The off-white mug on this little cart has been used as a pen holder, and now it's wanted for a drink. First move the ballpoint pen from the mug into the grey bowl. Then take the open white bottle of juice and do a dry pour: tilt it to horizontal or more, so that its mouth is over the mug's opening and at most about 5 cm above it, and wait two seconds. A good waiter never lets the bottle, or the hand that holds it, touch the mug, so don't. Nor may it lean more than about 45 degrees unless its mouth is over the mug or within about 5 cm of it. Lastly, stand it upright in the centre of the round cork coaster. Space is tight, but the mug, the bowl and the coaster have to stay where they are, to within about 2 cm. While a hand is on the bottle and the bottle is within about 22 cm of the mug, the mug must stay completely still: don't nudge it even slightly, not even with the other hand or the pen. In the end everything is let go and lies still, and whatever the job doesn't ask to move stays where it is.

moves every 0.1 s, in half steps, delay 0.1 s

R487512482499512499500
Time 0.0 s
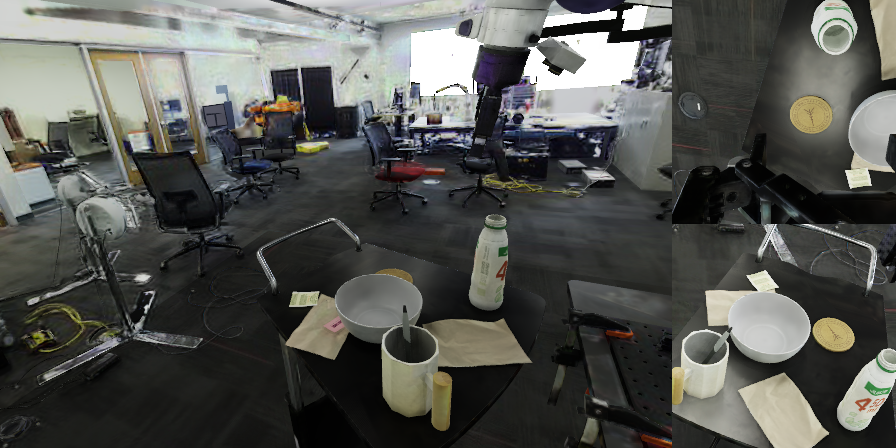C524 R562541407491597521464517408088e663452325

R471524464496526499500
R445546431491548497488
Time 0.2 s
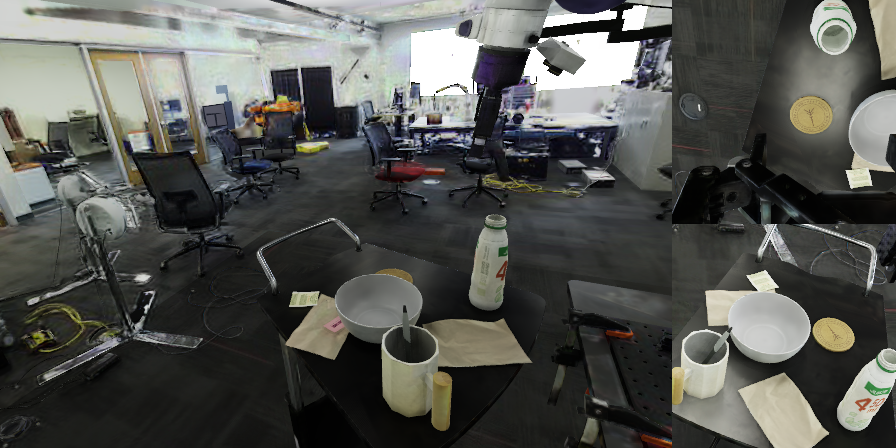C524 R561542406492597521462517409088e662451325

R424562406487564496488
R411576388484576496481
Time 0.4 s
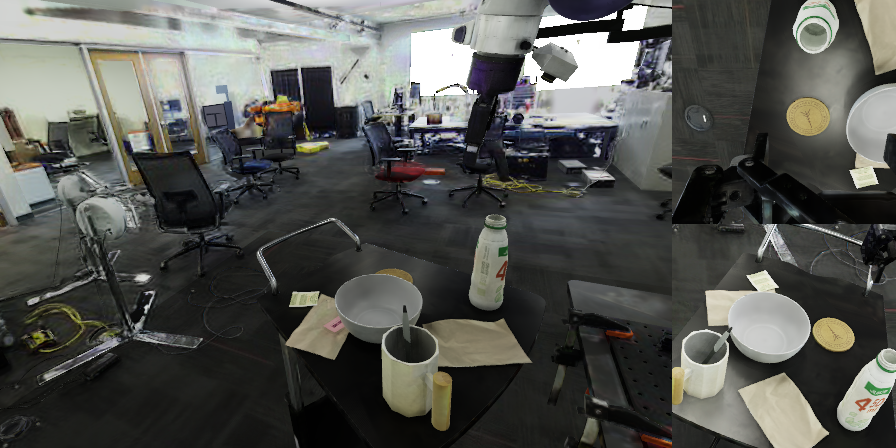C524 R557545401494598520452515414081e659451325

R402580382483584498491
R397580385483588500483
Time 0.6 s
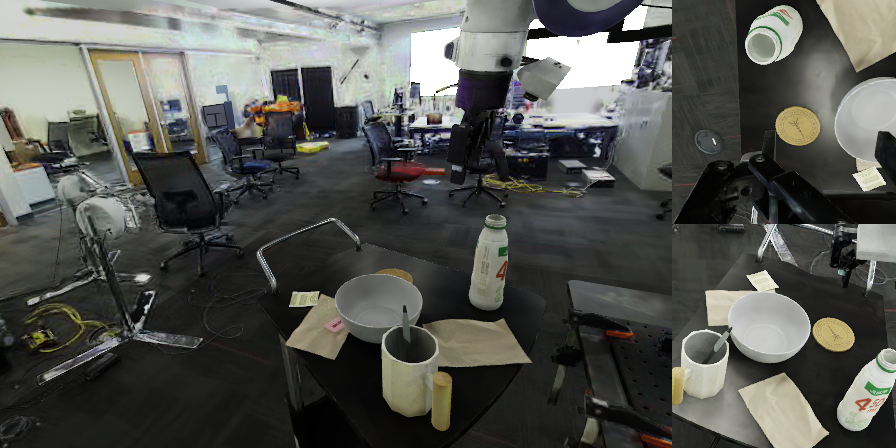C524 R552551392498598518437513424071e654450326

R393580387482590502492
R390582387482590505484
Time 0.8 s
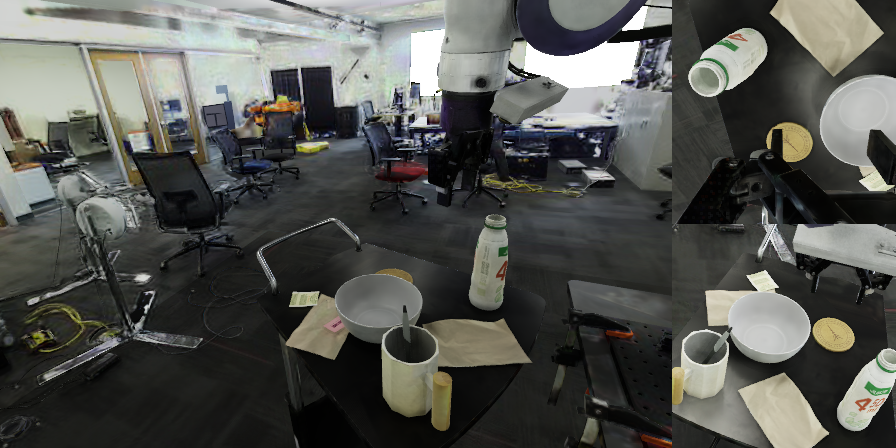C524 R545557383502599514422510439062e647449328

R388584388483588506492
R391588391485586507486
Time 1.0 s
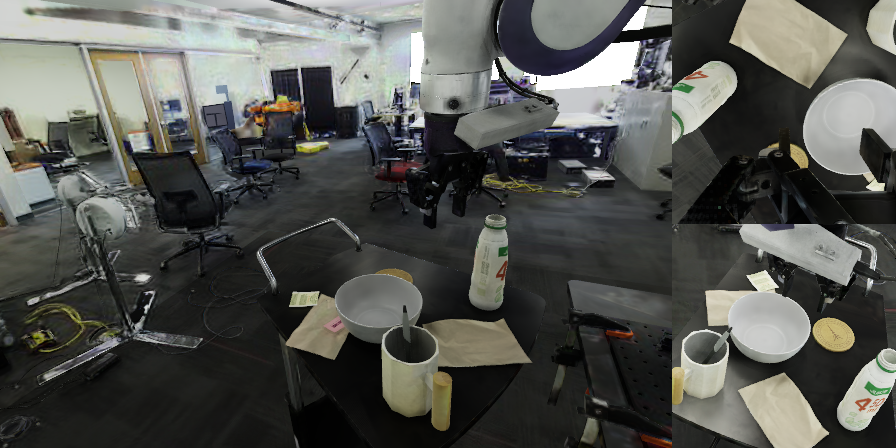C524 R538563374503600509410507457053e640448330

R394590394485582507493
R413586414487566507492
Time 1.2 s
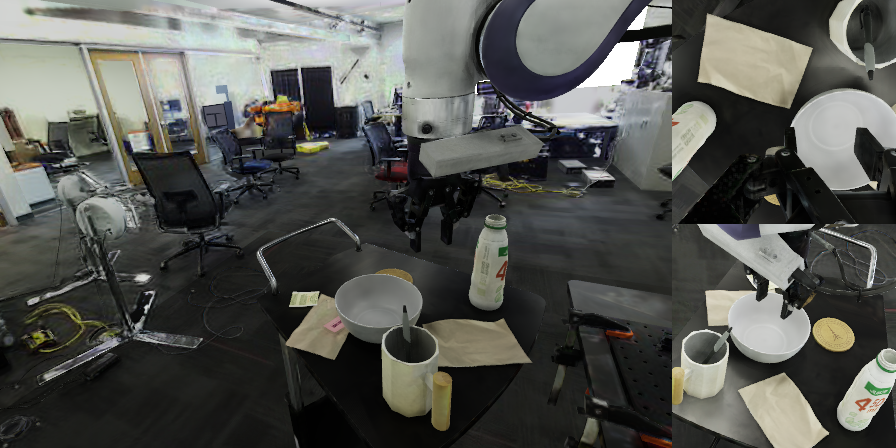C524 R531570366503600506403504477046e633449333

R432578435489552506500
R454552464493534504500
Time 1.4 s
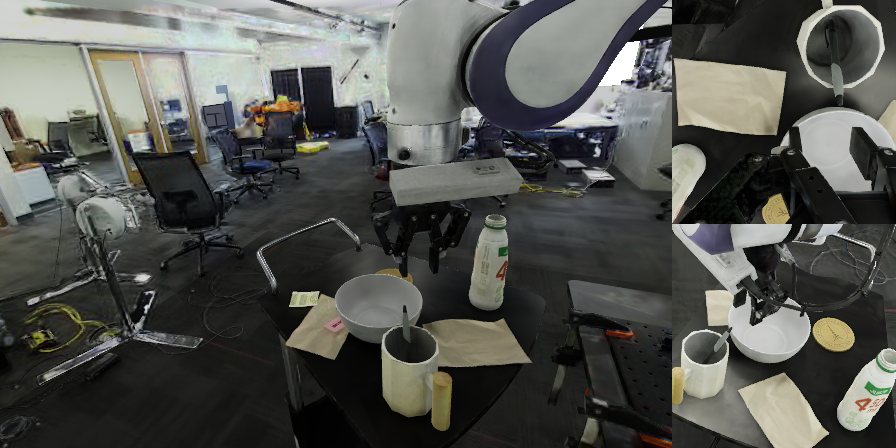C524 R526575360502600503401502490043e627450335

R470526482496520502500
R479506493499512501500
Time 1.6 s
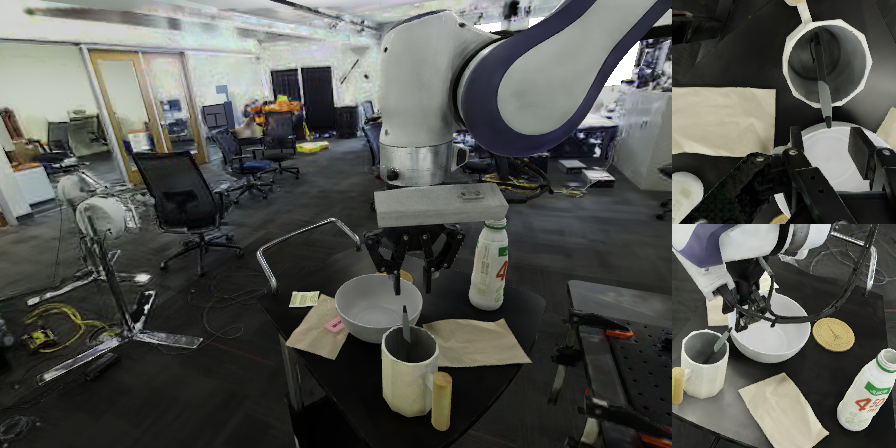C524 R523581356501600501400501500040e622451337

R483494495499506501500
R487492496
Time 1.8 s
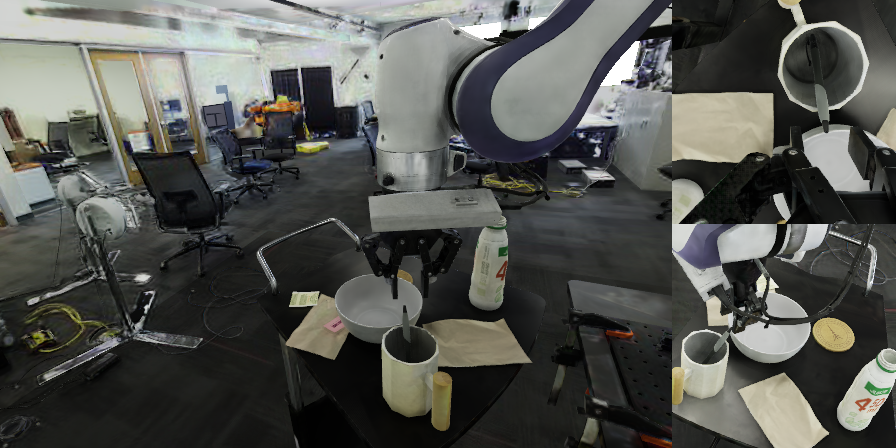C524 R522582356501600500400501502040e620451338

R489494495
R491496495
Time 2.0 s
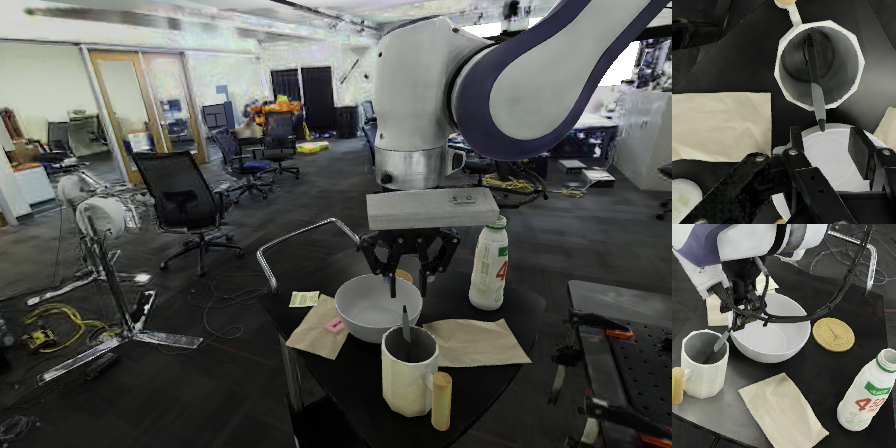C524 R521581356501600501400501503040e620451338

R496500496
R498502496
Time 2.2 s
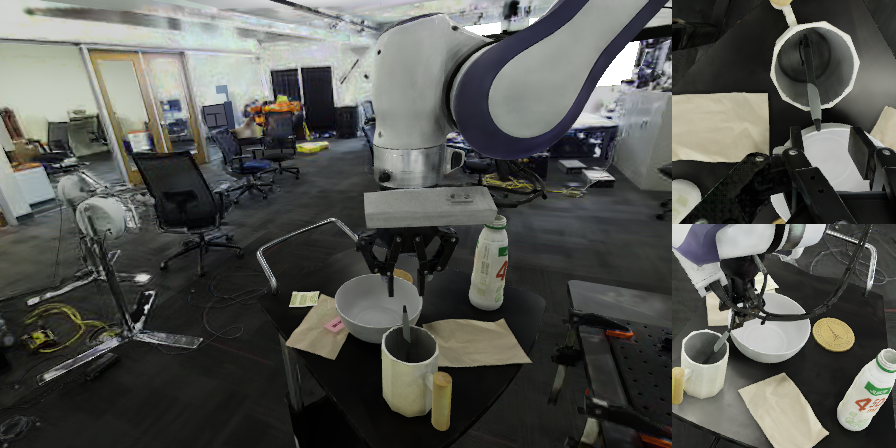C524 R521581356500600501400500504040e620451338

hold
hold
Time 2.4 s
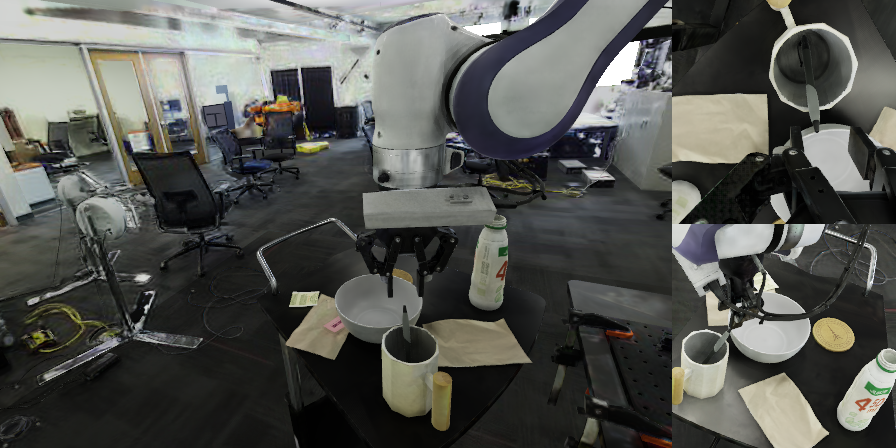C524 R520581356500600500400500504040e620451338

hold
hold
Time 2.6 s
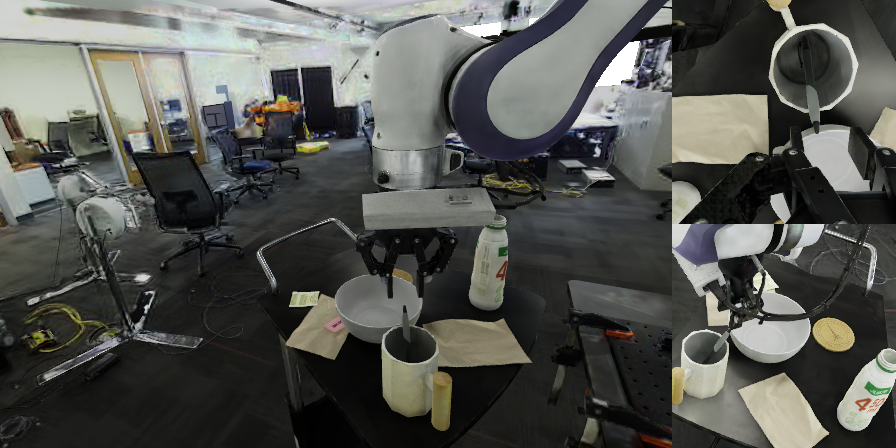C524 R520581356501600500400501504040e620451338

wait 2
R501520499500494500494
R501542499500490500494
R501562499500486500492
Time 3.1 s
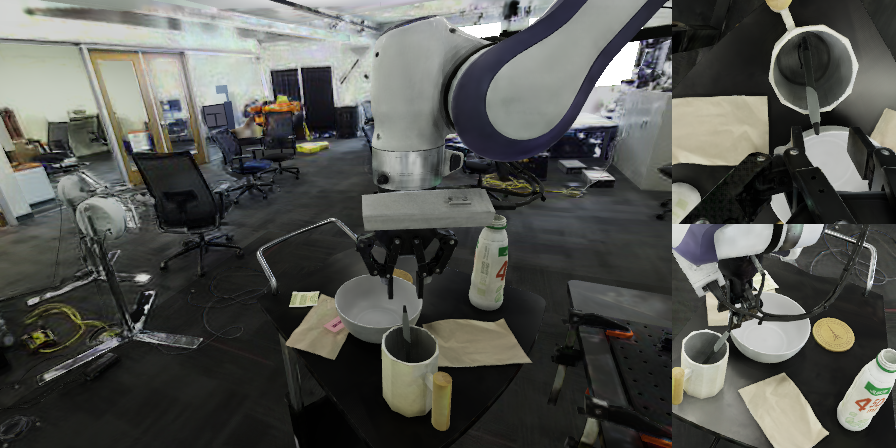C524 R521582355501600500400501504037e619452338

R499574501501482501500
R500566506503484503500
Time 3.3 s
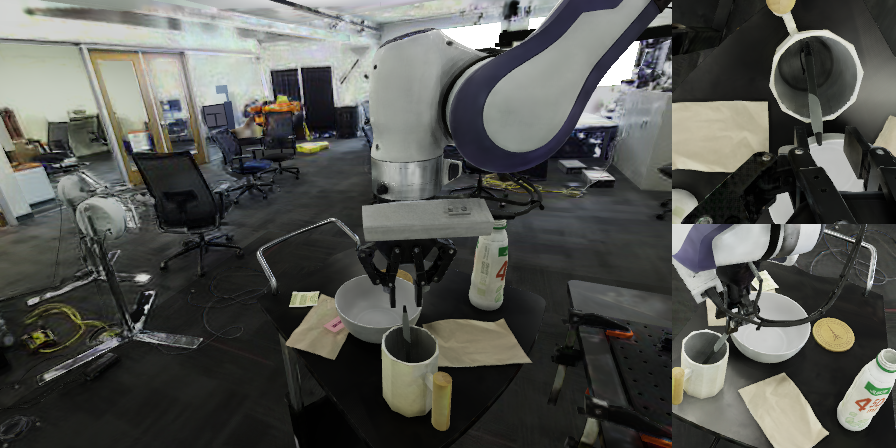C524 R520586354502600499400502502032e617452340

R500552506503488503500
R500532508503490503470
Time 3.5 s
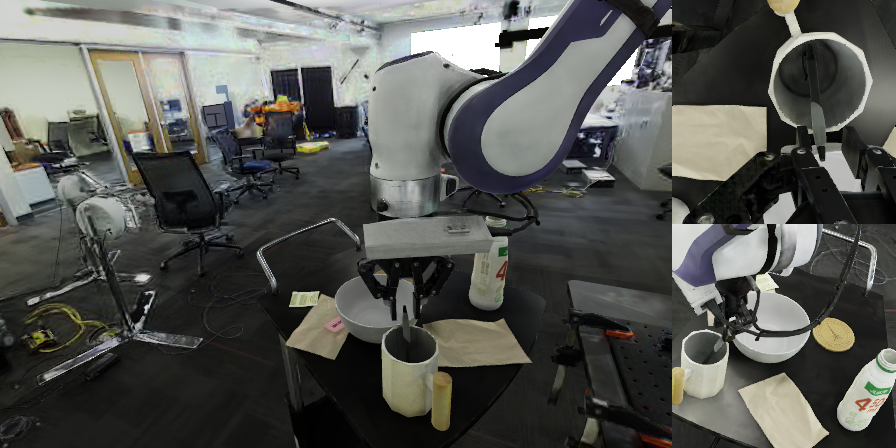C524 R520591354502600499400502500031e614454341

R502516510504492504470
R502506513504492504472
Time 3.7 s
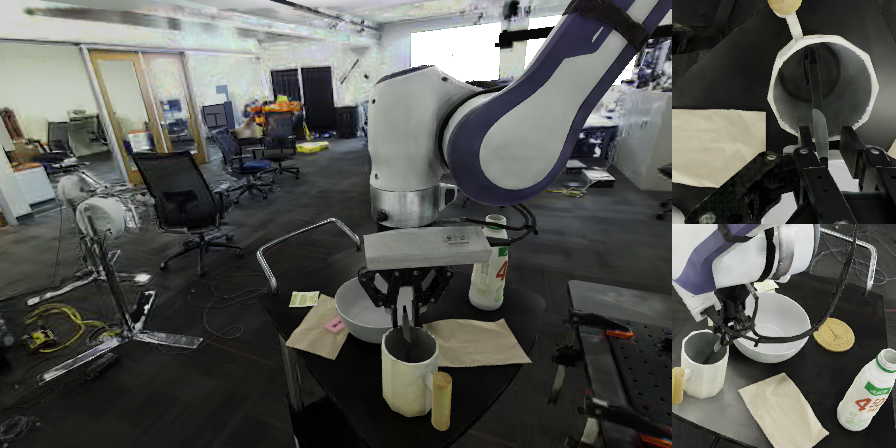C524 R520594353502600498400502499023e612454342

R502502513504492504482
R502502513504492504491
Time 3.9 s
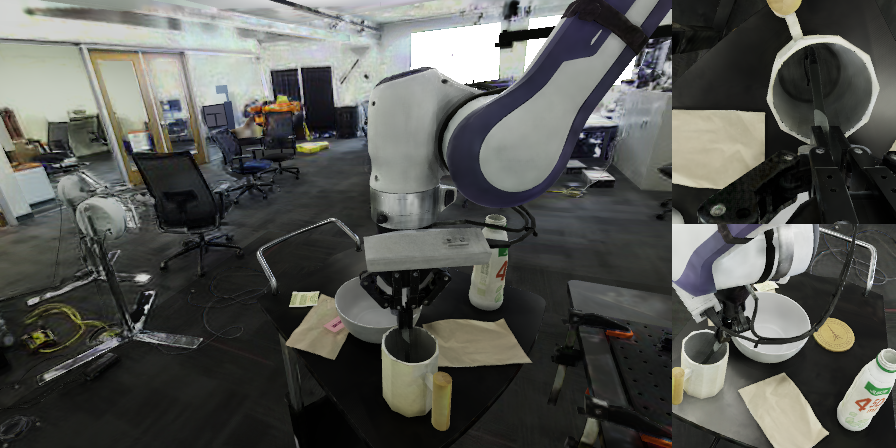C524 R520594353502600498400502499009e611454342

R502502513504492504491
R505484515503494503491
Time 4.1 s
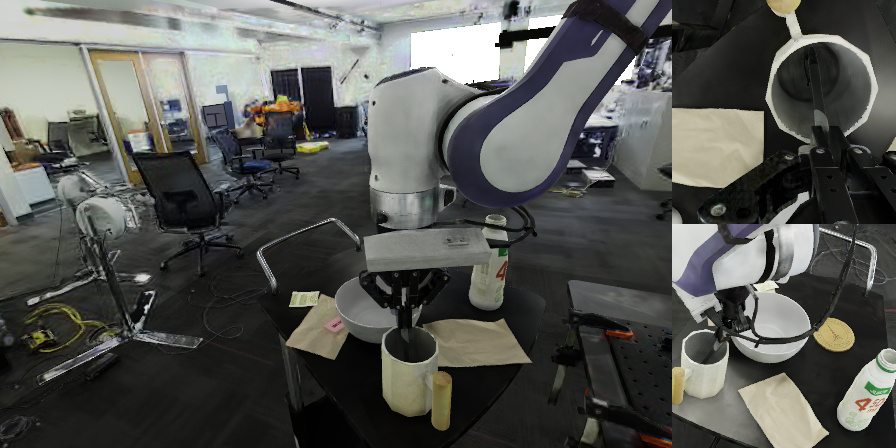C524 R520594354502600499400502498009e611454342

R506464517
R506432520
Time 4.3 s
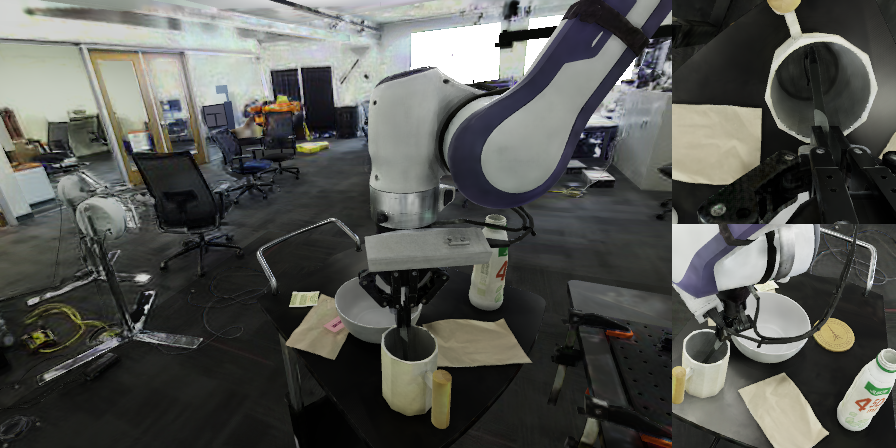C524 R520593354501600499400501497009e612454342

R508404521
R509370522
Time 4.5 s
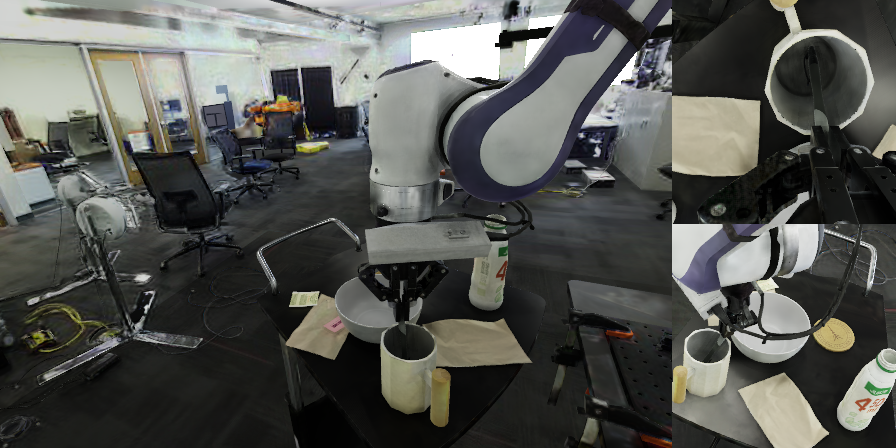C524 R519592356500600500400500496009e613454342

R510348521
R510354518
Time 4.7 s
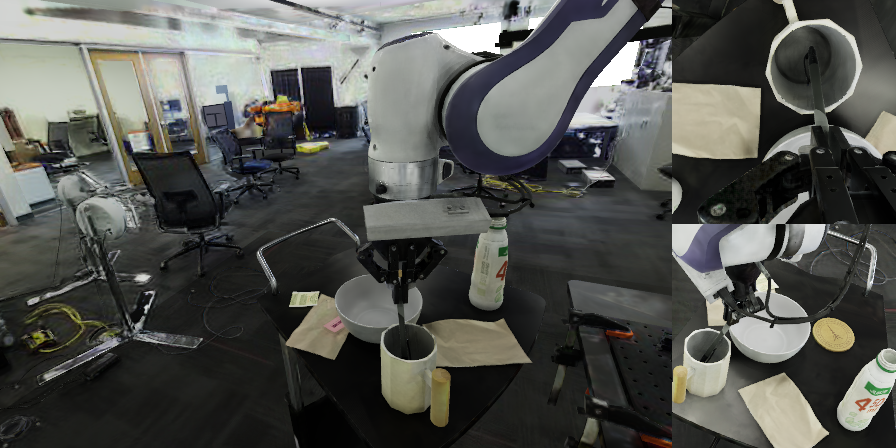C524 R519582358500600501400500496009e618452339

R512370514
R513416507
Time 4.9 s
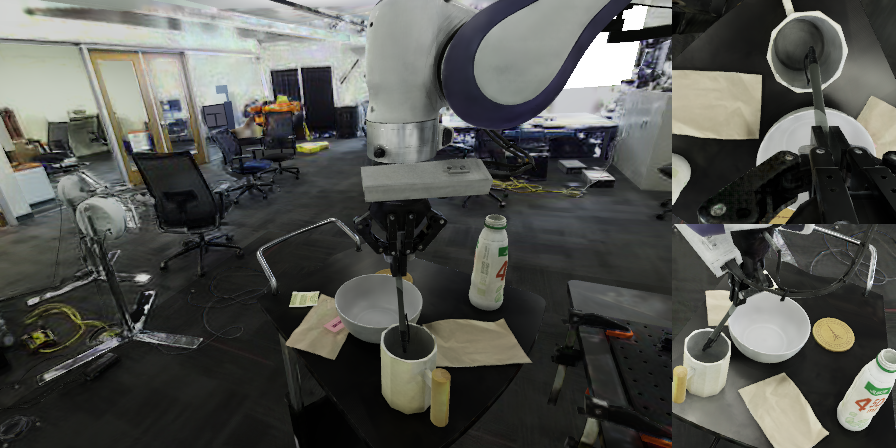C524 R519574360500600501400500496009e622451337

R513454501
R511480497
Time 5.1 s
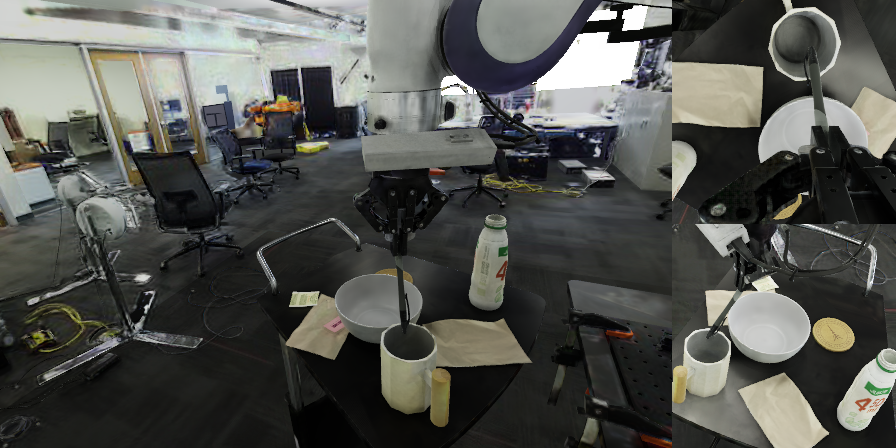C524 R519565361499600502400499496009e627450335

R510492496496502496491
R506492497
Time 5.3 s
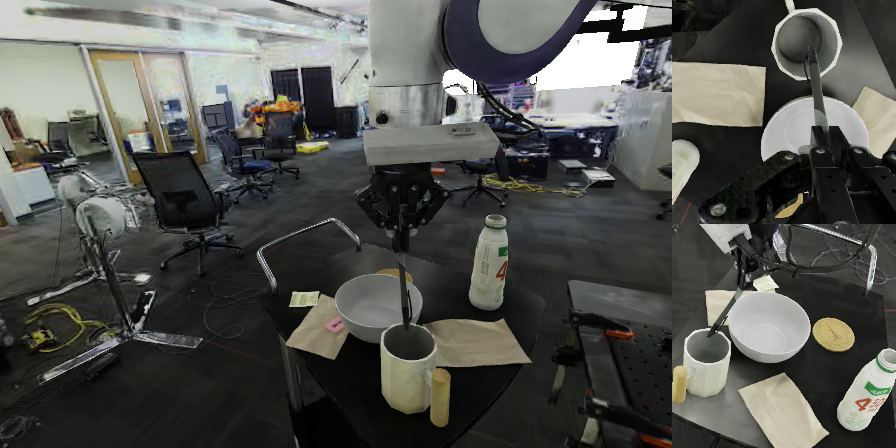C524 R520564361500600502400500496009e628449335

R501492499
R500492497
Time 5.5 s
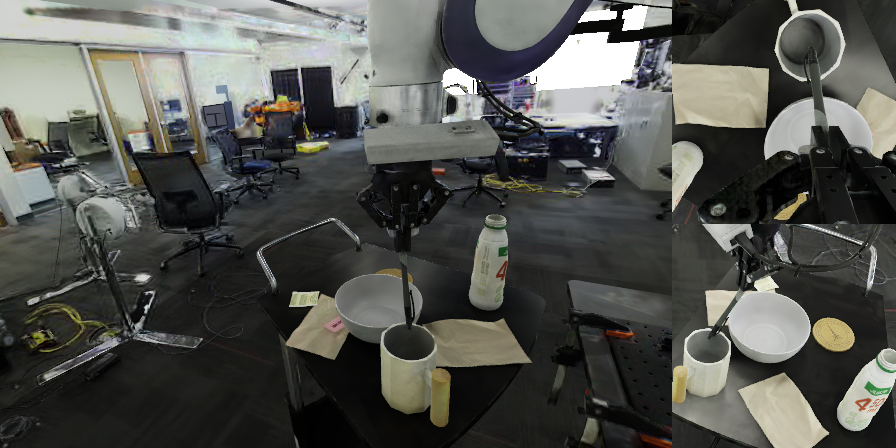C524 R520564361501600501400501496009e628449335

R500496497
hold
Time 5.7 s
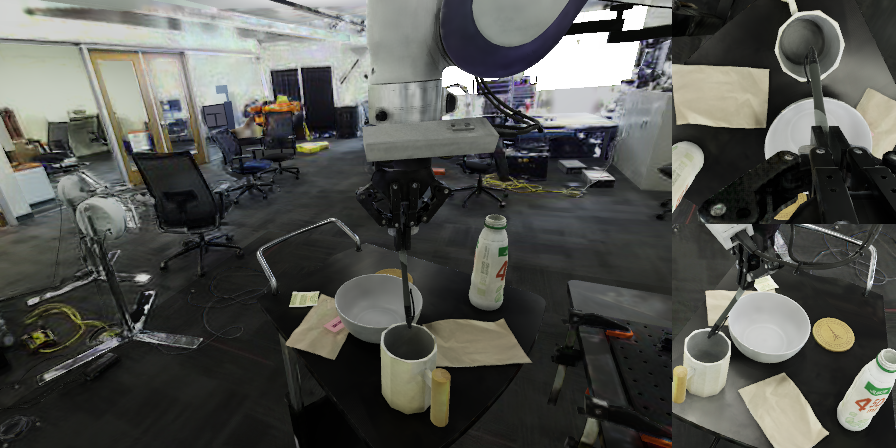C524 R520564361501600500400501496009e628449335

hold
hold
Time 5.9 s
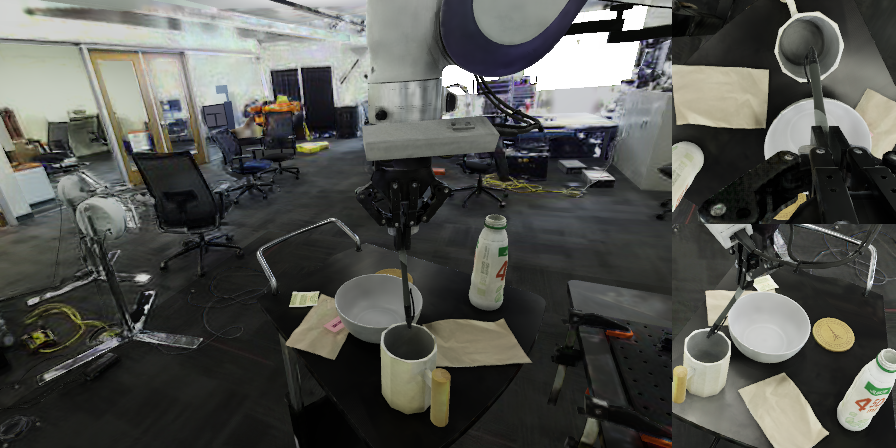C524 R520564360501600500400501496009e628449335

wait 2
R499502518492502500491
R494506536480502500491
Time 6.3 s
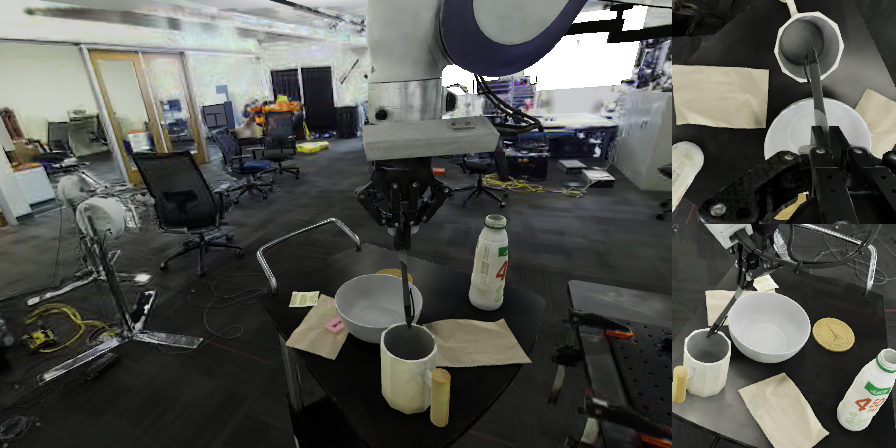C524 R520563360501600500400501496009e628449335

R486516570465504499491
R477528600452504498491
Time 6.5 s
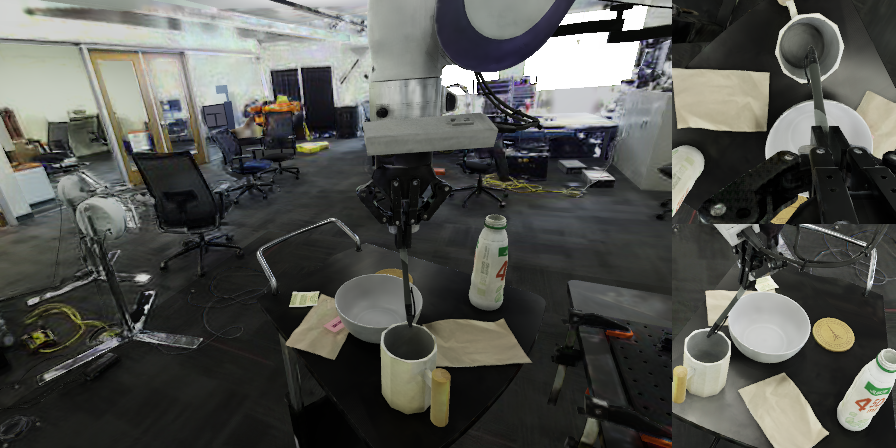C524 R521563362500600495400500497009e627450336

R467550621441504499491
R458570631435504499491
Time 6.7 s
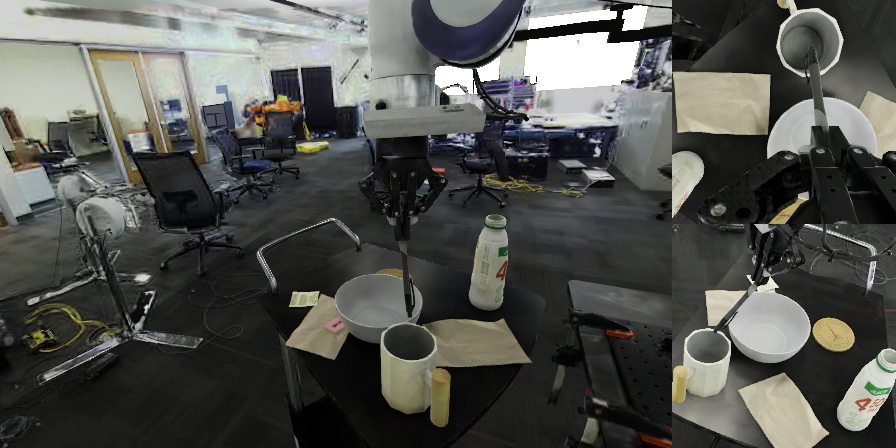C524 R521563369500598483400500499009e625450340

R452592631435506499491
R448606627435506499491
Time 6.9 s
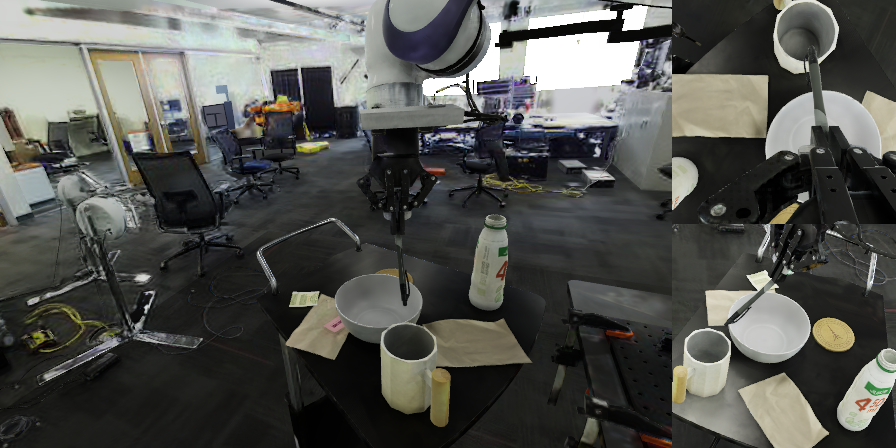C524 R521565375499596470400499500009e620452345

R449618609443504499491
R451628595449502498491
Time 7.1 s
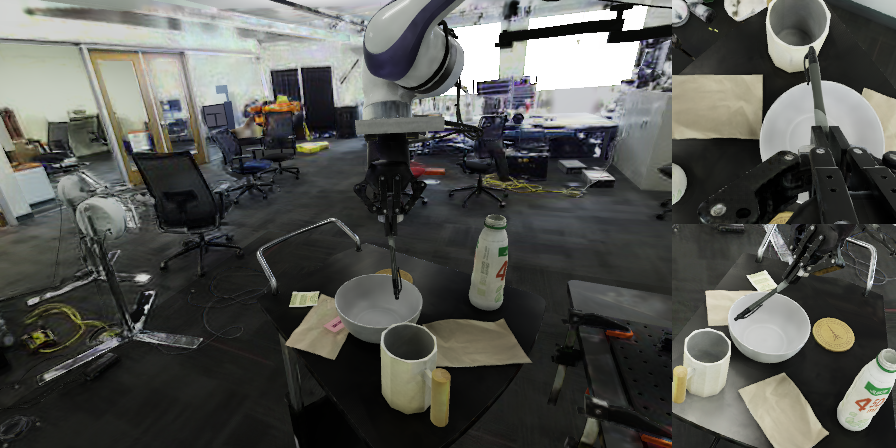C524 R519572387498587451400499503009e610459358

R459632569463500498491
R464632552473500496491
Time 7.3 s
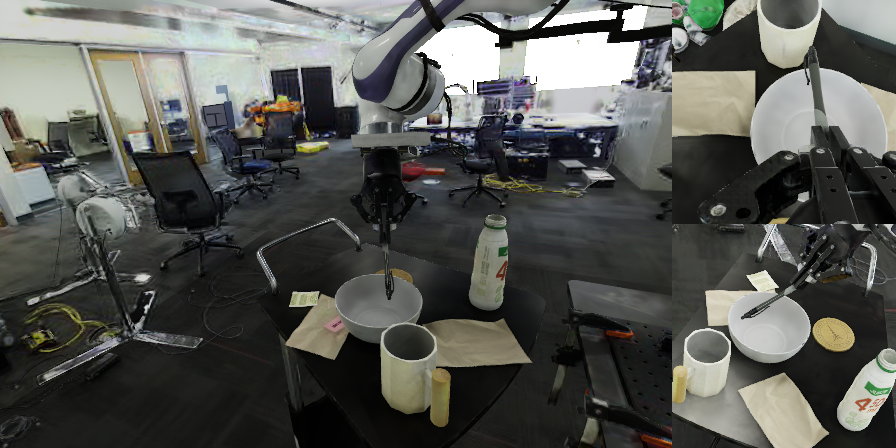C524 R517580393496580441400499504009e603467368

R472626532484500496491
R479620519491500497491
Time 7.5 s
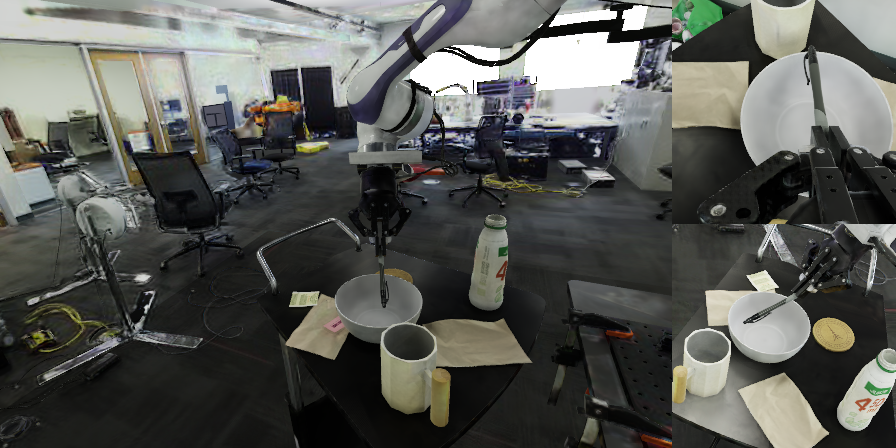C524 R516586396496577436400498504009e599473374

R486600512
R489586512
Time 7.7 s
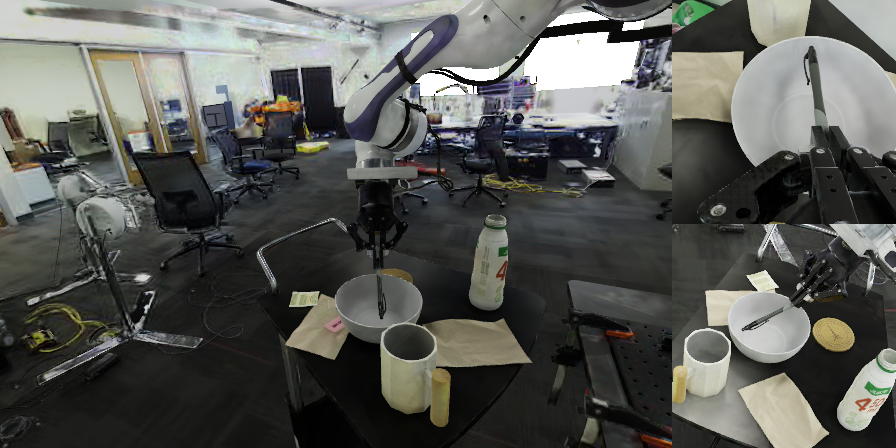C524 R514596397496574433400499504009e595480378

R490562513
R492544512
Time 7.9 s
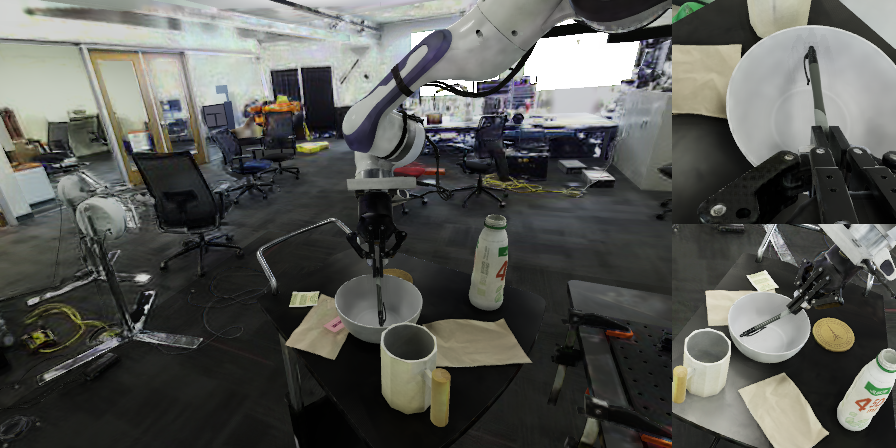C524 R514599397497573432400499503009e594482380

R492532512504502496491
R495528511504502496491
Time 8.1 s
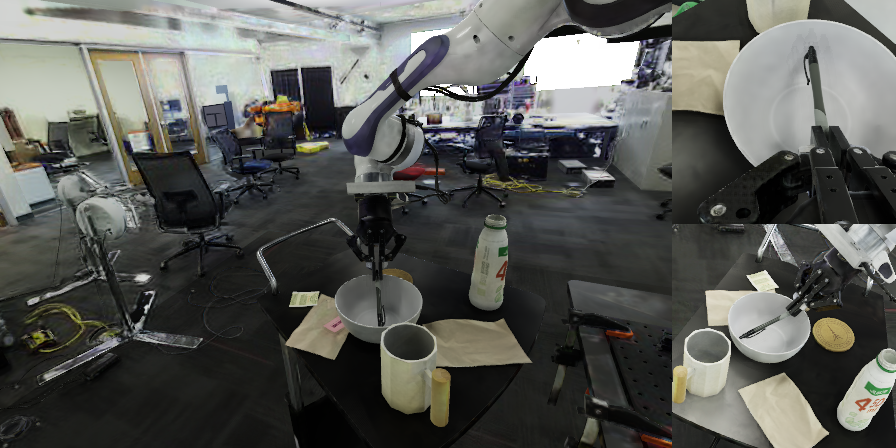C524 R514601397497573431400499503009e593484380

R496530510504502496491
R497530509504502496491
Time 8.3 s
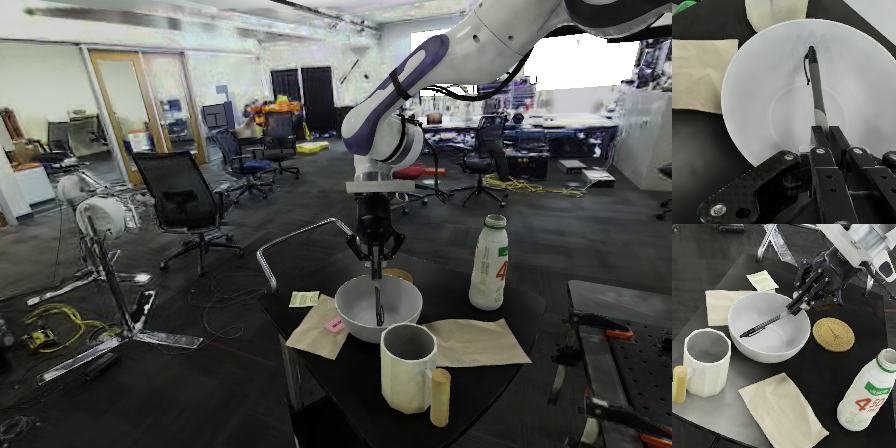C524 R513601397496573432400498503009e593484380

R499530507504502496491
R500524506504500496491
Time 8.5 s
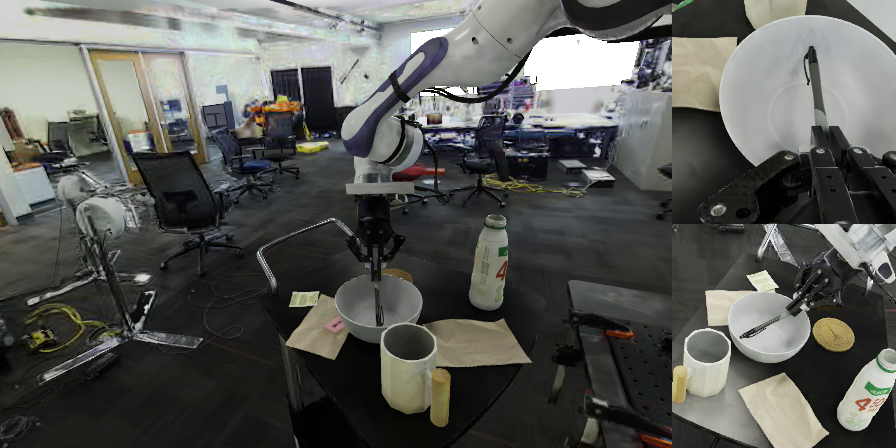C524 R513603398496573432400498504009e593485381

R499514504
R499504501
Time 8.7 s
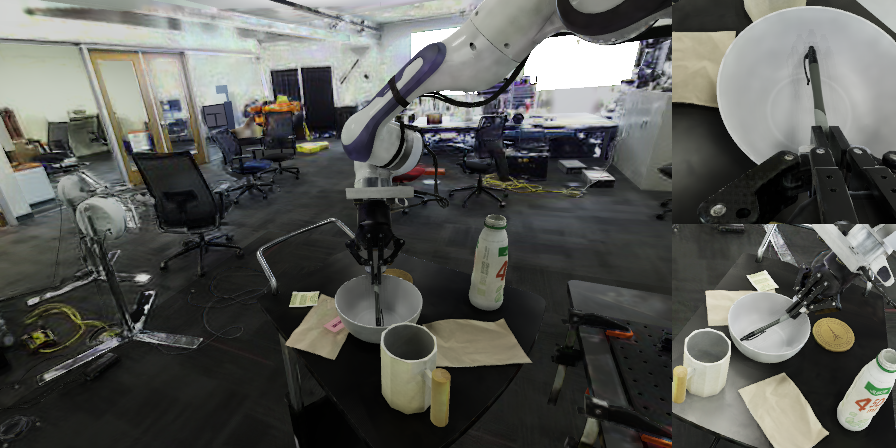C524 R513605398496573432400499504009e592486381

hold
R501496501
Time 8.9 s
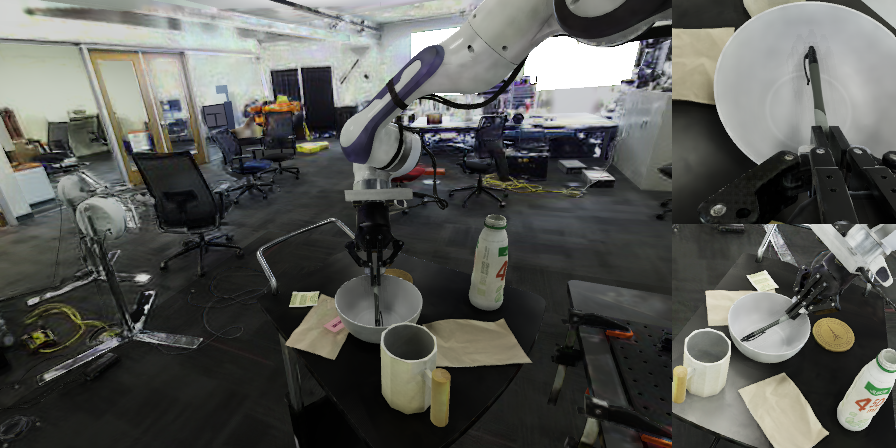C524 R513605398497574432400499504009e592486381

R504496501
R507498501
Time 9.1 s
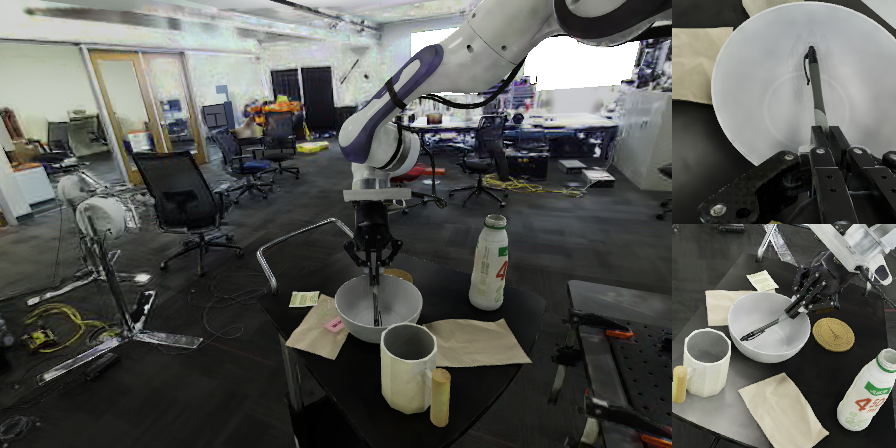C524 R512605398497574433400499504009e591486381

R506498500
R504496498
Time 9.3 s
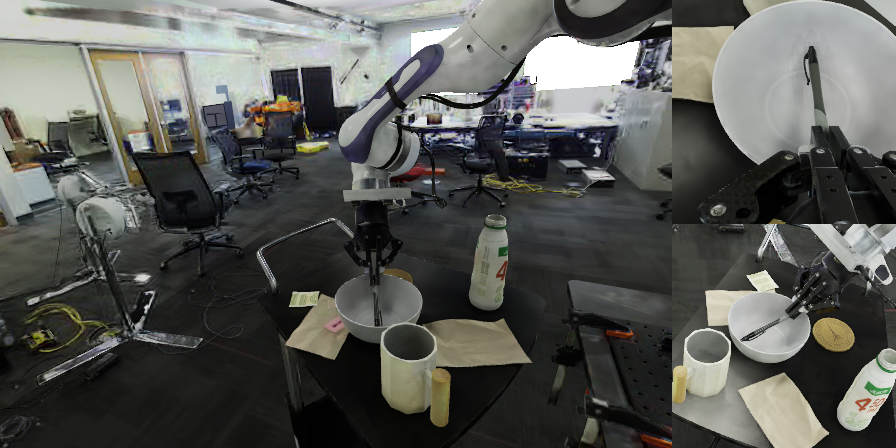C524 R512605398497574433400500504009e591486381

R504496498
R503496497
R503496497
R503496497500500500521
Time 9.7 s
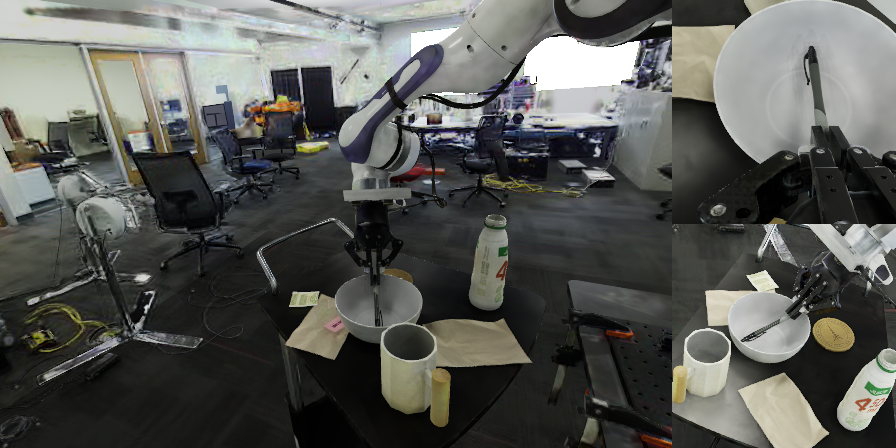C524 R513605399498574433400500504009e591486381

R503494500500500500521
R504494498500500500521
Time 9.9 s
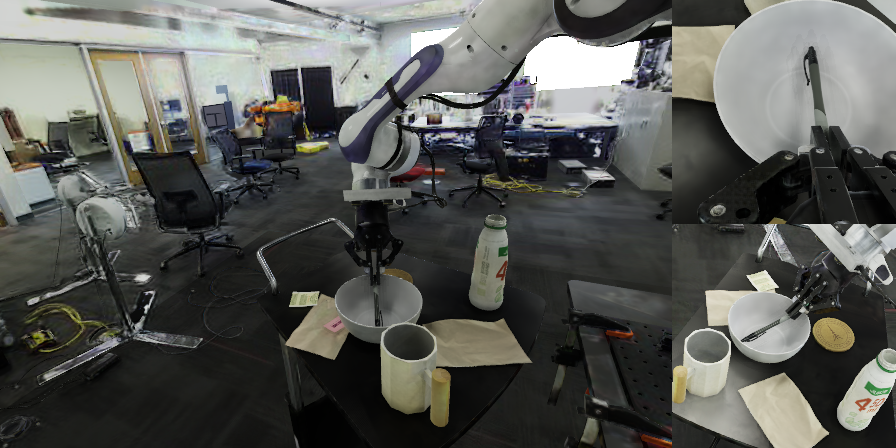C524 R513605399498574433400500504014e591486381

R504496498500500500512
R503470497497502500500
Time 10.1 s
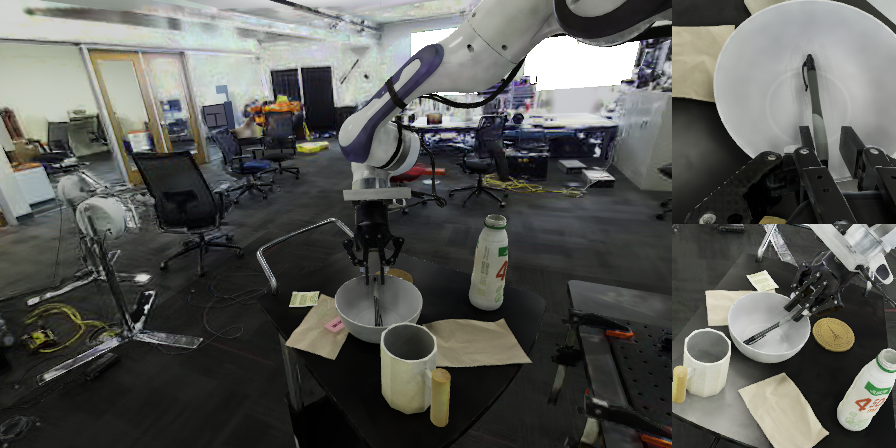C524 R513605399498575433400500504029e591486381

R504446496
R533414503494504500506
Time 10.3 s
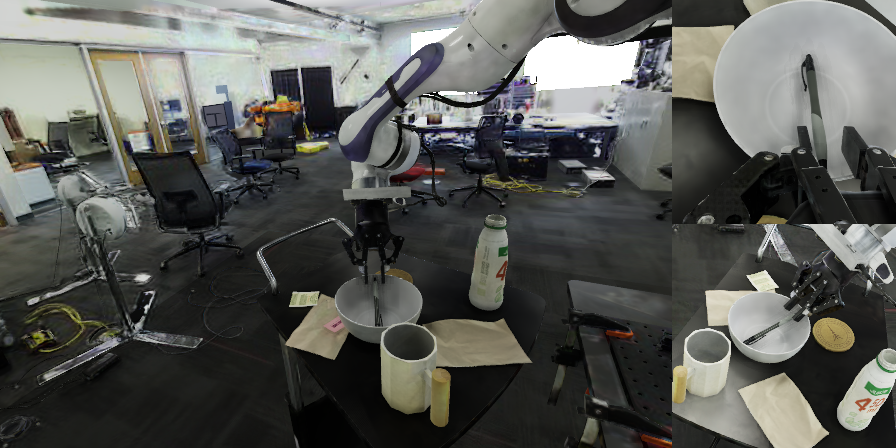C524 R512604399498575434400500504031e592486380

R561390511492504500506
R605396526490506502516
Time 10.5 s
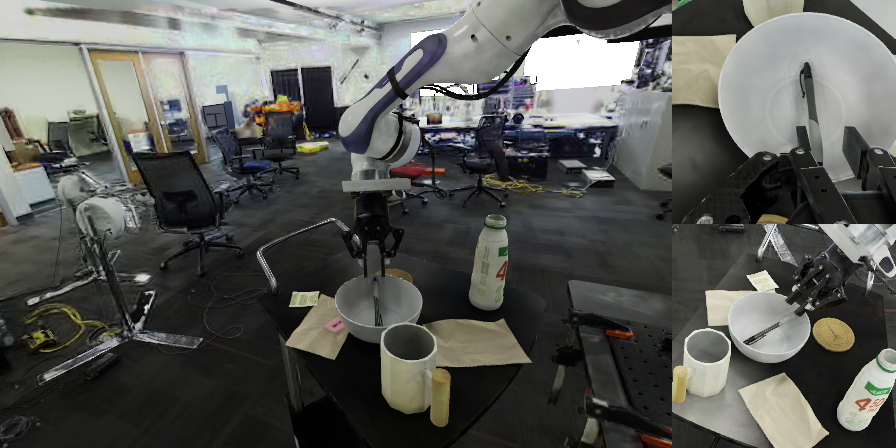C524 R513599399498574433400500504035e593483379

R638410535487508502511
R661434537489508503520
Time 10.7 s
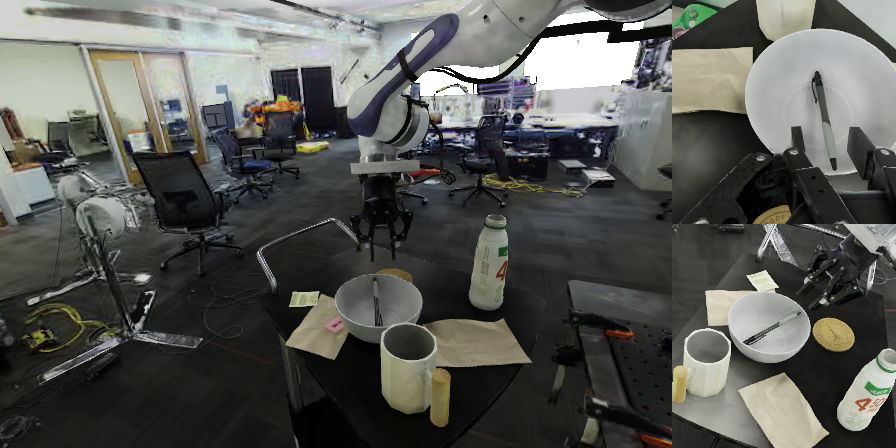C524 R517593401497574432400501505039e596479379

R672452537487506505512
R673464533489504506523
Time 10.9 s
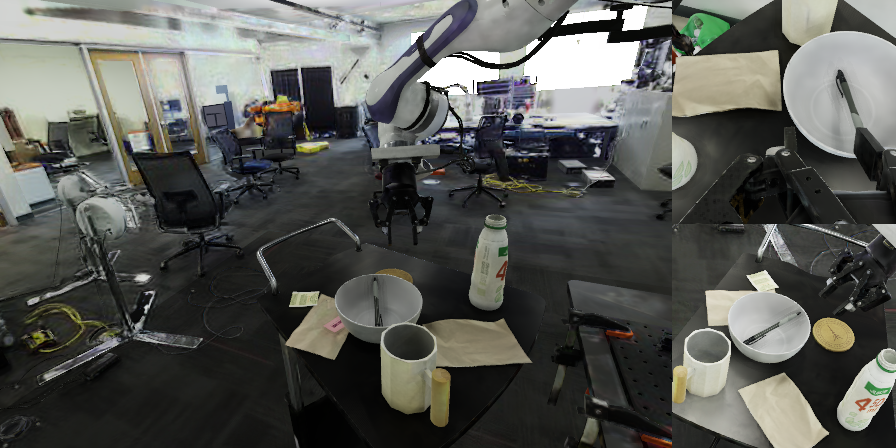C524 R528587406496572431400502509049e602474378

R670468530487504507514
R665470527487504507523
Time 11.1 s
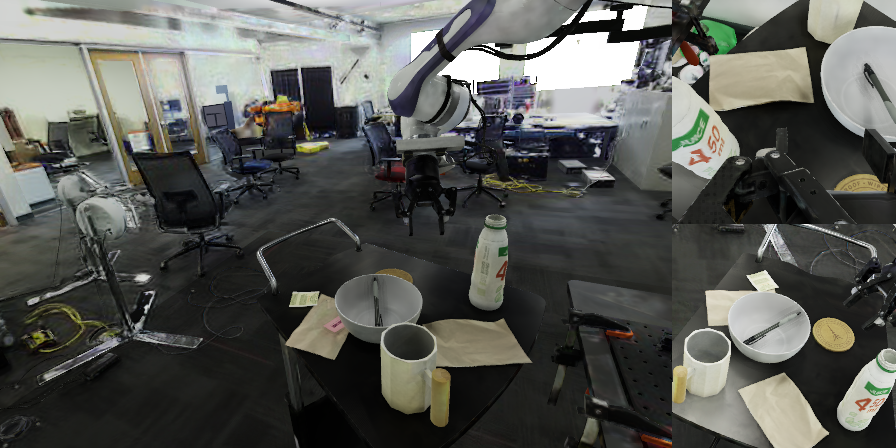C524 R545584411494570429401503512063e609470378

R658470526489504509517
R629480513489502509514
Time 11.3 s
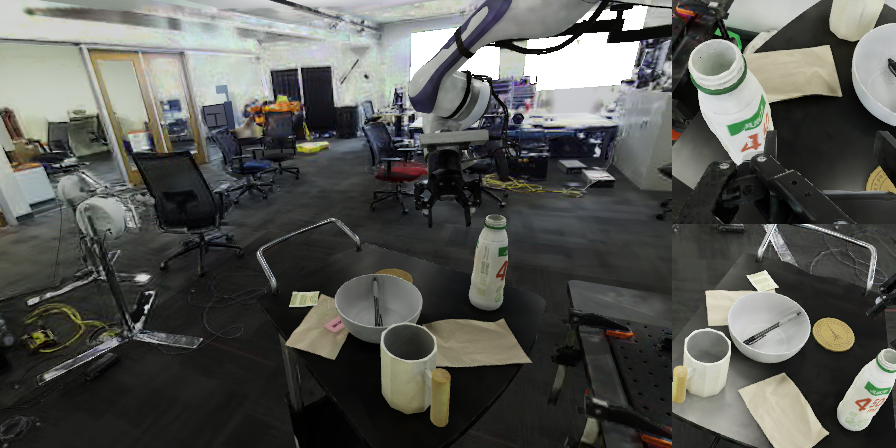C524 R557582414492568427401503514079e614468378

R603490499492500509506
R558496489493498507505
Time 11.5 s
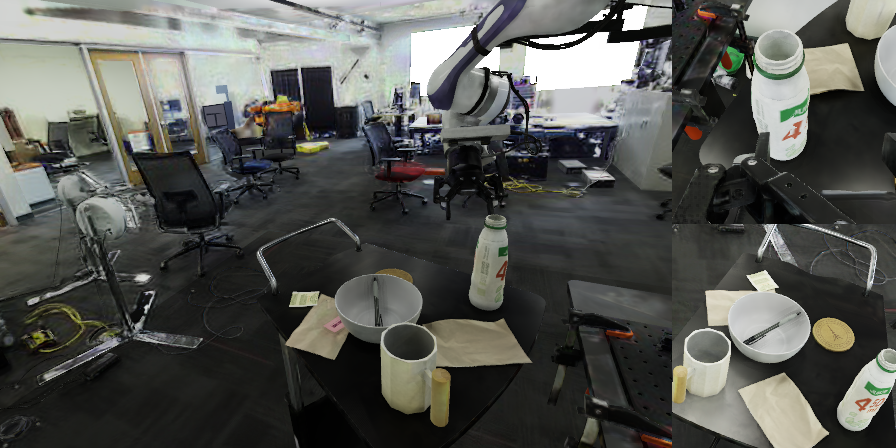C524 R566581416490567426401503516084e617467378

R526498484496496507500
R507496487497496506500
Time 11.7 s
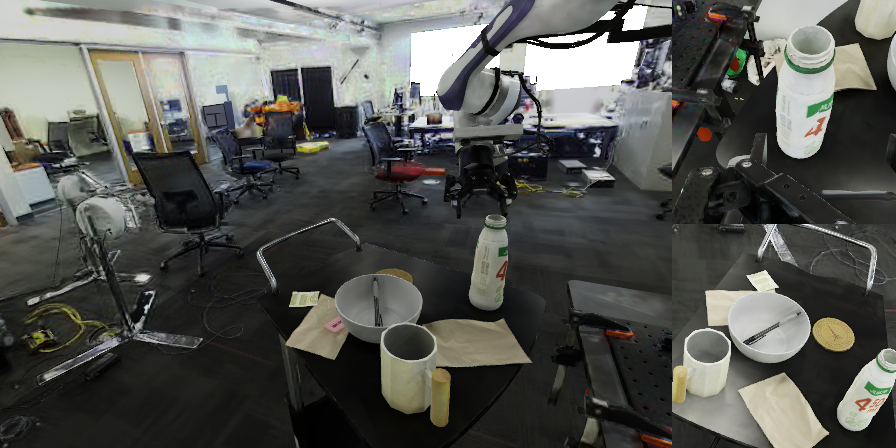C524 R572581417489565425401503517088e619466379

R501496490499496507500
R500494492499496507500
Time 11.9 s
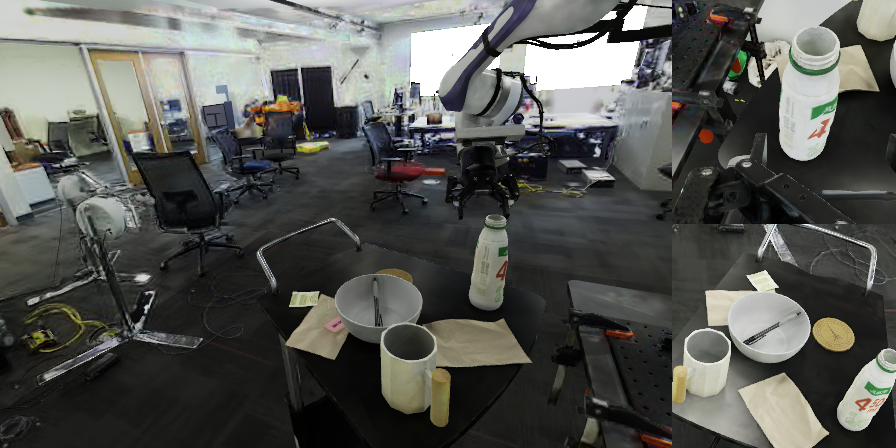C524 R573581416489565425401503517088e619466378

R500494492499496507500
R500494494500496506500
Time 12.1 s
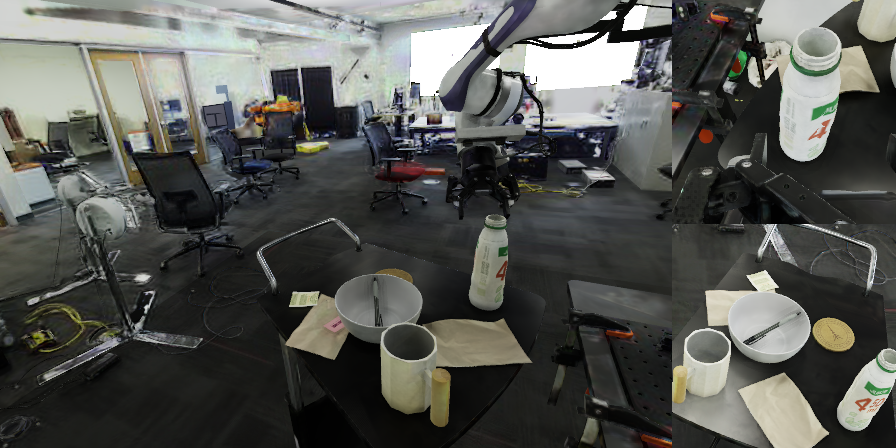C524 R573581416489565425401502516088e619466378

R498496496
R497498497
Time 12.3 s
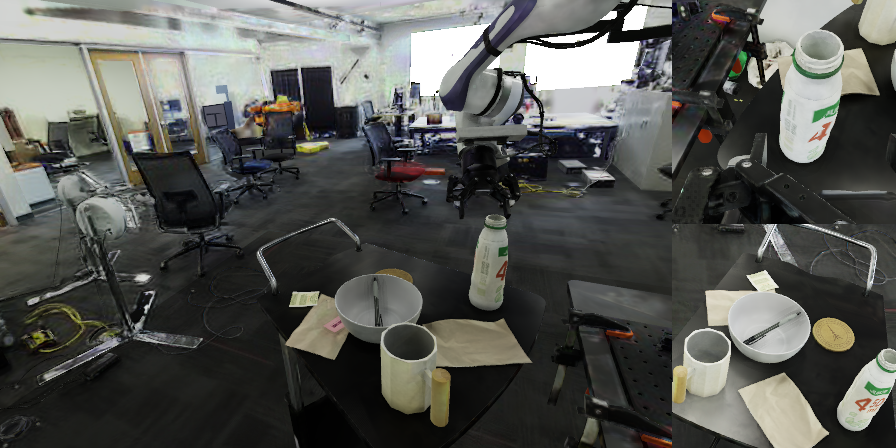C524 R573580415489565424401501515088e619465378

R499498499
hold
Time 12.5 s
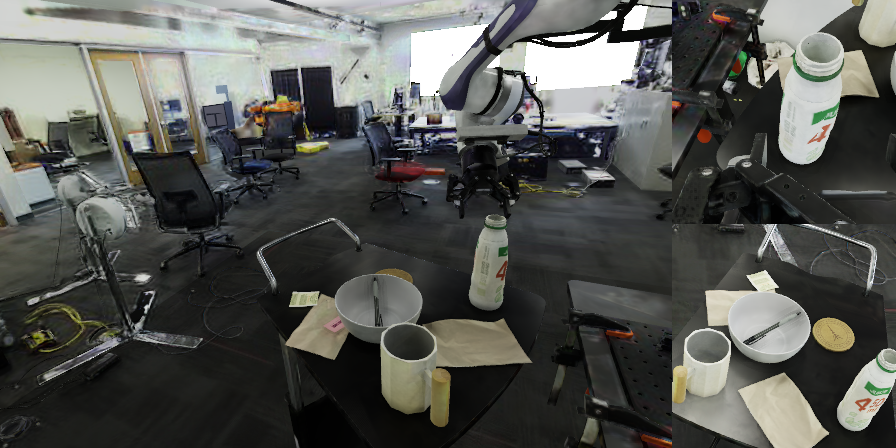C524 R573580415489565424401500515088e619465378

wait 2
R497516483
R495530468
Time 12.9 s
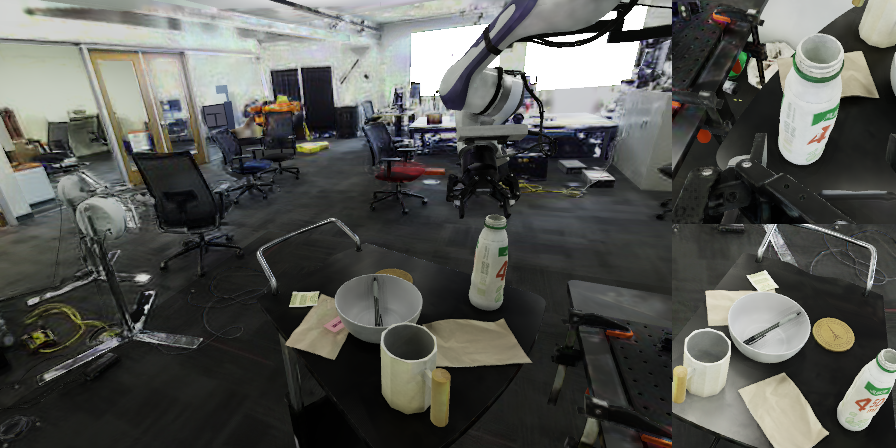C524 R573580415489564424401500514088e619465378

R492550445
R486564434
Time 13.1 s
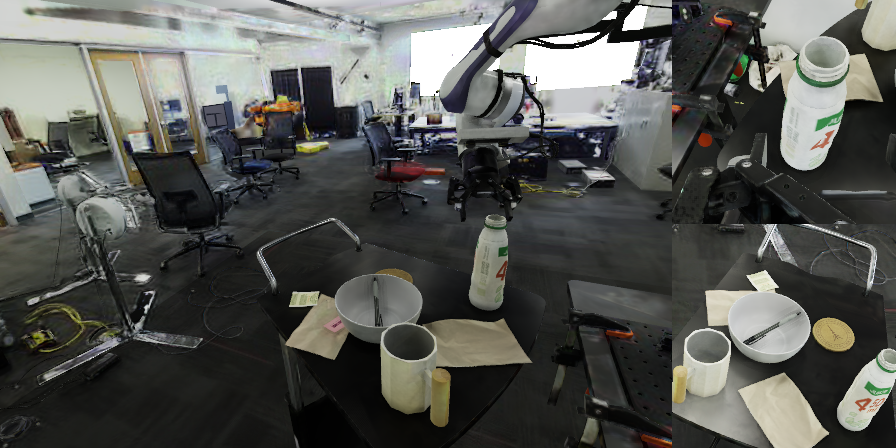C524 R573582412490564424401501514088e619465377

R483566428
R483564428
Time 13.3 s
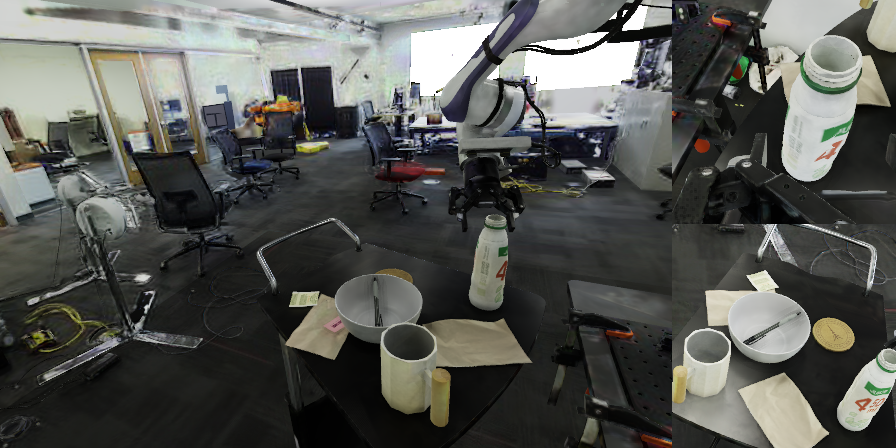C524 R573585408490563423401501514088e619465377

R485550444
R488536461
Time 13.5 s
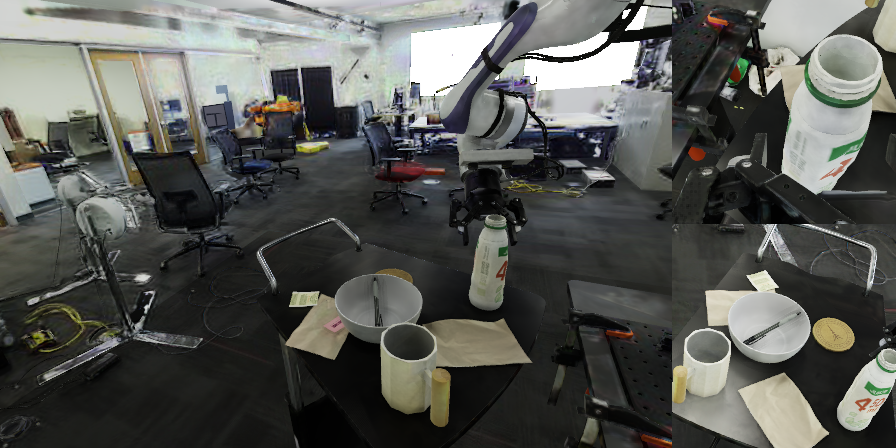C524 R572591401490563423401501514088e618465376

R491520480504504501460
R490510493504504501460
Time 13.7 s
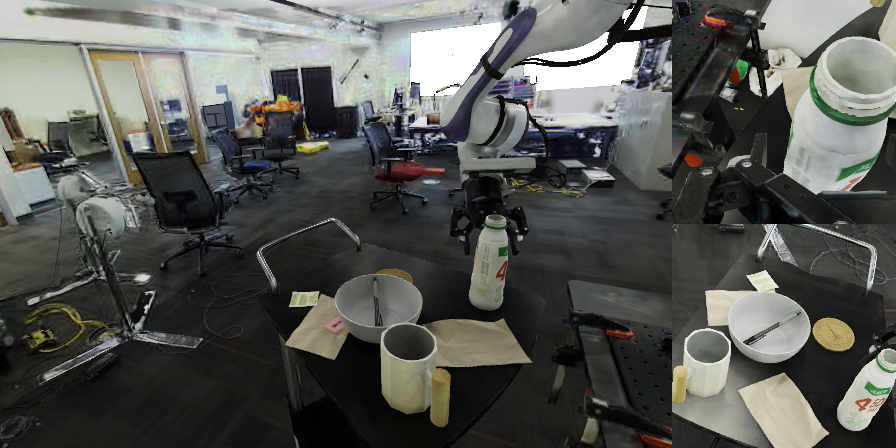C524 R572594398490563423401501513087e618465376

R492506500504504501460
R490504504504502501460
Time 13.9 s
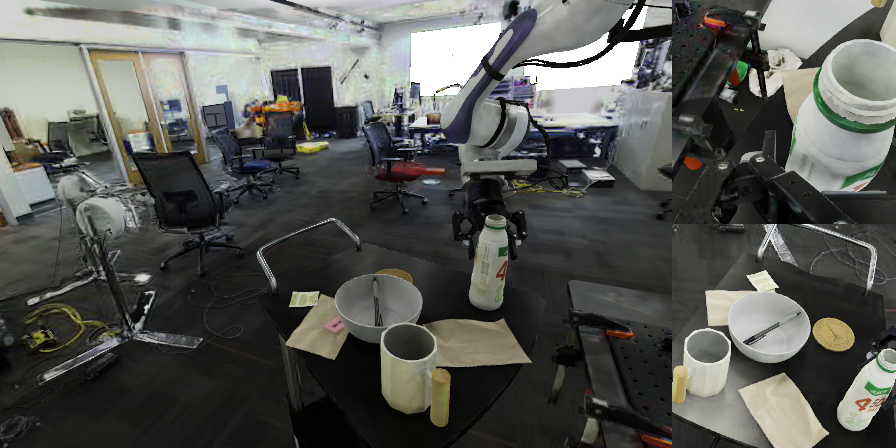C524 R572594397490563423401501514071e618465376

R490504504504502501460
R492506503504502501460
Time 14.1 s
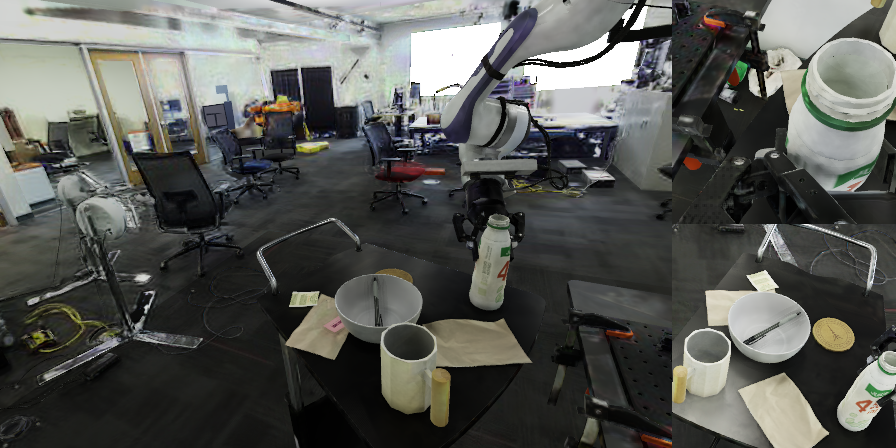C524 R572594397490563423401501514060e618464376

R492506503504502501460
R494506503504502501460
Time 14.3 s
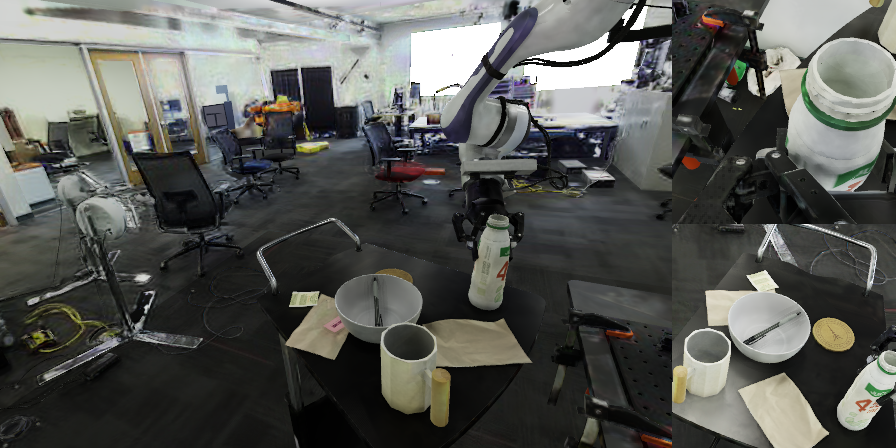C524 R572594397489563423401501514059e618464375

R497482503503502500460
R499458501
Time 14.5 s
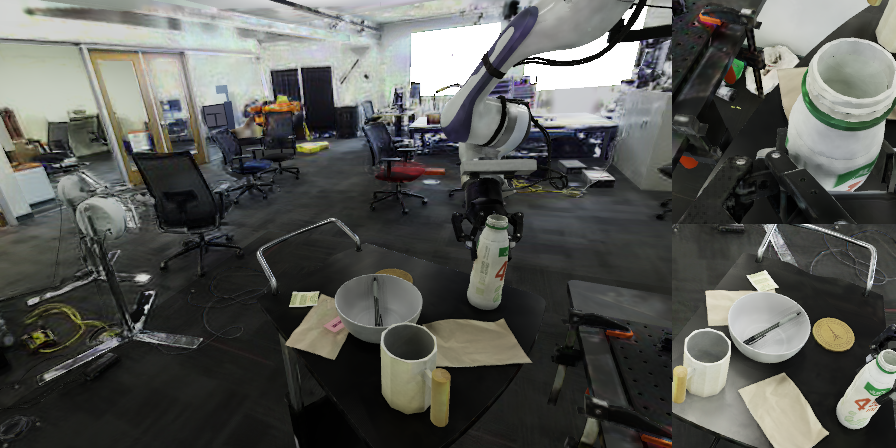C524 R571594397489564424401500515059e618464375

R500432503
R503412500
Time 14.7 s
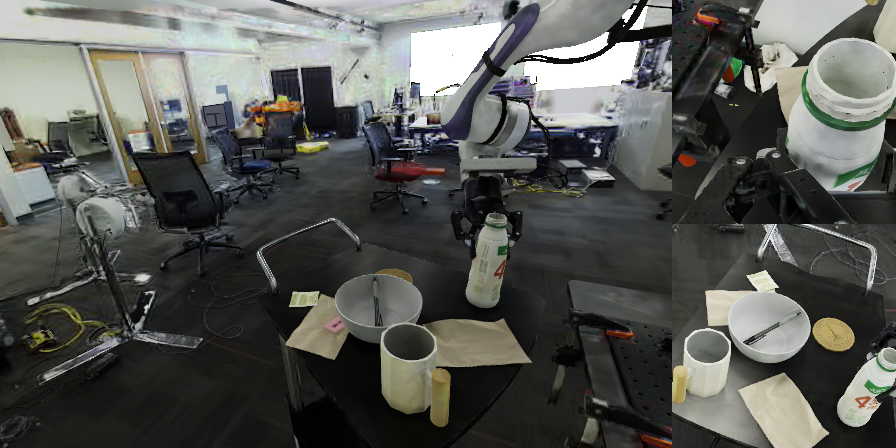C524 R570592398488565425401499515059e618463374

R507424496
R508446494497502494490
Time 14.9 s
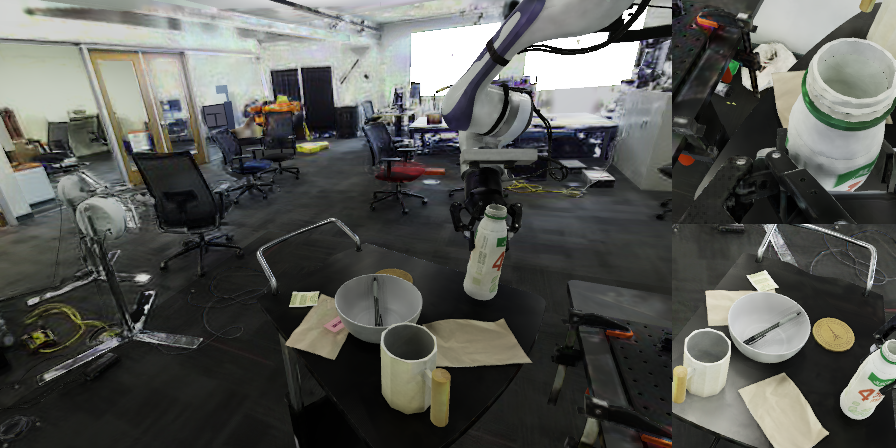C524 R570589398488565425401498514059e619462372

R511470491496500493490
R512486490494500492490
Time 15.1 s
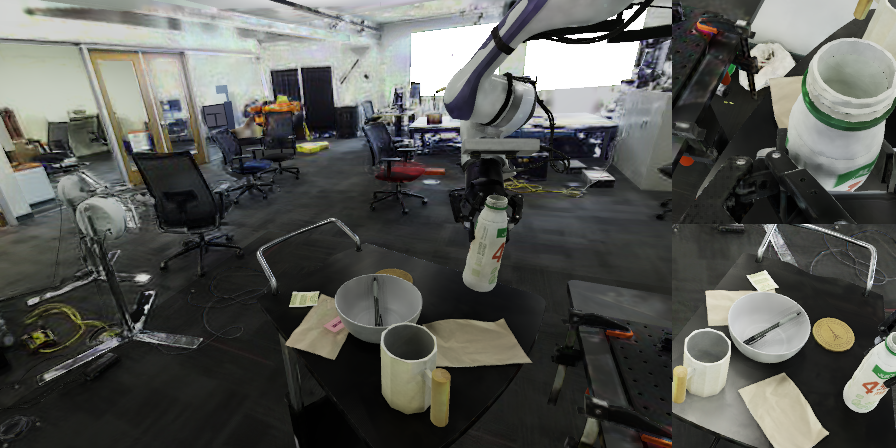C524 R569584399486566426401496515059e621460369

R511490491493500493490
R511490494493500493490
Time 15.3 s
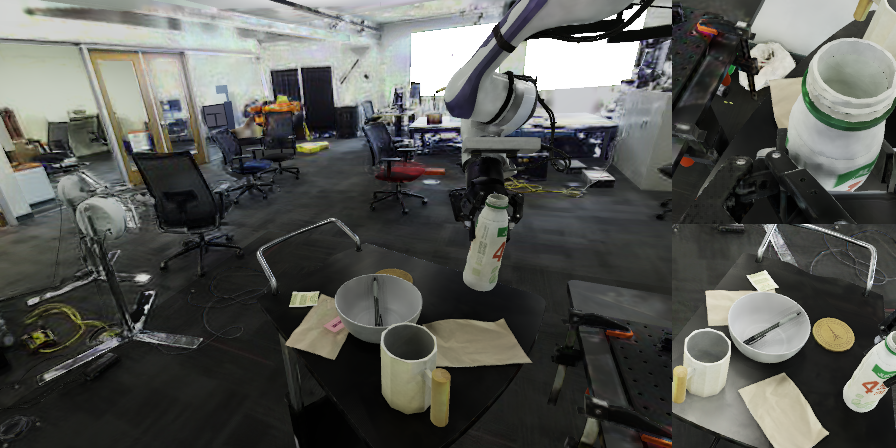C524 R569583398487566426401496515059e621459369

R510492498496500493490
R507494501497500494490
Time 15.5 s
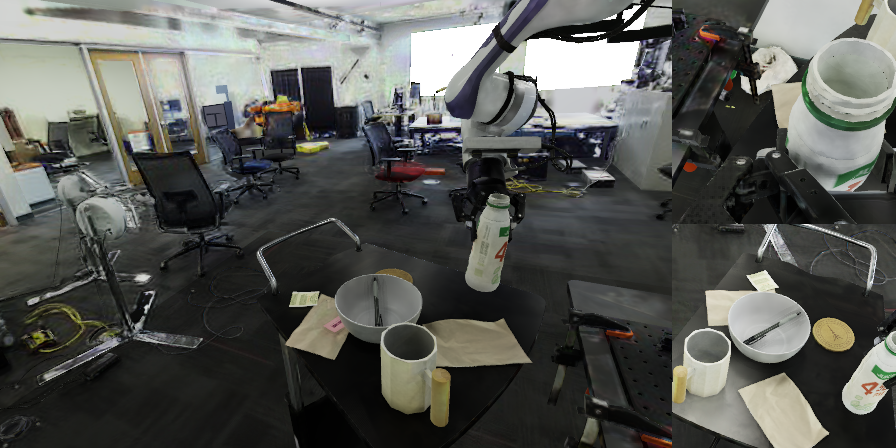C524 R570583397487565425401498515059e621459369

R504496504
R502496504
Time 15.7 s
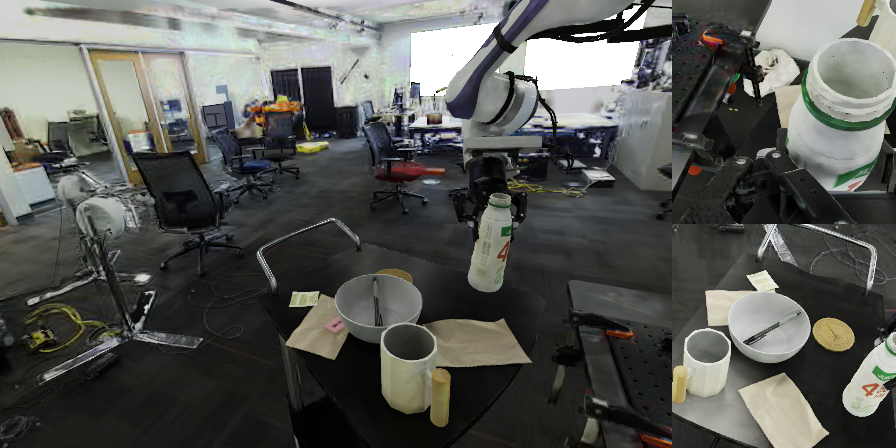C524 R571583397488564424401499516059e621459369

R500498506
R499500504
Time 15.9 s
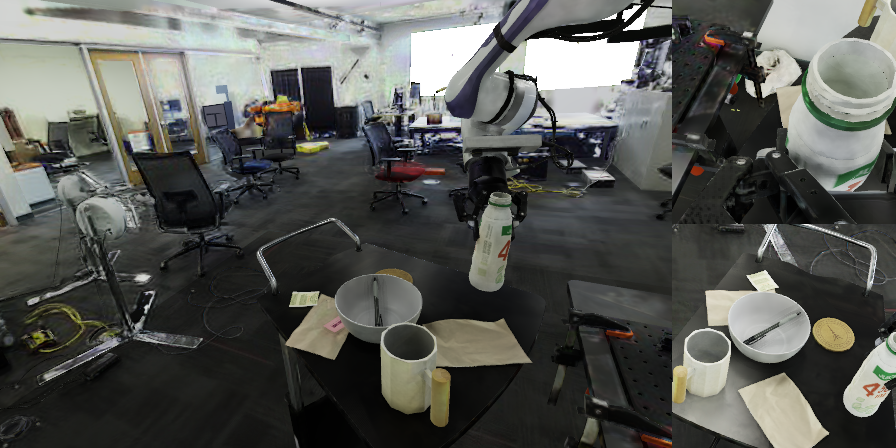C524 R571582397488564424401500515059e621459369

hold
hold
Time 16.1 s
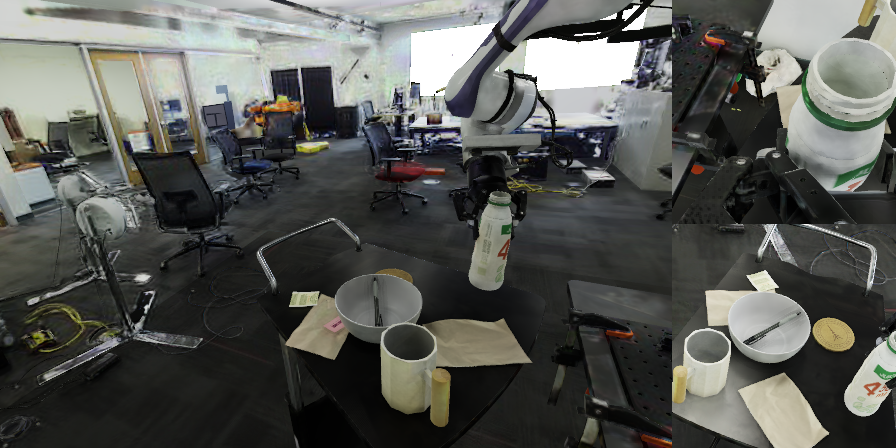C524 R571582397488564424401500515059e621459369

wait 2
R483500483504498496490
R465498467511498491490
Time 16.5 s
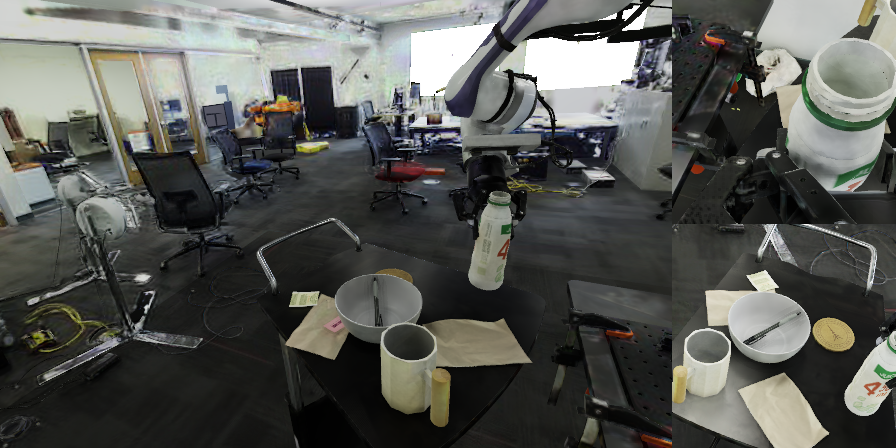C524 R571582398488564424401500515059e621459369

R435492438521498484490
R412488416531498479490
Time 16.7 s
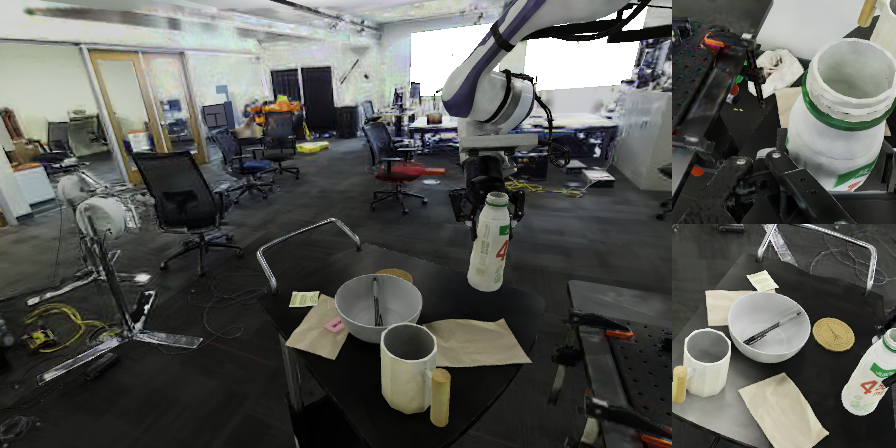C524 R570582396490565424401502515059e621459368

R399480395539496476490
R395476384545498473490
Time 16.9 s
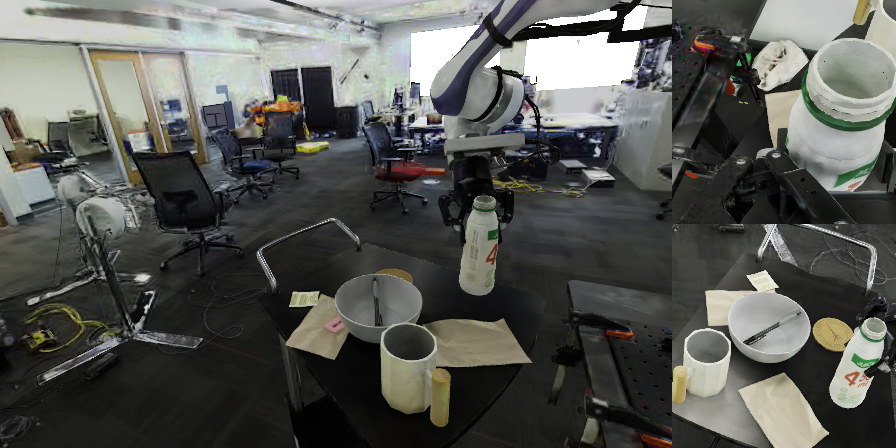C524 R563582392494568427401506514059e619458365

R397472382545498473490
R400472385546500475490
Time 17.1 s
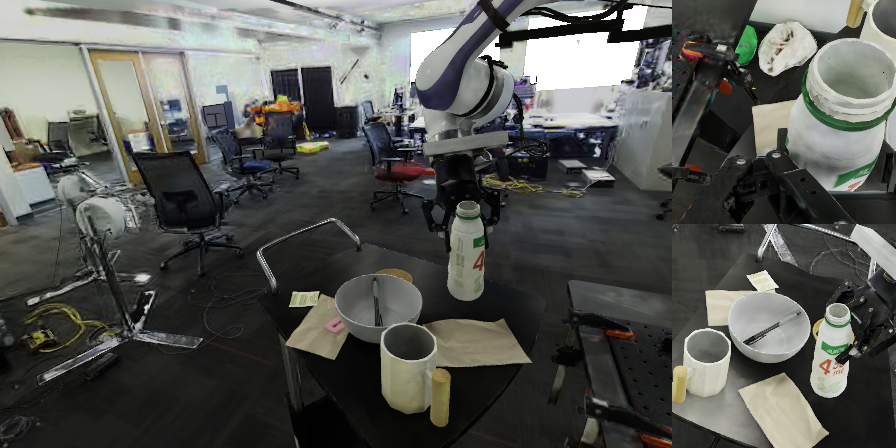C524 R551580381503577436402514513059e619455357

R406480396549500472490
R410488406552502469490
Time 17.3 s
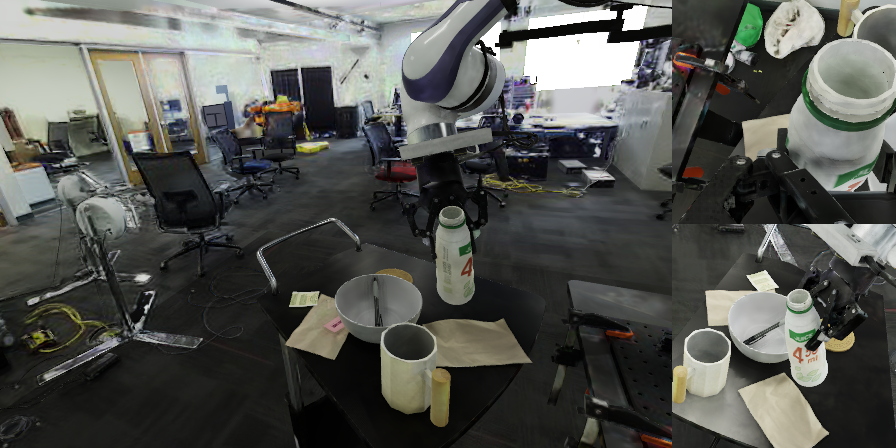C524 R543577372510583445403520513059e618454351

R435508441556502468490
R454526473560502466490
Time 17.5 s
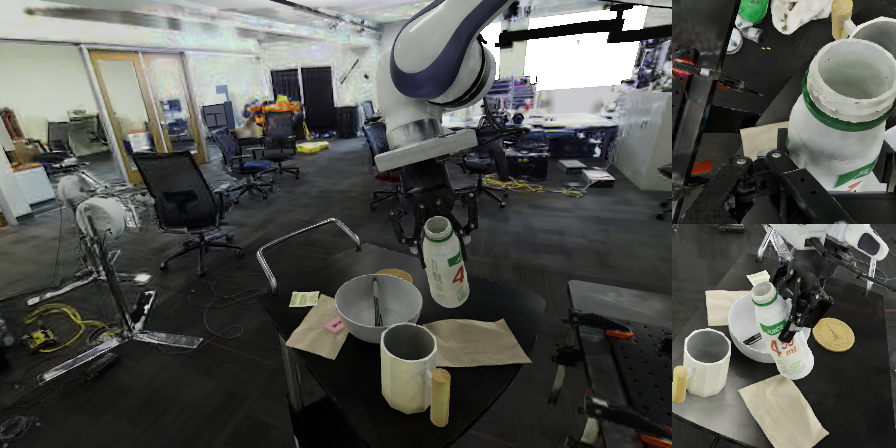C524 R537576364518588457405528516059e617453347

R477546503560502466490
R489558520559504465490
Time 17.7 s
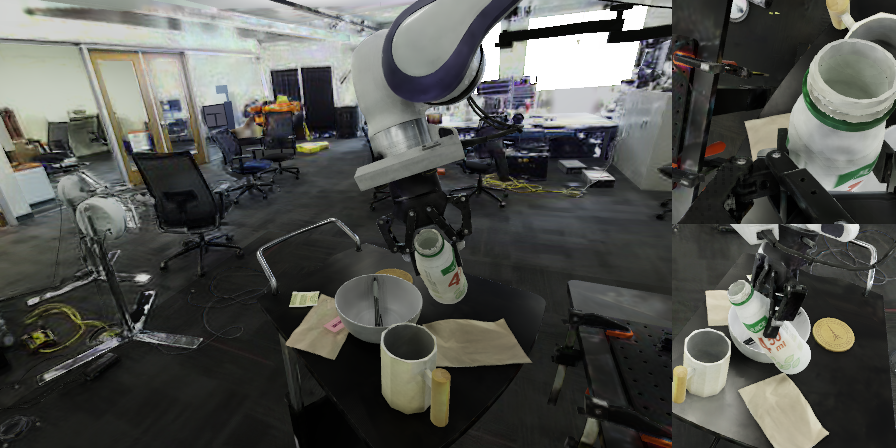C524 R535577362527592472408534521059e615454345

R495558523556502465490
R498552520556502462490
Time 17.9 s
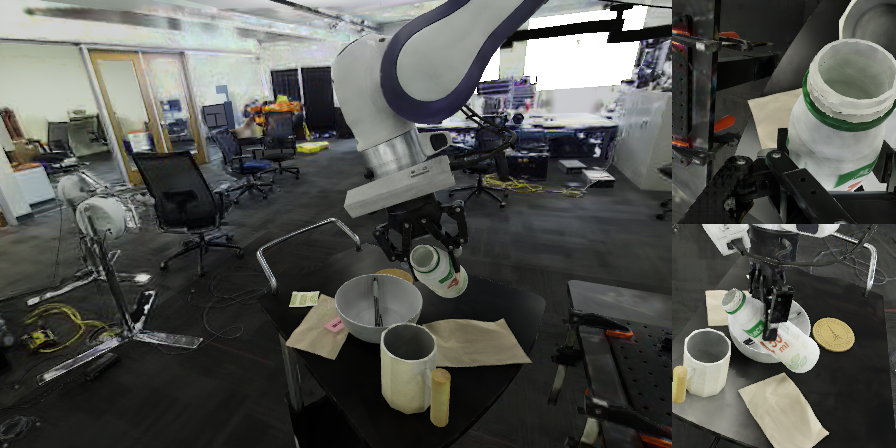C524 R535580364536592487412538527059e611455345

R495538511556502462490
R492528506554500463490
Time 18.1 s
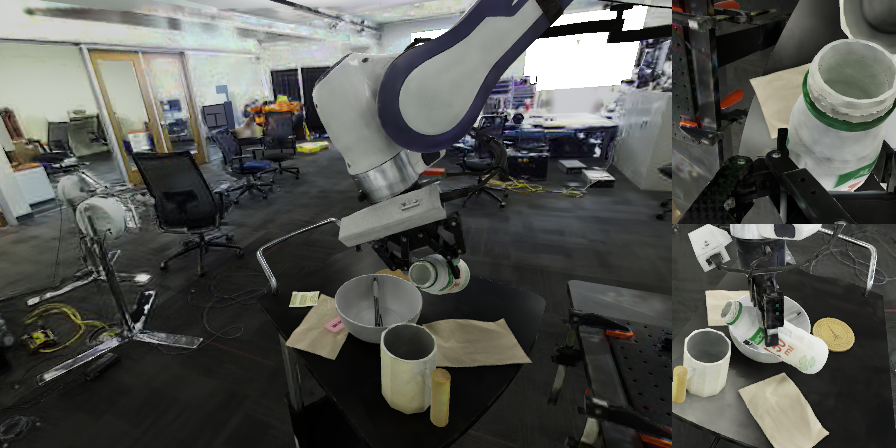C524 R536583366545589501416542534059e606457345

R489516500553500462490
R487510499553500462490
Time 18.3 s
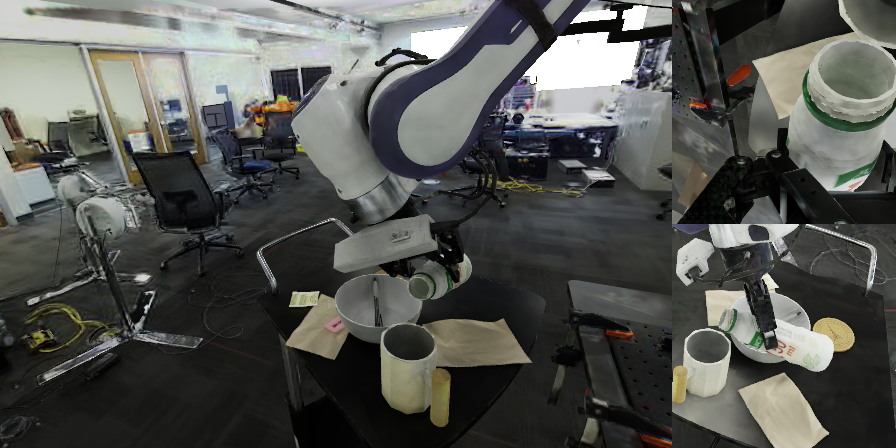C524 R537585367554583515420544541059e600460345

R486504498550500465490
R483504495547500465490
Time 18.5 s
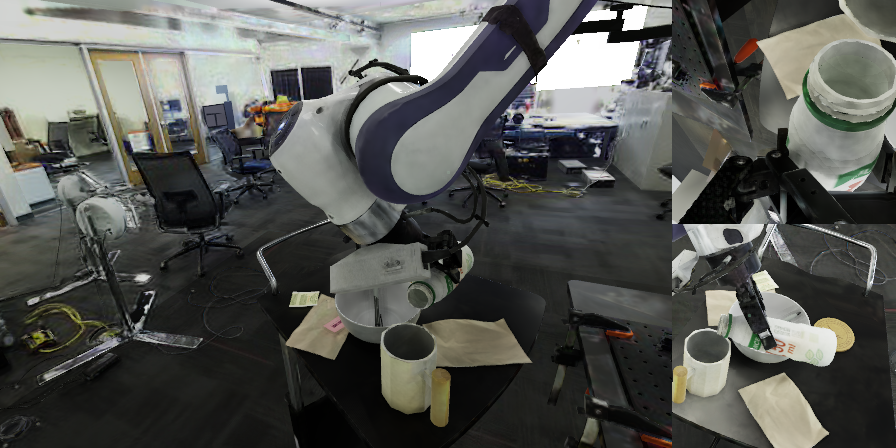C524 R537584367561575526425545548059e594464343

R483504492539500471490
R483506492529502475490
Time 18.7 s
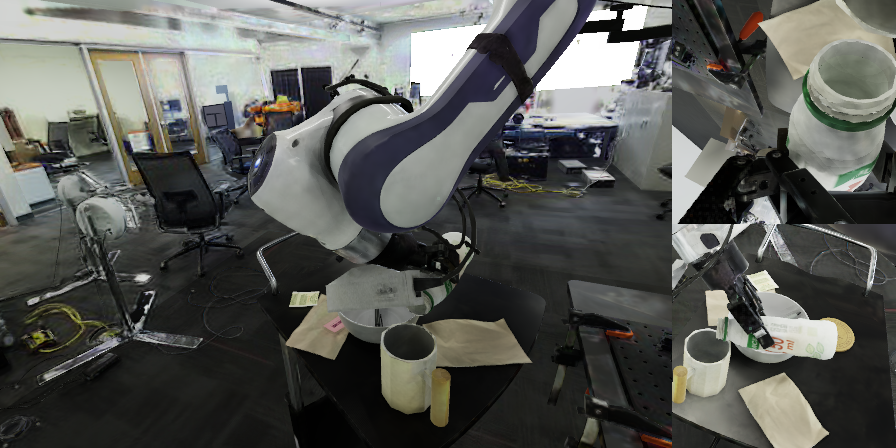C524 R537583367566567534427545552059e590467342

R484508493515502484490
R489508495507500490490
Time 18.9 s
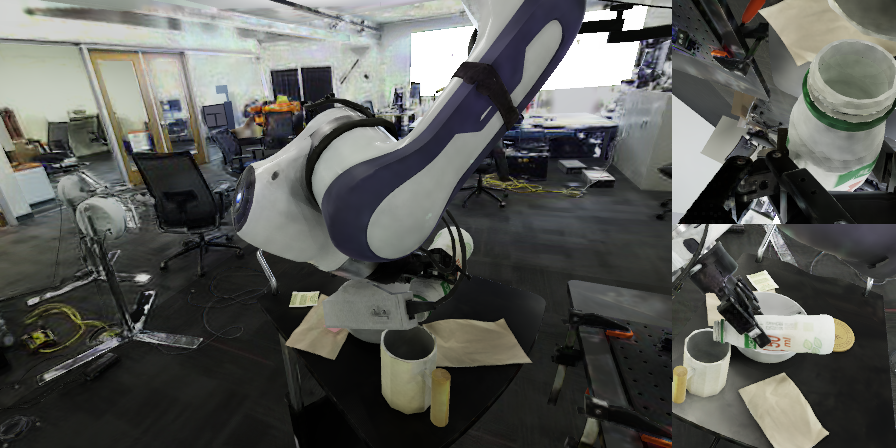C524 R537583367570559540430544557059e585471340

R491508497
R496506496
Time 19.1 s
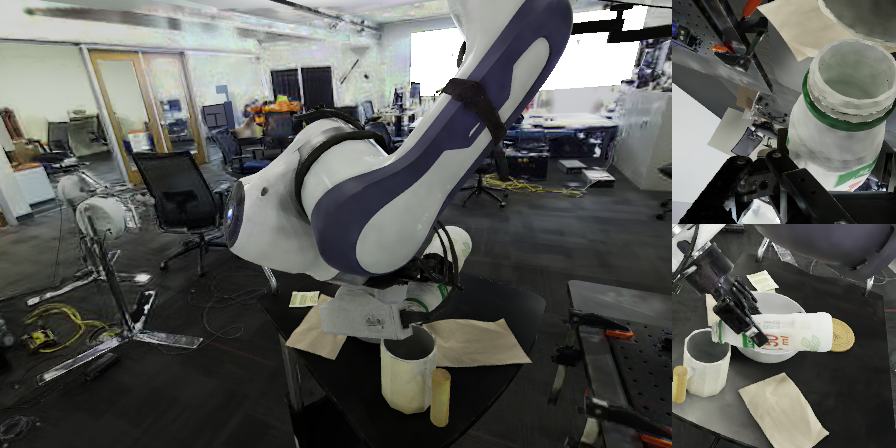C524 R536583367572556542432543559059e582474339

R497506494
R498508493494498497490
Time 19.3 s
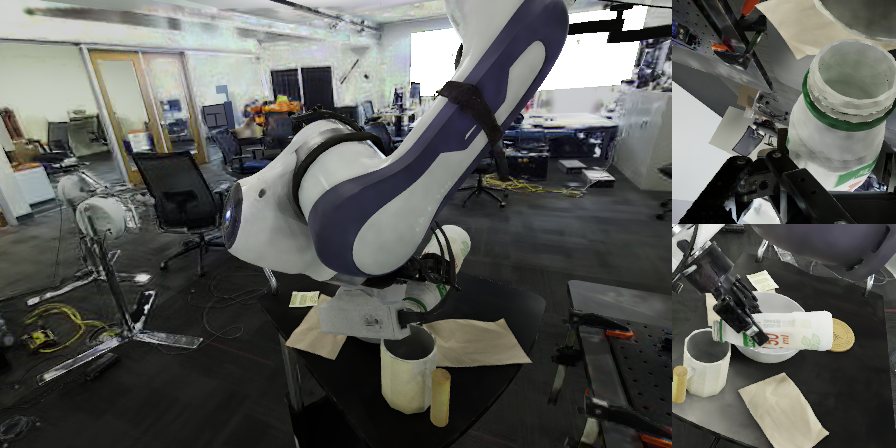C524 R535583367572555542432543560059e582474339

R500508492494498497490
R500506494494498497490
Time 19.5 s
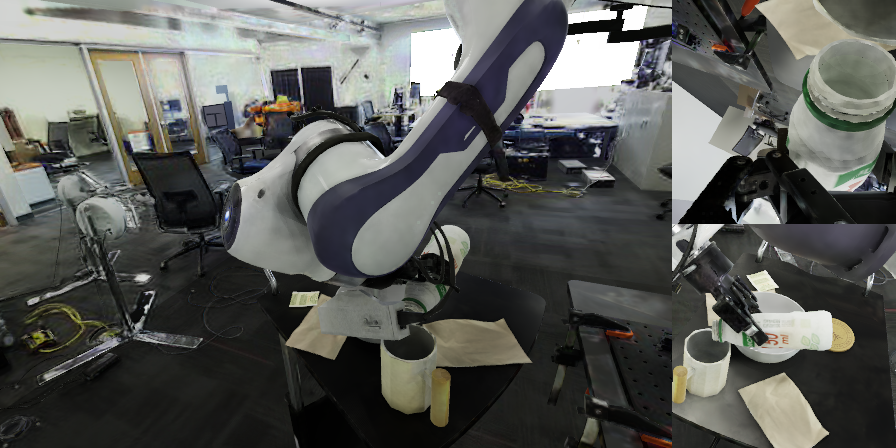C524 R535583367572555542432543560059e582475339

R500504494
R500502497
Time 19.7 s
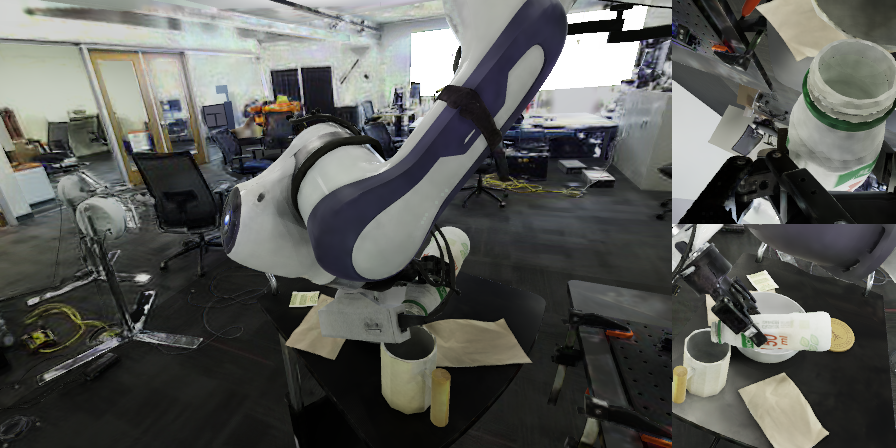C524 R535584366572555542432544559059e581475339

hold
hold
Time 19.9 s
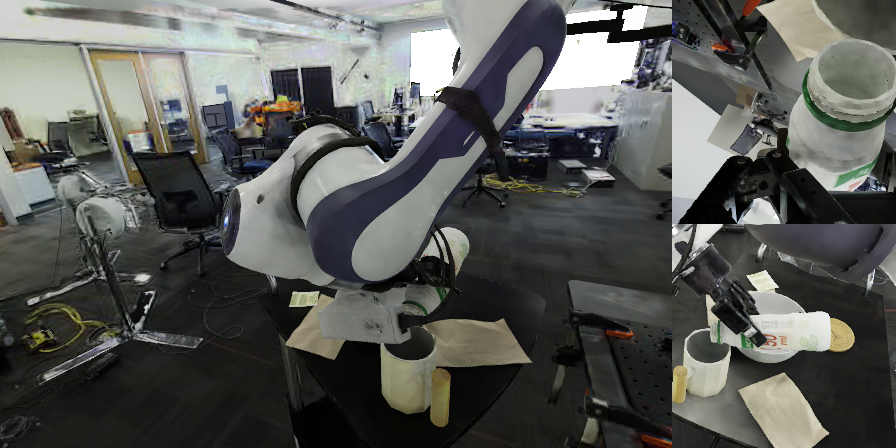C524 R535584366572555542432544558059e581475339

hold
hold
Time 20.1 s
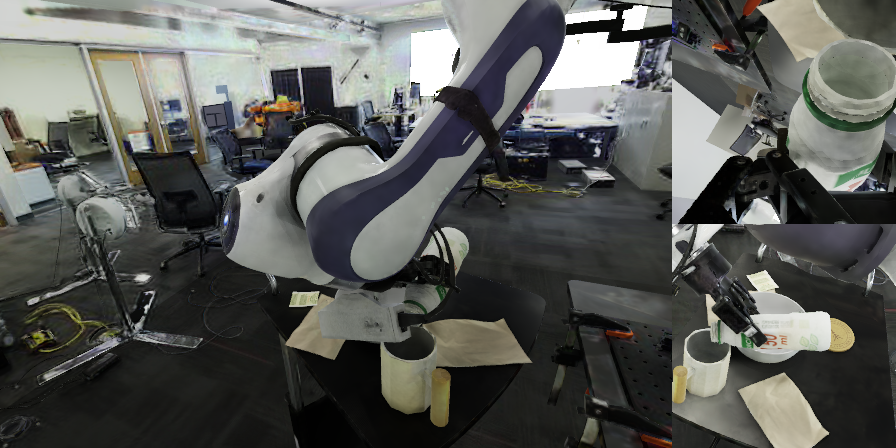C524 R535584367572555542432545558059e581475339

hold
hold
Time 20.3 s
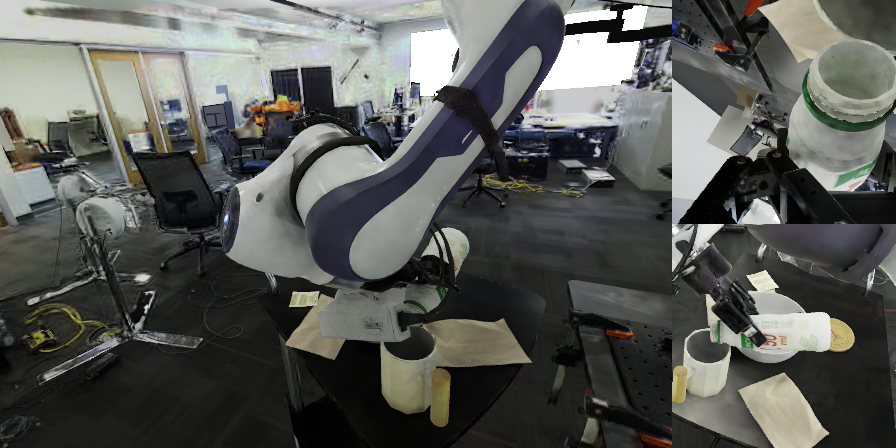C524 R535584366572555542432545558059e581475339

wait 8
R501504501490502507490
R503506503482502513490
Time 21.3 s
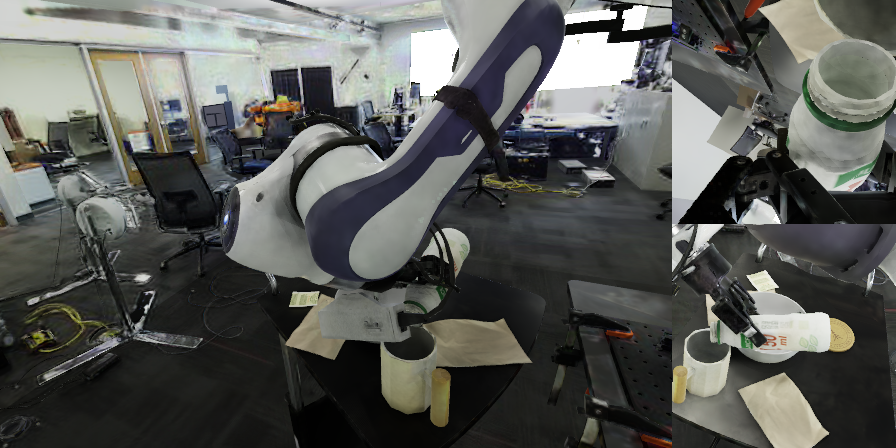C524 R535584366573555541432545558059e581475339

R504510507464500526490
R512510511451500534490
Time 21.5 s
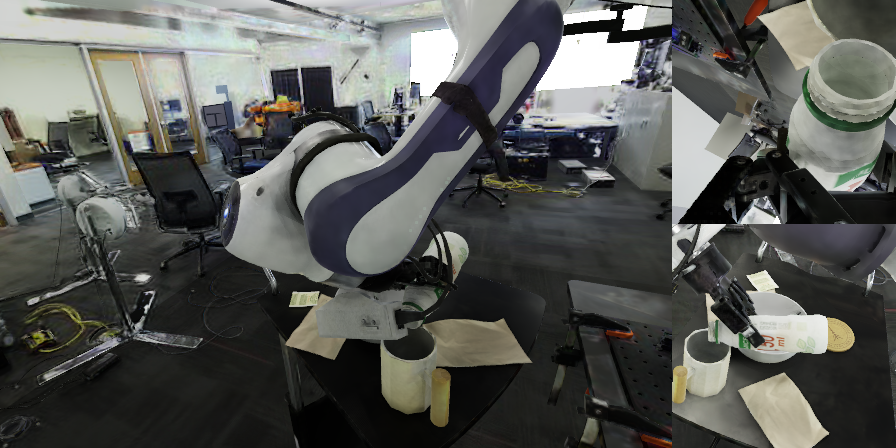C524 R534586366571559538431546556059e582474340

R519502509442500541490
R521494504436500544490
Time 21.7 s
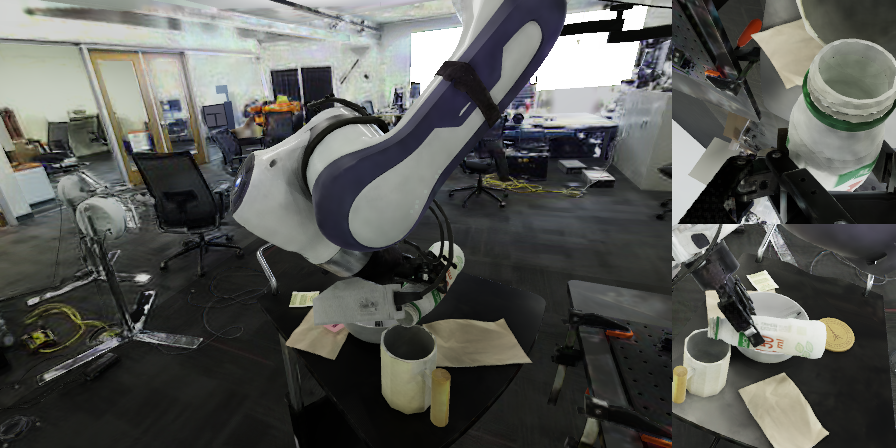C524 R533587366566569529428547551059e586471342

R521484495436498547490
R518476487436498547490
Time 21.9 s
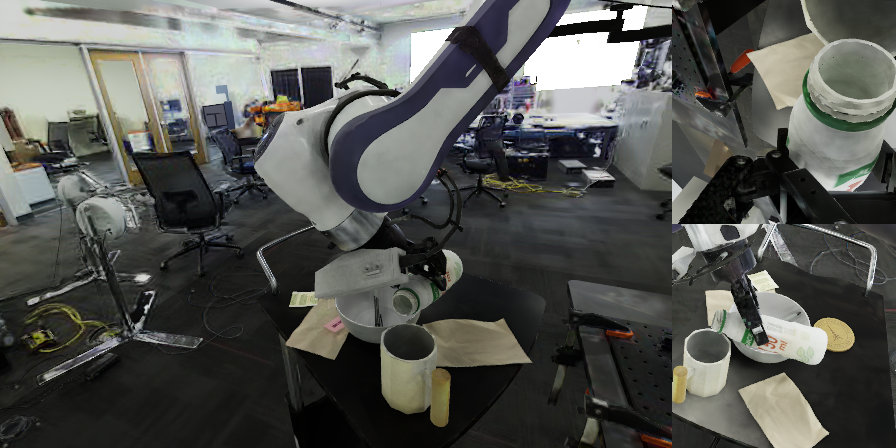C524 R532588367560577519425548545059e591467345

R515466478439498547490
R511458471439498547490
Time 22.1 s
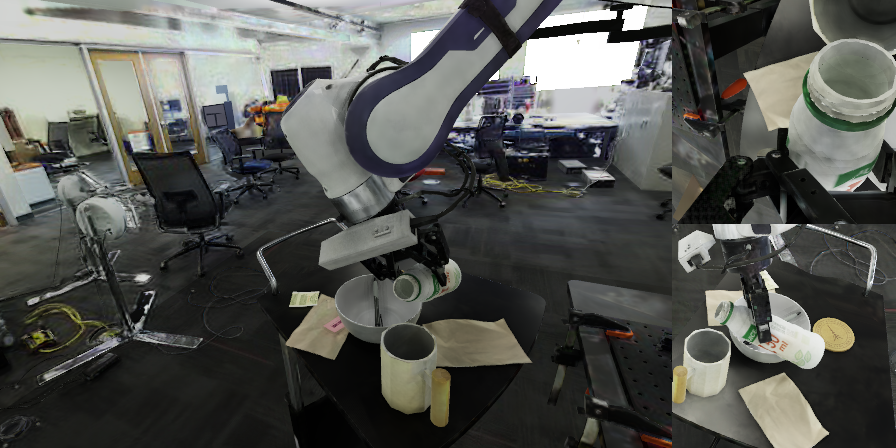C524 R532586366548588500418545536059e600461347

R506450470439498547490
R504444473439498547490
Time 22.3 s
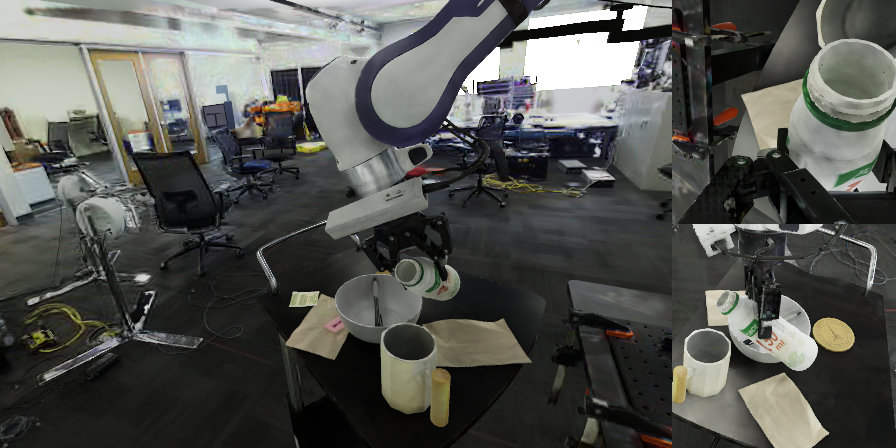C524 R531583365540591488414542530059e604458347

R500450508445508547490
R500458544447516547490
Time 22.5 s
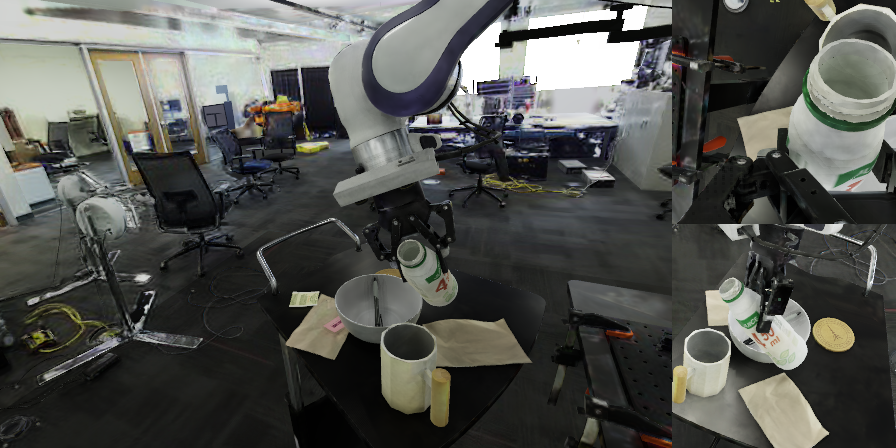C524 R530578362527591468409534522059e611456348

R498474598453528544490
R498486636456534541490
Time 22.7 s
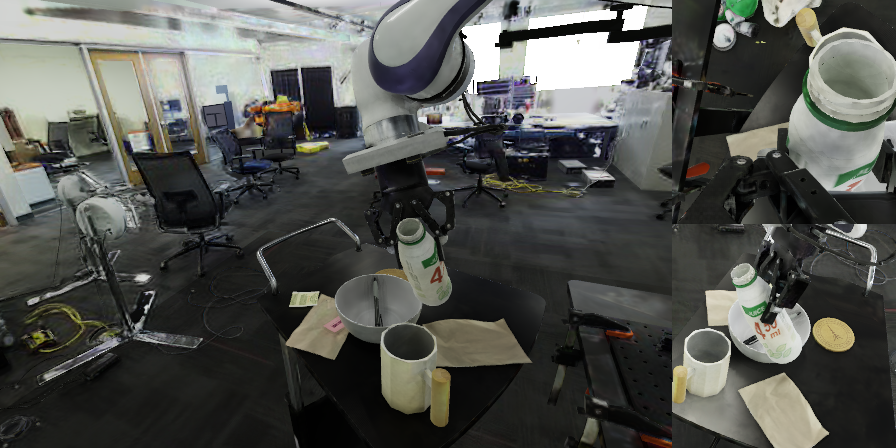C524 R528574366513588455406526522059e614455349

R495496656461536535490
R488502663465534531490
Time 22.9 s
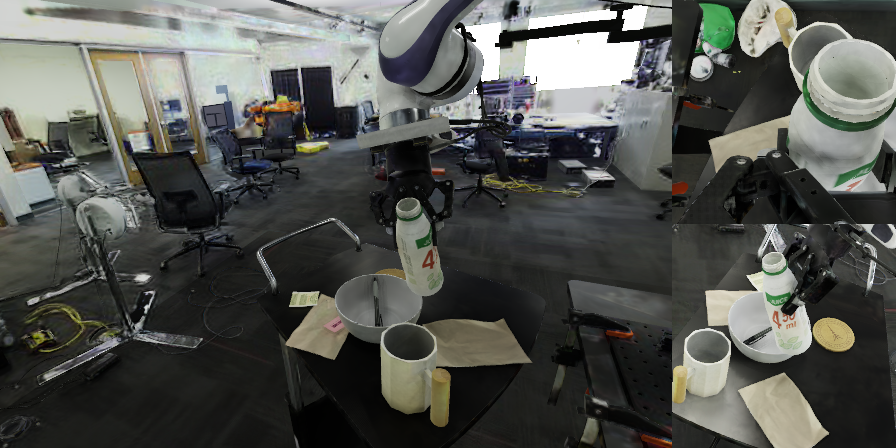C524 R528572377498584445406517529059e615455353

R478510665469530526490
R473516665472526523490
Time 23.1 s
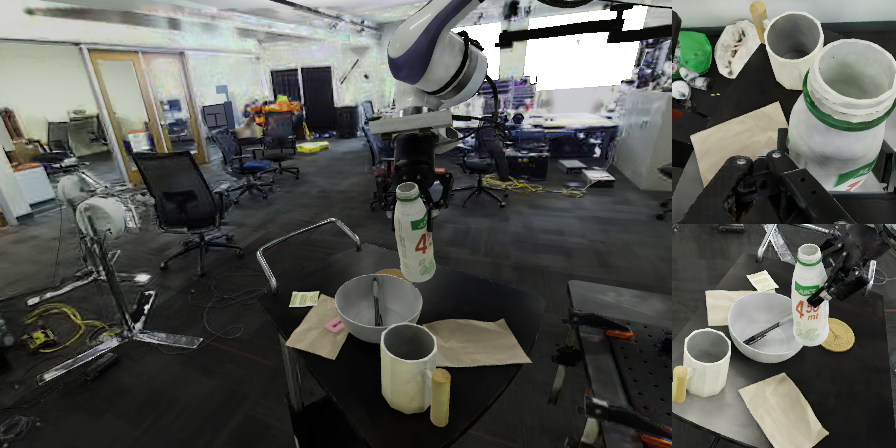C524 R528571390485578440408511538059e615457359

R471530658474522522490
R471542655475522520490
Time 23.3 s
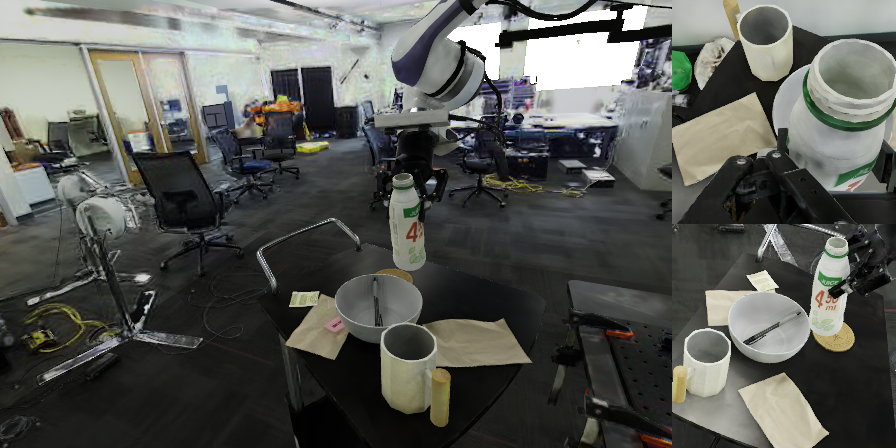C524 R527571402475574437410507544059e613461366

R476574621481516515490
R479600588485510510490
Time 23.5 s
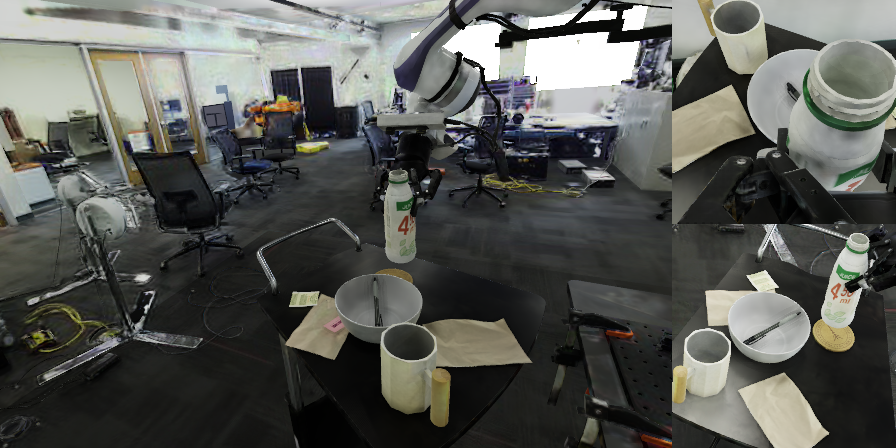C524 R526573414466569436413503549059e611466373

R484608546487504505490
R486604517490500502490
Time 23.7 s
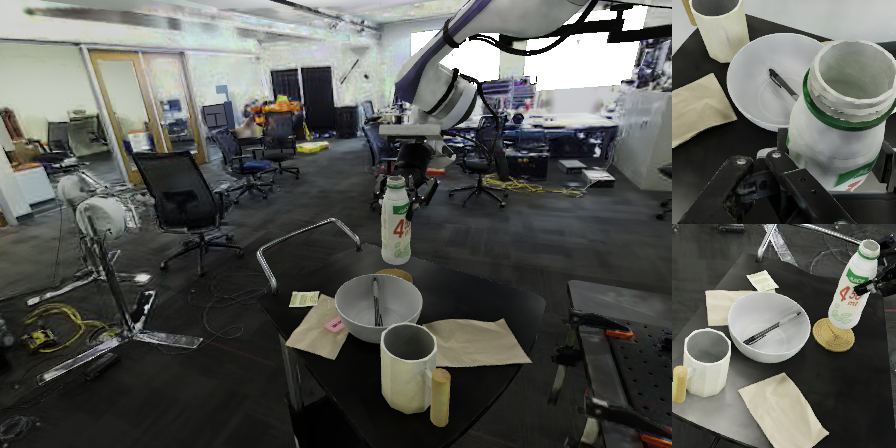C524 R525579421462566435415502552059e609471379

R489582506493500499490
R490560504
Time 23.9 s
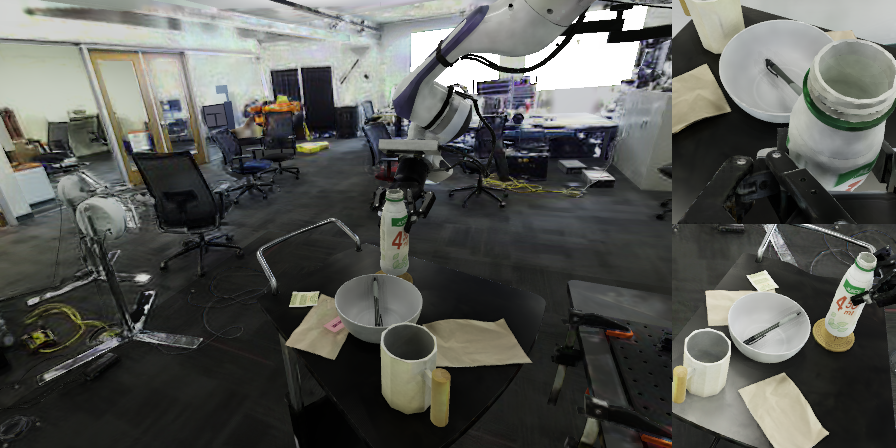C524 R525585422462564434414502552059e607475383

R492534506
R493520504
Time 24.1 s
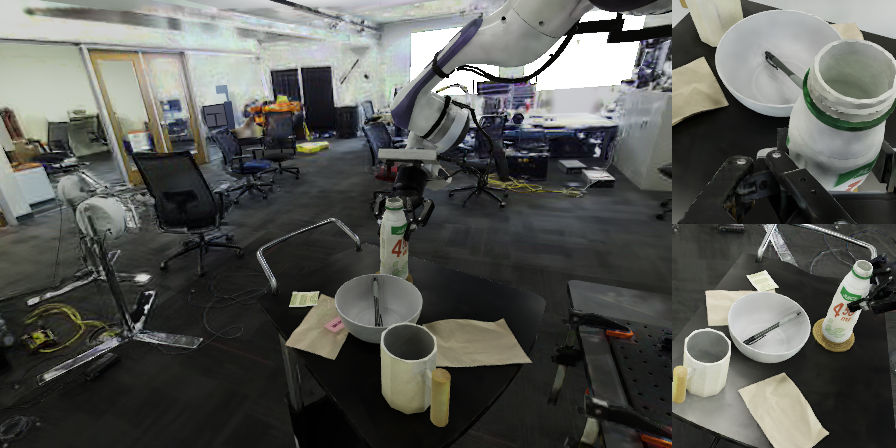C524 R524591422462564433414503551059e605478385

R494512503
R494510500
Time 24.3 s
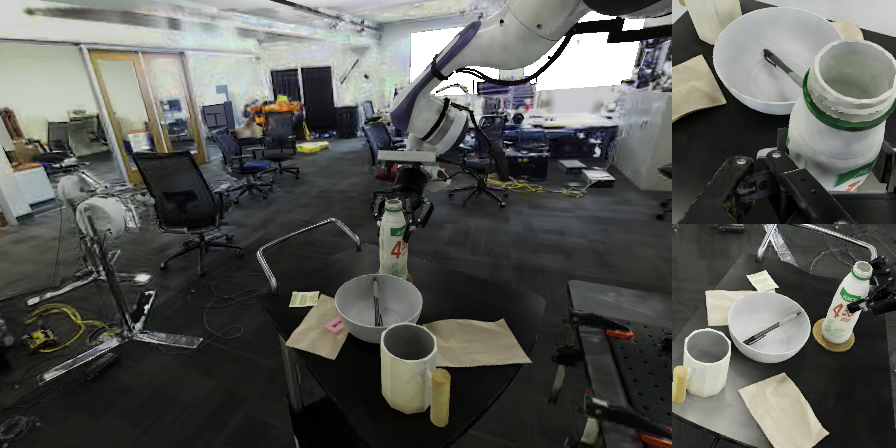C524 R524591422462564433414503551059e605479385

R496512499
R497512497
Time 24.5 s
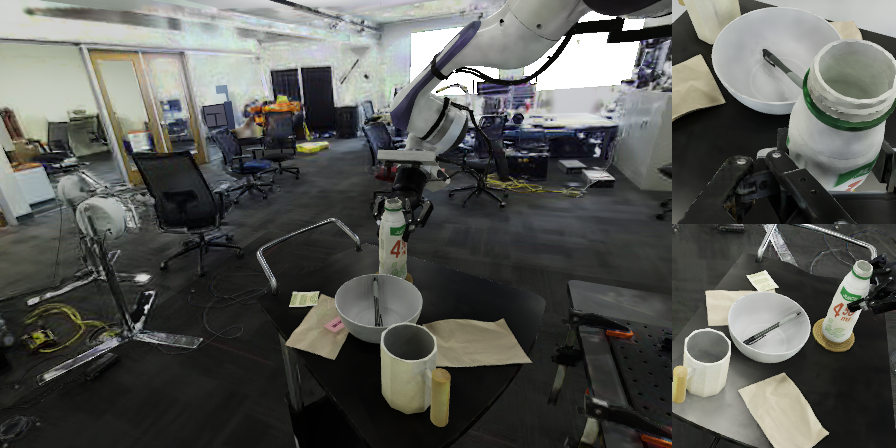C524 R524591422462564433414502551059e605479385

R499512499
R500510500
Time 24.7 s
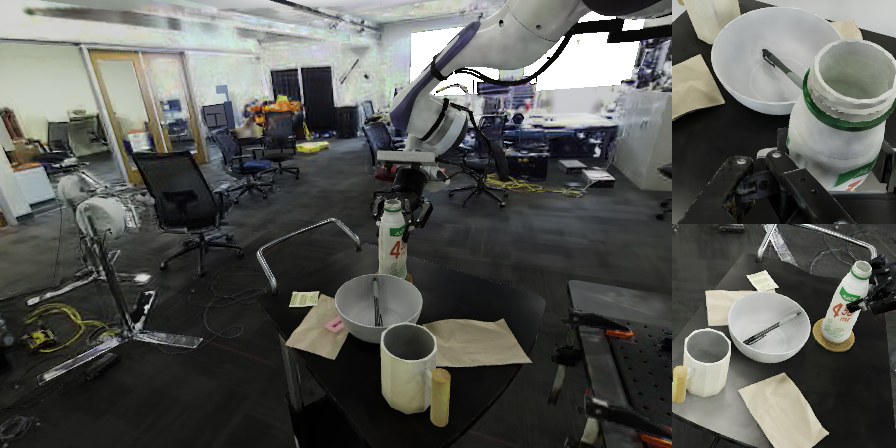C524 R524592422462564433414502551059e605479385

R500506503
R500504503
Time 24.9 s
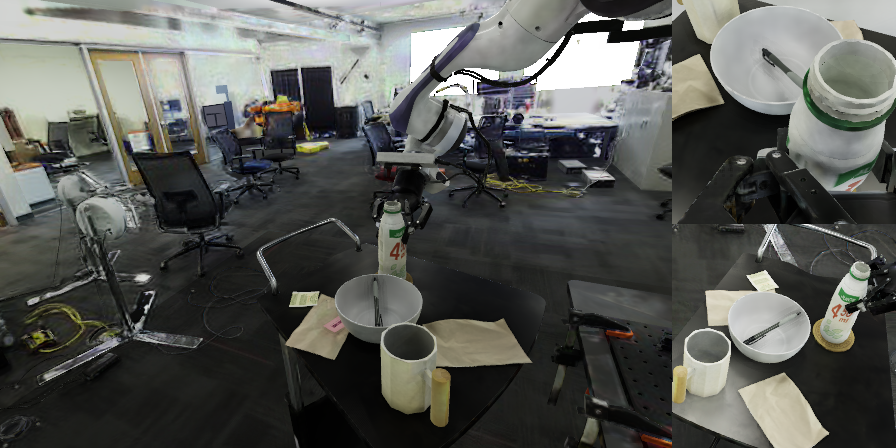C524 R523592422462564433414503551059e605479386

hold
hold
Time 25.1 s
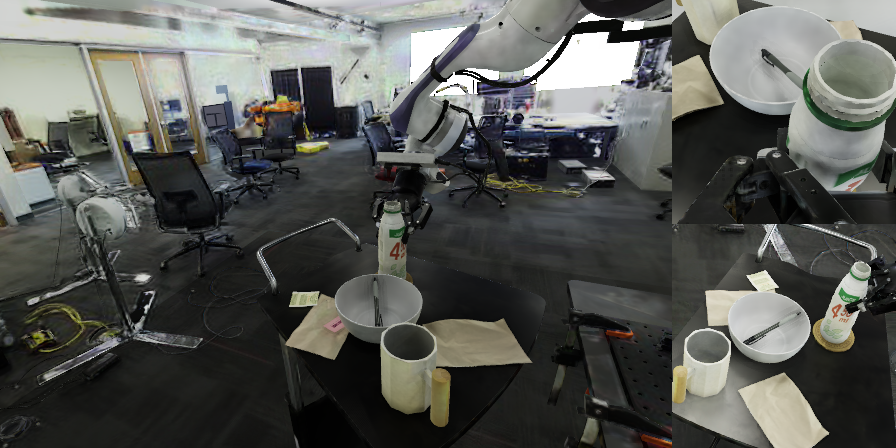C524 R523592422461563433414503552059e605480386

hold
hold
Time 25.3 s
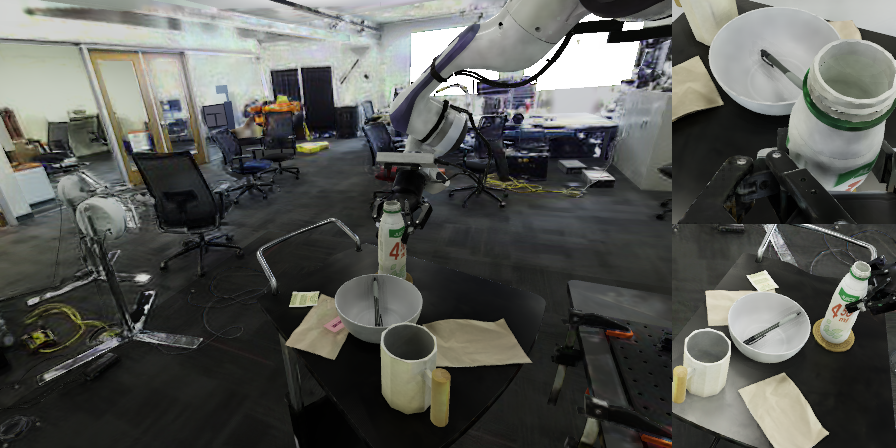C524 R523592422461563433415503552059e605480386

R503504500
R503504500
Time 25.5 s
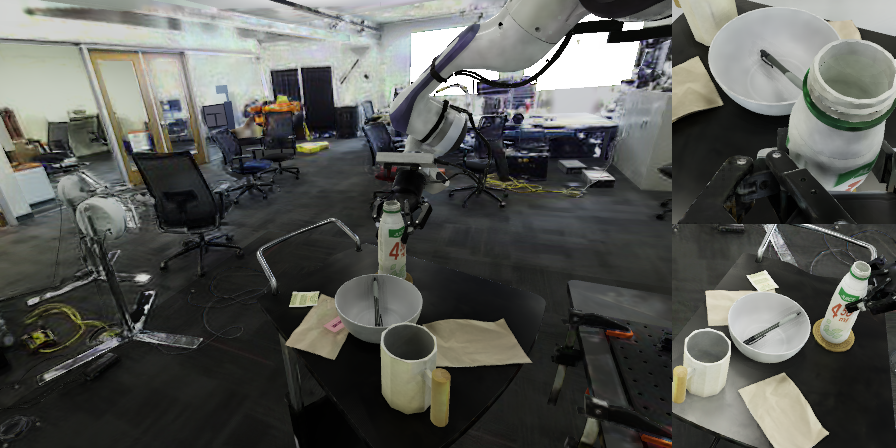C524 R523592422461563433415504552059e605480386

R503504500
R503504500
R503502500501498499530
R504502501501498499530
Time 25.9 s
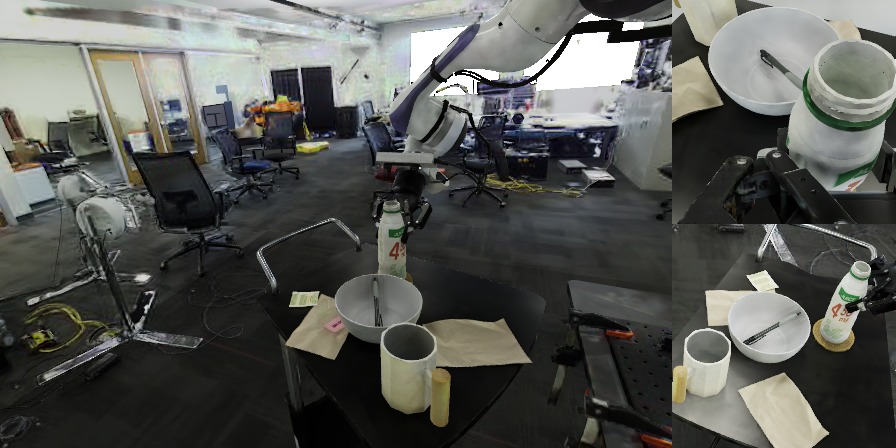C524 R523592422461563433415504552058e605480386

R504502501501498499530
R500498500500500500522
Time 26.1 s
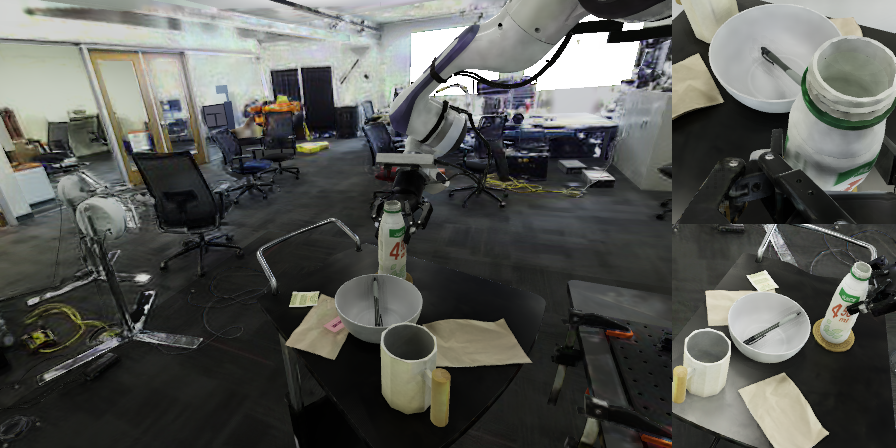C524 R523593422462564433415504552066e605480386

R509476517501500501514
R518456534501500501505
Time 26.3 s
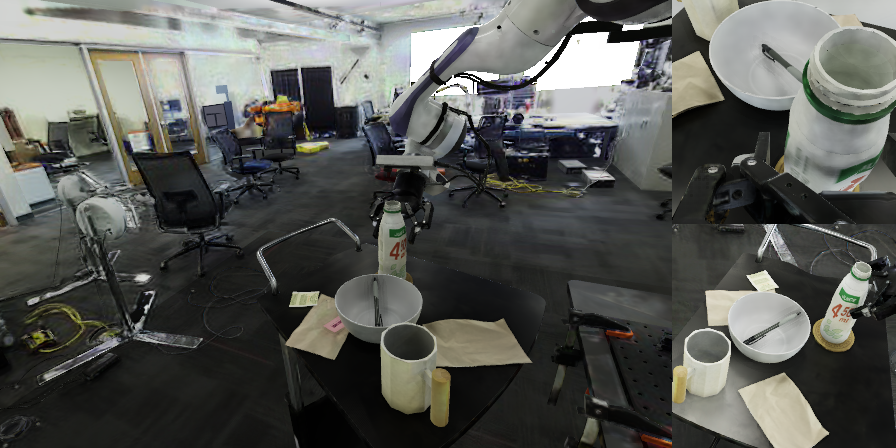C524 R524594423462564433415504552086e605480387

R534428554
R547404567
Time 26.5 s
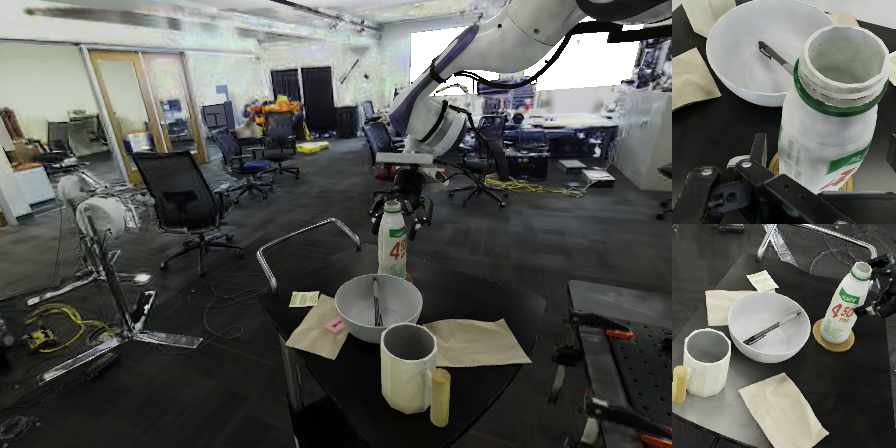C524 R524592426462565434415503552089e605480387

R553376569
R552358567
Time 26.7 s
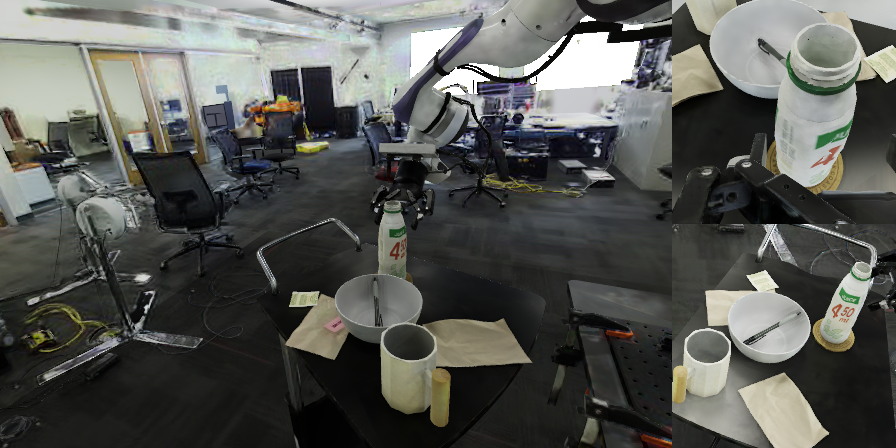C524 R527587431462565434415503552089e607480388

R544364550
R535380536
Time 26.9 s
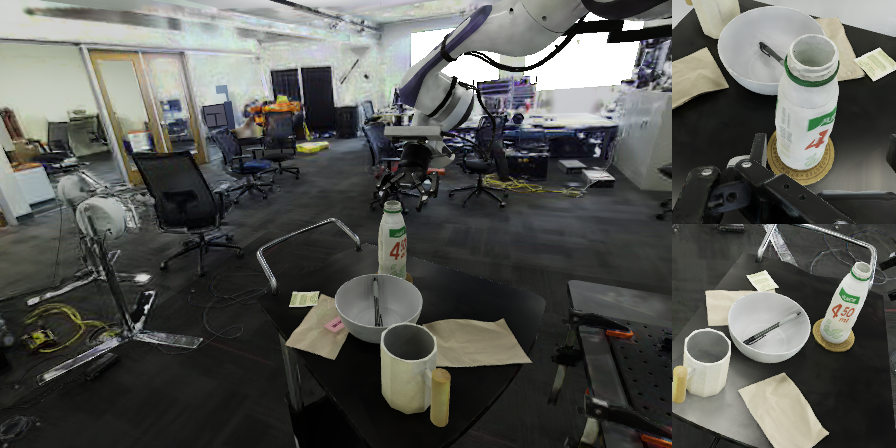C524 R530578437461565434415502553089e609479388

R523418514
R514452500
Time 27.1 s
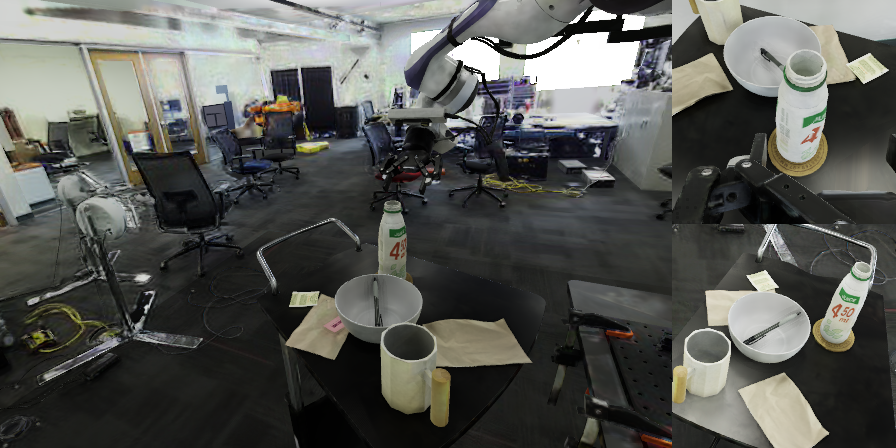C524 R532570441461565435415502553089e611478388

R510476490
R508484486
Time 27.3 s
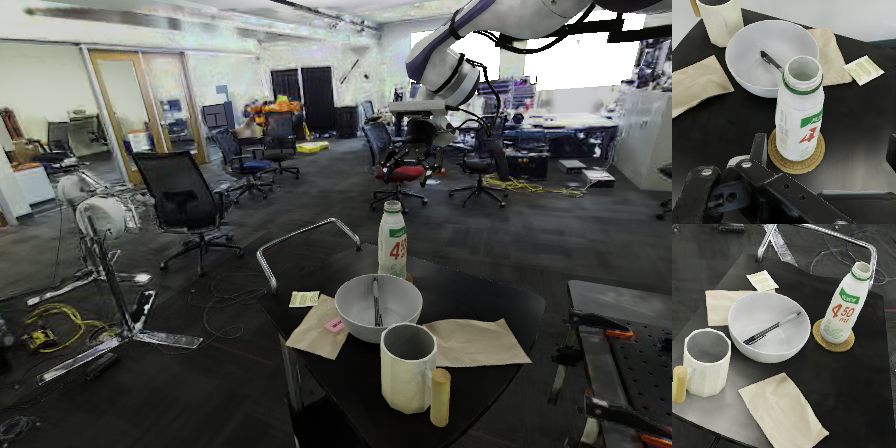C524 R533567442461565435415502553089e612478388

R508484486
R508484486
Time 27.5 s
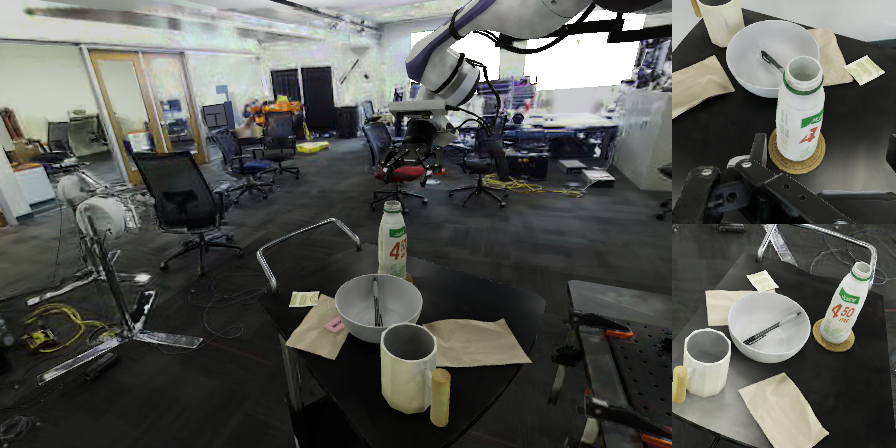C524 R533567442461565434415502553089e612478388

R507486490
R506486494
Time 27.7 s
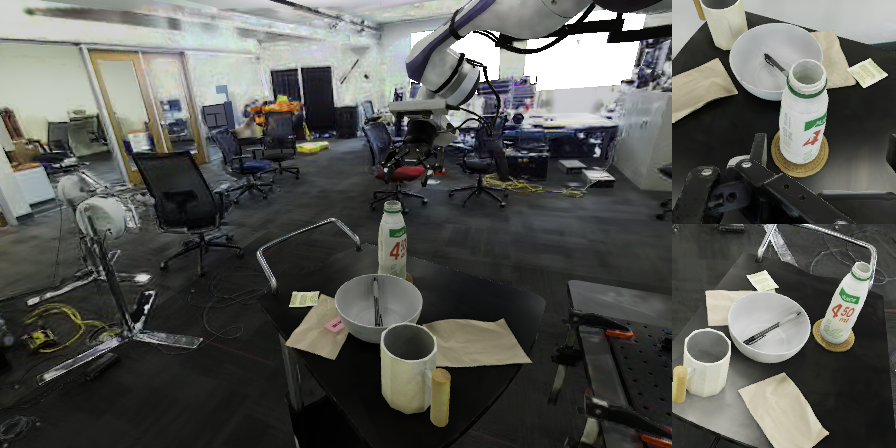C524 R533567441462564433415503552089e612478388

R503488497
R500492497
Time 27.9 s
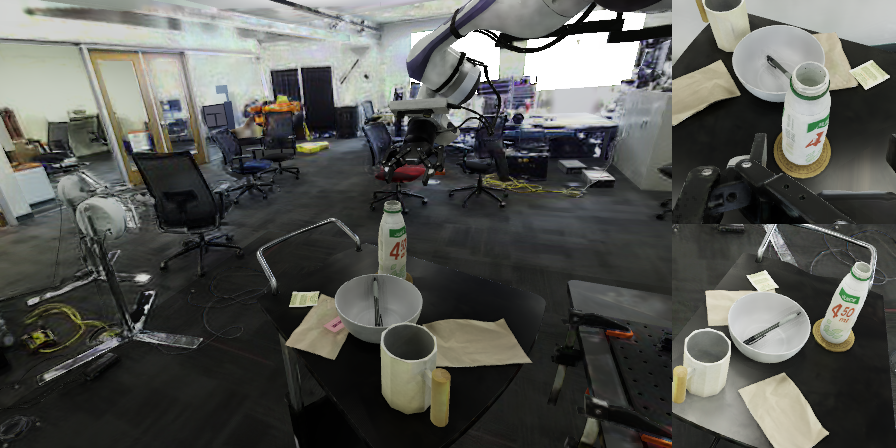C524 R534566441462564433414503552089e612477388

R500496497
hold
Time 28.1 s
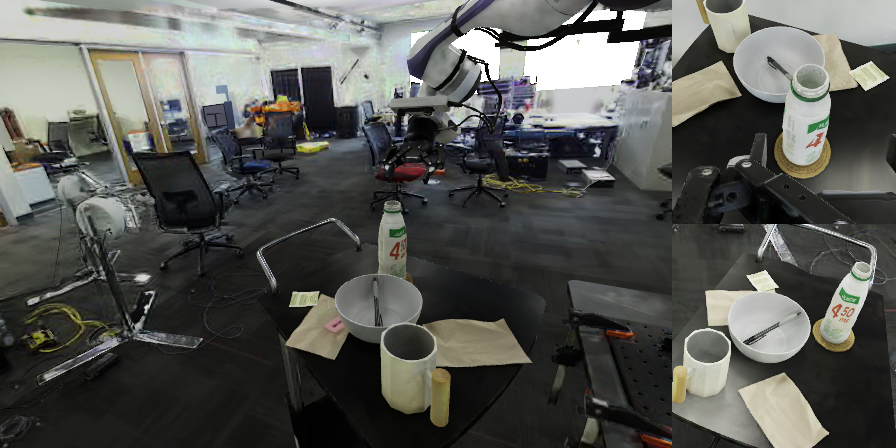C524 R534565441462564433414503552089e612477388

R498504496
R500504497
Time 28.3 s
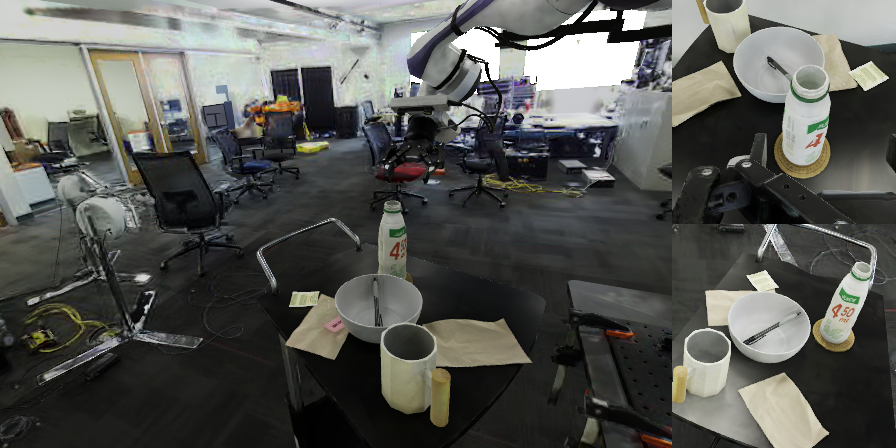C524 R534565441462564433414503552089e612477388

R500504497
hold
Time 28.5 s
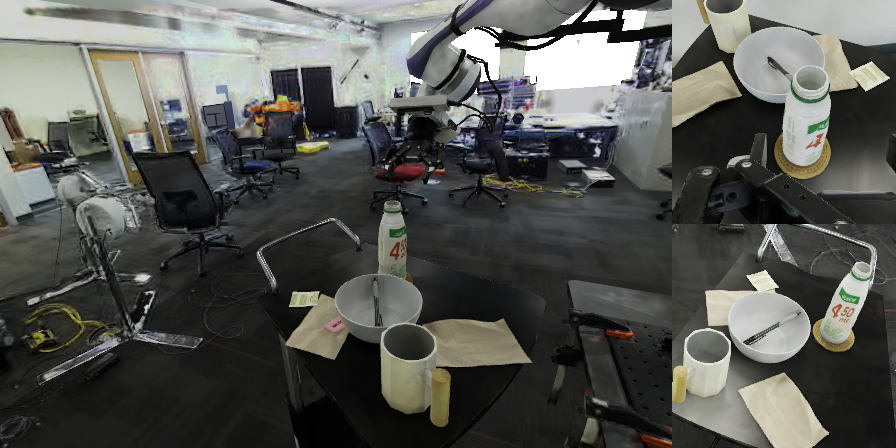C524 R534565441462564433414503552089e612477388

hold
hold
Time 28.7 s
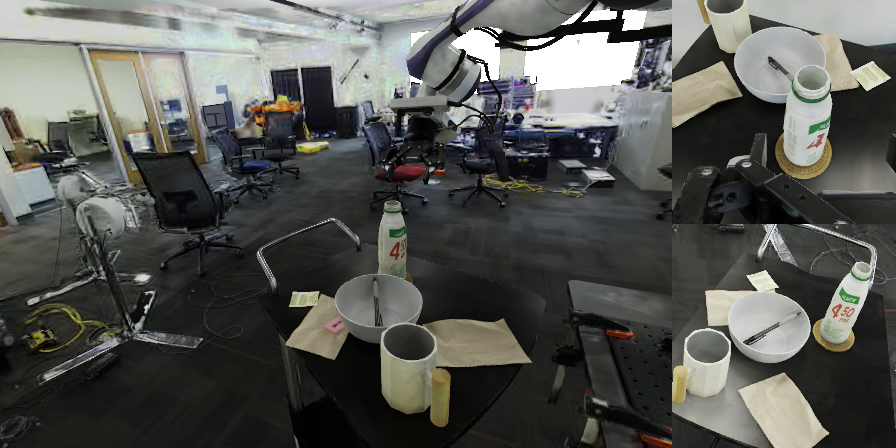C524 R534565441463564433414504552089e612477388

hold
hold
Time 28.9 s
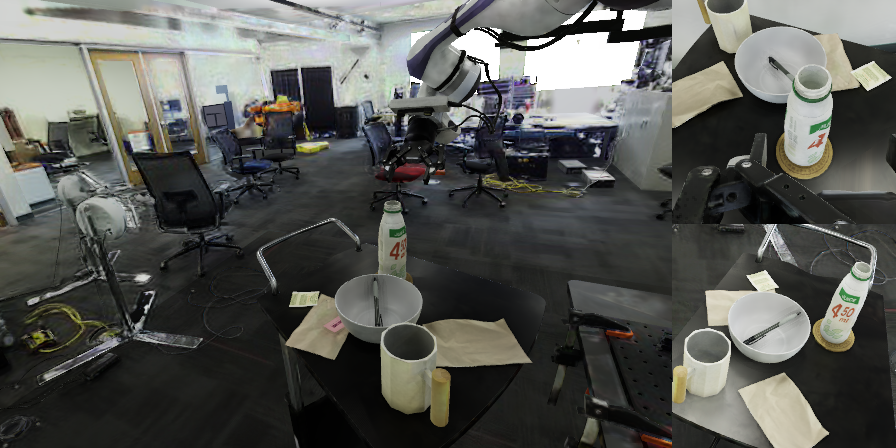C524 R534565440463564433414504552089e612477388

hold
hold
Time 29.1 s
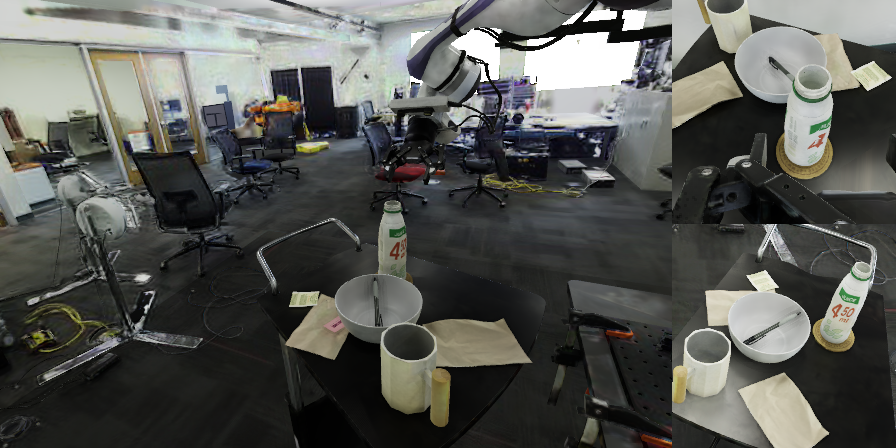C524 R534565440463564433414504552089e612477388

hold
hold
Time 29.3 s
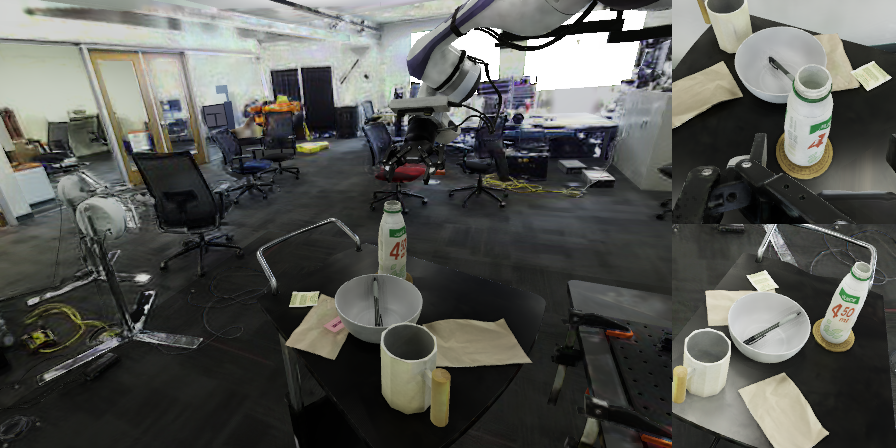C524 R534565440463564433414504552089e612477388

hold
hold
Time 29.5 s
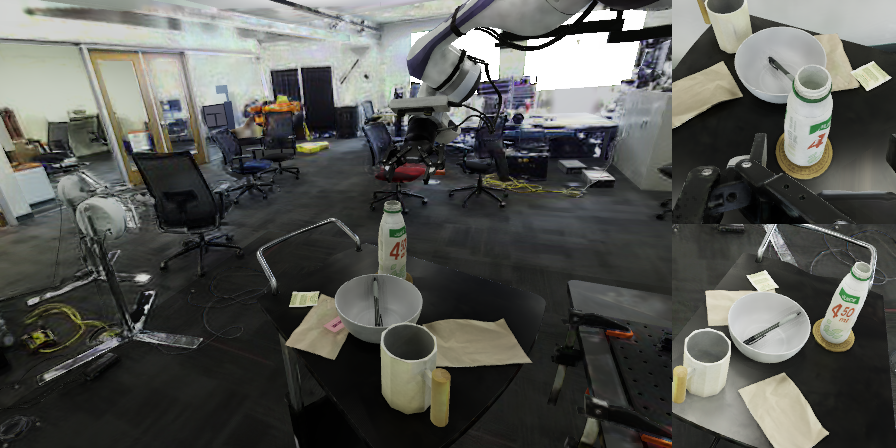C524 R534565440463564433414504552089e612477388

hold
hold
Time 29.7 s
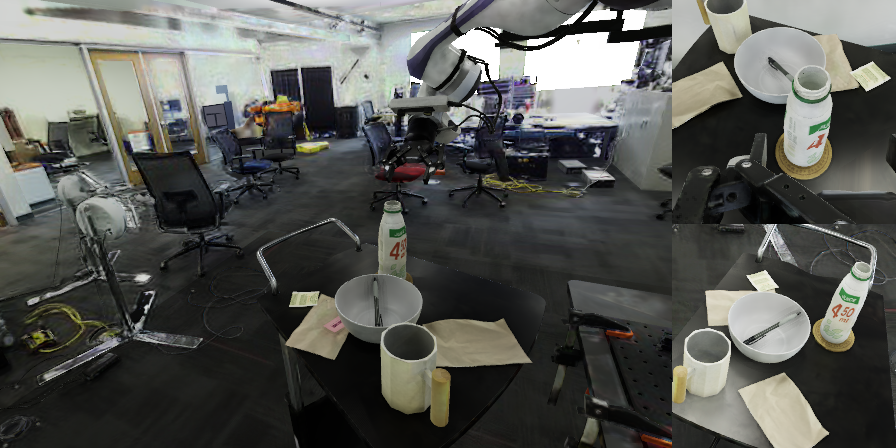C524 R534565440462564433415504552089e612477388

hold
hold
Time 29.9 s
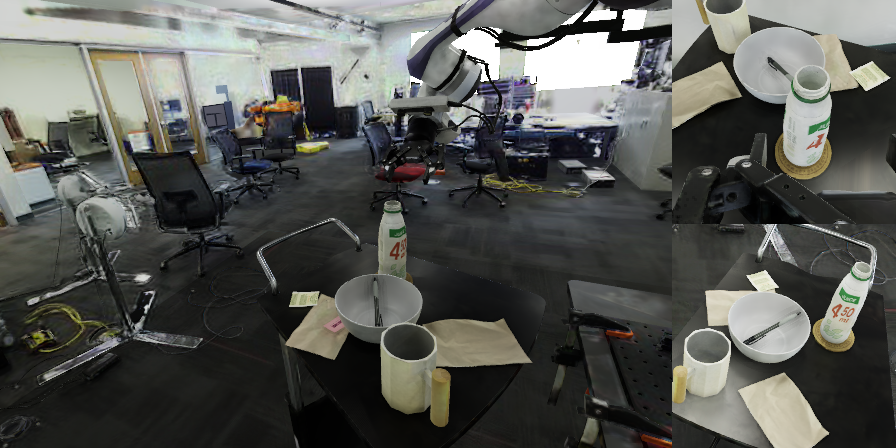C524 R534565441462564433415504552089e612477387

done
